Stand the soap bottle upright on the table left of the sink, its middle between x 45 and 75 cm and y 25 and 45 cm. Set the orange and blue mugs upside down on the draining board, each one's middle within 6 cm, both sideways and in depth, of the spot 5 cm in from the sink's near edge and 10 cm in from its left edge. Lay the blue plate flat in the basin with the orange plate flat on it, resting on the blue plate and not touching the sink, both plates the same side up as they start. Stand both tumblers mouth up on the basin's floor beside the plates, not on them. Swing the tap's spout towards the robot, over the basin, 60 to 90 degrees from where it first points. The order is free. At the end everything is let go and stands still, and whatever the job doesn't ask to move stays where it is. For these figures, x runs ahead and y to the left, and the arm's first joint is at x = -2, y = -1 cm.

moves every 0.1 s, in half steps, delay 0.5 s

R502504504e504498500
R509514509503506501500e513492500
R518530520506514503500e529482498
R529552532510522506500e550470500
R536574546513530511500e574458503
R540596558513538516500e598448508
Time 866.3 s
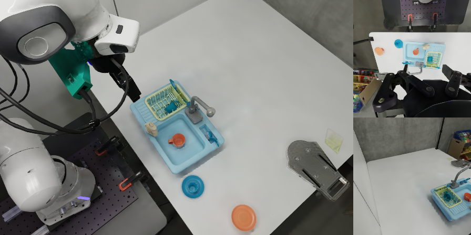C563 R470639337516599499440511579088e366586263

R542616566511546517500e614440518
R542632568510552518500e627438529
R536648567506558519500e632440542
R529658562503562519500e634444555
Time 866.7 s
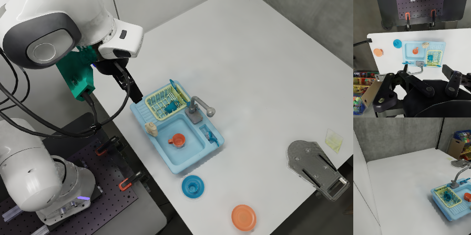C563 R471642339515599501445507583088e368585262

R520666553501566518500e634452566
R512668543498568517500e628458576
R504668532494568515500e619466586
R499662519492568511500e610474593
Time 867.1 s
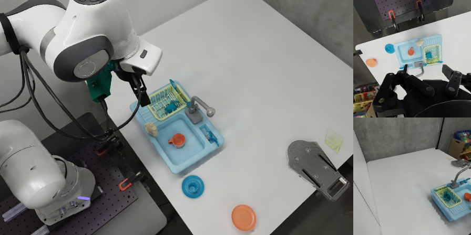C563 R476659347509599507466497594088e381579263

R495652507490566507500e597482595
R492640498488562504500e584488596
R492624489489556501500e571494593
R494608485488550499500e558498587
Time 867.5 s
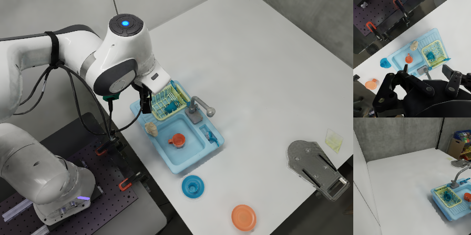C563 R478682355501600508498492600088e398572271

R497590481490544499500e546502577
R500568484492534498500e535502565
R502548487494524497500e524502548
R505528493496514497500e514502531
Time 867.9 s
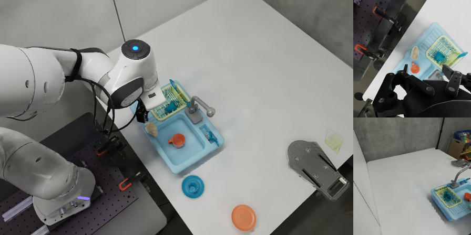C563 R476704356499600505531496595088e411570282

R505516497496508497500
R506508499
R504506500
R504506500
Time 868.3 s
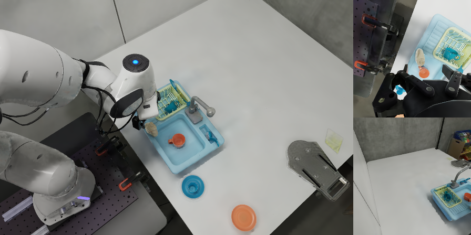C563 R474716353499600502550499587088e418569291

R504506500
R504506500
R504504500
R504504500
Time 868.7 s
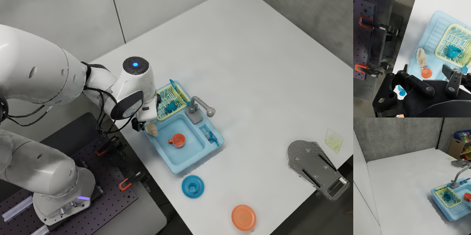C563 R474718353499600501553500585088e419569294

R504502500
hold
R503498501
hold
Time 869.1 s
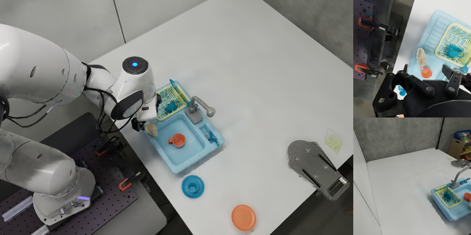C563 R474719353500600500554500584088e419570294

hold
hold
hold
hold
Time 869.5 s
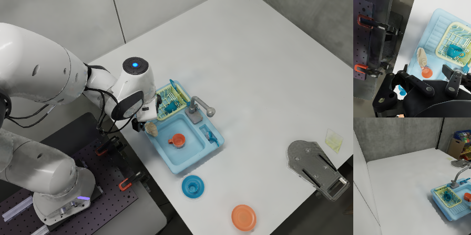C563 R474719353500600500554500584088e419570295

R499526503500504500500
R499546503500506500500
R498554505500508500500
R498560501500504500472
R501558497498500501472
R503550496500498500476
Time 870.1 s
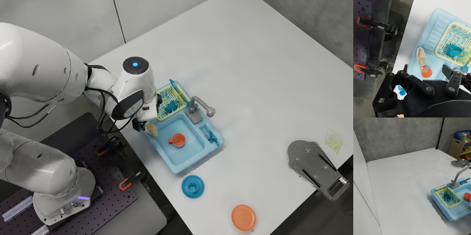C563 R475719353500600500554500584088e420570296

R504542500500498500487
R504530503
R502524504
R502522504
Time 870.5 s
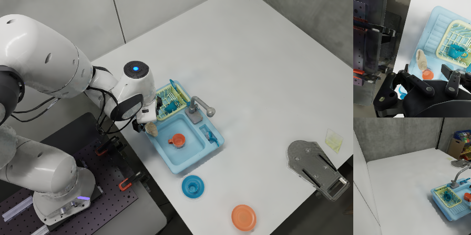C563 R474725354500600500557500582079e422571304

R501520502
R503518501
R504518498
R505514497
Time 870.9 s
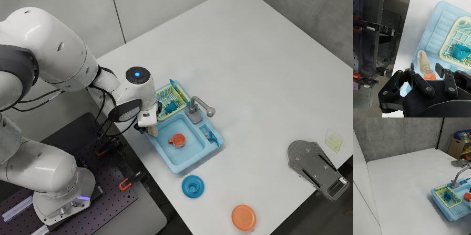C563 R474731353500600499558500582060e423573312

R505512497
R505506497
R505502497
R504500498503498501460
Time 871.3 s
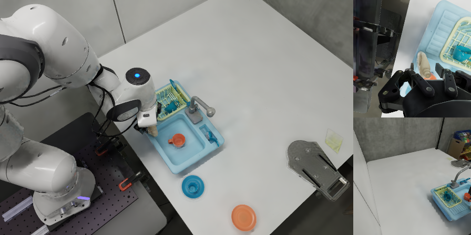C563 R474733354500600499557500582060e424574316

R504500498503498501460
R504500498503498501460
R504500498503500501464
R503500496503500501475
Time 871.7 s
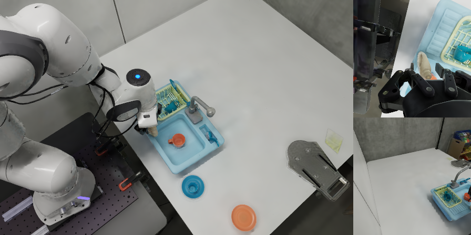C563 R474735354500600499557501582060e424575318

R503500496503500501482
R501500497500498500482
R501500497500498500482
hold
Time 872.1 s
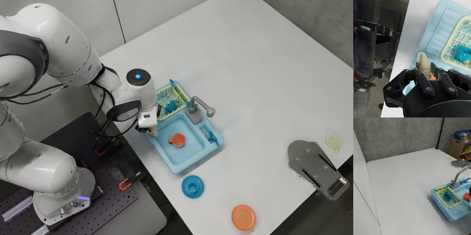C563 R474735354500600499557501582032e424575318

hold
hold
hold
hold
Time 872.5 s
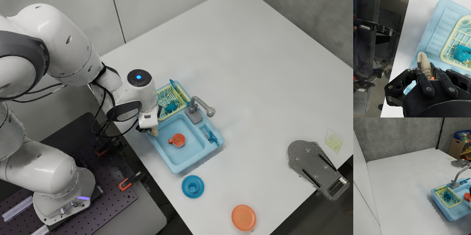C563 R475735354500600500557500582028e425575318

hold
hold
hold
R494470522
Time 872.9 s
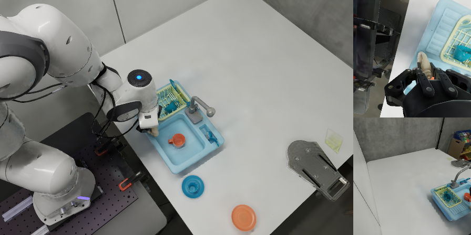C563 R475735353500600500557500582028e425575318

R490440544500496500490
R484442572501494502490
R475450593504494503490
R473468601502494504490
R480484572
R480494572497498504490
R483502578497498504490
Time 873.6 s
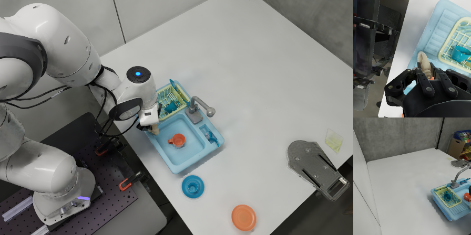C563 R475732356502600499554500584028e424574317

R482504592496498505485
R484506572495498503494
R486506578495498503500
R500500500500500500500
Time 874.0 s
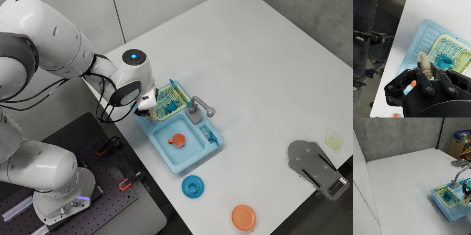C563 R472727370502600502549498587025e421574316

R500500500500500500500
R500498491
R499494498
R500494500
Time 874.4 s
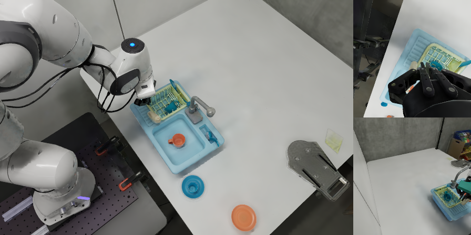C563 R470727380502600502546498589010e420575320

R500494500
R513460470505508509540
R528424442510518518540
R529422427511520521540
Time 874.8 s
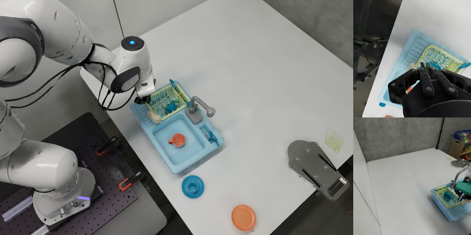C563 R470727381502600501545498589010e420575322

R520428428514518522536
R503448442513514520526
R490468456510510518517
R486480466506508515507
R487486475505506513500
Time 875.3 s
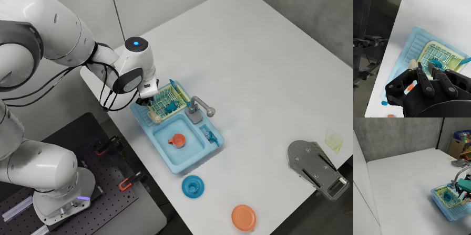C563 R475723376499600502550499586034e421574317

R489486479504506512500
R491486480504506512500
R492486481506506511500
R492486481506506511500
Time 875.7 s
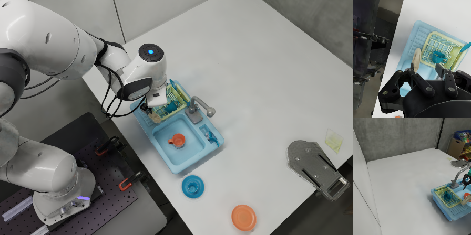C563 R479718368493600507555498583060e421571307

R490486485506504511500
R487486489505502509500
R485488494505502509500
R483490498502502508500
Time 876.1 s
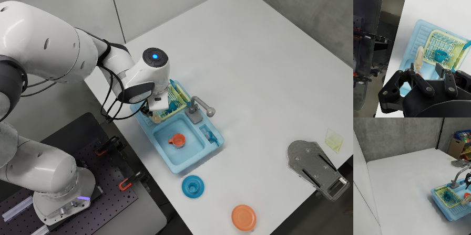C563 R480717365490599508558499582060e422571305

R483490498502502508500
R484490500502502508500
R488490499503502505500
R493492499
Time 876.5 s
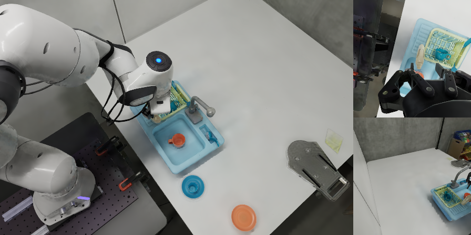C563 R480716363489599510559498581060e422571303

R496496500
R496500500
hold
hold
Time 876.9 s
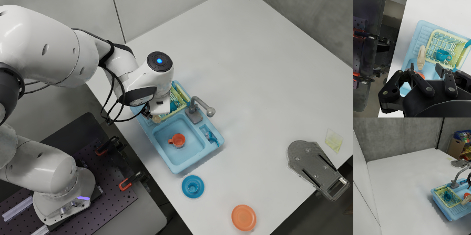C563 R479716363487599510559500581060e421571302

hold
hold
hold
hold
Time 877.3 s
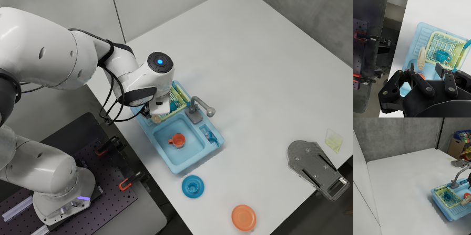C563 R478715363486598511560499580060e421570301

R503502501
R504502500
R504502500
R504502500
R503502501
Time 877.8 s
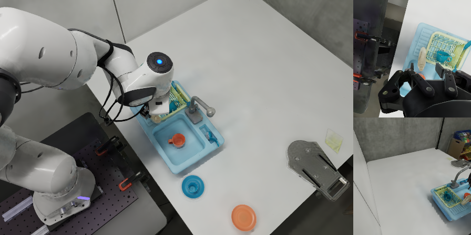C563 R478715363486598511559499580060e421570301

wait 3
R503502501
R503502501
R504514498512504501500
R504526498524508503500
R502540492532512505500
R501548486535512506500
R501558490527508504500
R501564497517504502500
R501552502507500501500
R503548510
R501542518
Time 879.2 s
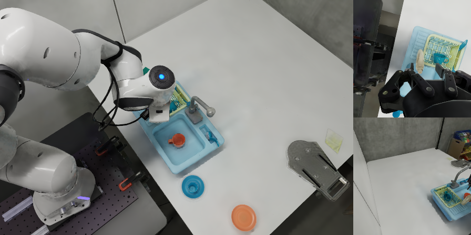C563 R478718364484595525564491576060e422571303

R500538521
R499536519
R499526514
R497522515
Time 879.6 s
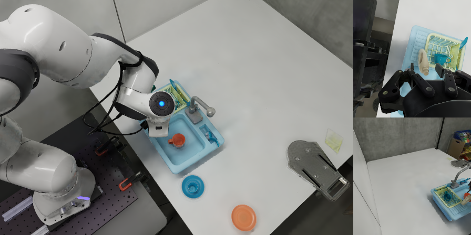C563 R478726362484592535567484572060e425573312

R497520515
R495518516
R494516515
R496516514
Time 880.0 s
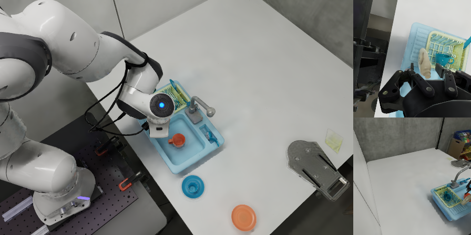C563 R478731363485592535567484573060e426576319

R495512512
R497508511
R497504511
R499500510
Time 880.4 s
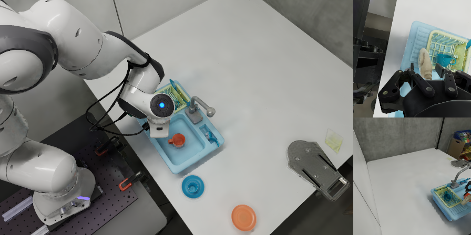C563 R478734364485593534567484573060e427577323

R496498509504500503460
R496498509504500503460
R497500506504500503460
R500500504504500503464
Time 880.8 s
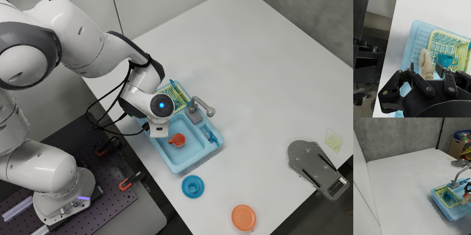C563 R478735364485593534566484573060e427578325

R501500502503500501475
R502500499500500500482
R500500500500500500482
R498500501500500500482
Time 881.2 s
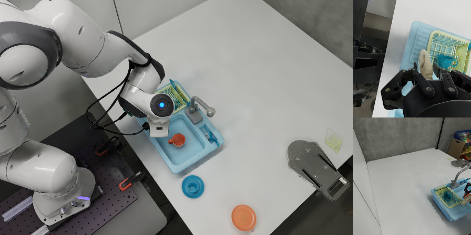C563 R477735365484593534566484573041e428578325

hold
hold
hold
hold
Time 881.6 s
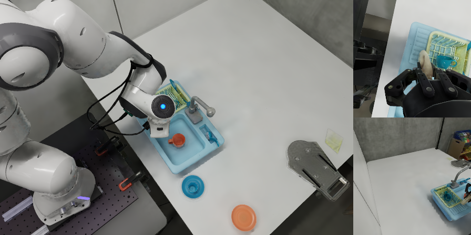C563 R477735365484592536567484573028e428578325

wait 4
R495468521496496497490
R490434544494494494490
R484432572490492490490
R479436591491492487490
R473454597490492485490
R480472568492494489490
R483484566491494487490
R490488569490492485490
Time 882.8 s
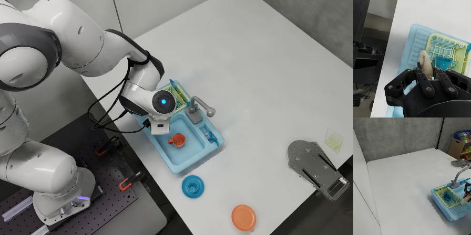C563 R477733368483593533564485575028e427578324

R489488581487492484490
R493492567488494486490
R492498573488494486490
R494500576487492484490
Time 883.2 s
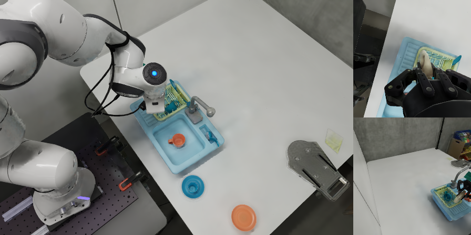C563 R473726382486595529560484579028e422576323

R495500587487492484490
R498500572490494485490
R496502577490494485490
R498502581489494483490
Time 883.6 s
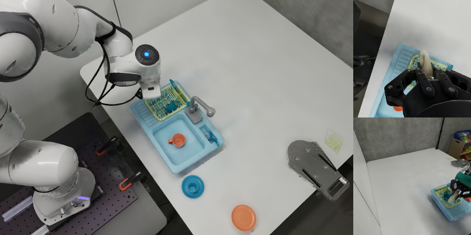C563 R470724392489596525555485582028e419577325

R497500590489492483490
R499500573491494487490
R496504577488494486490
R497508579486492487490
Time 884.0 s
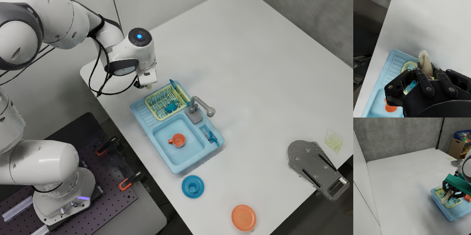C563 R467724403493598520550486586028e416579331

R497508590485492485490
R499506573489494488490
R498514576490492485490
R499520578487492484490
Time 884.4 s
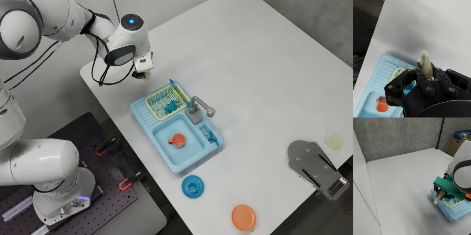C563 R465724415498599516545486588028e413583338

R498524588486490483490
R502520574489494483490
R502528576489492483490
R502536576489492483490
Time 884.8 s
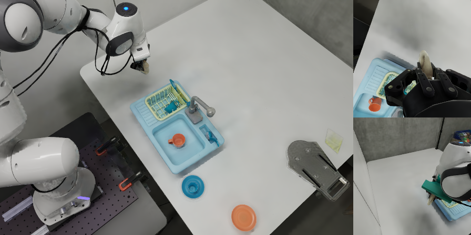C563 R462726426502599511540489591028e409588345

R502540583486490483490
R503530569490494485490
R502536574489494483490
R501540577490492482490
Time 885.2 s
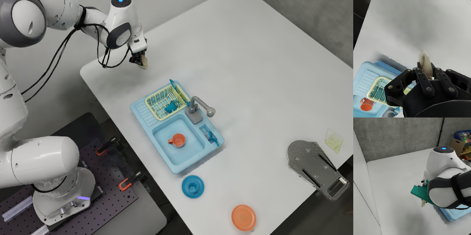C563 R460730436507600507534491594028e406595352

R498544585490490481490
R501534572491492484490
R500544568491494484490
R503548564492494486490
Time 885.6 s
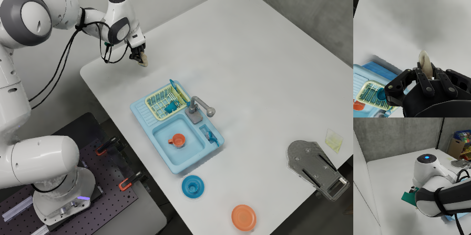C563 R458737445512599502529495595028e404605360

R502548563495494487490
R505534552496496488490
R508532541498498492490
R510526531499500494490
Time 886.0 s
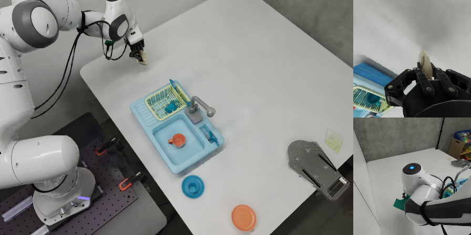C563 R457744453517598498524498597028e402615366

R512520526
R511516524
R508510523
R506504524
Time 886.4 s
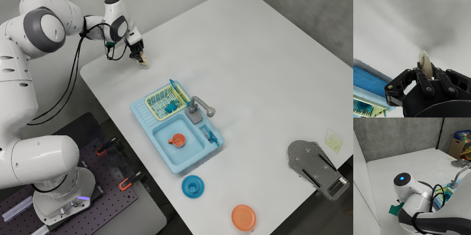C563 R456753458521598495521500598028e401626370

R505496522
R505496522
R505498522
R505500522
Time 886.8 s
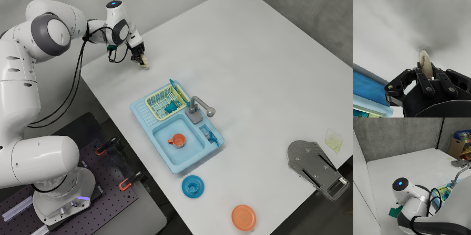C563 R456759459522597494521501598028e402631372

R507498521504502495490
R507492521504502495490
R507490521504502495490
R507490521504502495490
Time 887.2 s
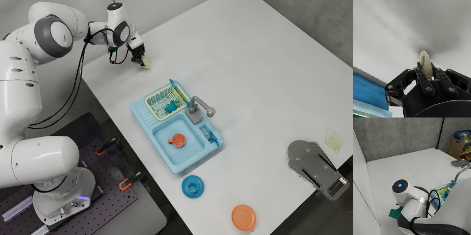C563 R456762459522597494521502598028e402634372

R507490521
R506490519
R505490518
R503490514
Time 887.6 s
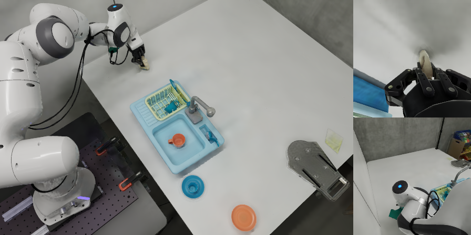C563 R456763460522597494521502598028e403635372

R503492510
R500496504
hold
hold
hold
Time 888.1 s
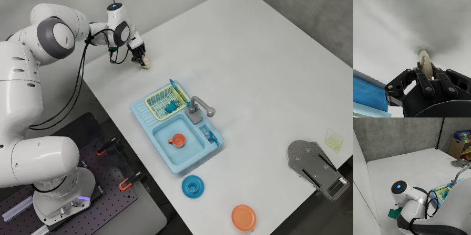C563 R457762462523597495522500598028e403635373

hold
hold
R501500497500498500534
R501500497500498500534
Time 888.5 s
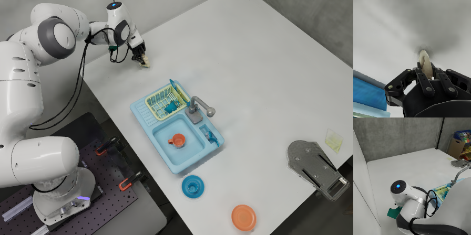C563 R457762462524597495522499598028e403635373

R501500497500500500534
R500500496498500501524
R500500496498500501514
R500500496
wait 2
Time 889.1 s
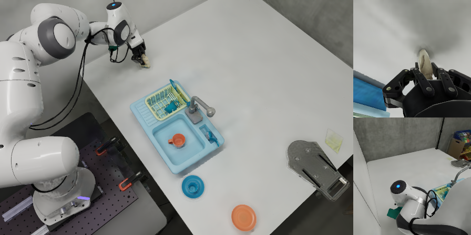C563 R457762463524597495522499598043e403635373

hold
hold
hold
hold
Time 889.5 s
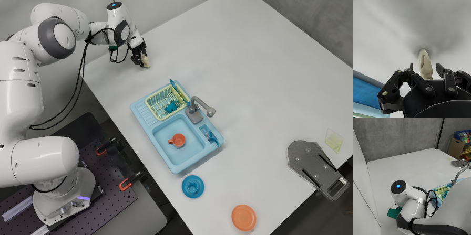C563 R457762462524597495522499598063e403634372

hold
R487454500
R476410502
R484388470500496500500
R495378432500494500500
R513404398498492501500
R522432381498492501500
R527456378500492500500
R518472406500494500500
R516478412502494499500
R519478413504492498500
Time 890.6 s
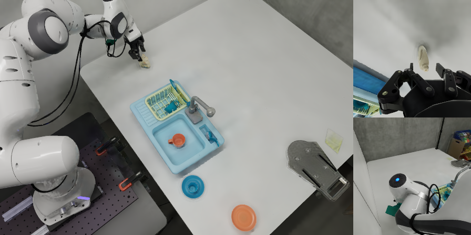C563 R456750461524597496520499598063e402625370

R526478404504490498500
R520478423504492498500
R521476421502494499500
R524476419502492499500
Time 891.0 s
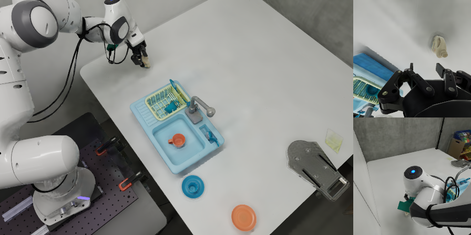C563 R461745447523597495517501599063e402613365

R530476409504492498500
R524478428504494500500
R524478423504494500510
R527476419504492500510
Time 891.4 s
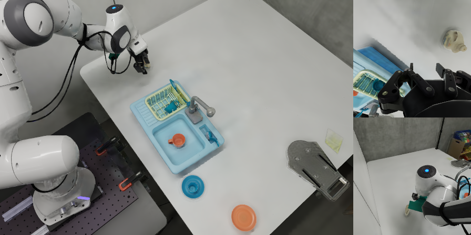C563 R464744436523597496513501599063e403606361

R530476409504492500507
R524478428504494500500
R524478423503494501500
R525478420504494500500
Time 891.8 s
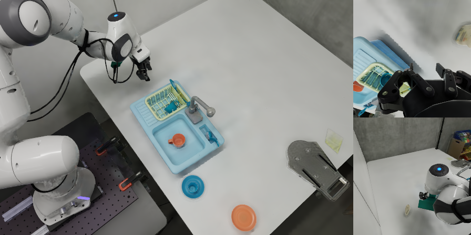C563 R468743425524597496510502600064e405601357

R531478410504492500500
R524480428504494500500
R525478425504494500500
R526478422504492500500
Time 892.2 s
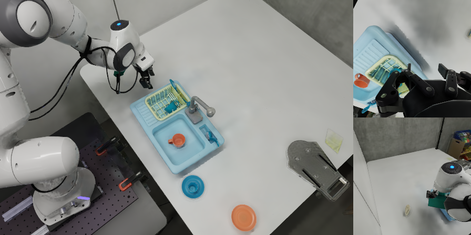C563 R472742414523597497506502600073e408596354

R529478411504492500500
R523480429504494500500
R524480426504494500500
R524478423504494500500
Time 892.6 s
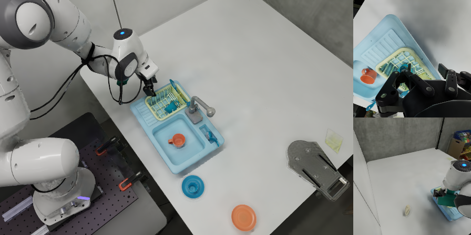C563 R476742404523597498503502600073e411593350

R528480412504492500500
R522482431504494500500
R522480427504494500500
R524480426504494500500
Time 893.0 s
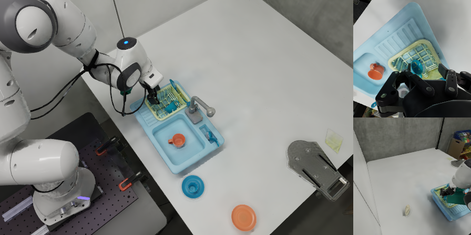C563 R481741393523597499499502600073e415589346

R525482416504492500500
R518484433504494500500
R519482430504494500500
R520482428504494500500
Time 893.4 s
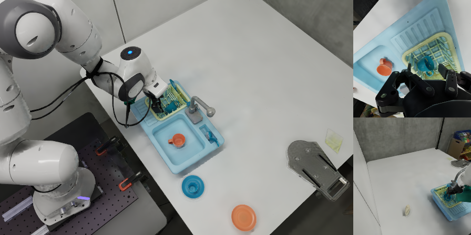C563 R485740382523597499496502600073e420586341

R523482417504492500500
R517484434506494499500
R520484432506494499500
R521484430506494499500
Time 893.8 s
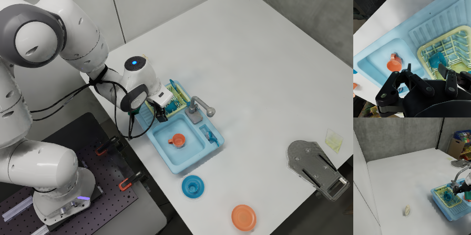C563 R489739371523597499493502600073e424584337

R523486424504492500500
R519486435504494500500
R516504457504496498500
R511516478
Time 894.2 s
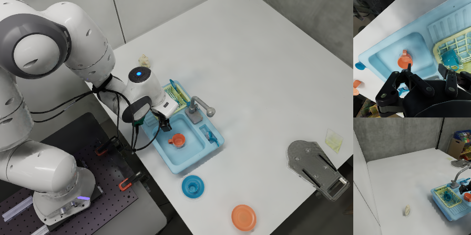C563 R493738360522597500490502599073e429582331

R506528490
R509534491
R510536490
R515534490
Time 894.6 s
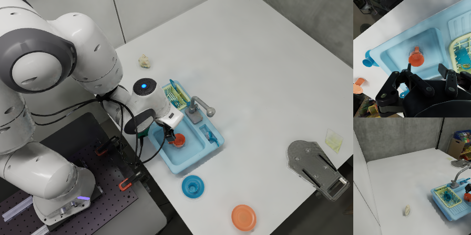C563 R497738350521598501486502599073e434581325

R519530492
R519528494
R519528494
R518526495
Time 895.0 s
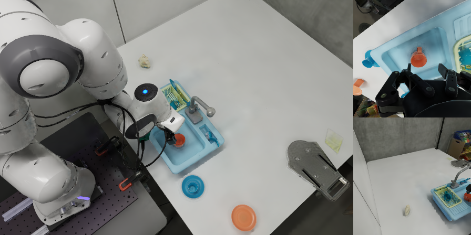C563 R497740349521598503485500599073e438582324

R516520496
R514516497
R513510500
R512508501
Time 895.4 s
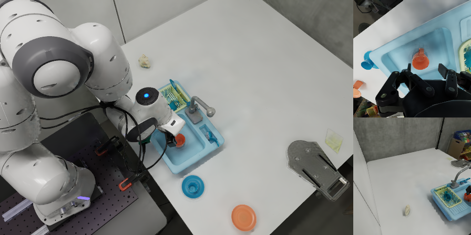C563 R498743347521598503485500599073e441584326

R511506499
R511506499
R510506497
R508506498
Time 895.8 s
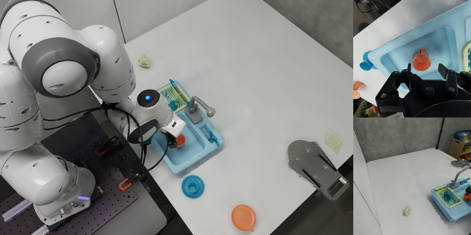C563 R499745347521598503485501599073e443586327

R505504497
hold
hold
hold
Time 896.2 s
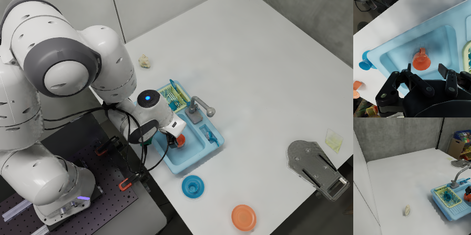C563 R499746347522598503485500599073e443586328

hold
hold
hold
hold
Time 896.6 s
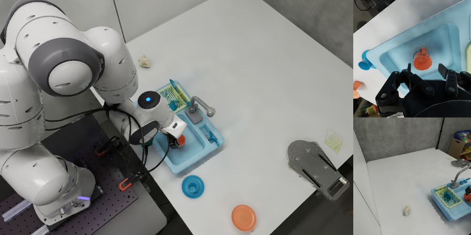C563 R500746347523597503485500599073e444587328

hold
hold
hold
hold
hold
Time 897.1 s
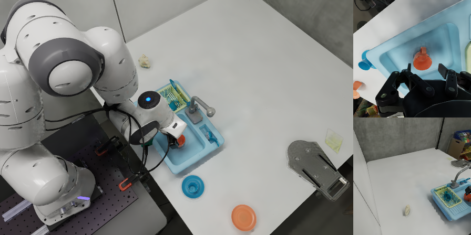C563 R500746347523597503485500599073e445588329

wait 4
R504518503
R508538502
R508540502
R511552503
R511556508501502502500
R512556509
R512552509
R509544509
R507538508
R505536509
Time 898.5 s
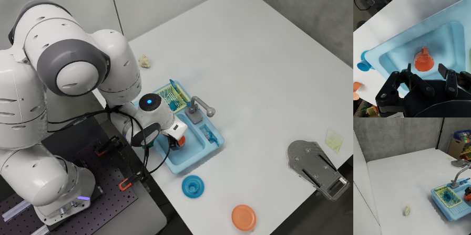C563 R501749346523597503486500599073e447590330

R505532509
R505530509
R505528509
R502526508
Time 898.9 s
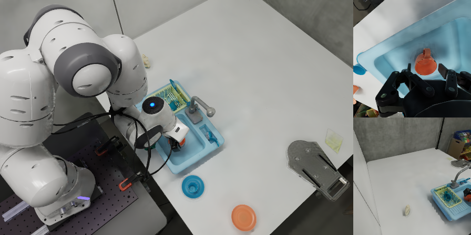C563 R503754346522597503486500599073e451594332

R502524508
R499520507
R499516507
R499514507502500499465
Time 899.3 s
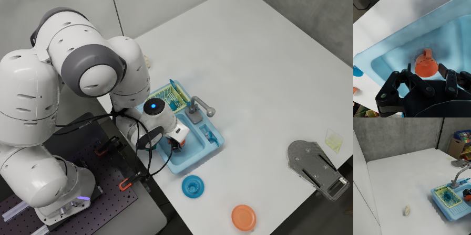C563 R503757346522597503486500599073e453596333

R499514507502500499465
R498514505500500500469
R499512503500502500479
R499512503501502502480
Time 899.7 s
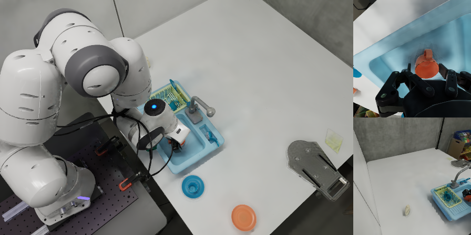C563 R504758346522597503486500599073e453597334

R499512503501500502480
R499512503
R496512502
R496512502
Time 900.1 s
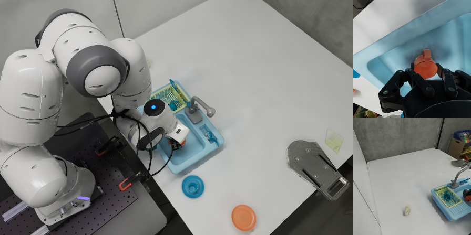C563 R504758347523597503486500599059e454598334

R496512502
R496512502
R496512502
R496512502
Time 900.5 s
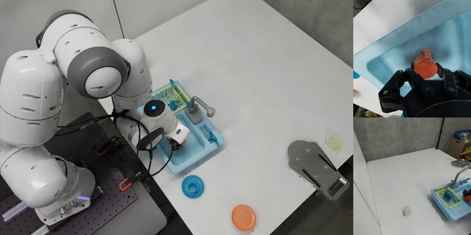C563 R504758347523597504487499599059e454598333

R496512502
R496512502
R496512502
R496512502
R496512502
R493468504499502507490
R489424506501506511490
R480404509503514523490
R473390510509520534490
R467394506512524539490
R467404498513526541490
R465418494512526543490
R459432500510524544490
R453444510511522546490
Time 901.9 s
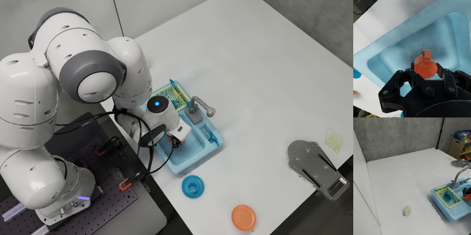C563 R503754350517598505491497600058e453593327

R448450517513520545490
R445458521515520544490
R444462523516522546490
R441468525516522546490
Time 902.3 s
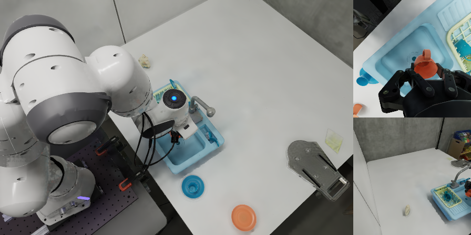C563 R500741351498599512509489599058e451583307

R440474528516522546490
R437482532519522547490
R436488537519524547490
R435492540519524549490
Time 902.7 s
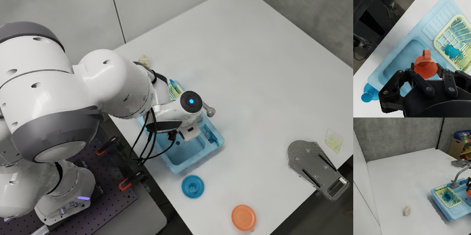C563 R495735353479596520525486596058e450581300

R436494541521524548490
R437494543521526548490
R437492543521526548490
R438492545521526548490
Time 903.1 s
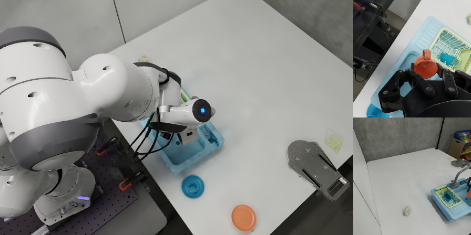C563 R488732356463588529541487590058e451582297

R440494544522528549490
R456492535516520537490
R468504529513514527490
R477512524510508519490
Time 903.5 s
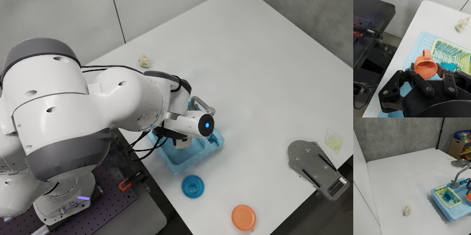C563 R480732360450576542555491583058e456585294

R478514523509506516490
R479516520508506514490
R484516516507506512490
R486514512506504511490
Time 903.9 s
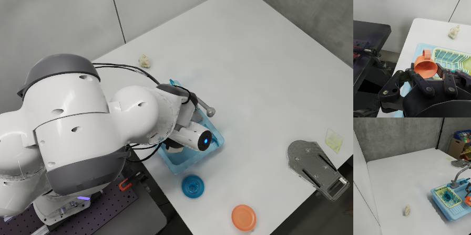C563 R473733363443563553566497575058e462590290

R491514509504504507490
R493514508503502505490
R492516507
R492514507
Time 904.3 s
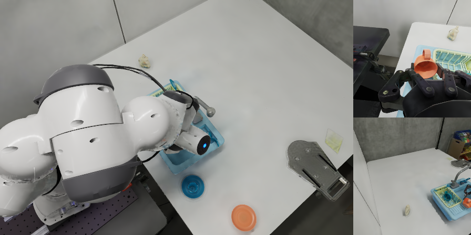C563 R471736365441558556568499573058e466594289

R489510506
R489506506
R490504503
R490504503
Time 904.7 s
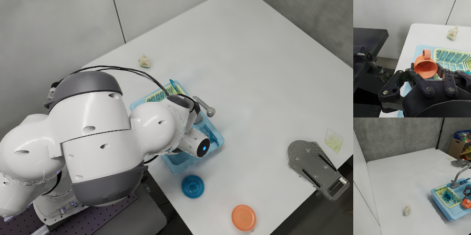C563 R471738366440556558570500572058e469597288

R490502503
R490502503
R491500505
R495498503
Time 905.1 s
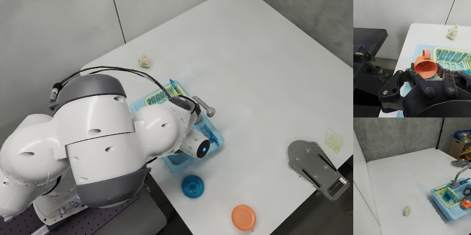C563 R471739366440555558570500571058e470598288

R496496502
R499496498
R499496498
R499496498
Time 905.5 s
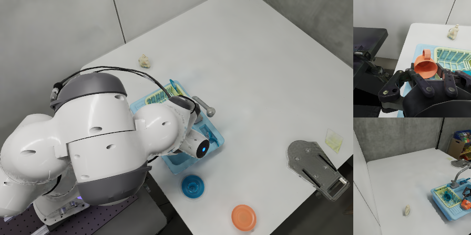C563 R470740366440555558570500572058e470599288

hold
hold
hold
R500498500500500500518
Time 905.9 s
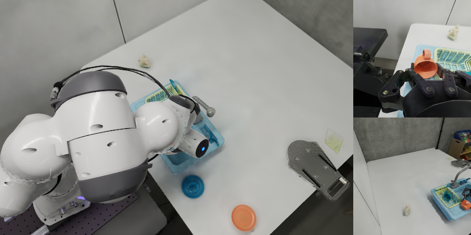C563 R470740367440555558570500572058e470599289

R502498499500500500518
R502498499500500500518
R502498499500500500509
hold
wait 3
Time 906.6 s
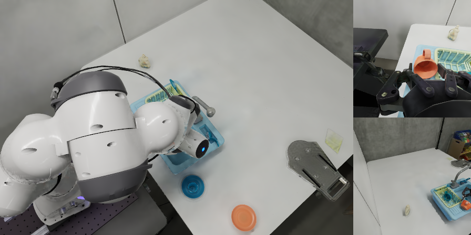C563 R470740367440554558570500572072e470599289

hold
hold
hold
R499500498489500488500
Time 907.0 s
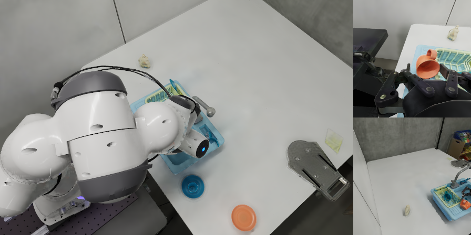C563 R470740367440554559570500572076e470598289

R497500499478500476500
R496500500465500464500
R489498501458500459500
R486494499454500457500
R487492493453500455500
R489494488455502454500
R492494486456504456500
R491496484457504455500
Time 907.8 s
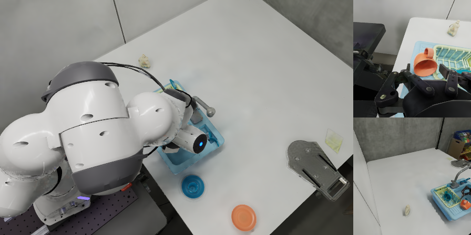C563 R471741368447567553570499572076e465593294

R495496482456502456500
R497498481457502455500
R500496484457502455500
R501496488459502454500
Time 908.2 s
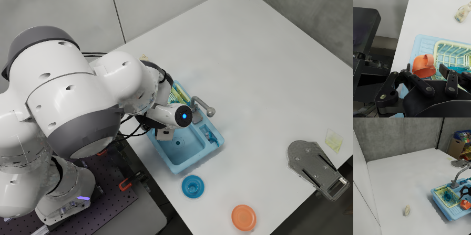C563 R470740369461584538569500572076e455585304

R500496491462502455500
R499496494464502454500
R498498496464502454500e410502569
R498502496464502454500e409510572
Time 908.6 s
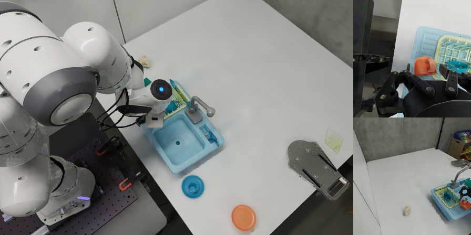C563 R470740368479596518569501572076e443580314

R498504496461502453500e409516576
R502508495458500452500e412526582
R509514500458500452500
R517518502459498454500
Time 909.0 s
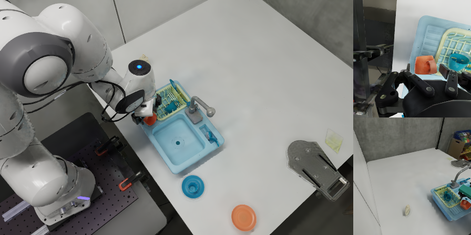C563 R470739367499600498569502572076e431579323

R523520501459498454500
R526520502459498454500
R524520503458496452500
R524520503458496452500
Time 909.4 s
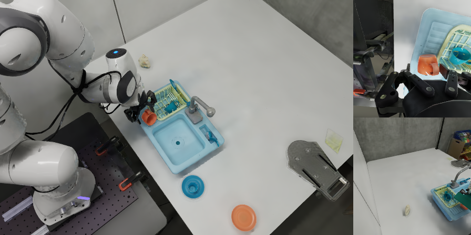C563 R468737366520596479570501571076e419579330

R522522504458494452500
R521524505470494466500e425584579
R517526507481494478500e447566558
R514524504489496488500
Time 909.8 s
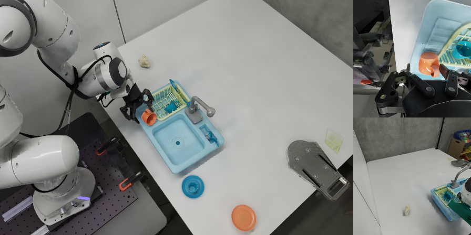C563 R468737365538584460571501570076e408584339

R513518500494498494500
R511516499
R507514496
R504516498
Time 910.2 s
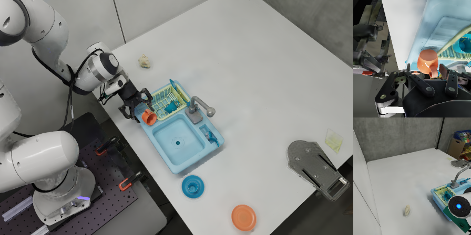C563 R469737365553567448571500571076e398592348

R502514499
R498512501
R496510502
R495508503
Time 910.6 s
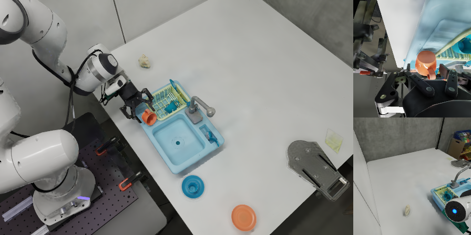C563 R471738366556564447570499572076e395595352

R495506503
R496502502
hold
hold
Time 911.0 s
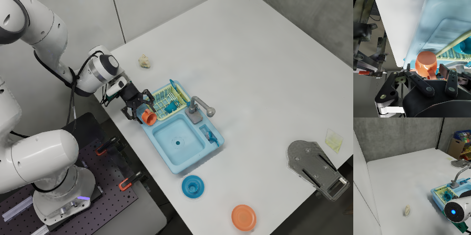C563 R472739365556562446570499572076e395597353

hold
R499502503500492500500
R498506508498484501500
R498506508498482501500
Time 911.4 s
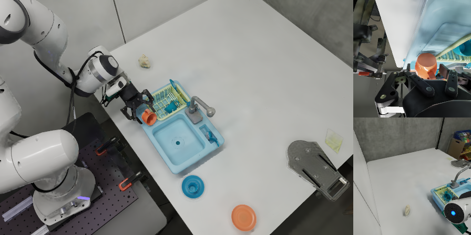C563 R471740366557563446569499572076e394597353

R501502502497486499500
R502498499497490499500e477504499
R503496496499492498460e477504499
R504496495496492497460
R503494494496494497462
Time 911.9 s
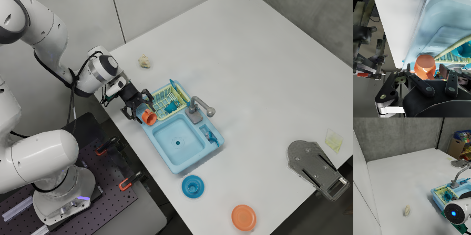C563 R471740367557564448568499574076e394597353

R504494495497496499473
R504496498499498498481
R504498498500498500481
R502498499500500500481
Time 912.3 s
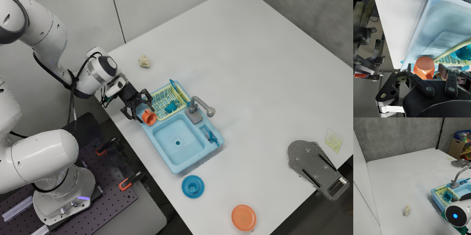C563 R470741368558564450565499576067e394598353

hold
hold
hold
hold
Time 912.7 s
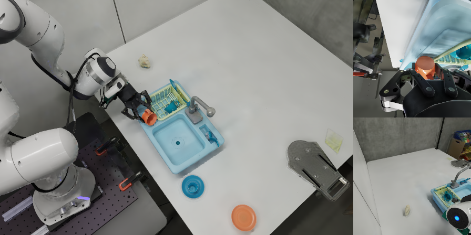C563 R471741367560563451564499577054e391598353

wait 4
R498488501511502512490
R498476501520502524490
R496472497530502534490
R491470491535504543490
R486474487539504547490
R483480486539504547490
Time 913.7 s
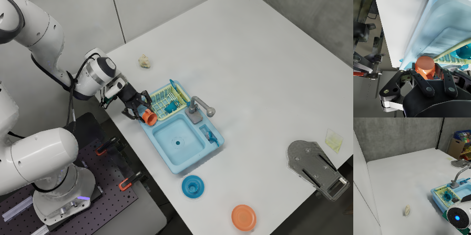C563 R471741367560563451563499577054e392597353

R483482489539502547490
R481484490538502545490
R478486494538502545490
R478486496540502544490
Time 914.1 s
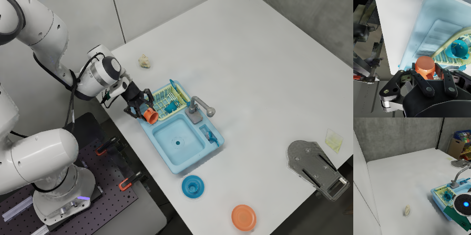C563 R473739368549578461564498577054e399590346

R477486499540502544490
R481484499539502543490
R484482500540500540490
R489482501539500538490
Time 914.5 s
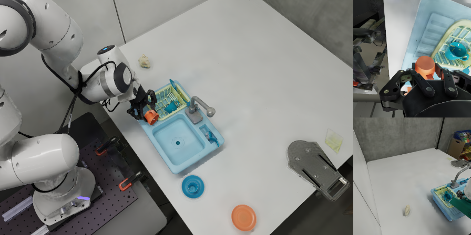C563 R473738367533591474565498576054e410583337

R494482501538500536490
R496484500538498536490
R496486502538498536490
R497488506537498539490
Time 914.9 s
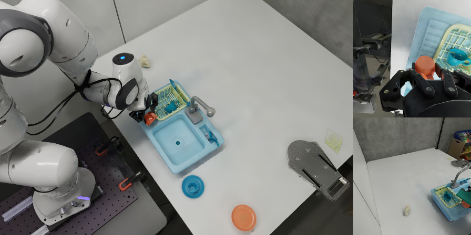C563 R471738366511599491567499574054e423579328

R499490514540500540490
R501492518540500540490
R501498518540500540490
R501504518538500541490
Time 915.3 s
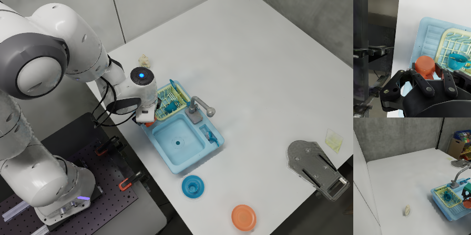C563 R470738364491599510568499573054e432577319

R502506517538500541490
R504508516536502542490
R508512514536502542490
R508516511536502542490
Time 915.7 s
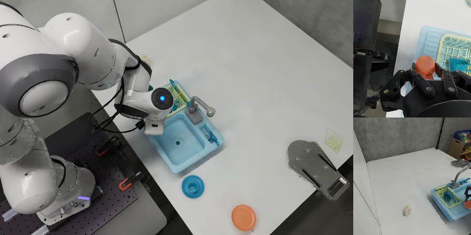C563 R469737363473592528569498573054e438578314

R508520511528502530490
R508524511518502520490
R507524512508502511490
R504512516505500509490
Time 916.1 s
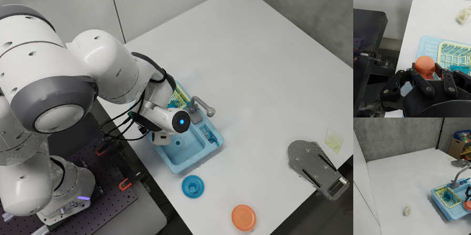C563 R468737364456579543569499573054e447582310

R503504514503500505490
R501502511
R500502509
R500502509
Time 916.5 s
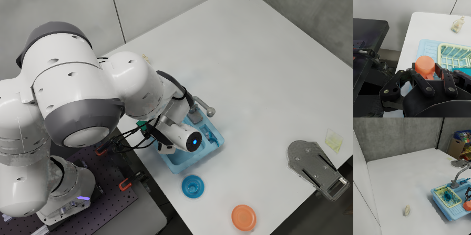C563 R469740363447567553570499572054e457588308

R500502509
R500502509
R501500506
R500500504
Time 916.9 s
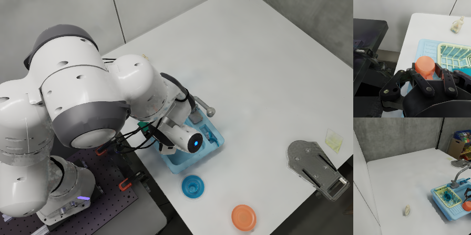C563 R469741364447566553570499572054e459590308

hold
hold
hold
hold
R500498500498500501518
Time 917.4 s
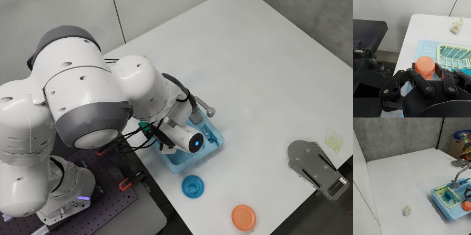C563 R469741365446565554570499572054e460590308

R500498500498500501518
R501498497500500500518
R501498497500500500510
hold
hold
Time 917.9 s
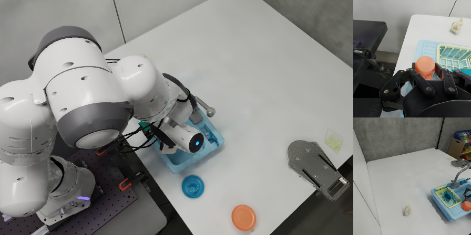C563 R469741365445564554570499572054e460591308

hold
hold
hold
hold
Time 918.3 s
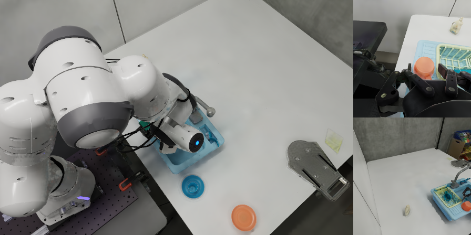C563 R469741365446564554570500571072e460590308

hold
R509452488
R520406478
R536408453492496489500
R550426432485494476500
R536452433482494476500
R528480426480492472500
R530504420476492468500
R525512429477492469500
R530514429476492468500
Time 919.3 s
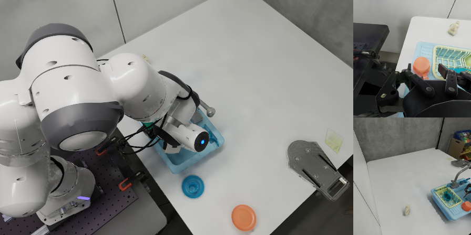C563 R474734362446566552569499572072e456586306

R535512426476490465500
R530508434478492468500
R533504430477492467500
R536502424476490465500
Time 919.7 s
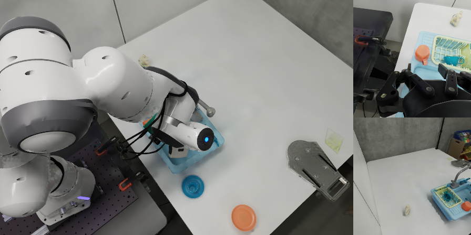C563 R481731351454577544566497575072e448581304

R532498433478492468500
R534498429477490467500
R537498425476490465500
R533498434478492468500
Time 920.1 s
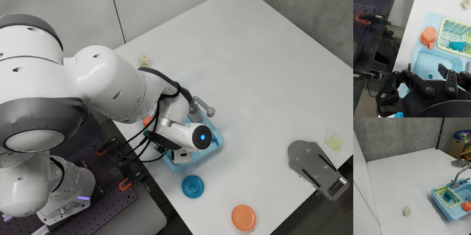C563 R487734341464587533562496578072e446579303

R532500433477490467493
R537504430476490465493
R530504438480490468500
R532512437480490468500
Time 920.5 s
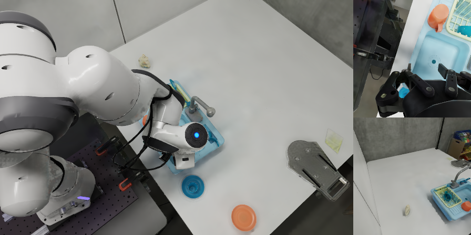C563 R494735330477595522558495581072e443578303

R535520434479490466500
R531522440479492470500
R532534437479490470500
R536538437477490469500
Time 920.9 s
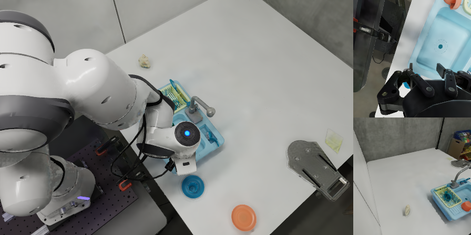C563 R501737320493599510553496585065e442577303

R537538442478490471500
R531546452480492476500
R527548465486492483500
R524546473489494488500
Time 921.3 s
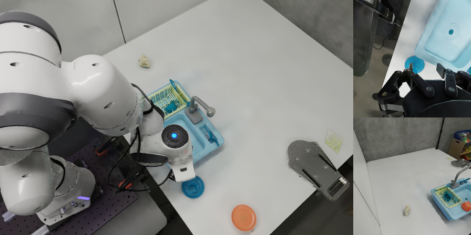C563 R507738310508600500549496587065e444579305

R526540477493496490500
R528534480493496492500
R527528483495498491500
R525524487496498493500
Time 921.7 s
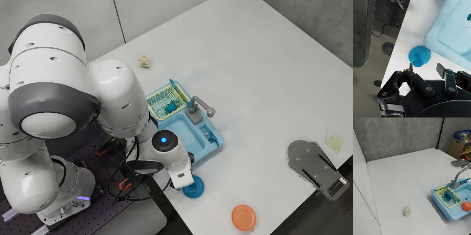C563 R511743302521597492546498589065e451584310

R519520490496498493500
R519520492496496493500
R519520492498496492500
R517516493499496494500
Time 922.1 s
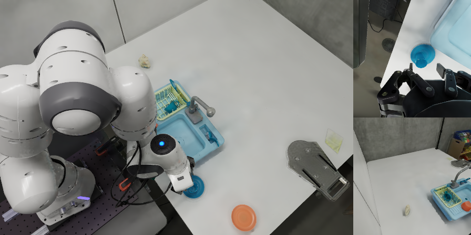C563 R513749299524596489544499590065e458590313

R513510495
R512504496
R512500501
R510500501
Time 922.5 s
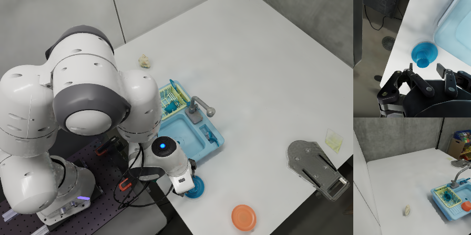C563 R515752298525596487544500590065e461593315

R510500501
R507500501
R504502498
hold
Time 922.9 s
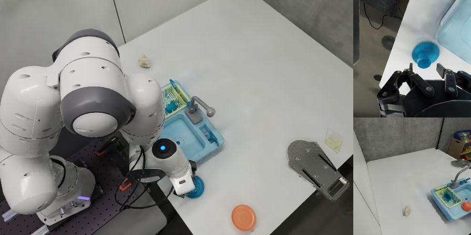C563 R515753297526596487544500590065e463595315

hold
hold
hold
hold
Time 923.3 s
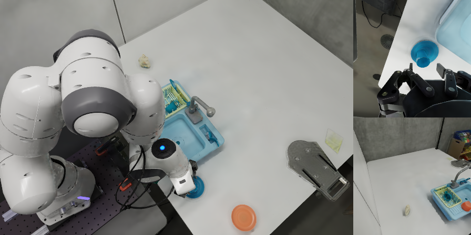C563 R516753297528595488543499590065e463596315

R503516501
R506528499
R508538498
R507540496
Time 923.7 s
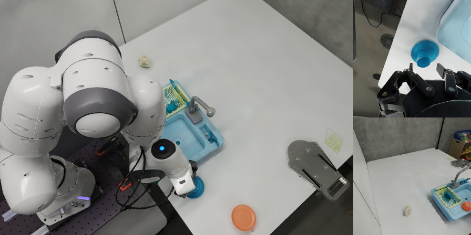C563 R516754297528595487543499590065e464596315

R507538496
R506528499
R506522499
R509518500
R507516501
R506514499
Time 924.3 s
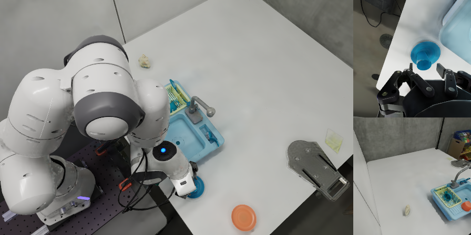C563 R517758297528595488542500591065e467600315

R506512499
R504510500
R504508500
R503504501
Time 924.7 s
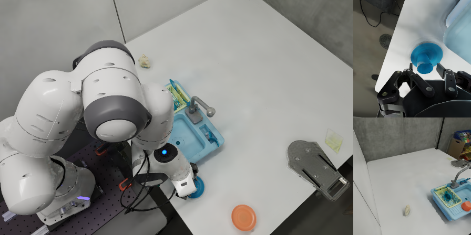C563 R518761297528595487542500591065e470603315

R502500499
R502498499500502500460
R502498499500502500460
R500498500500502500460
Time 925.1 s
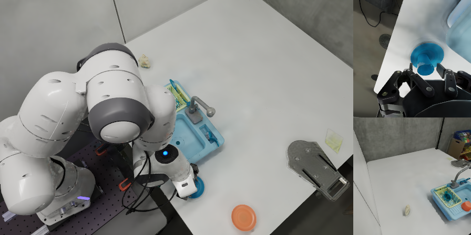C563 R518763296528595487542500591065e471605315

R500498500500502500471
R500498500500502500480
R500498500500502500480
R500498500500500500480
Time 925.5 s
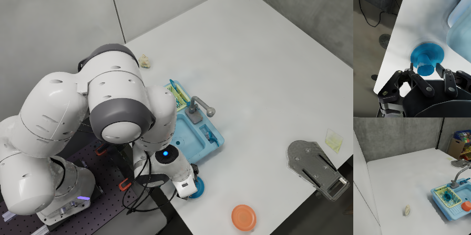C563 R518763296528595487542500591057e471605316

hold
hold
hold
hold
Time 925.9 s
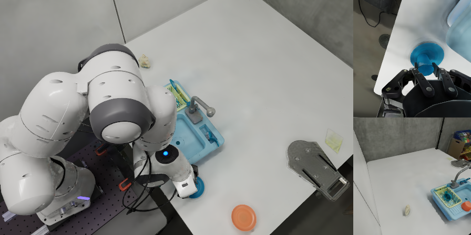C563 R518763297528595487543499590042e471605316

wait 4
R517498482
R536500467
R549500453
R555504445
R543492454
R532480467
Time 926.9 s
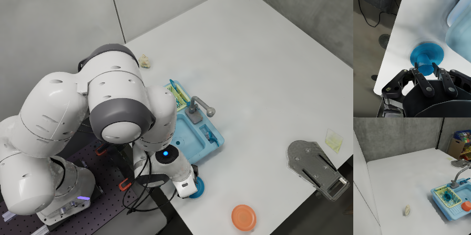C563 R519763297528595488542499591042e471605315

R515436490499494503490
R502394508499486503490
R493358524499476503490
R478336535500468504490
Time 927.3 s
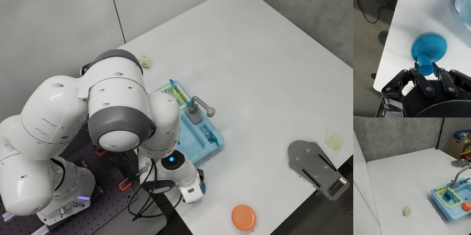C563 R525762291529595488543499590042e472605311

R462338559500462504490
R452350579501458506490
R446390593501460506490
R443428601501464506490
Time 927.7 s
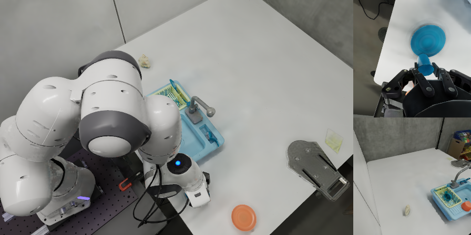C563 R530756288531594488540499591042e469600308

R447458599500466504490
R459480568497476504490
R465492565497478504490
R468496567497478504490
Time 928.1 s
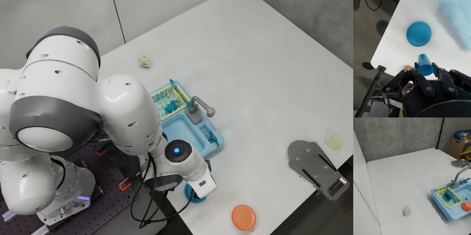C563 R530734296532594493524499597042e453584305

R468498579497476504490
R473496560499480503490
R473500563499480503490
R471504568499480503490
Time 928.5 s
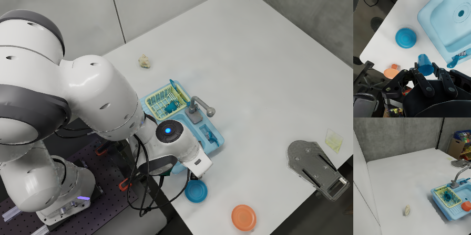C563 R525727311532595498510499600042e443578306

R469506585499476503490
R474506569499482503490
R479530562499482503490
R485552552499482503490
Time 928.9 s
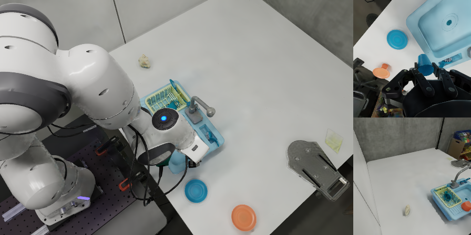C563 R522727321532595501499499600042e441578310

R488574554498478501490
R504592546500482500490
R514598538500486500490
R522594529500490500490
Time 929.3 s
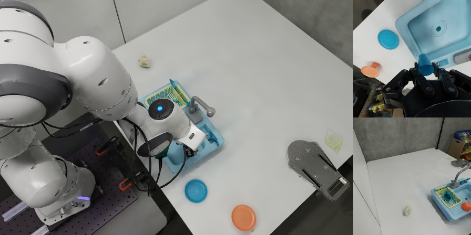C563 R518728332532595504489499599042e440578313

R527584524
R528570521
R524556519
R521546518
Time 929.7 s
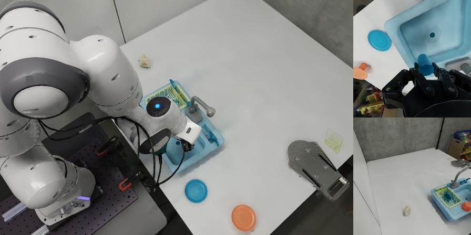C563 R515735339530595507479499598042e445582317

R518538516
R515532515
R511524512
R510522510
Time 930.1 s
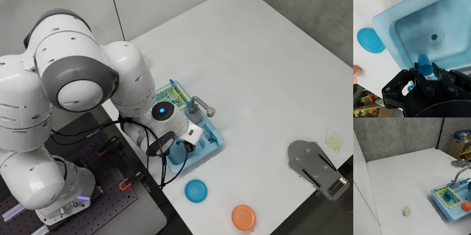C563 R517746341530595507476500597042e453591324

R507524510
R507526508
R505524509
R505520509
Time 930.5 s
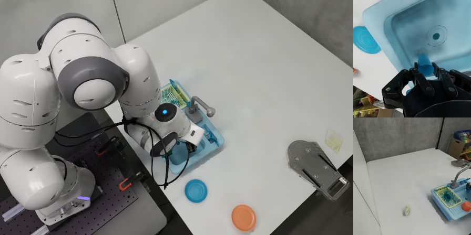C563 R519750342530595507476501597042e456595327

R505514509
R505510509
R505508509
R504508507
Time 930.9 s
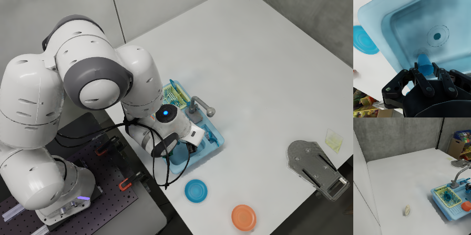C563 R520752342530595507476501597042e458597328

R503506505
R501504502
hold
hold
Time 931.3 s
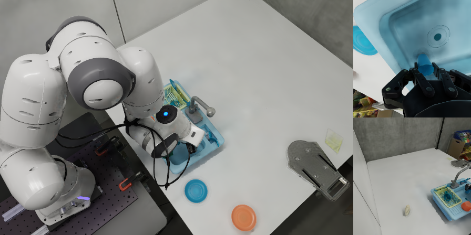C563 R520754343530595507476500597042e459598328

hold
hold
R500498500500500500514
R500498500500500500510
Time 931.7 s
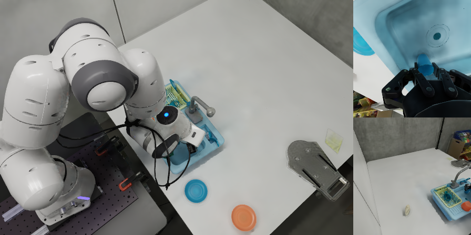C563 R520755344530595508476499597042e460599328

R500498500500500500510
hold
hold
hold
hold
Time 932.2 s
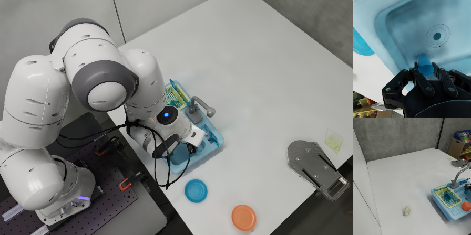C563 R520755344530595508476499597046e460599328

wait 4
R487462498
R477428495
R471394493
R466372487
R466360487
R466356487
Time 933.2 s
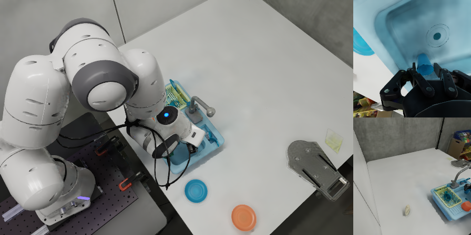C563 R520755344530595508476499597051e459598328

R468396488
R468436488
R468474488
R473496487496500505500
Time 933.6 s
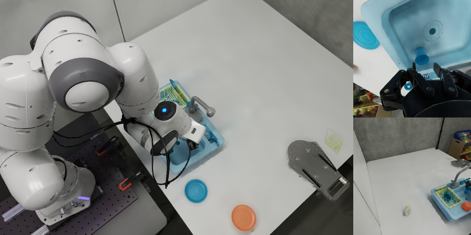C563 R520743344532594509475498597051e453590323

R478504489496500505500
R482504492495500503500
R485502494
R492498498
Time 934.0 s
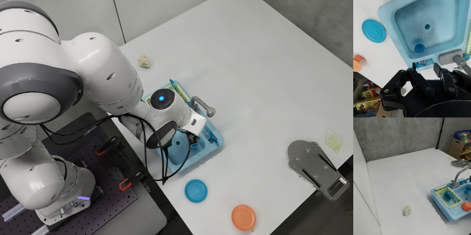C563 R519727344532594510476498597051e442579314

R496496500
R499496498
hold
hold
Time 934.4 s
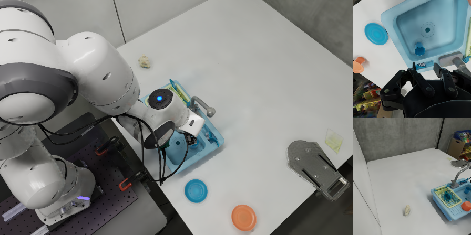C563 R517728343531595508476499597051e440579313

hold
hold
hold
R504502495e504502500
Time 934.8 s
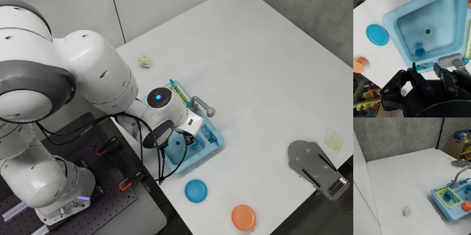C563 R516728343530595508476500597051e439578313

R515508481496504502500e508504502
R529514457493510504500e516508505
R545522428488516507500e526514511
R563530402484520509500e536522517
R570540382482522512500e547532524
R569550372482526517500e558540532
R565558367484526518500e567548536
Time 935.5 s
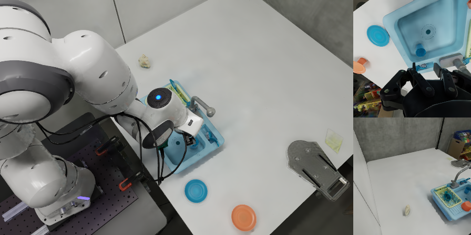C563 R516728342530595507478500598051e439578313

R558562371488526520500e570554537
R549564376492526523500e573558538
R542564389498526522500e574560535
R538560402502524520500e572562532
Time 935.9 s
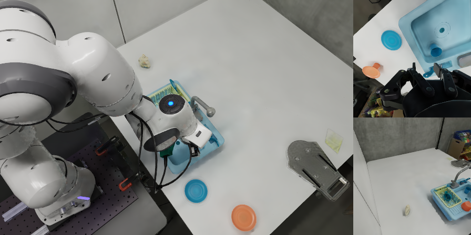C563 R521730327524597497491505599051e441579313

R536558419507520517500e568562529
R535556434509516513500e563560525
R535552447512514509500e560558522
R534546459512510505500e553554519
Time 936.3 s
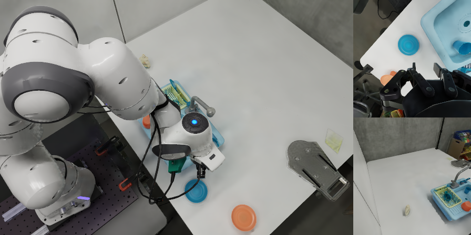C563 R527737307510599490509509599051e448584316

R532540467509506504500e545548516
R527534474505502502500e536540512
R524528480e530532509
R518524483
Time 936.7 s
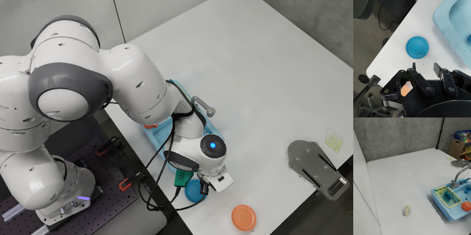C563 R528741298502600495519505598051e454589319

R516520484
R515520485
R515518485
R512518484
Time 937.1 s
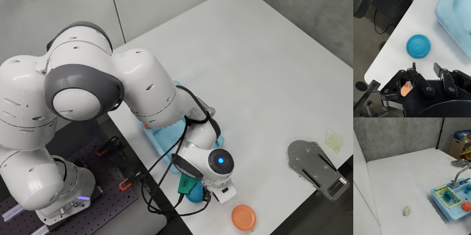C563 R530744295500600500524500597051e458593320

R508514489
R504510495
R502504504
R501500506
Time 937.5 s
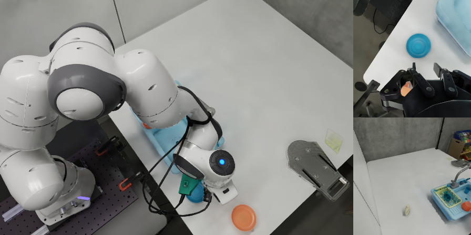C563 R531745294500600501523499597051e459594321

R499496507
R499496503
R498496501
R498496501
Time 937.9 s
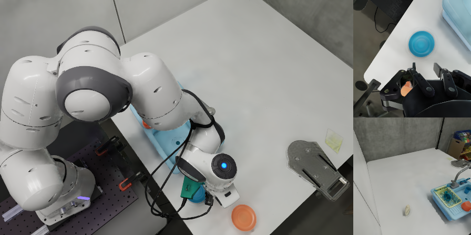C563 R532747292500600500523501597051e461596321

R498496501
R498496501
R498496501
R498496501
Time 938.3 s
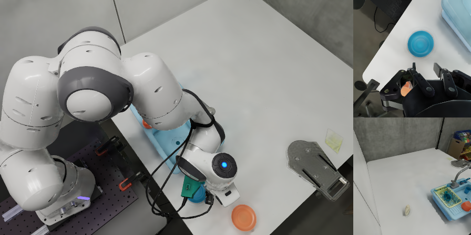C563 R533748293500600500522500597051e461597321

R498496501
R498496501
R498496501
R496496502
R496498500
R496500500
R496500500
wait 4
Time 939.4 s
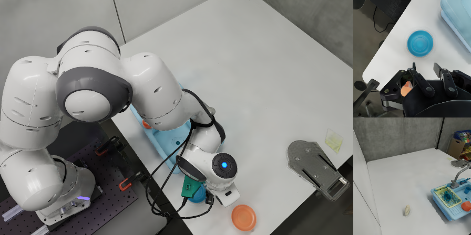C563 R533747293500600500523500597051e461596321

R502530499
R502560499
R503584496
R503584489
R510586485496498500536
R516578487496498500536
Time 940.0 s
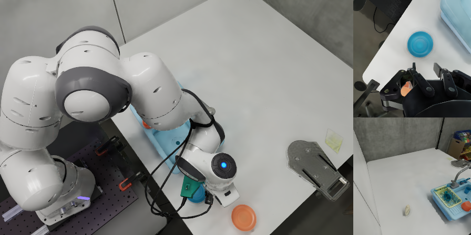C563 R532747293500600501523499597051e462597321

R518572490497496499533
R519564492497496499523
R519556492497496499513
R519550492
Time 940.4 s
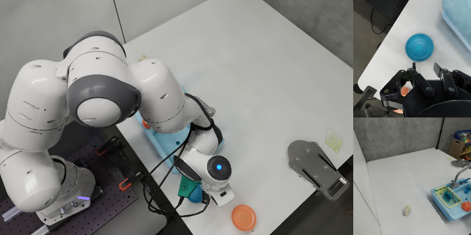C563 R530755294500600501524499597053e465600320

R519544492
R516542491
R516542491
R514542492
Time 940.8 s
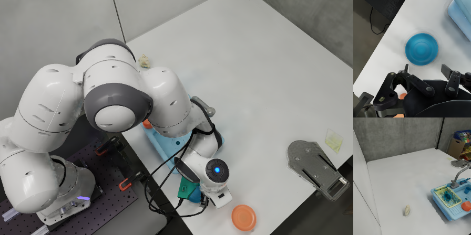C563 R530762294500600501525499597086e469605320

R514536492
R513530491
R513526491
R514522492
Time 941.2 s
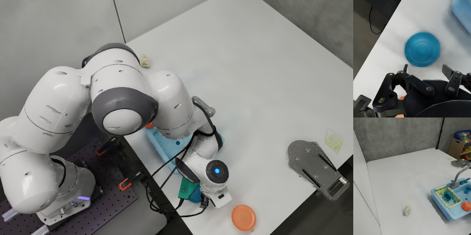C563 R531766294500600501525499597088e471608320

R514520492
R512520493
R510520493
R508516493
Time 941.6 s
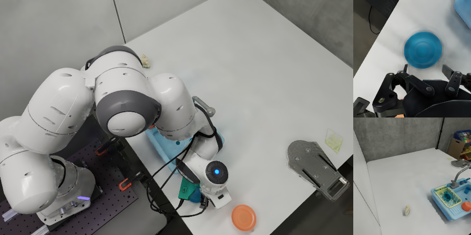C563 R531768294500600501525500597088e472610320

R504510495
R504502498
hold
R501494502
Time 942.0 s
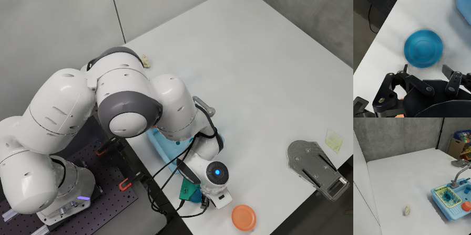C563 R532769293500600500524500597088e473611320

R498494501
R496494502
R496494502
R496494502
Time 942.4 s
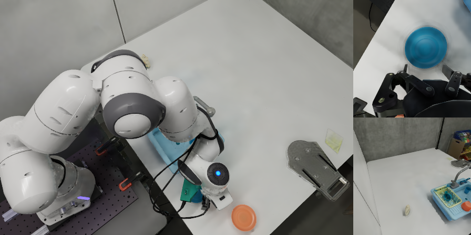C563 R533772293500600499523501597088e474614321

R496494502
R496494502
R496494502
R496494502
R496496500
R496496500
R496498500
R496498500
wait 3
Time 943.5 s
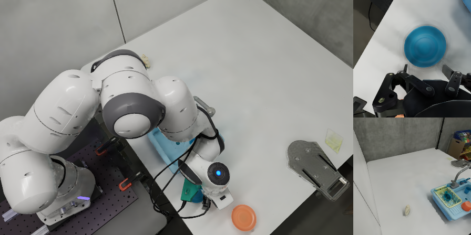C563 R533771293500600500523500597088e474613321

hold
hold
R498506501
R496512500
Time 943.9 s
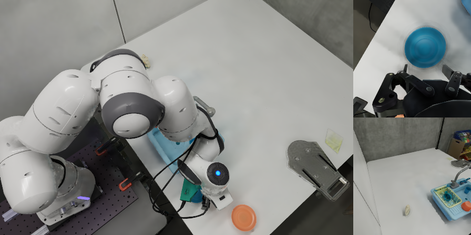C563 R532771293500600500523500597088e474613321

R494518501
R494522501
R495526498
R497524495
R501522493
R502520492
R505518493
R505518493
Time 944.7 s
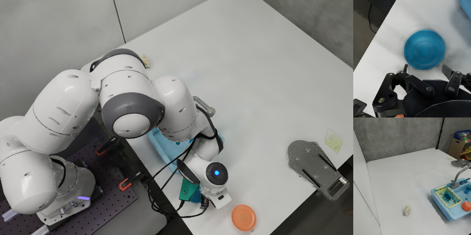C563 R531771294500600500523500597088e474613321

R505518493
R506516494
R507512496
R509508500
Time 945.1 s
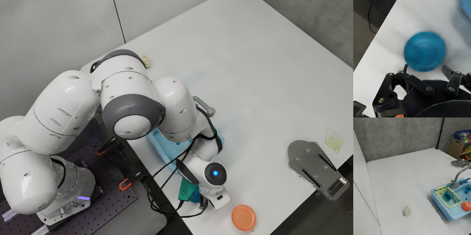C563 R530772294500600501523500597088e474613320

R508504502
R505500502
hold
hold
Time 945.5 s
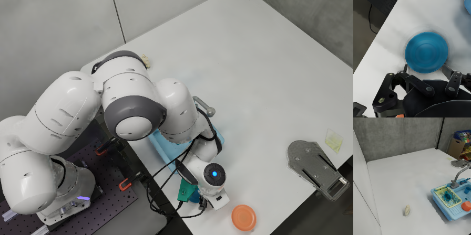C563 R530774293500600500523500597088e475614320

hold
hold
R492498502
R486498503
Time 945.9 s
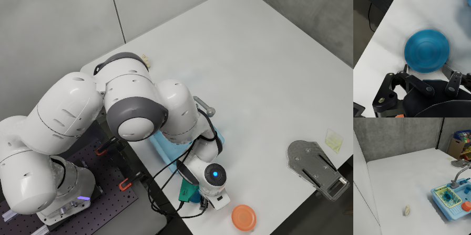C563 R531775293500600500523500597088e475616320

R486498503
R479498502
R474496503
R474496503
R477494503
R475494504
R474494503
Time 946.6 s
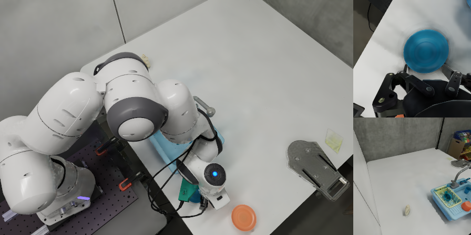C563 R531775293500600500523500597088e475616320

R474494503502500504493
R475494504502500504493
R476496502502500504495
R476500502
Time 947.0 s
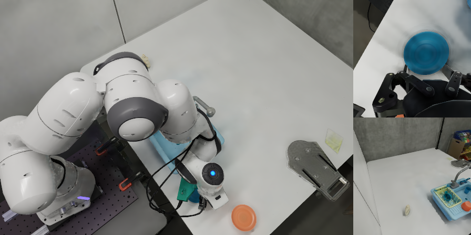C563 R530775293501600499523500597088e475615320

R476500502
R476500502
R476500502
R476500502
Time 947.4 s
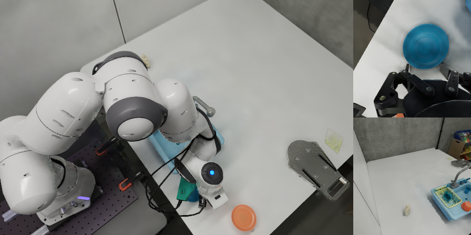C563 R530774294502600500524500597081e475615320

R476500502
R476500502
R476500502
R476500502
R476500502
R476500502
R476500502
R476500502
R476500502
R476500502
R476500502502500504507
R476500502502500504507
R478498501502500504505
R488494499
R492494502
R495494503
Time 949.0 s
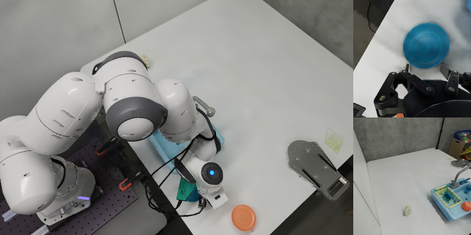C563 R530775294502600500523500597082e475615320

R497494504
R502494504
R504494503
R505494502
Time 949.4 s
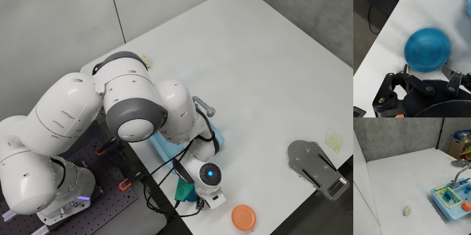C563 R527775293500600500523500597088e475615320

R505496504500488500500
R504498507500478500500
R502500508498470501500
R503502510498468501500
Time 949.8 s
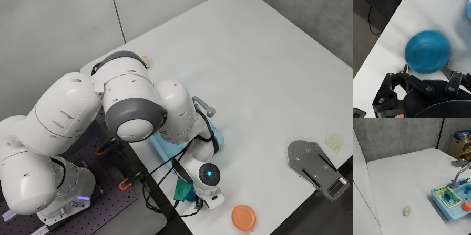C563 R526775294500600500523500597088e475614319

R501502506498474501500
R501502502498482501500
R495502498497488499500
R489502497497494499500
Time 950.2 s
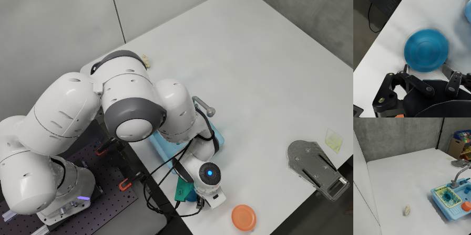C563 R527774295500600501518499598088e475614319

R488502495
R486500496
R486500496
R489500497
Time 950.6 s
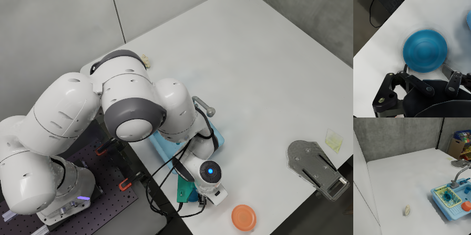C563 R527774296500600501506499600088e475613319

R492500498
R495500496
R498500496
R500500496499500498493
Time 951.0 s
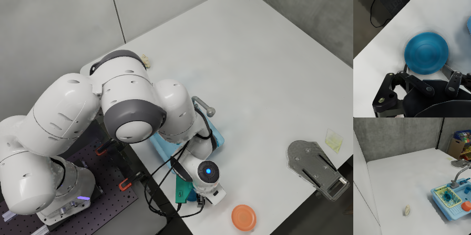C563 R525774296499600501504499600088e475613318

R501500497499500498493
R501500497499500498495
hold
hold
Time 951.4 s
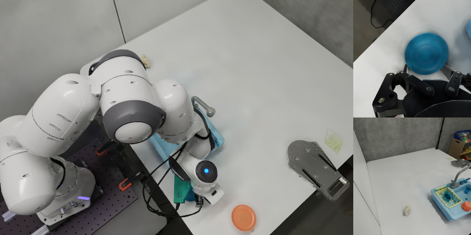C563 R524774296499600501504499600088e475612318

hold
hold
hold
hold
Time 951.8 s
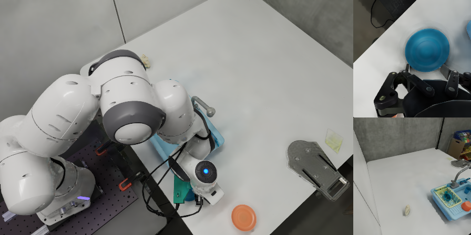C563 R523774296500600501504499600081e475612318

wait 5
R500502500498500501507
R502502499498500501507
R502502499498500501505
hold
hold
hold
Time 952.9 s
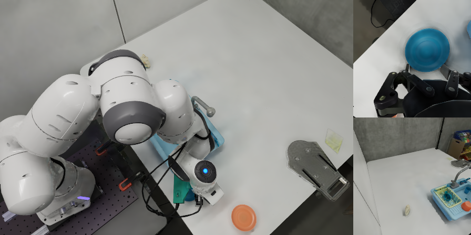C563 R523774296500600501504499600082e475612318

hold
hold
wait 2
R496504497500512500500
R495504496501522502500
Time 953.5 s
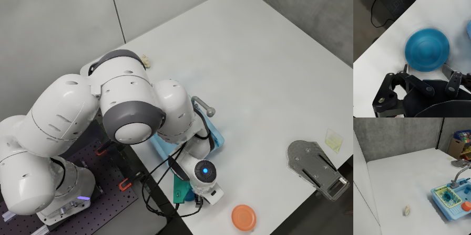C563 R524774296500600500504500600088e474612318

R494504497501520502500
R494504497500514500500
R489504501502508499500
R484502504
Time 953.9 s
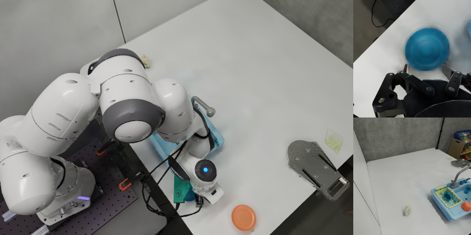C563 R524774296500600500504500600088e474612318

R482502505
R481502506
R481500508
R483498507
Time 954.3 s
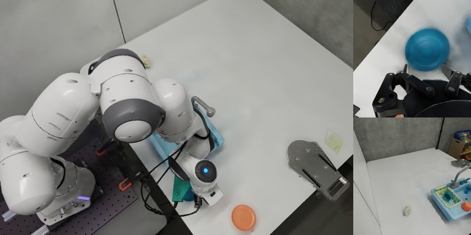C563 R524774295500600499512501599088e474612319

R487496505
R490496503
R492494502
R495494503501498497493
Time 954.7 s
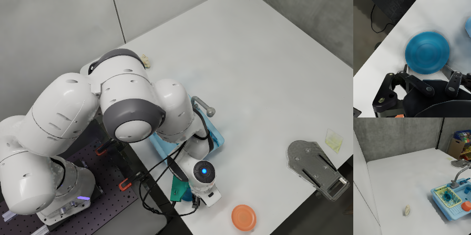C563 R522775295499600500514500599088e474612319

R495494503501498497493
R494496501501498497495
R490498499
R491498500
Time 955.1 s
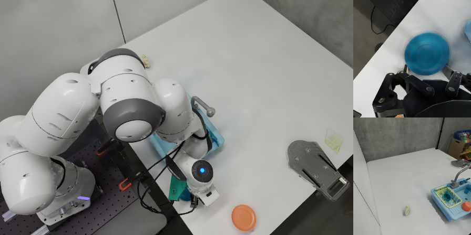C563 R520775296499600499515501599088e474612319

R491498500
R493498499
R493498499
R491498500
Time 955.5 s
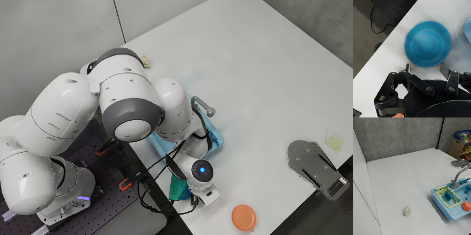C563 R521774296499600500514500599081e474612319

R491498500
R494498501
hold
hold
R504496503
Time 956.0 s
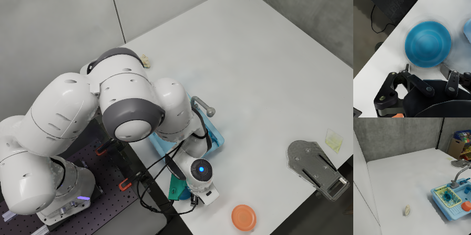C563 R520774296500600499514501599081e474612319

R504496503
R504496503
R504496503
R504496503
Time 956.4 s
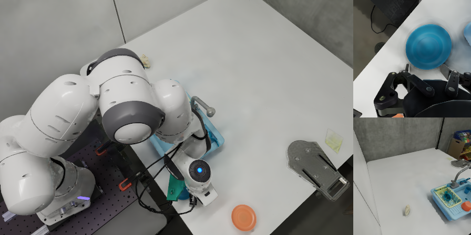C563 R519775296500600500514500599082e474611318

R504498503
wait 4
R500500500500500500507
R500500500500500500507
R500500500500500500505
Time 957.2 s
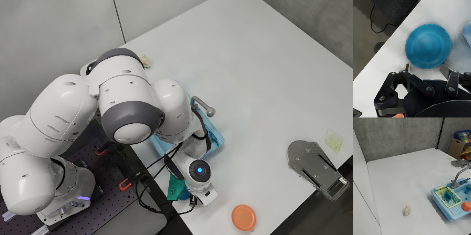C563 R519774296500600500514500599082e474611317

hold
hold
hold
hold
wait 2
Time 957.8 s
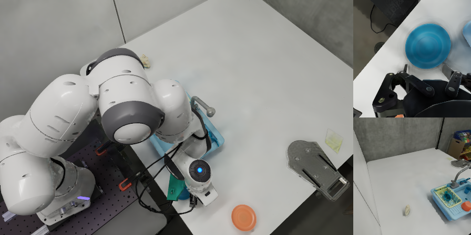C563 R519774296500600500514500599088e474611317

hold
R498500496500514500500
R495498491500526500500
R493496488500538500500
R491494484501544502500
R490494482499548503500
R488494482499548503500
R485494485501548502500
R484496488501548502500
R483496489501550502500
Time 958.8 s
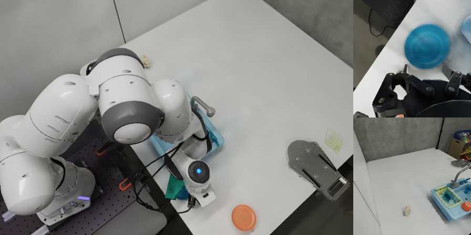C563 R519774295501600500525500597088e474611317

R482496487501550502500
R481498490501546502500
R480498493501544502500
R481498499501532502500
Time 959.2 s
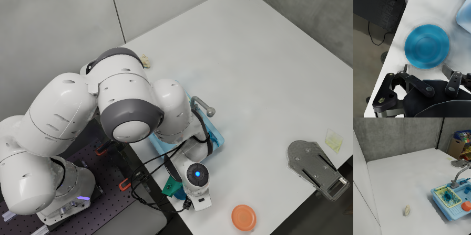C563 R518774293501600500546500589088e474611318

R484498504499520503500
R489498506499510503500
R493498504499506503500
R496498500
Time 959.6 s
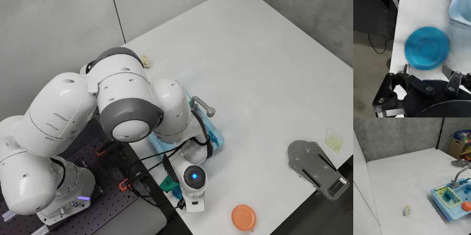C563 R516774291501600500565499576088e473611318

R495498496
R497498495
R497498495
R496498497
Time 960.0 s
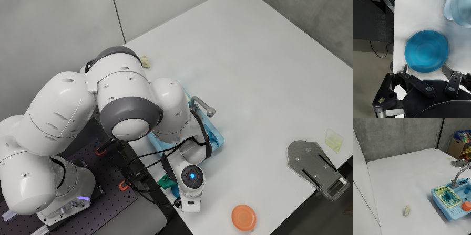C563 R514774292501600500572500569088e473611319

hold
hold
hold
hold
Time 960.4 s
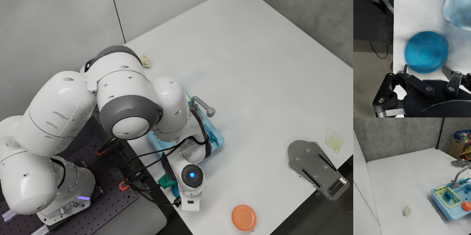C563 R514774292500600500573500569088e473610319

hold
hold
R498500501
R496500505
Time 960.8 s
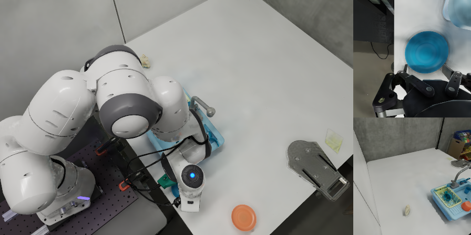C563 R513774291500600500574500568088e473610320

R493500508
R492502511
R492502511
R496502509
R498502508
R499502507
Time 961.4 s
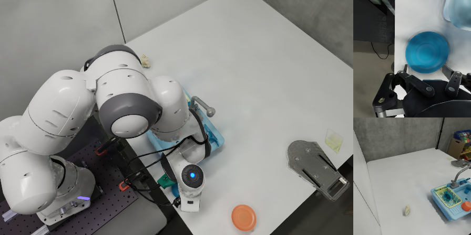C563 R513774291499600500573501568088e473610320

R499502507
R499502507
R498502505
hold
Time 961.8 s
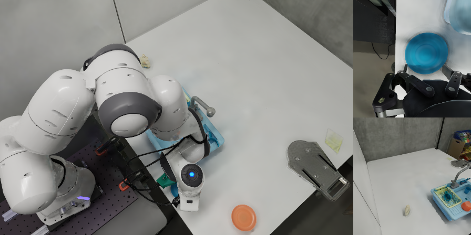C563 R512774292499600500573501568088e472610320

hold
R503500496
R502500495
R502500495
R502500495
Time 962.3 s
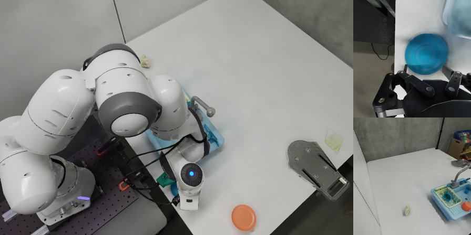C563 R512774293499600500573501568088e472610321

hold
hold
hold
hold
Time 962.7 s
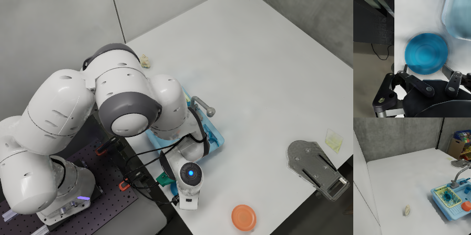C563 R512774293499600500574501568088e472610321

hold
hold
R501500502502500499495
R501500502502500499495
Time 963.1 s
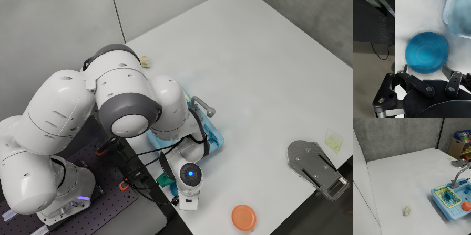C563 R512774293499600500574501568088e472610320

hold
hold
hold
hold
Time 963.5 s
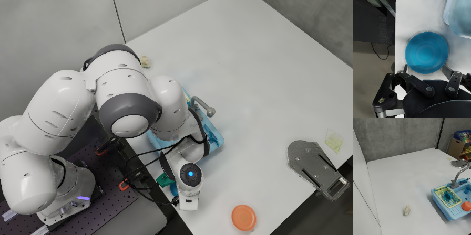C563 R512774293499600500573501568087e472610320

hold
hold
hold
hold
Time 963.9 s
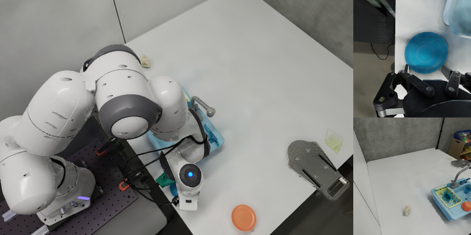C563 R512774293500600500573500568085e473610319

hold
hold
hold
hold
R503500501500500500490
R502500499500500500490
R502500499500500500490
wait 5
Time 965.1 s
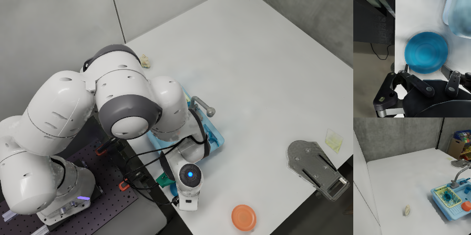C563 R512774293500600501573500568085e472609319

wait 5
R510470490
R520440478
R530398468
R529366466
R508344493501500502490
R487334523504498503490
R465372566505490504490
R452414596505482504490
R447452608503478505490
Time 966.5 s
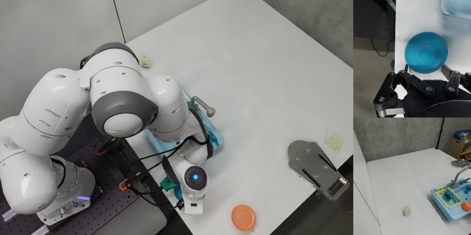C563 R518767287501600499572500569084e469605319

R451476581499482507490
R459488575498482505490
R465494574498480505490
R468496583497476504490
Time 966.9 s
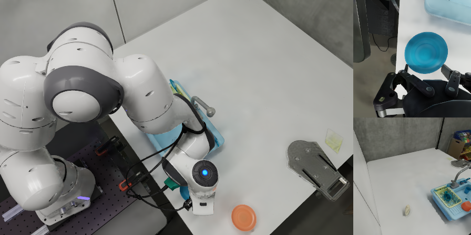C563 R522746288503600499569499572084e457592320

R473496572499480503490
R470498580499480503490
R470498582499478503490
R469496590498476501490
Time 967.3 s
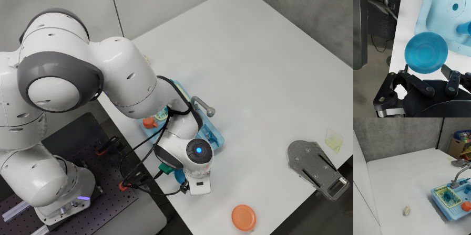C563 R517741303502600501560499580084e449587322

R475496575498482501490
R476496577498480501490
R478496580498478501490
R478498589498476501490
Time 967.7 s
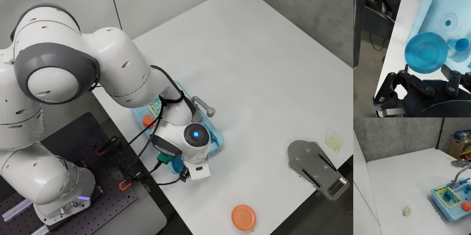C563 R515741314501600501550499586084e446586325

R483498578497482499490
R479504579497480499490
R479510582497480499490
R478514589497476499490
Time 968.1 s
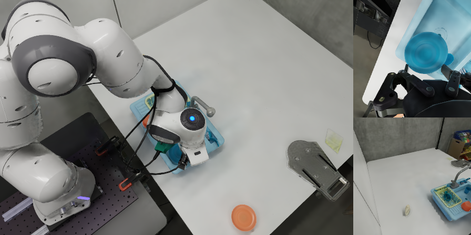C563 R512741326500600501539499592084e442586328

R484514568496482500490
R482542542496490500490
R479570516493496499490
R477588503493500499490
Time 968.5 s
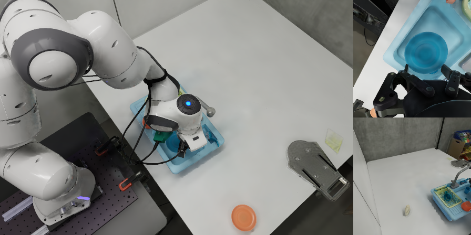C563 R510741338500600502528499596084e440586330

R481586499
R488580499
R496568502
R499558503
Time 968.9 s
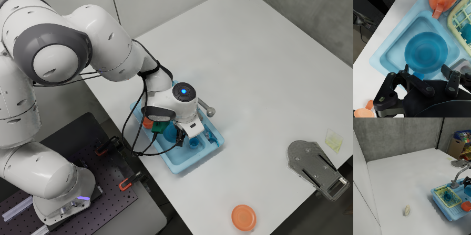C563 R506742349500600503520497598084e438587333

R502550504
R502542504
R502538504
R499530503
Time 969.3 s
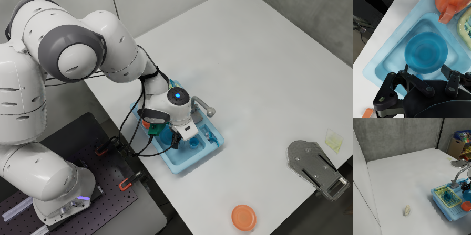C563 R502752349500600500520500598084e442592338

R501530502
R501530502
R501532502
R501528502
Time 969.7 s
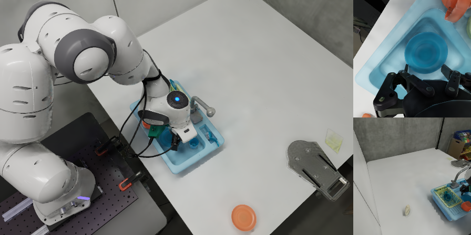C563 R502758349500600500520500598084e446596340

R503524501
R503518501
R501516502
R501514502
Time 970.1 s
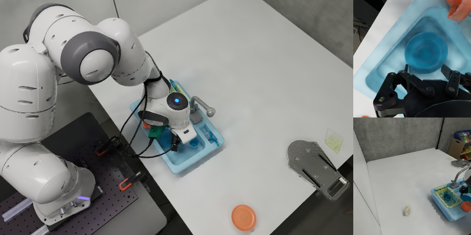C563 R502760349500600500520500598084e447598341

R501514502
R501512502
R500510500
R500506500
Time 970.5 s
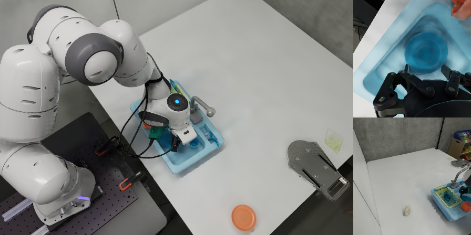C563 R502762349500600500520500598084e448600341

hold
hold
hold
hold
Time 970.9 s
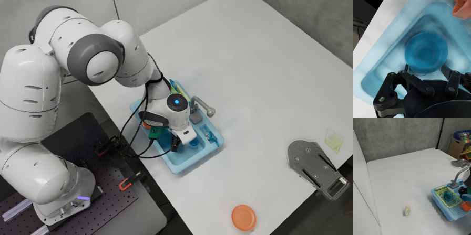C563 R502763349500600500520500598084e449600342

hold
hold
hold
hold
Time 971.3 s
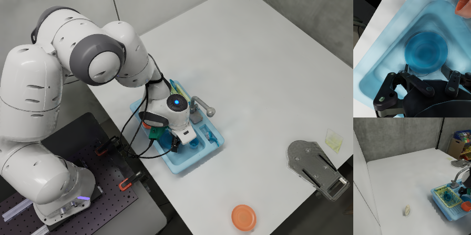C563 R502764349500600499520501598084e449601342

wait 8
R500496500501500502514
hold
hold
hold
R496500497
R495500498
R495500498
R495500498
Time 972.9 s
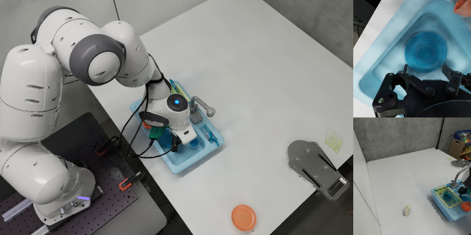C563 R502764350500600500520500598088e449601342

R497500499
hold
R507494496
R516488496
R519450494
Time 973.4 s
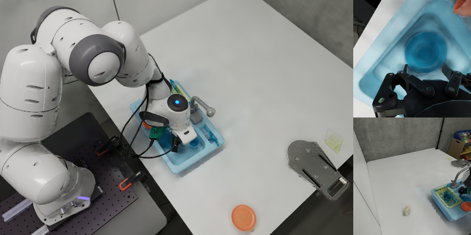C563 R502764350500600500520500598088e449601342

R520416496
R527394483
R529386470501504497500
R535414451499508498500
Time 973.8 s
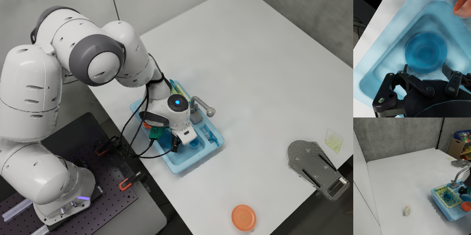C563 R502763349499600500520500598088e449600341

R541446437500510500500
R549472430498510501500
R538492448497508499500
R545498448497506499500
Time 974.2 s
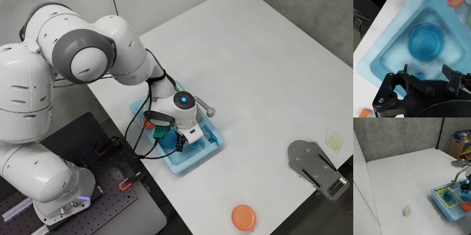C563 R508753347500600500518500598088e445595339

R554498448
R566496441497504499500
R558498455
R562500451496504500500
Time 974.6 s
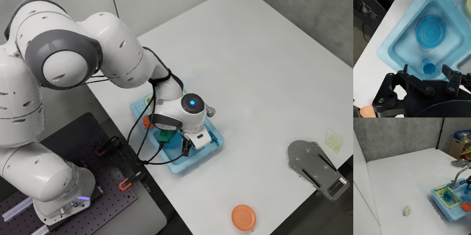C563 R514744338500600501523499597088e443589332

R566504446
R575508437495504498500
R564512450
R565514444496502500500
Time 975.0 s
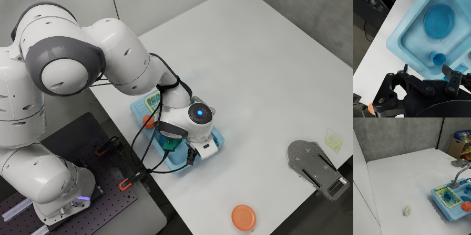C563 R519742329500600502526498596088e446589329

R569516442494502501500
R576516434494504501500
R565516449493502499500
R568518445493502499500
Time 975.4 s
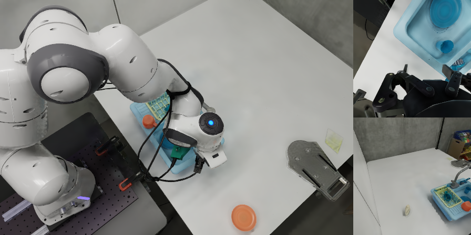C563 R526740321500600503529498596088e449589326

R569518442493502499500
R577518433494504501500
R564518447494502501500
R569520442494502501500
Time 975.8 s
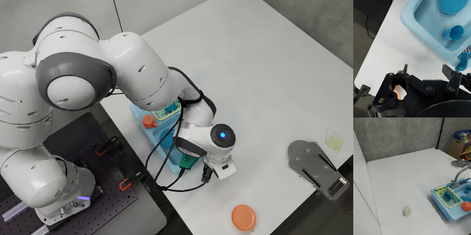C563 R533740312500600503532497595088e454591324

R570520440494502501500
R577522433494504501500
R564522447494502501500
R567526443494502501500
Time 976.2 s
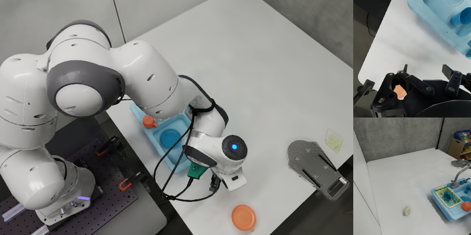C563 R540740304500600503534497594088e458594322

R571528441492502502500
R577530433492504502500
R565530449494502501500
R567532443494502501500
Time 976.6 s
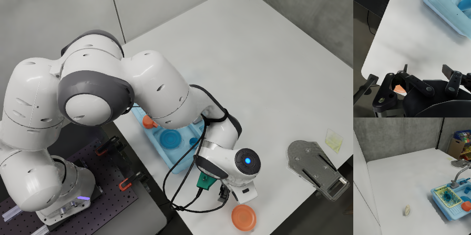C563 R548740295500600503537497593088e463597319

R571536441494502501500
R578538435494504501500
R566536450494502501500
R568540449494502501500
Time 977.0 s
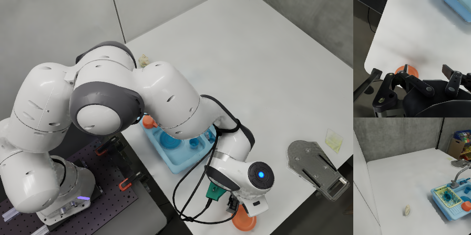C563 R555741286500600503540497592088e468602316

R572542448494502501500
R573544447496504500500
R567542455
R555552468
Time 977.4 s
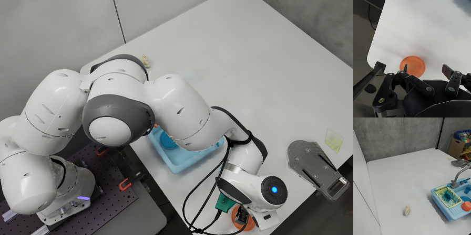C563 R562742277500600503543498590088e473607313

R545560482
R538564495
R534562500
R532556501
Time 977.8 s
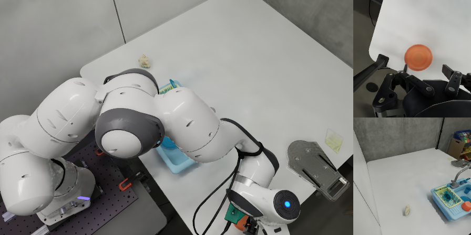C563 R569744269500600502544498590088e478614309

R532548501
R531544503499504498500
R531542503
R530542504
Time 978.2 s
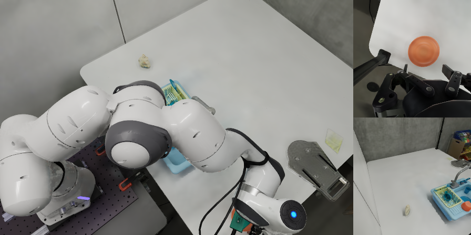C563 R572749264500600501545499589088e481619306

R528540505
R524536507
R524532510
R522528511
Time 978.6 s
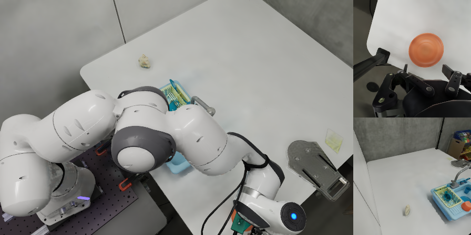C563 R573753262499600500544500590088e483623305

R521524514
R521524514
R520524512
R516522509
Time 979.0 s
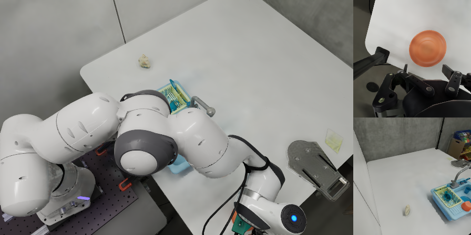C563 R574755261500600500544500590088e484625304

R512518505
R507510501
R504502500
R502496499
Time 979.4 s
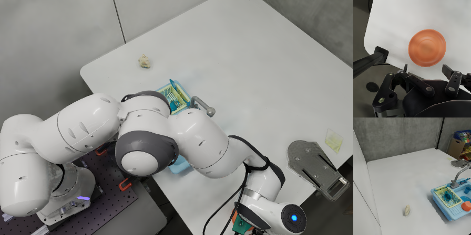C563 R575756262500600501545500589088e484626304

R500494500
R498494501
R496494502
R496496502
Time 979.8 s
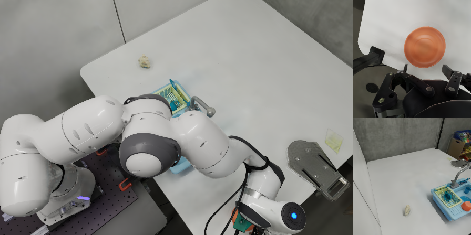C563 R577759263500600500546500589088e485630304

R496496502
R496496502
R496496502
R496496502
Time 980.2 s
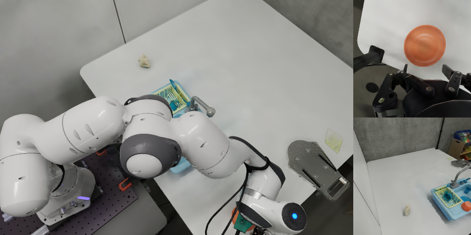C563 R578759263500600500546500589088e485630304

R496496502
R496496500
R496496500
R496498500
R494498501
R496500500
R496500500
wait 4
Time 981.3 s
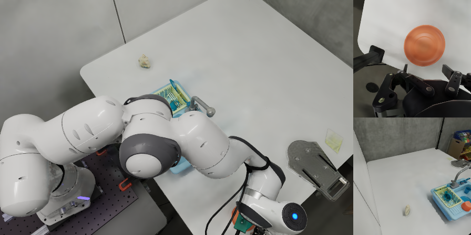C563 R577758263500600500546499589088e485630304

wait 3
R497506499
R493512499
R491516500
R491518500
R494518501
R496520500
R499516498
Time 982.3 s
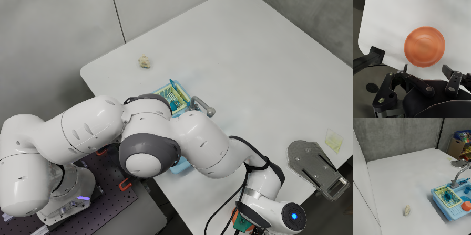C563 R577758263500600501546500589088e485629304

R503512496
R507508496
R507508496
R507506496
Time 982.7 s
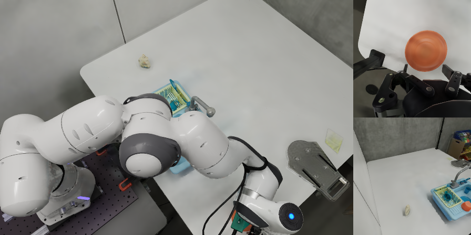C563 R574760264499600501546500589088e485629304

R505508497
R504506498
R504506498
R501506497
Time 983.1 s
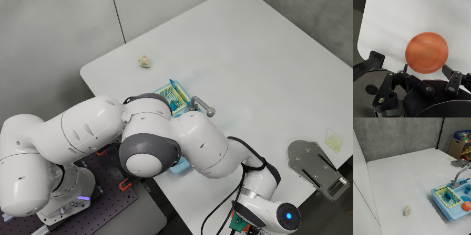C563 R574761264499600501546500589088e485629304

R502504499
R504502498
hold
R504500500
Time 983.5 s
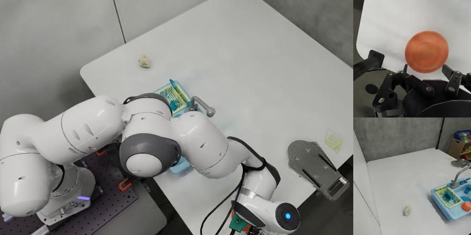C563 R574762264500600501546499589088e485629304

R504500498
R504500498
hold
hold
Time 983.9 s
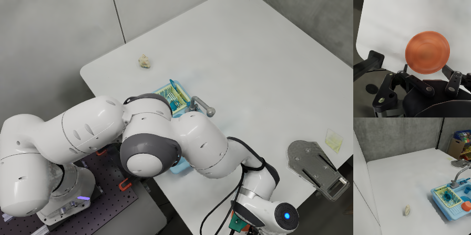C563 R574762264500600500546500589088e485630304

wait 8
R496500505
R490500507
R487500509
R482500510
R482500510
R482498510
R484498509
R486496508
R486496508
R488496507
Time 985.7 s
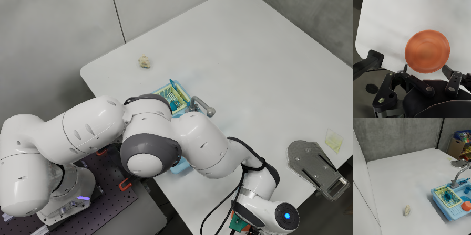C563 R574762263500600500546499589088e485630304

R489494506
R491492505
R493490504
R496490502
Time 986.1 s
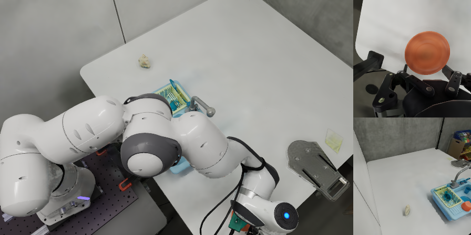C563 R574763264500600500546500589088e485630305

R498492501
hold
hold
hold
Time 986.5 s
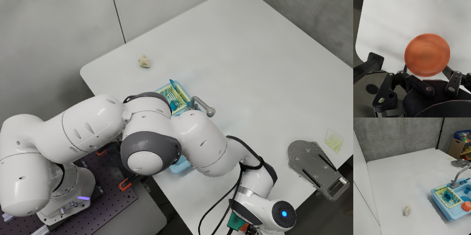C563 R573763264500600500546500589088e485630305

R501504502
R501504502
R501504502
R501504502
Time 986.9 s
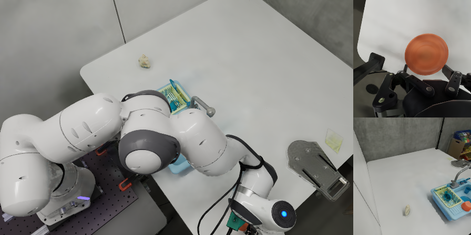C563 R572762264500600500546500589088e485628305

R503504501
R503504501
R502504499
hold
hold
hold
hold
R502502499498500501495
R502502499498500501495
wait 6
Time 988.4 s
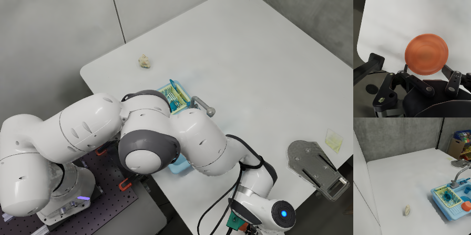C563 R572762265500600500546500589087e484628305

hold
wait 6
R497504499
R497504499
R487464514501498502481
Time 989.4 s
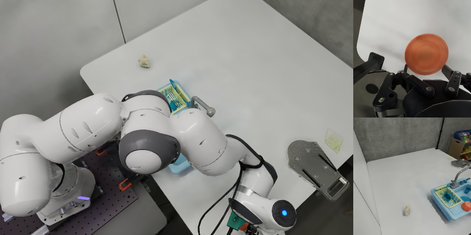C563 R573762265500600500546500589087e485628305

R475426529
R457414551501496502490
R439410567503496501490
R422416579505494502490
R428434560
R424442557
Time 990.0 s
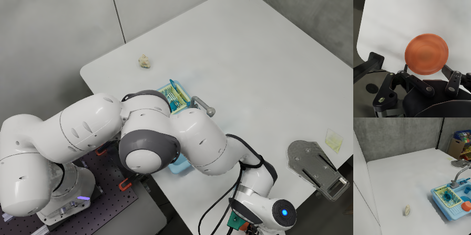C563 R573761265500600499545500589087e484628306

R423444555502496499490
R418444563502494499490
R430450552
R428452560504496498490
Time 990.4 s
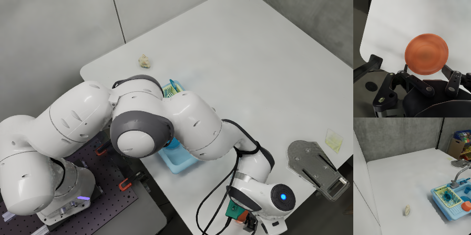C563 R569753274500600499542501591087e480620312

R424454562504496498490
R416454568504494498490
R428460555
R425464559
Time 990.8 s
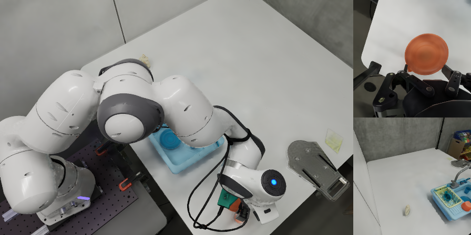C563 R562749282499600499539502592087e475612317

R421468561504496498490
R416470568504494498490
R427472553504494498490
R425474559504494500490
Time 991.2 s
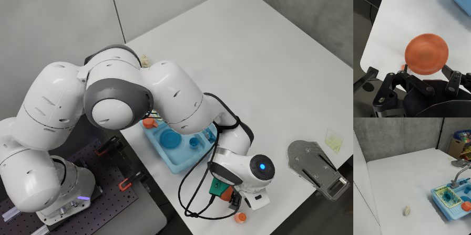C563 R556745291499600499537502593087e469606321

R421474561504494500490
R416476568504494500490
R429478554
R426478561504496498490
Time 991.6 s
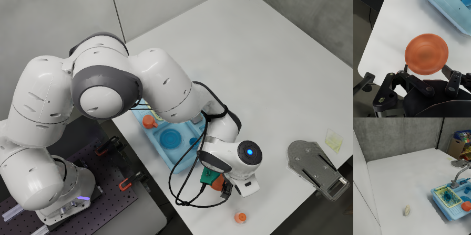C563 R548744301500600498534502594087e464601325

R422480562504494498490
R416480571504494498490
R427482558504494500490
R426482561504494500490
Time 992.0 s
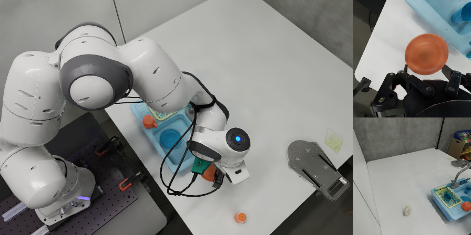C563 R541743310499600498531502595087e459598328

R422482562504494500490
R417482570506494499490
R428482557506494499490
R425482559506494499490
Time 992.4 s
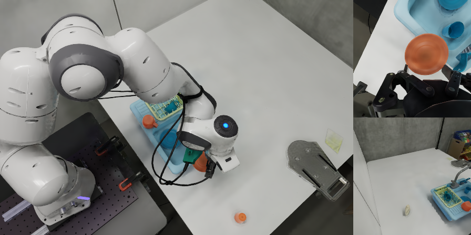C563 R534743319500600498529502596087e453595331

R421482561504494500490
R416482568504494500490
R428482555504494500490
R425492554504494500490
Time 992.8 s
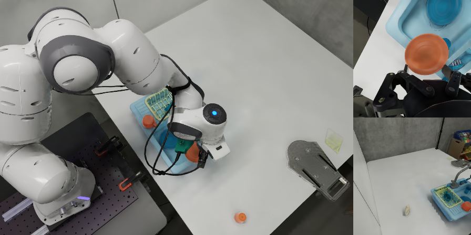C563 R527743328500600498526502597087e448593333

R421502552504494500490
R416510555504494500490
R421534543504496500490
R430550526
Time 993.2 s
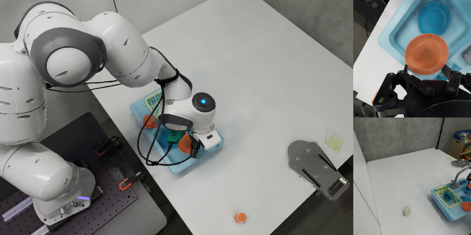C563 R520743338500600498523502597087e444591335

R445560507
R460556494
R473550487
R484542491
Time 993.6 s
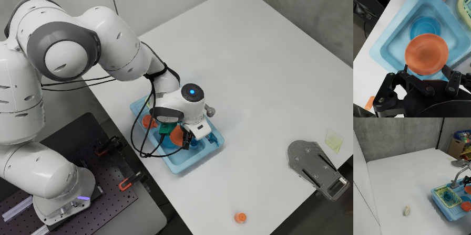C563 R512745347500600498519502598087e441591338

R489534497
R493526499
R493522499
R493518499
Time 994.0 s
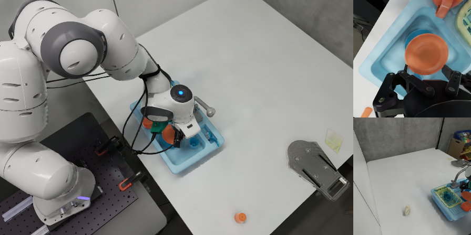C563 R504753350500600498520502598087e442594341

R493510499
R494508501
R496508500
R496510500
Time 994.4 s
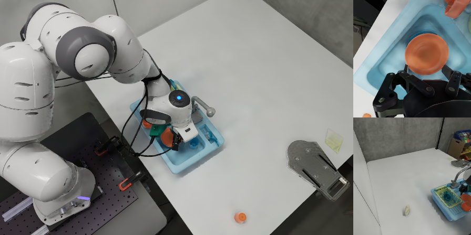C563 R503759349499600498521502598087e445598342

R495506498
R496502497
R496498497
R495494498
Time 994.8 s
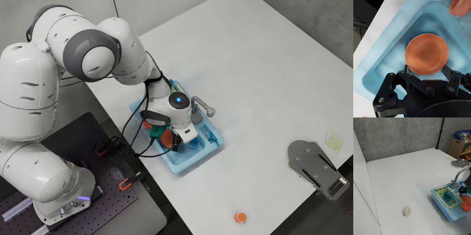C563 R503762349499600498521502598087e447600343

R495494498
R495492498
R494492497
R494492497
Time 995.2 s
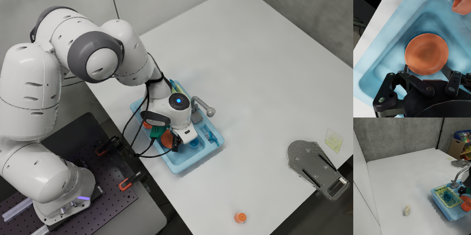C563 R503764349499600498521502598087e448602344

R491492496
R491492496
R492492498
R496492500
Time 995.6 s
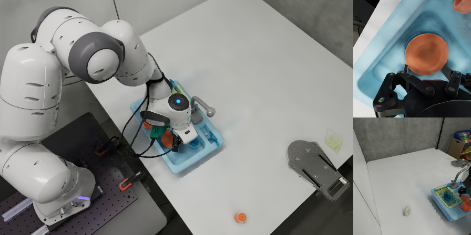C563 R503764350500600499520501598087e448602343

R498494501
R499494503
hold
hold
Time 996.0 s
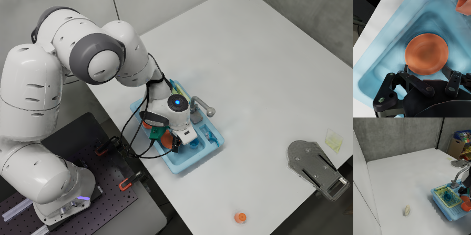C563 R502764349500600499519501598087e449602343

hold
hold
hold
R500502500500500500514
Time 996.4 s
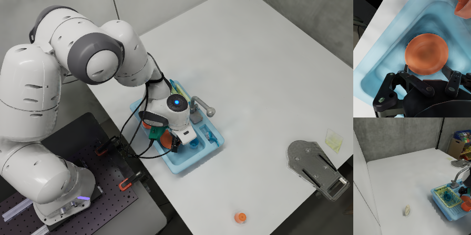C563 R502763349500600500519500598087e448601342

hold
hold
hold
hold
hold
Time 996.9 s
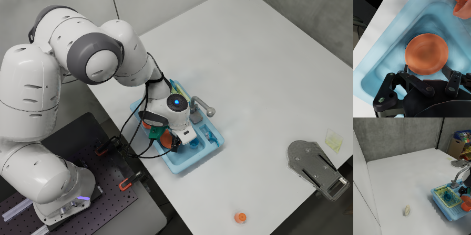C563 R502763349500600500519500598087e448601342

hold
hold
hold
hold
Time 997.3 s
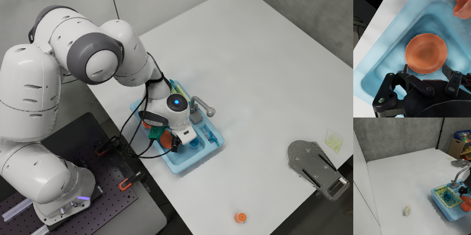C563 R502763349500600500519500598088e448600342

R510494497
R518486495
R520446496
R522408495
R527386483498492508500
R524378469496484514500
R530402447493476520500
R536430433489472522500
R534458436488476520500
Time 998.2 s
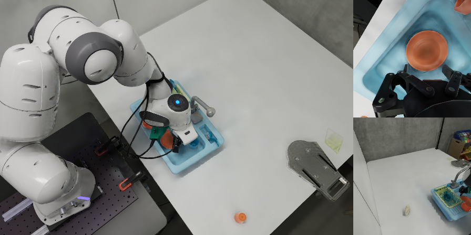C563 R504761348501600500519500598088e447599341

R543472436488472520500
R551480434486468521500
R552484440487472518500
R561488433485470519500
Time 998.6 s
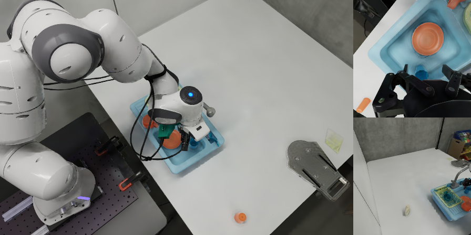C563 R510746344496600498509502600088e442591336

R566492425482466521500
R561496433483470518500
R566498428481468519500
R567498423481466519500
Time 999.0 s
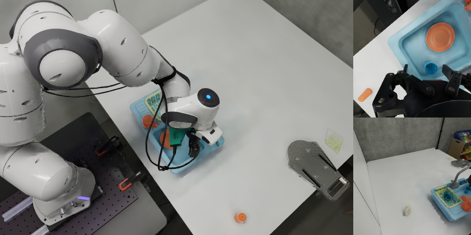C563 R515740335488599493495506600088e444590332

R562500430481470519500
R566500425481468519500
R571500421479466520500
R566502428480470518500
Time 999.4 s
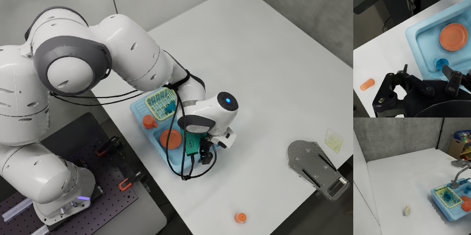C563 R522738326481597487479508597088e449592331

R568502424481470519474
R571502421479466520474
R566502428481470519478
R569506426479468520489
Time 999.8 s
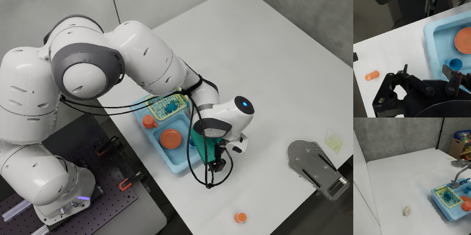C563 R529738317475595480463510592088e455597331

R572508422479466520500
R566508433480470518500
R569514431481470519500
R572516427479466520500
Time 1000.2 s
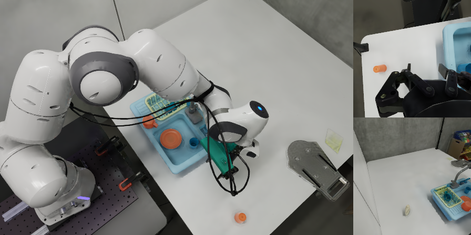C563 R537738308471591471448511585069e461604331

R565514435480470518500
R568520432481470519500
R571522430479468520500
R566520437482470517500
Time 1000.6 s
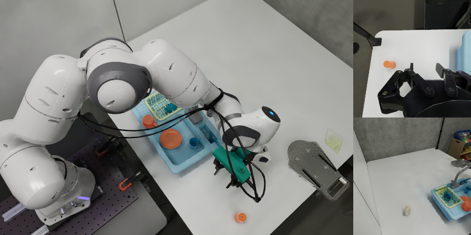C563 R545739298469587461434510575062e468611331

R569524433480468518500
R568524436480468518500
R565520440480470518500
R557526453483478514500
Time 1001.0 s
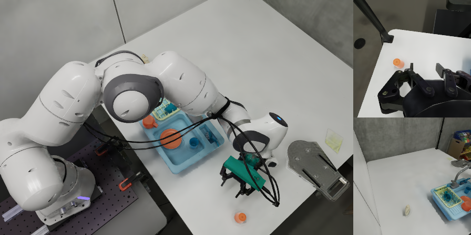C563 R552742289468582452423507563062e473620329

R547530465485484510500
R539530475488488507500
R534526479488490504500
R529518482488492504500
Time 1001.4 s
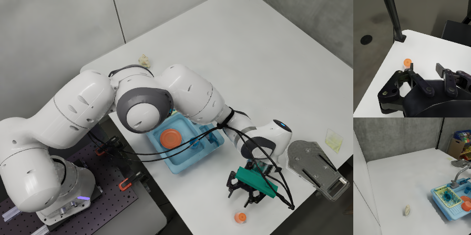C563 R559746280470577443413503550062e478630327

R528512485488492502500
R526508486489494501500
R525508487489494501500
R525508487489494501500
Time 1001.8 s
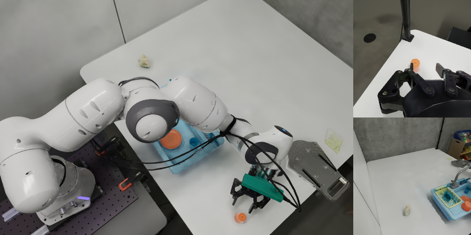C563 R563752275471573439409499542062e481639324

R523504488489494501500
R521500489491496500500
R519496492491498500500
R517492493491498500500
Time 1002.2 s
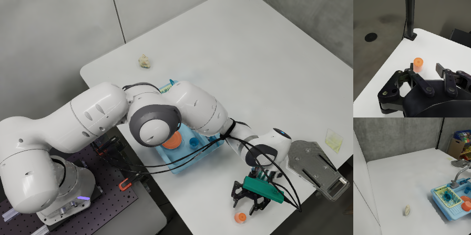C563 R564755274471572437408499540062e482642323

R517490493491498500500
R515490494491498500500
R514494497493498499500
R511496499
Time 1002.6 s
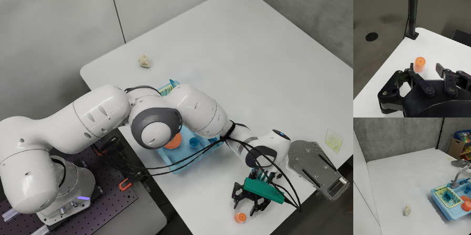C563 R565757273472572436408498539062e483645323

R506500499
hold
hold
hold
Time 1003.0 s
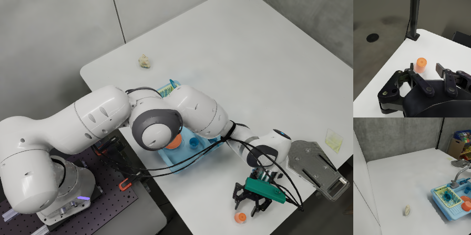C563 R566756272472570435407498538062e483646322

hold
hold
hold
R493516492
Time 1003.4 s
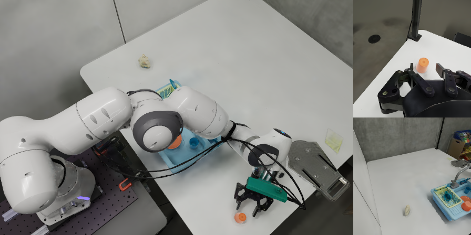C563 R568756272473569433407499537062e483647322

R490532485
R487542480
R489546479
R493542483
R497536486
R501524493
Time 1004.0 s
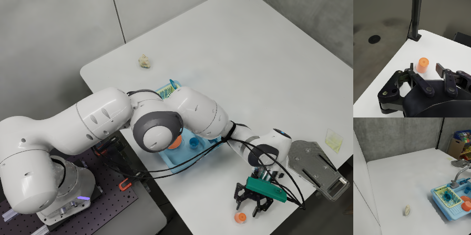C563 R567757272472569433407500538062e483648321

R503522494
R503520494
R505520493
R505520493
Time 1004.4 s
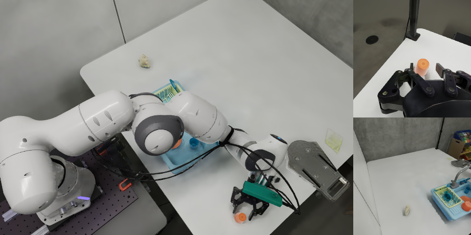C563 R565762269471568433408499539062e484651321

R505520493
R507516496
R508514498
R509510500
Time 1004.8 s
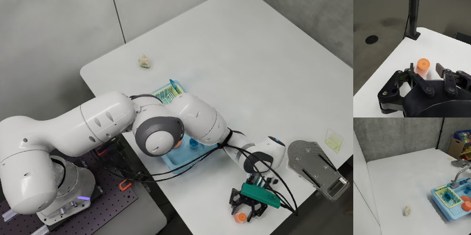C563 R564765268471568433408499539062e484652320

R509508500
R509508500503498496460
R509508500503498496460
R506508499503500496460
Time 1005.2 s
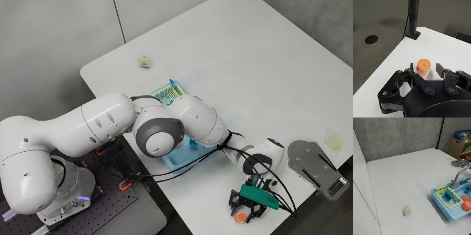C563 R563766267471568433408498539062e484653320

R503506501501500497470
R500504500502500499481
R501504502502500499483
R501504502502500499484
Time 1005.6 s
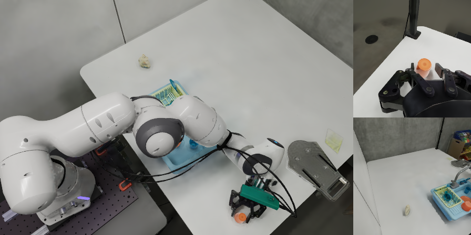C563 R564767267472568433408499538053e484653320

R500504500502500499484
hold
hold
hold
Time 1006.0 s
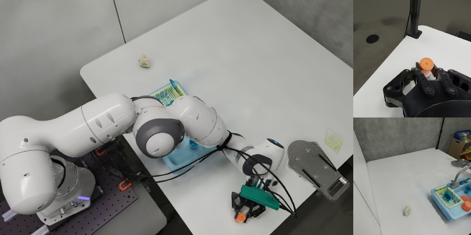C563 R564767267472569433407500538035e484652320

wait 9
R488460516504504495490
R477418529509506491490
R454380550513510486490
R428350569516514484490
R426376561515512490490
R406378567517514489490
R396384568520514487490
R382388580523516483490
R396414563517512489490
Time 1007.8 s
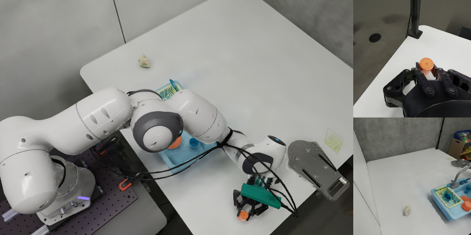C563 R566760270476573436408505539035e482645322

R385418574519514490490
R388440574519512490490
R386454575518512488490
R385464578518512488490
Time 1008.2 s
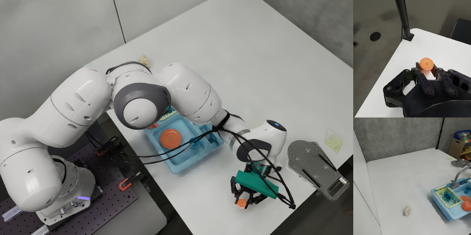C563 R561744279480579442411510545035e475624329

R401474561514508492490
R403480560514508492490
R404486561514508492490
R400490568516510491490
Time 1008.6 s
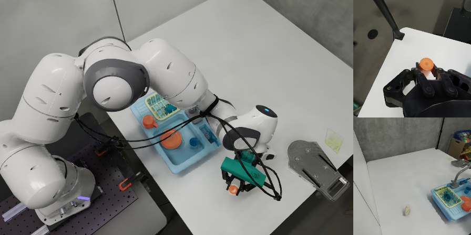C563 R551733290484585450415514551035e465608331

R410490556513508495490
R406490558513506495490
R405490560514508492490
R400492568516508491490
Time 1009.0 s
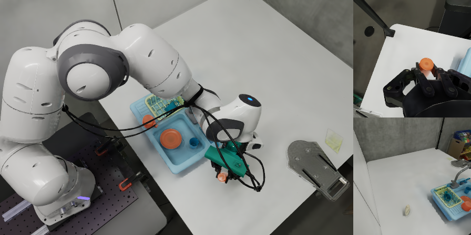C563 R542731300489589456418517555035e456598332

R410492556513506495490
R406492558513506495490
R404492559512508493490
R399494566514508492490
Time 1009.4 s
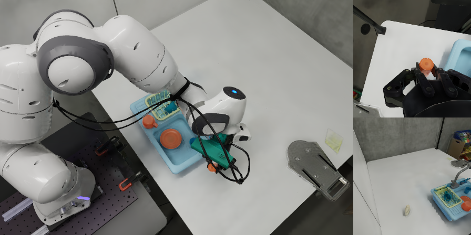C563 R535730310493592461422519559035e449593332

R409494554513506495490
R407494555513506495490
R407494555513506495490
R401496561514506492490
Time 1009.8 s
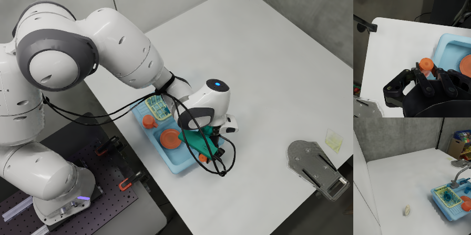C563 R527730319498594466425521563035e443588331

R409496550512504496490
R407498550512504496490
R405498551512504496490
R402498558512506493490
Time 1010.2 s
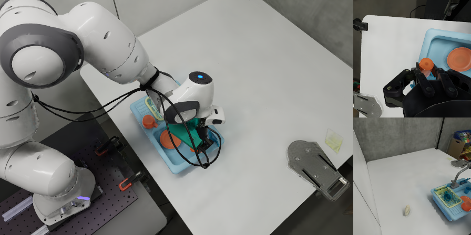C563 R519730329503596472429522567035e436584330

R412498543509504495490
R408498545509502495490
R408500545509502495490
R403500552511504494490
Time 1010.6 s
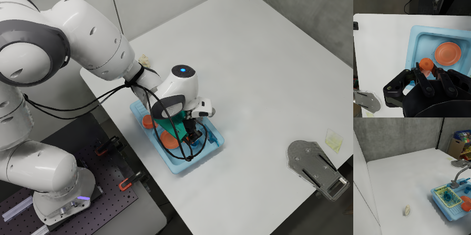C563 R511730339507597477433522571035e431581329

R413502540510502497490
R411502541509502495490
R411502541509504495490
R406502549510504493490
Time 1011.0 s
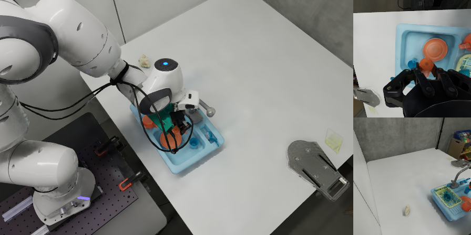C563 R503729349513598482438522575035e426579328

R414504535507502496490
R413506536507502496490
R414506538506502494490
R410506544508504493490
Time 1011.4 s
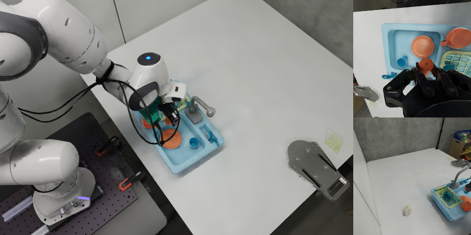C563 R495729358518598488442521579035e420578328

R423508530504502495490
R425512529503502494490
R428512530502504492490
R425514538503506489490
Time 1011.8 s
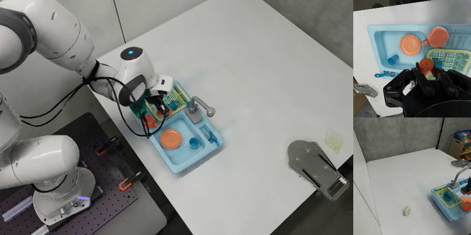C563 R487728368523597493446519582035e415578329

R436514525501504490490
R437516527501504488490
R439514531502506487490
R436512541503506485490
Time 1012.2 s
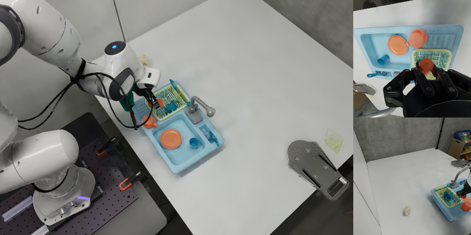C563 R477727378527596498449516585035e408578330

R448510530501504486490
R450512534501504486490
R451512536501506486490
R446510543503508485490
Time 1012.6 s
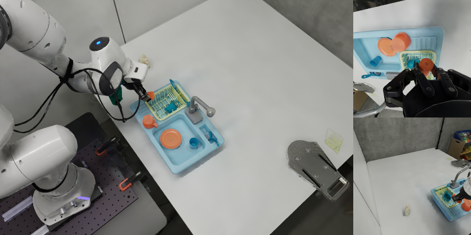C563 R468728387532595502453514587035e400580333

R454510532501506486490
R452520533500506484490
R452530533500508484490
R447536540501510481490
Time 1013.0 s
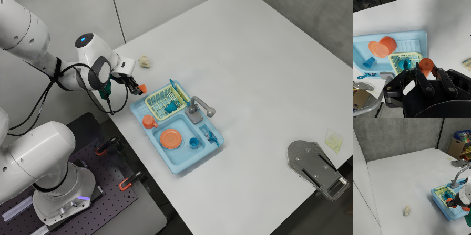C563 R459728396537593506456512589035e390583335

R458534527499508485490
R460546526499508482490
R461556525499510482490
R458566532501512481490
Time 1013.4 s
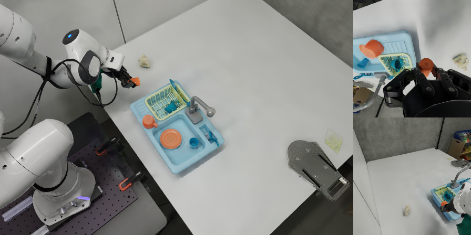C563 R452728405542590510460508591035e380588337

R468558522500510484490
R472564520499508482490
R474570519501510481490
R471578522502510483490
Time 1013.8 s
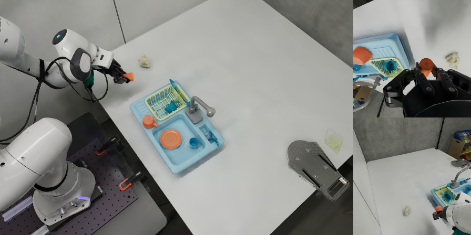C563 R444731414548587513464506593035e369596340

R479566516500508484490
R480570518502508483490
R479572520502510483490
R475574525504512482490
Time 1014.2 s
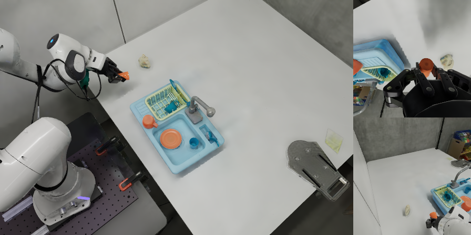C563 R438739420554583515468503595035e359608343

R479564520502510483490
R487560514501506486490
R494554506498506488490
R500546500497506490490
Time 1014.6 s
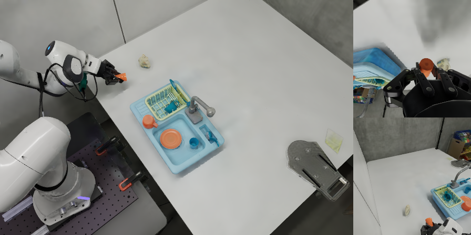C563 R433749425559579517472501596035e351621344

R501538497496504493490
R500530496497504495490
R500524491495504496490
R501518488495504496490
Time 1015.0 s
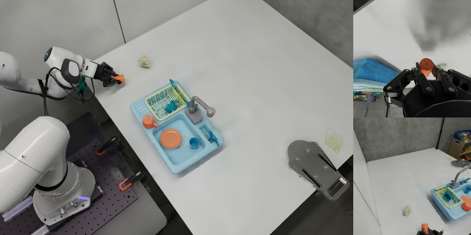C563 R429758430564575518475498597035e346635344

R502516487494504497490
R503518485494504497490
R503518485494504497490
R503516485495504498490
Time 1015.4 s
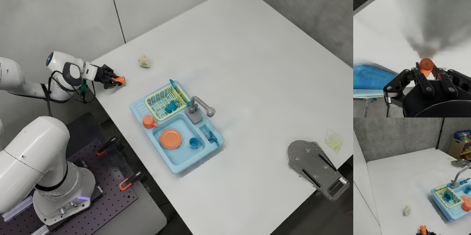C563 R428764432566573518476497597035e345643345

R505510484495504498490
R505506484495504498490
R505502484493504499490
R503500485493504499490
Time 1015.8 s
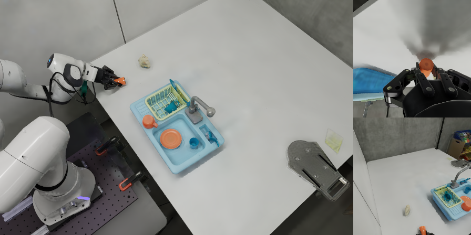C563 R428767432567572518476497597035e344646345

R503500485493504499490
R503500485493504499490
R502498487496504500490
R501498490
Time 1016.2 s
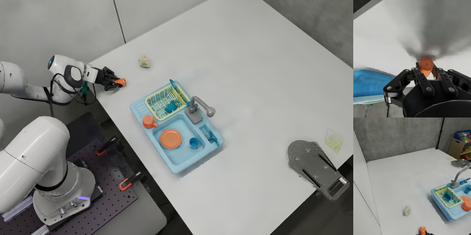C563 R428769432567572519476497597035e344648345

R501498490
R501498493
R499498494
R498496496
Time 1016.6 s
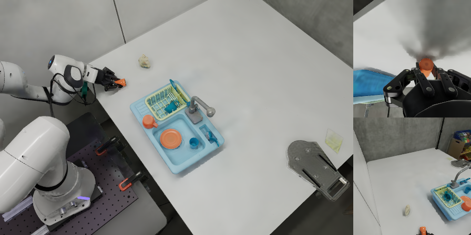C563 R428769432568572517477498597035e344648345

R498496496
R498496496
R496496497
R497496499
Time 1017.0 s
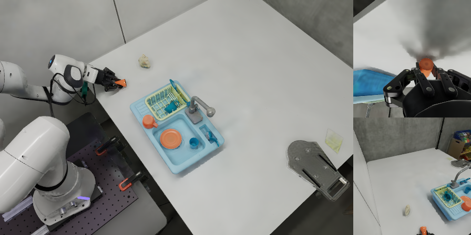C563 R428769431568572516478499598035e344648345

R497496499500498500524
R497498499500498500524
R499498498500500500523
R499498498500500500514
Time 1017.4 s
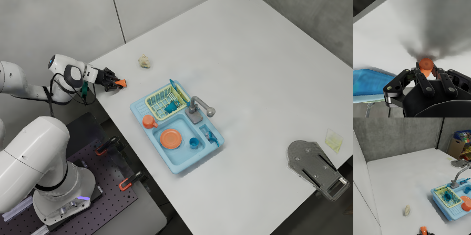C563 R429769430568572515478500598035e344648345

hold
hold
hold
hold
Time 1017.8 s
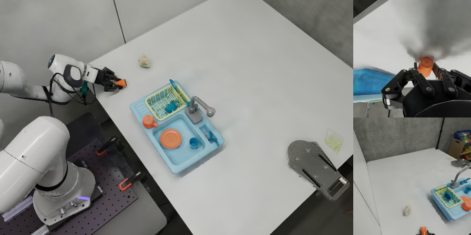C563 R428769430568572515478500598049e344647345

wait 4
R500500500497500515500
R500500500492500532500
R498498501490500549500
R499494507490502558500
R497486511491502564500
R493480513491502564500
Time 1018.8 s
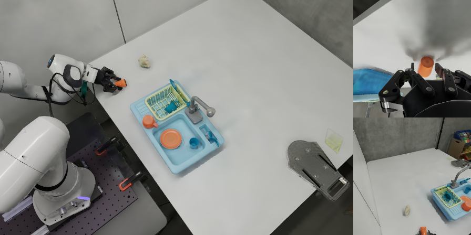C563 R428769430568572515478500598058e345646345

R488480511491502564500
R486480508492500561500
R486486503491500559500
R487490498488500559500
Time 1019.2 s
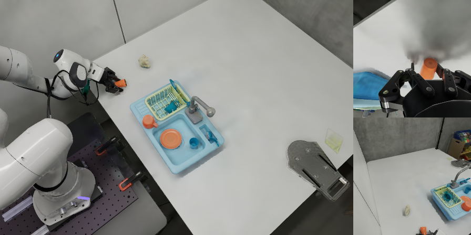C563 R429770429554584510478503597058e356635353

R488494499488502559500
R490498503488502559500
R492502507488502559500
R493506508488502557500
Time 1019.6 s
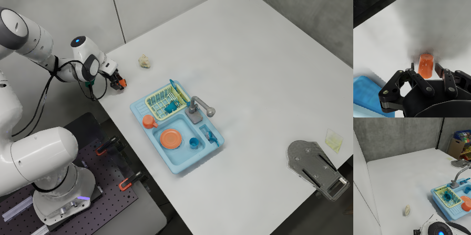C563 R429768430526597505478501597058e383618363

R493510508489502556500
R494514510489502556500
R492522511488504557500
R495530512488504557500
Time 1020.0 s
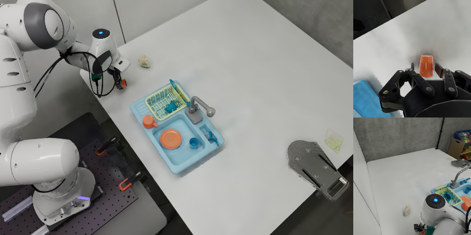C563 R428766429497600499477501597058e406611363

R497536515487504555500
R499538514487504555500
R500538516485504556500
R500538516486504558500
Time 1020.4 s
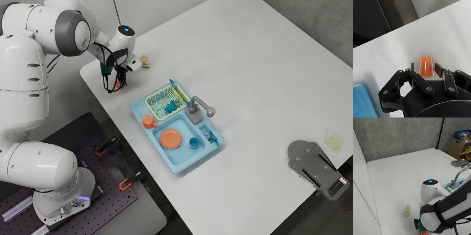C563 R427763428469595492476500597058e423611362

R501538518486506558500
R503540519486506558500
R503540519488506541500
R502542517493504524500
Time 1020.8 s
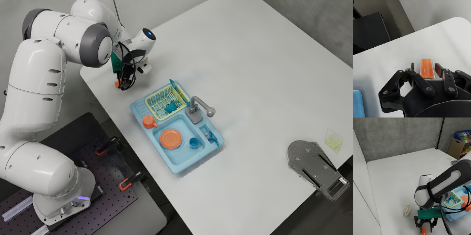C563 R426763428444582486476500597058e435619362

R499538514495504512500
R495530512496502505500
R496524509495502503500
R500524504494502501500
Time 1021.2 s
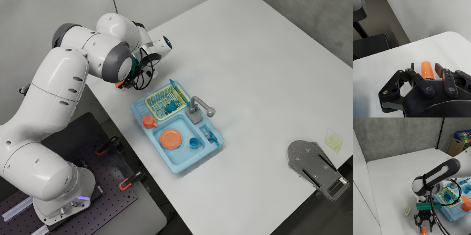C563 R426762428424562482476499597058e445633363

R503524501493504499500
R503520501495504498500
R503512501
R504504503
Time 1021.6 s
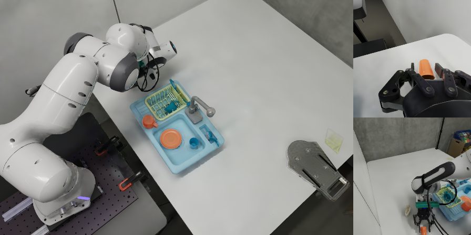C563 R426765429420557482477497597058e448641363

R504498503
R503494501
R501496497
R500498496
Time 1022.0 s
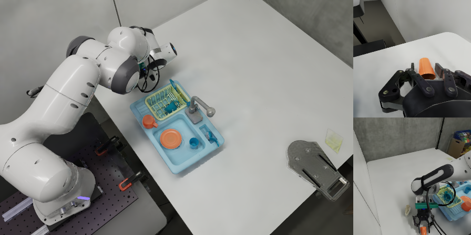C563 R426768430419556482478499598058e448645363

R500498496
R500498496
R500498496
R500496496
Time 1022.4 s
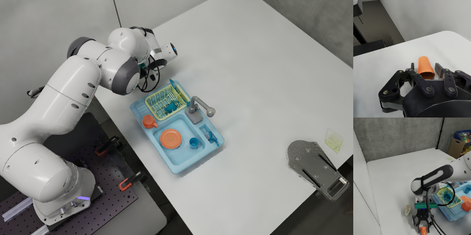C563 R426768430419556483479500598058e448646363

R500496496
R500496496
R501496497
R500496496
R498496496
R498496496
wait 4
R501504502
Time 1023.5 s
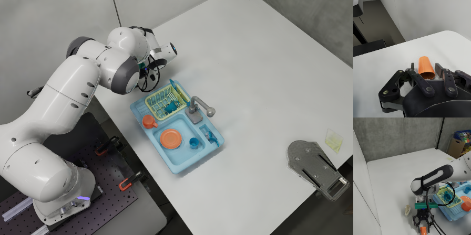C563 R426768430419556482478500598058e447645363

R502502504
R504508507500498500500
R504512512500494500500
R504512512
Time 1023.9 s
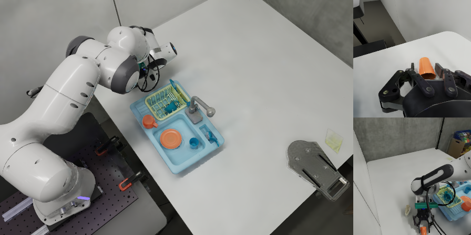C563 R426767430419556482478500598058e447644363

R503512510
R504514507
R505516504500496500462
R505516504500498500462
R506516503500498500466
R505514504500498500477
R507512505500498500483
R506512506502498499484
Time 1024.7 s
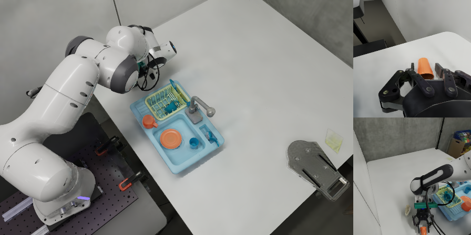C563 R426767430420556481477500597055e447645363

R506512506501500497485
R506512506501502497485
R506512506
R506512506
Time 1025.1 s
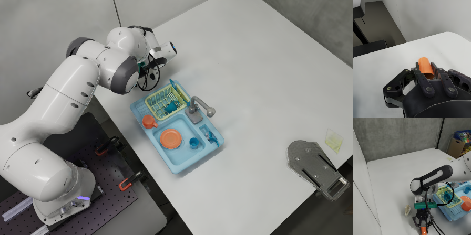C563 R426767430419555480476500597036e447646363

R506512506
R506512506
R506512506
R505512504
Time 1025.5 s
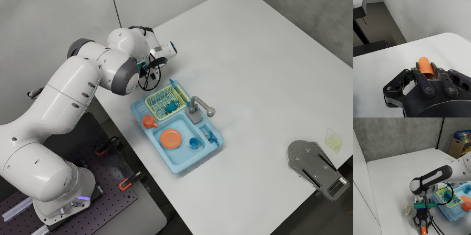C563 R426767430419555479475500597036e447647363

R505512504
R505512504
R505512504
R505512504
R505512504
R505512504
R513468495500506491490
R520424487498508488490
R537390464494518476490
R549360439489526467490
R537378442489524472490
R533372423488526470490
R532374412486530466490
R535370401486534462490
R539360395484538458490
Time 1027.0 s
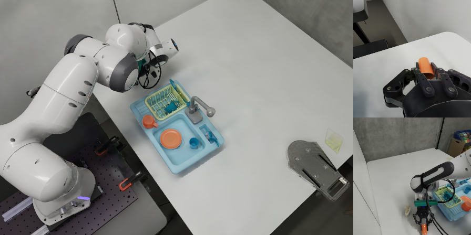C563 R430762430421559481478503598036e447640362

R520390414490530469490
R522394406489528467490
R529400398488530465490
R539414392487530464490
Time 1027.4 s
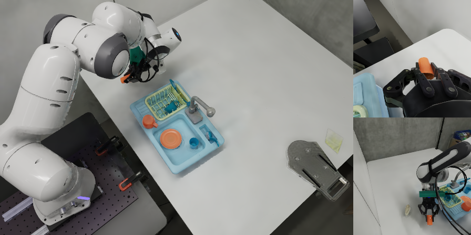C563 R439746423429569485489511599036e444617357

R539422392490528465490
R536432394491528466490
R536450394489526467490
R536464394490526469490
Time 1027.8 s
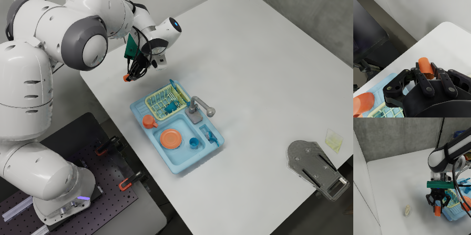C563 R446731414439579489505517598036e437598347

R536474394491524471490
R521482416495518478490
R521488418495518478490
R525492416494520476490
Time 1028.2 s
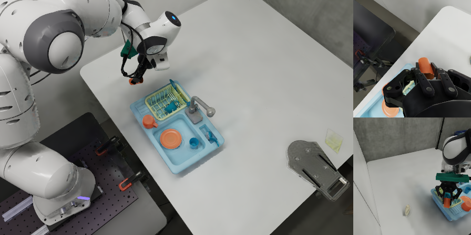C563 R456721403452587491520521596036e431586336

R534494407495522473490
R520492423496518480490
R519492422498518480490
R522494420498518479490
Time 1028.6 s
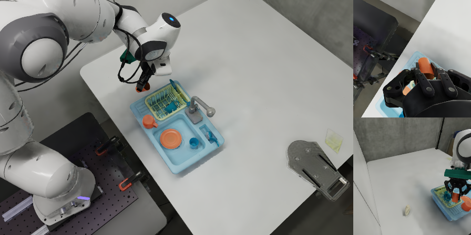C563 R464718391462592490532523592035e428580328

R531498410496520475490
R518498424497516481490
R516504425498516479490
R520510423497518477490
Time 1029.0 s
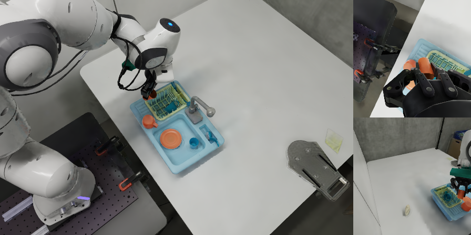C563 R471718382472595488542523588035e427577323

R527516415496520475490
R512514430499516482490
R513520432499518482490
R515526431498518480490
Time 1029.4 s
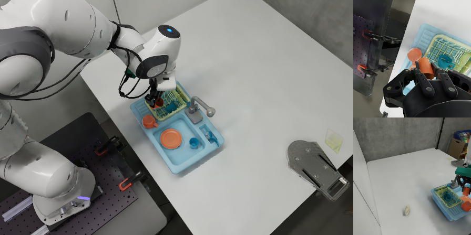C563 R479718372481597486551522583035e426576319

R523536424497520477490
R511532437499516482490
R512540439498516480490
R516548437498516480490
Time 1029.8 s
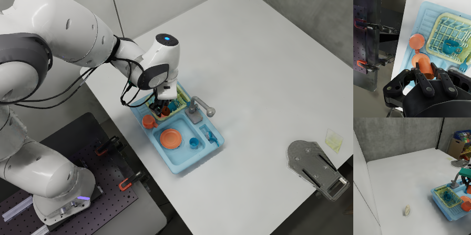C563 R486721362491598483559519578035e427575317

R522558431497518477490
R511550444498514483490
R511554444498516483490
R512556446497516481490
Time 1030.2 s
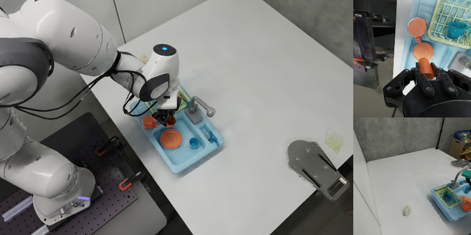C563 R493724354500598480567515572035e428575317

R518560440496518480490
R506552451498514483490
R500564459498512488490
R496570468501510488490
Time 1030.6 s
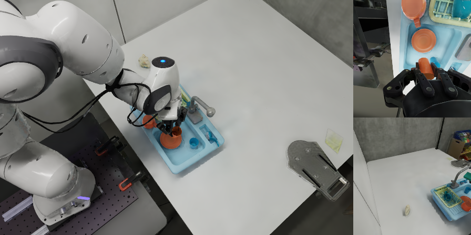C563 R499730345509597476574510566035e431578320

R495574471499510489490
R492558477501506493490
R488554486502504495490
R485548494
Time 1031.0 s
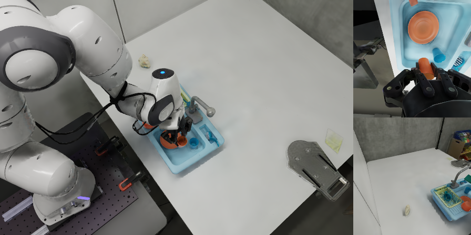C563 R505736337516594472580504560035e434582328

R481546499
R478544501505504502490
R474540503505504502490
R472536504506504503490
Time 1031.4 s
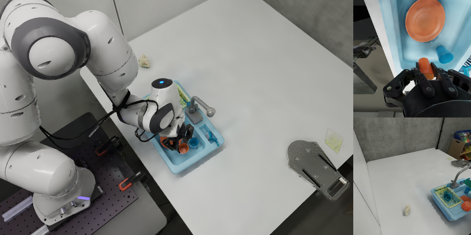C563 R507745333520593469582501557035e437589337

R474528503508504502490
R474528503508506502490
R473528501508506502490
R473530501508506502490
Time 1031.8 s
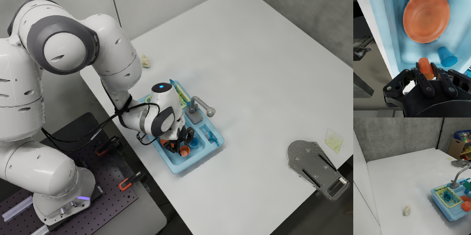C563 R508750332522592468582501558035e439594342

R473526501509506504490
R473520501509506504490
R473514501509504504490
R473510501509504504490
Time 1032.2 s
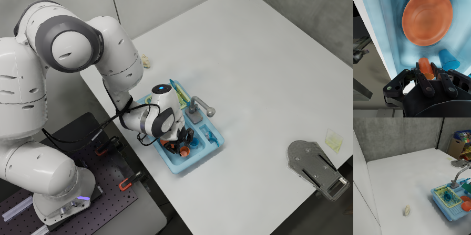C563 R508753332522592467581501558035e440596344

R473510501509504504490
R473510501509504504490
R474508498508504502490
R478502496505502502490
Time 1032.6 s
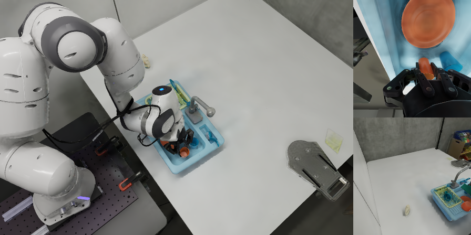C563 R508755332522592467582501558035e441598346

R485498497
R490496499
R495494503
R496494502
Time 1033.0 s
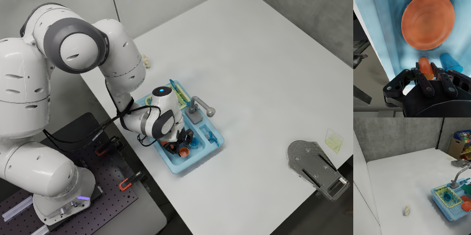C563 R507756333521593469582500557035e441599345

R496494502
R498494501
R499496503
R500496500
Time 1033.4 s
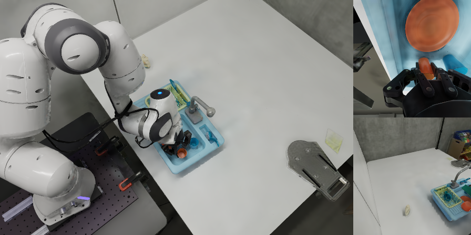C563 R506757332521593470583500556035e442599345

hold
hold
hold
hold
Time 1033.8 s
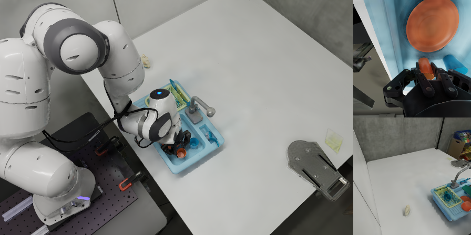C563 R505757332520593471583500556035e442598345

R502500499498500501515
R501500497498500501515
R503500496498502501515
R503500496498502501506
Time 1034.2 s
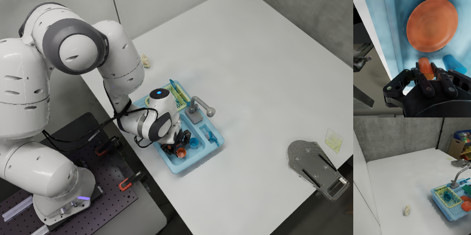C563 R505757333520594471583500556035e442598344

hold
hold
R504500503
R504500503
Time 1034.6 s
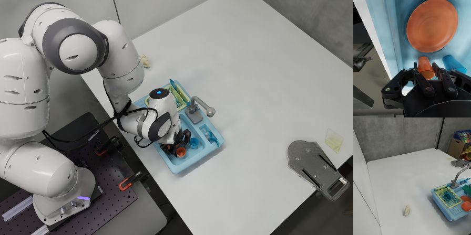C563 R505757333520594471582500557047e441598344

R504500503
hold
hold
R497464504
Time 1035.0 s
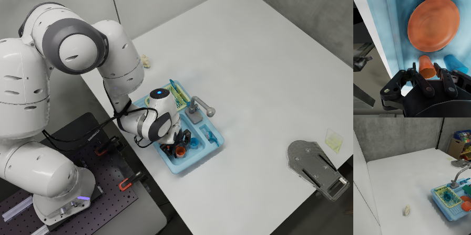C563 R505756332520593470583500556050e441598344

R495428507
R494386510503500501500
R486356512507498501500
R474344523518498504500
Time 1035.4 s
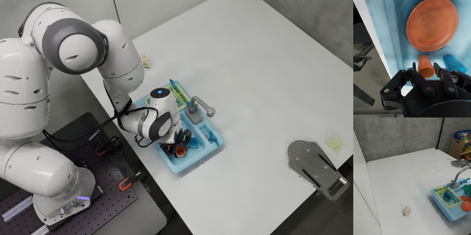C563 R505756332520593470583500556050e441597344

R464344533527496508500
R454364559536496512500
R451382581543494513500
R449422596541494512500
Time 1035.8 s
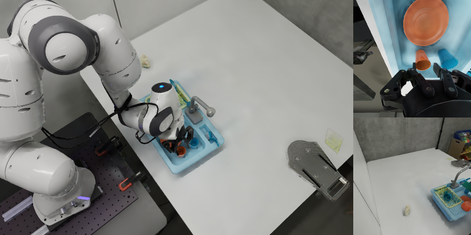C563 R507748333521593469583500556050e437591339

R451458599535496510500
R454486600528496510500
R468504567516496505500
R479510566514496501500
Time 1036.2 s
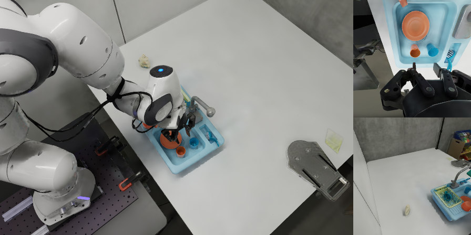C563 R507726340519596480583496556050e429577320

R488510575516498500500
R490512587519498501500
R501514565512500498500
R507530560514500497538
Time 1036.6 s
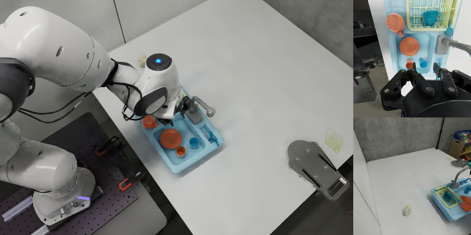C563 R500717354513599499582490556050e425572308

R512548560517500498538
R510560565520500498534
R514582556518498499524
R518600542515500499515
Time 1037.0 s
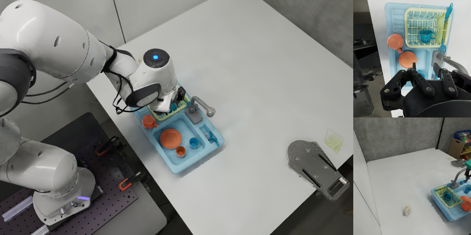C563 R495716366508599510582488557050e424572310

R522608529512500498505
R526594515506502499500
R528586510
R528576510498502496500
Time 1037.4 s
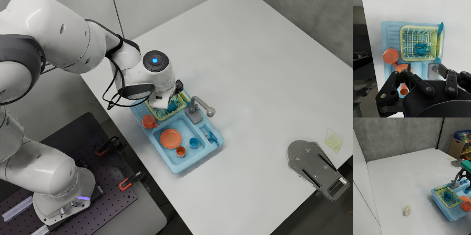C563 R492720378505597524581482555083e426575318

R524568507497502495500
R522564504497504495500
R521558498495504496500
R522554495494504494500
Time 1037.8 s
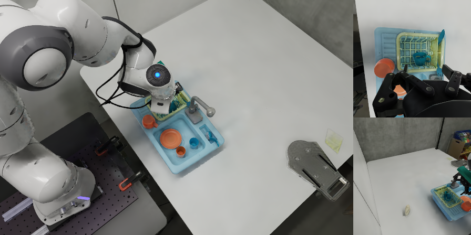C563 R491730383503595532581479555088e432580326

R520550491493504495500
R519546490493506495500
R519546490493506495500
R518544488493506495500
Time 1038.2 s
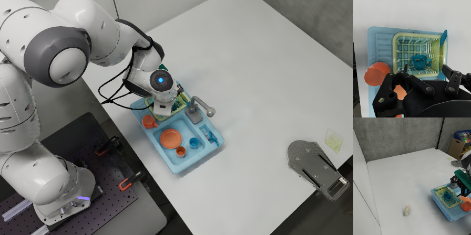C563 R492737386502594534581478555088e437585330

R519540485493504495500
R517536482493504495500
R516530480491504496500
R516528480491506496500
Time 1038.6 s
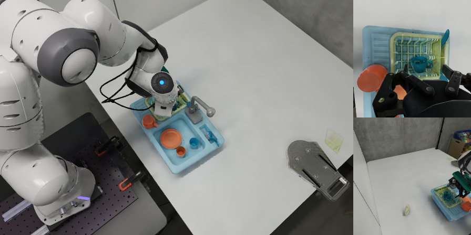C563 R492740388502594535581478555088e440587333

R516526480491506496500
R516526480491506496500
R511524483492504498500
R508518489495504498500
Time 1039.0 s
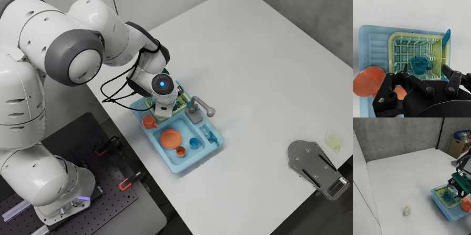C563 R493742388502593536580477555088e441589334

R504510495
hold
R501496502
R499494503
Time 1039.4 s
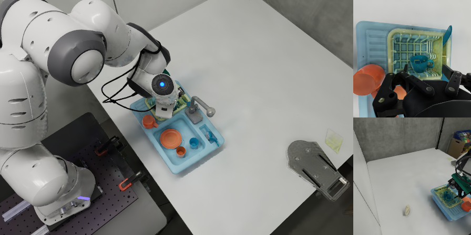C563 R494744387504594534581477554088e442590335

R498494501
R497494499
R497494499
R497494499
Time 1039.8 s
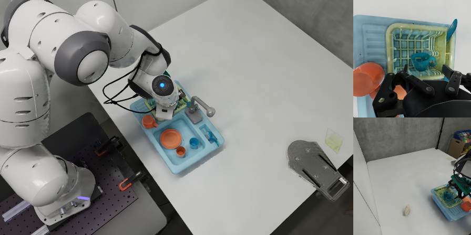C563 R495746386505595532581478554088e444592336

R497494499
R497494499
R497494499
R496496497
R496496497
R495498496
R495498496
R495500496
R496500497
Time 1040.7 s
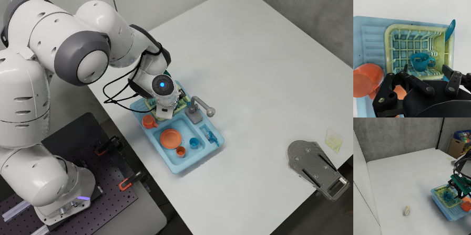C563 R495746386505595532581477553088e443592336

hold
hold
hold
hold
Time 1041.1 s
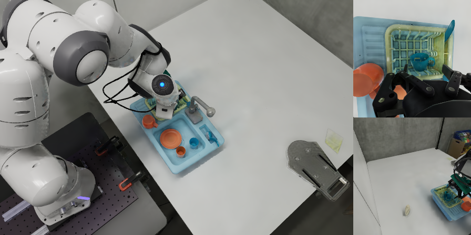C563 R495745386505595532581477553088e443591336

R501514506
R501526511500498500500
R503526510
R507536512
R510542515500496500500
R513546516
R515542515
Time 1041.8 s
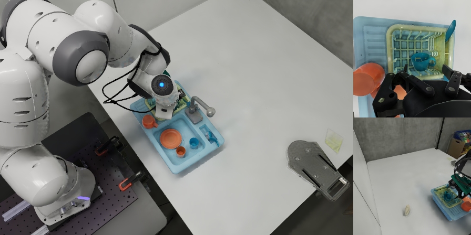C563 R494745386505595532581478554088e443591336

R515540515
R516538516
R516538516
R517534514
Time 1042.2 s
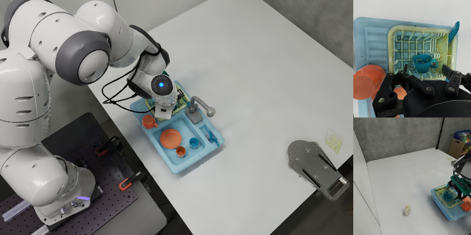C563 R493747387504595532581478555088e444592336

R516534512
R516532512
R516528512
R516524509
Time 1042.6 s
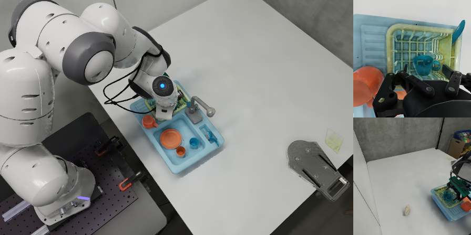C563 R493750387503595532580479556088e445595338

R515522508
R515520508
R515520506
R512518505
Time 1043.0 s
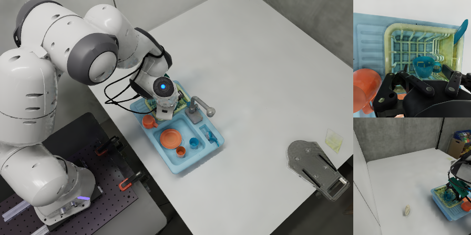C563 R493752388503595532580479556088e446596339

R511514503
R505508502
R503510501
R502508499
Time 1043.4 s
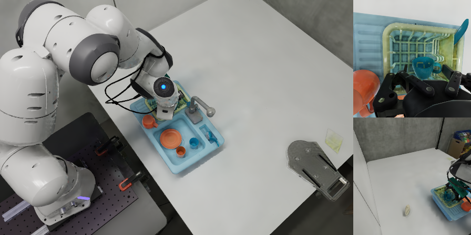C563 R494753389503595532580479556088e447597340

R502508499
R502508499
R502508499499500498493
R502508499499500498493
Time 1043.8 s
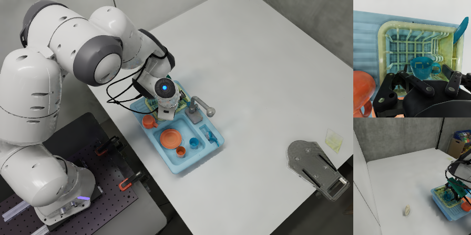C563 R495754390504594533580478555088e448598340

R501508497499500498495
R501504497
hold
R500494500
R500492500
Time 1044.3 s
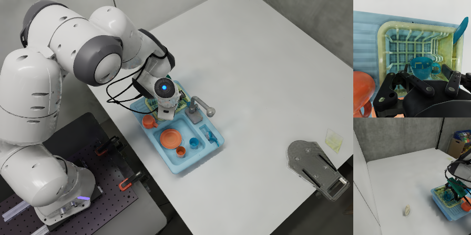C563 R495755390504594533580477555083e448599341

R500492500
R500494500
R500494500
R498494501
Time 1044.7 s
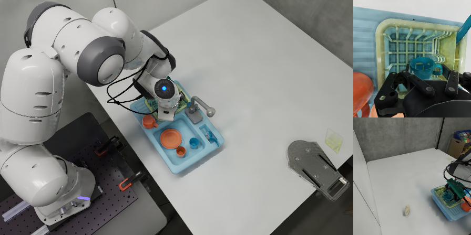C563 R495756389504595532580477555080e449600341

R498494501
R498494501
R498494501
R497494499
R497496499
R496498497
R495500496
R495500496
R495500496
hold
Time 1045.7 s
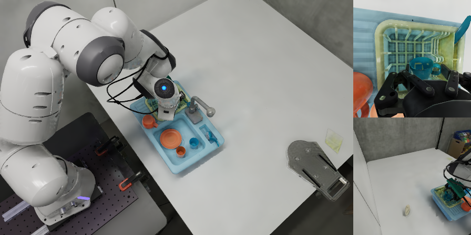C563 R496756390505594532580477555080e448600341

hold
hold
hold
R500500500500500500464
R500500500500500500464
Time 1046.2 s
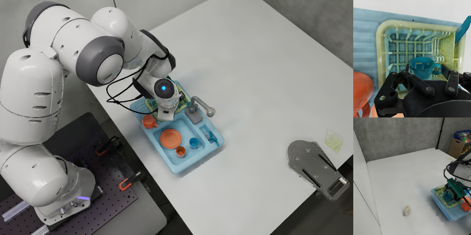C563 R495756389505595532580477555080e448599341

R500502500501500502468
R499504498499500503469
R500504500501500502469
hold
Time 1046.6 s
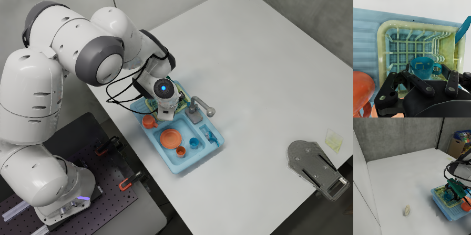C563 R495755389505595532580477555079e448599341

hold
hold
hold
hold
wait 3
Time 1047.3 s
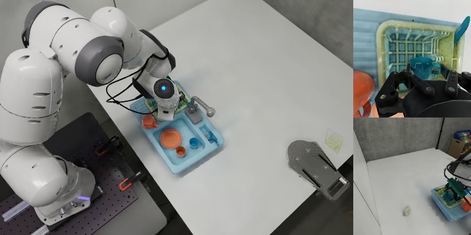C563 R495755389505594533580477555076e448599341

hold
R489476497
R480450493
R464408488494500497490
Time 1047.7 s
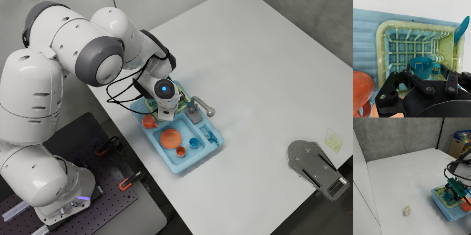C563 R495755389504594533581477555076e448599340

R447370486490502494490
R444372485478502485490
R448392485472504479490
R456424485474506478490
R462452484473506476490
R479468486478508480490
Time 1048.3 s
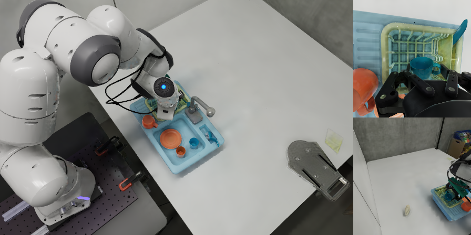C563 R494751388503595531580478557076e445596339

R490474485476508477490
R496476493481506481490
R493478495474506478490
R489478497467506472490
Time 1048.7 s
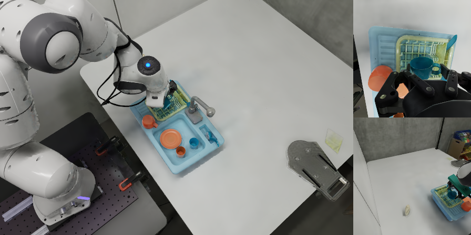C563 R487738388510598519577480560076e429586337

R486480496460506467490
R485480501456504460490
R489482506454502457490
R496480509453502455490
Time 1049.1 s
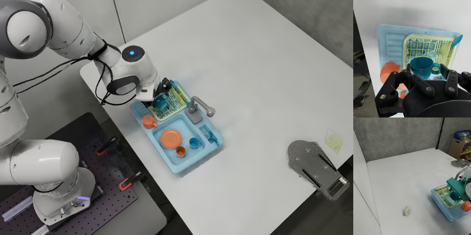C563 R483735385519598506576481562076e414585340

R501480511455502454490
R502478512455500454490
R500478513455500454490
R497478515455500454490
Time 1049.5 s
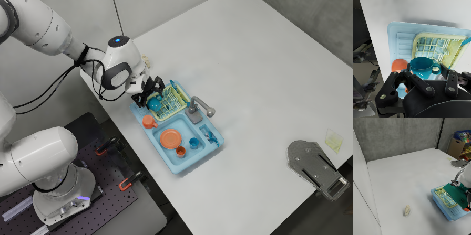C563 R477734381528595486575487564076e394590345

R494478519455500454490
R491478521456498456490
R485482522457498458490
R480488522455496459490
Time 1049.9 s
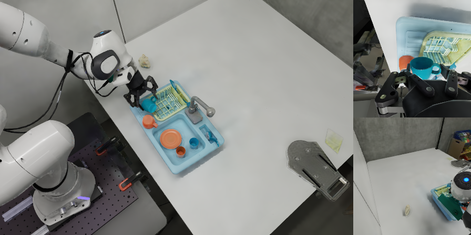C563 R472733379542583464574492567076e373603349

R476492522456496460490
R474496523456496460490
R480510527466496466490
R487522530477496474490
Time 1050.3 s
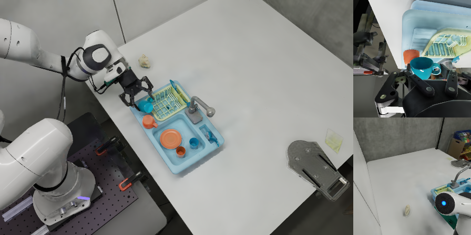C563 R469732377554563445573496568076e360618351

R494526531485496481490
R496522530491496487490
R497520529498496492490
R496518530
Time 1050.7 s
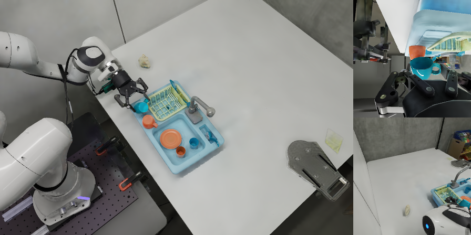C563 R465731375562539432573501568076e355633352

R493516529
R493516529
R493520529
R492518527
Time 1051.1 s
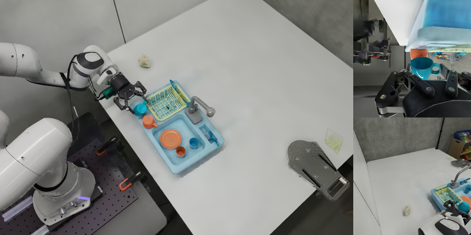C563 R464735375566526430572502569076e353643353

R492516527
R492510527
R491508525
R491506525
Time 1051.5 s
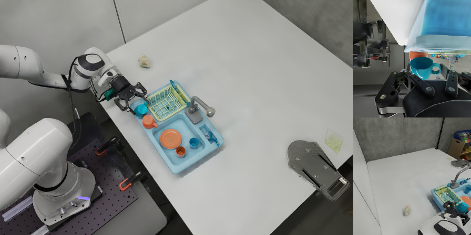C563 R464737375567525430572502569076e353646354

R491506525
R491504521
R494502515
R498502505
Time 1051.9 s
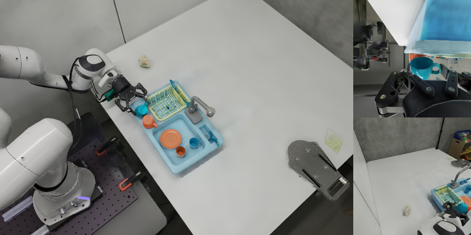C563 R464739375567525430572502570076e354647354

hold
hold
hold
hold
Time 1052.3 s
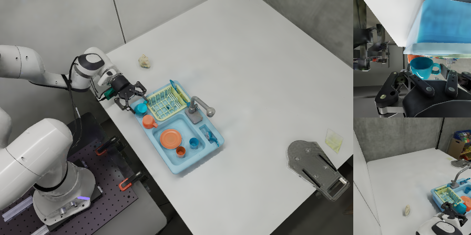C563 R463739378568526431571500570076e354647355

hold
hold
R498502501
R501506502
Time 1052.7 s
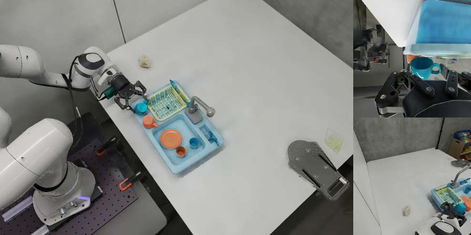C563 R463739379568526431572500570076e355647355

R501506502
R501506502
R501504502
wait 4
R502502499498502501514
R502502499498502501512
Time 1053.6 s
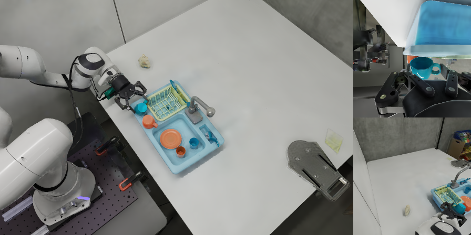C563 R463740379568526431571500570076e355648355

R500502500500500500512
R500500500500500500505
hold
hold
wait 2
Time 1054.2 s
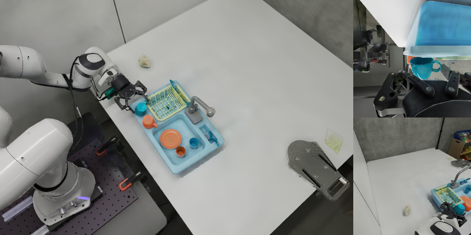C563 R463740379567526431572500569086e355648355

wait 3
R495466503
R490430507
R505406504508500507500
R520394496516500516500
R545406478525500530500
R563426466533500539500
R550456462528502535500
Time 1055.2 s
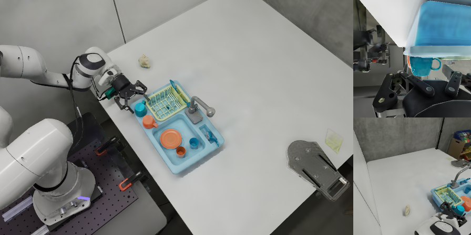C563 R463739379567526430572499569088e355647355

R548468458531502536500
R550476462534500538500
R538484470529498532500
R545478466531500536500
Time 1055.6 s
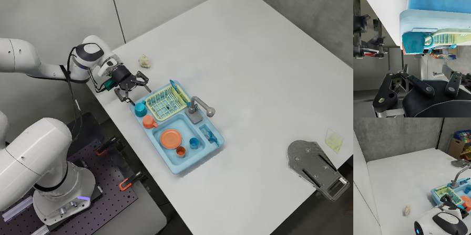C563 R468726381567532433572497570088e353640353

R549476469535500540500
R539482475530500534500
R544480472533500536500
R547480474535500540500
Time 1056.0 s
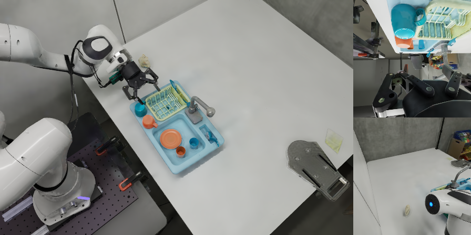C563 R478719377561550438573497569088e358625352

R536486478530498534500
R542482477533498536460
R545480478539498538460
R533488482533498532460
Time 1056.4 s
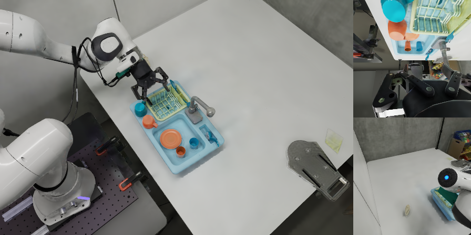C563 R487714374553564445574497568088e365613352

R540484481537498535464
R545482482539496538475
R533486489533496532485
R542480489537496535500
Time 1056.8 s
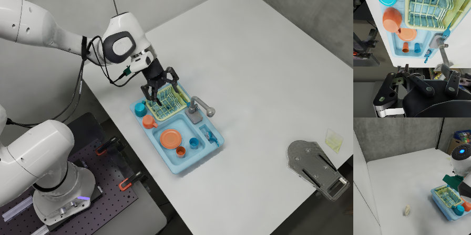C563 R496709370543577453574498567079e376602350

R548474492541496534500
R538480498534496529500
R544474497537498530500
R539472497536498533500
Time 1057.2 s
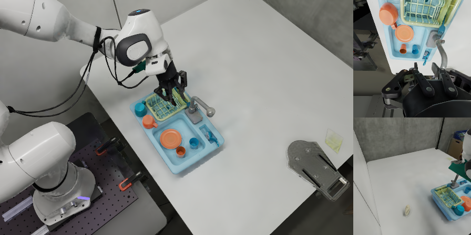C563 R504705367532588464575499566040e389591345

R533476502532496530500
R535484510527496524500
R530492518521496518500
R524500523517496514500
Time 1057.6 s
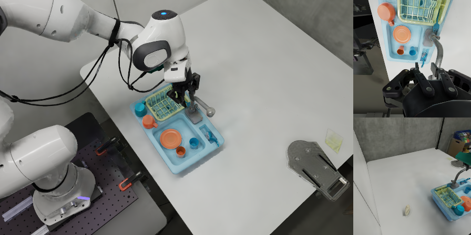C563 R513701363520595478576499566038e403582337

R520506521510496510500
R516508516507496510500
R516508509504496507500
R519508506503498505500
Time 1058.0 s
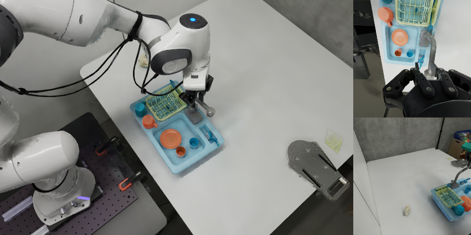C563 R520697361508599491576500565038e415578330

R520510503
R520510503502498504500
R517510502
R512510501
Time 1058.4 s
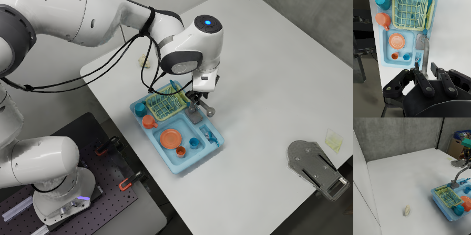C563 R524697364503600498576499565038e420579330

R508510498
R504510498
R502510499
R502508499
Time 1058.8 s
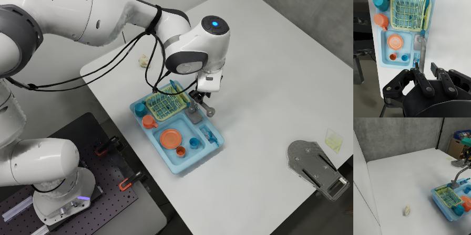C563 R526697365501600500576499565038e422580331

R504504498
hold
hold
hold
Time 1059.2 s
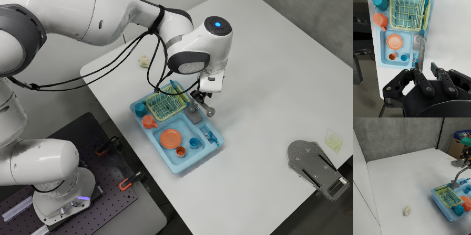C563 R527697365501600501575499566038e423581332

hold
hold
R494524501
R491546500
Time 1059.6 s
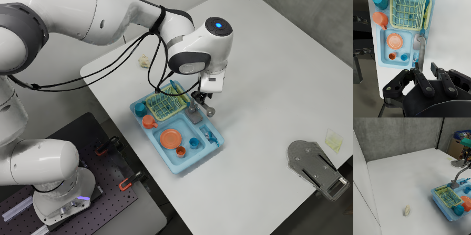C563 R527698365501600500575500566038e423581333

R488564495500504500500
R488574491499508498500
R490558485498522496500
R487536484497536495500
R484516484497546495500
R479504486499552494500
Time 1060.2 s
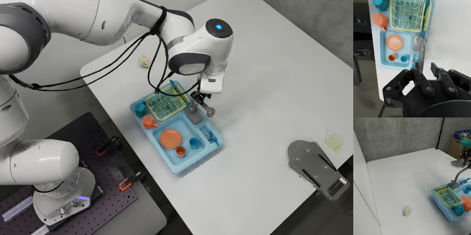C563 R526701366499600501575500566038e424582334

R473498487499554494489
R470498487499556494489
R467498489499556494492
R464500488499556494500
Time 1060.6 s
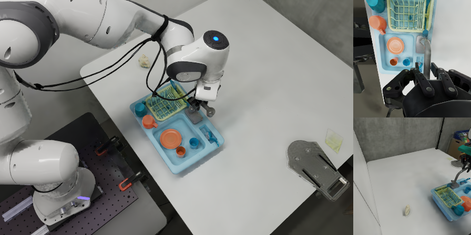C563 R524709365497600500582502558038e425585338

R463500490499556494500
R461500491500556496500
R463502495500556496500
R463502495499556494500
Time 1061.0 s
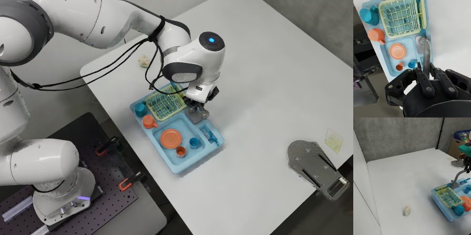C563 R521709364498600500593502536027e422585339

R464502497499556494500
R465502498497558495500
R475502495497542495500
R478504496497538495500
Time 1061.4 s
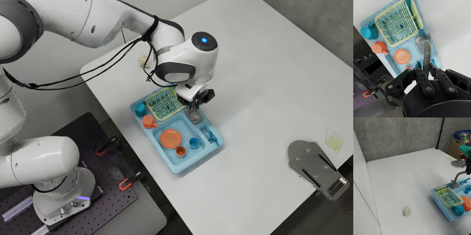C563 R517709364498600500599502510027e417584339

R479504495497538495500
R479502495497538495500
R478502496498538496500
R478502496498538496500
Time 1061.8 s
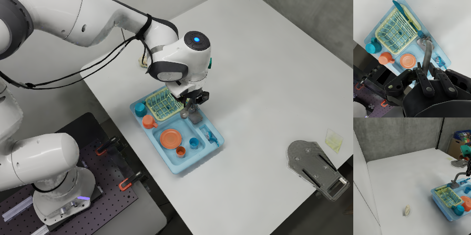C563 R512708365498600501599502484027e413584339

R478502498498538496500
R481502494496530497500
R484502491496520497500
R487500489497512499500
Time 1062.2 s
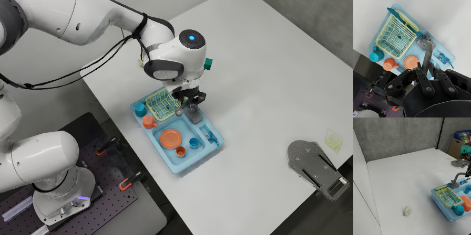C563 R510709366499600501595502468027e410584341

R489500488497510499500
R489500488499508498500
R491500487499508498500
R490500490
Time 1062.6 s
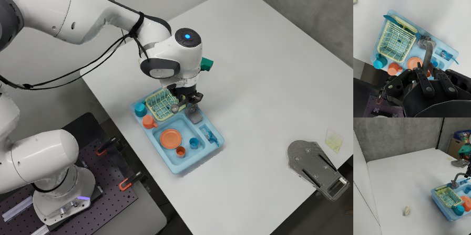C563 R508709368499600501589501455027e407585342

R494500494
hold
hold
R504500500
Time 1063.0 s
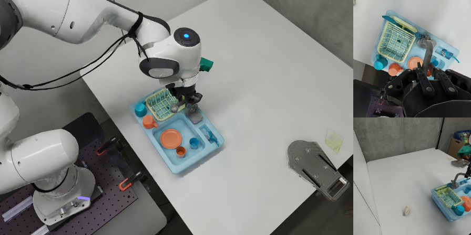C563 R507709368500600500588500452027e406586342

R504500500
hold
hold
hold
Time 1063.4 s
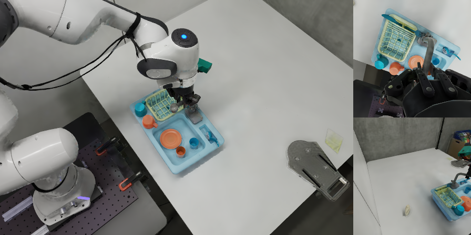C563 R506709367500600500587500451027e405585342

hold
hold
R500492500
R500482500
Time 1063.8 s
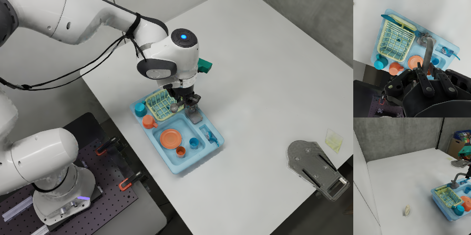C563 R506709366500600500587500450027e405585342

R498450501
R497422499
R493396499500498504540
R491380500498498505540
R490408503499500507540
R492444502499500507540
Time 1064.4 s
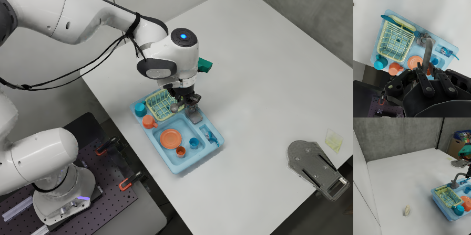C563 R507708367501600500587499450027e404585341

R490476499499500507538
R490492494497500506528
R490494494497500506518
R491494496497500506508
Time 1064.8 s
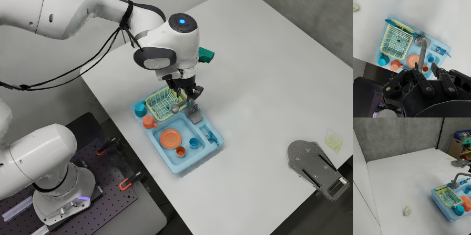C563 R507694366503600501587498451045e399583338

R495494498
R498494501
R499494503
R499496503
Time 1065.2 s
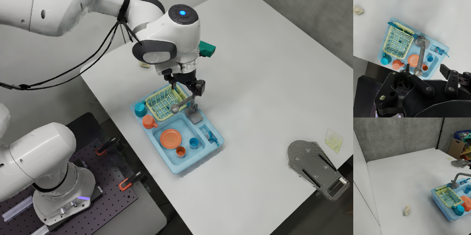C563 R507690367503600501587498451084e397582336

hold
hold
hold
hold
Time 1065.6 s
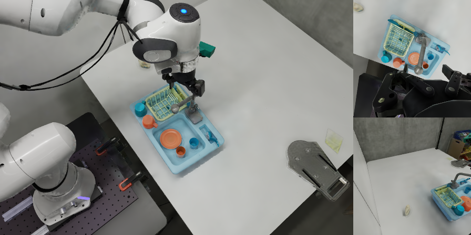C563 R506689366501600499587499451088e397582336

hold
hold
hold
hold
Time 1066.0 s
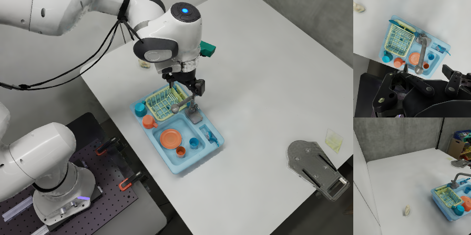C563 R506689366500600500587500451088e398582335

hold
hold
hold
hold
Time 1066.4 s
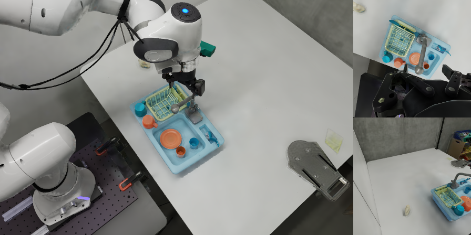C563 R506689366500600500587500451088e398581335

hold
hold
hold
hold
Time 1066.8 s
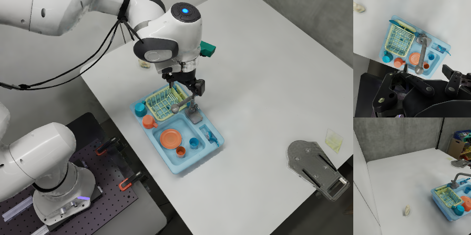C563 R506689366500600500587500451088e398581335

done
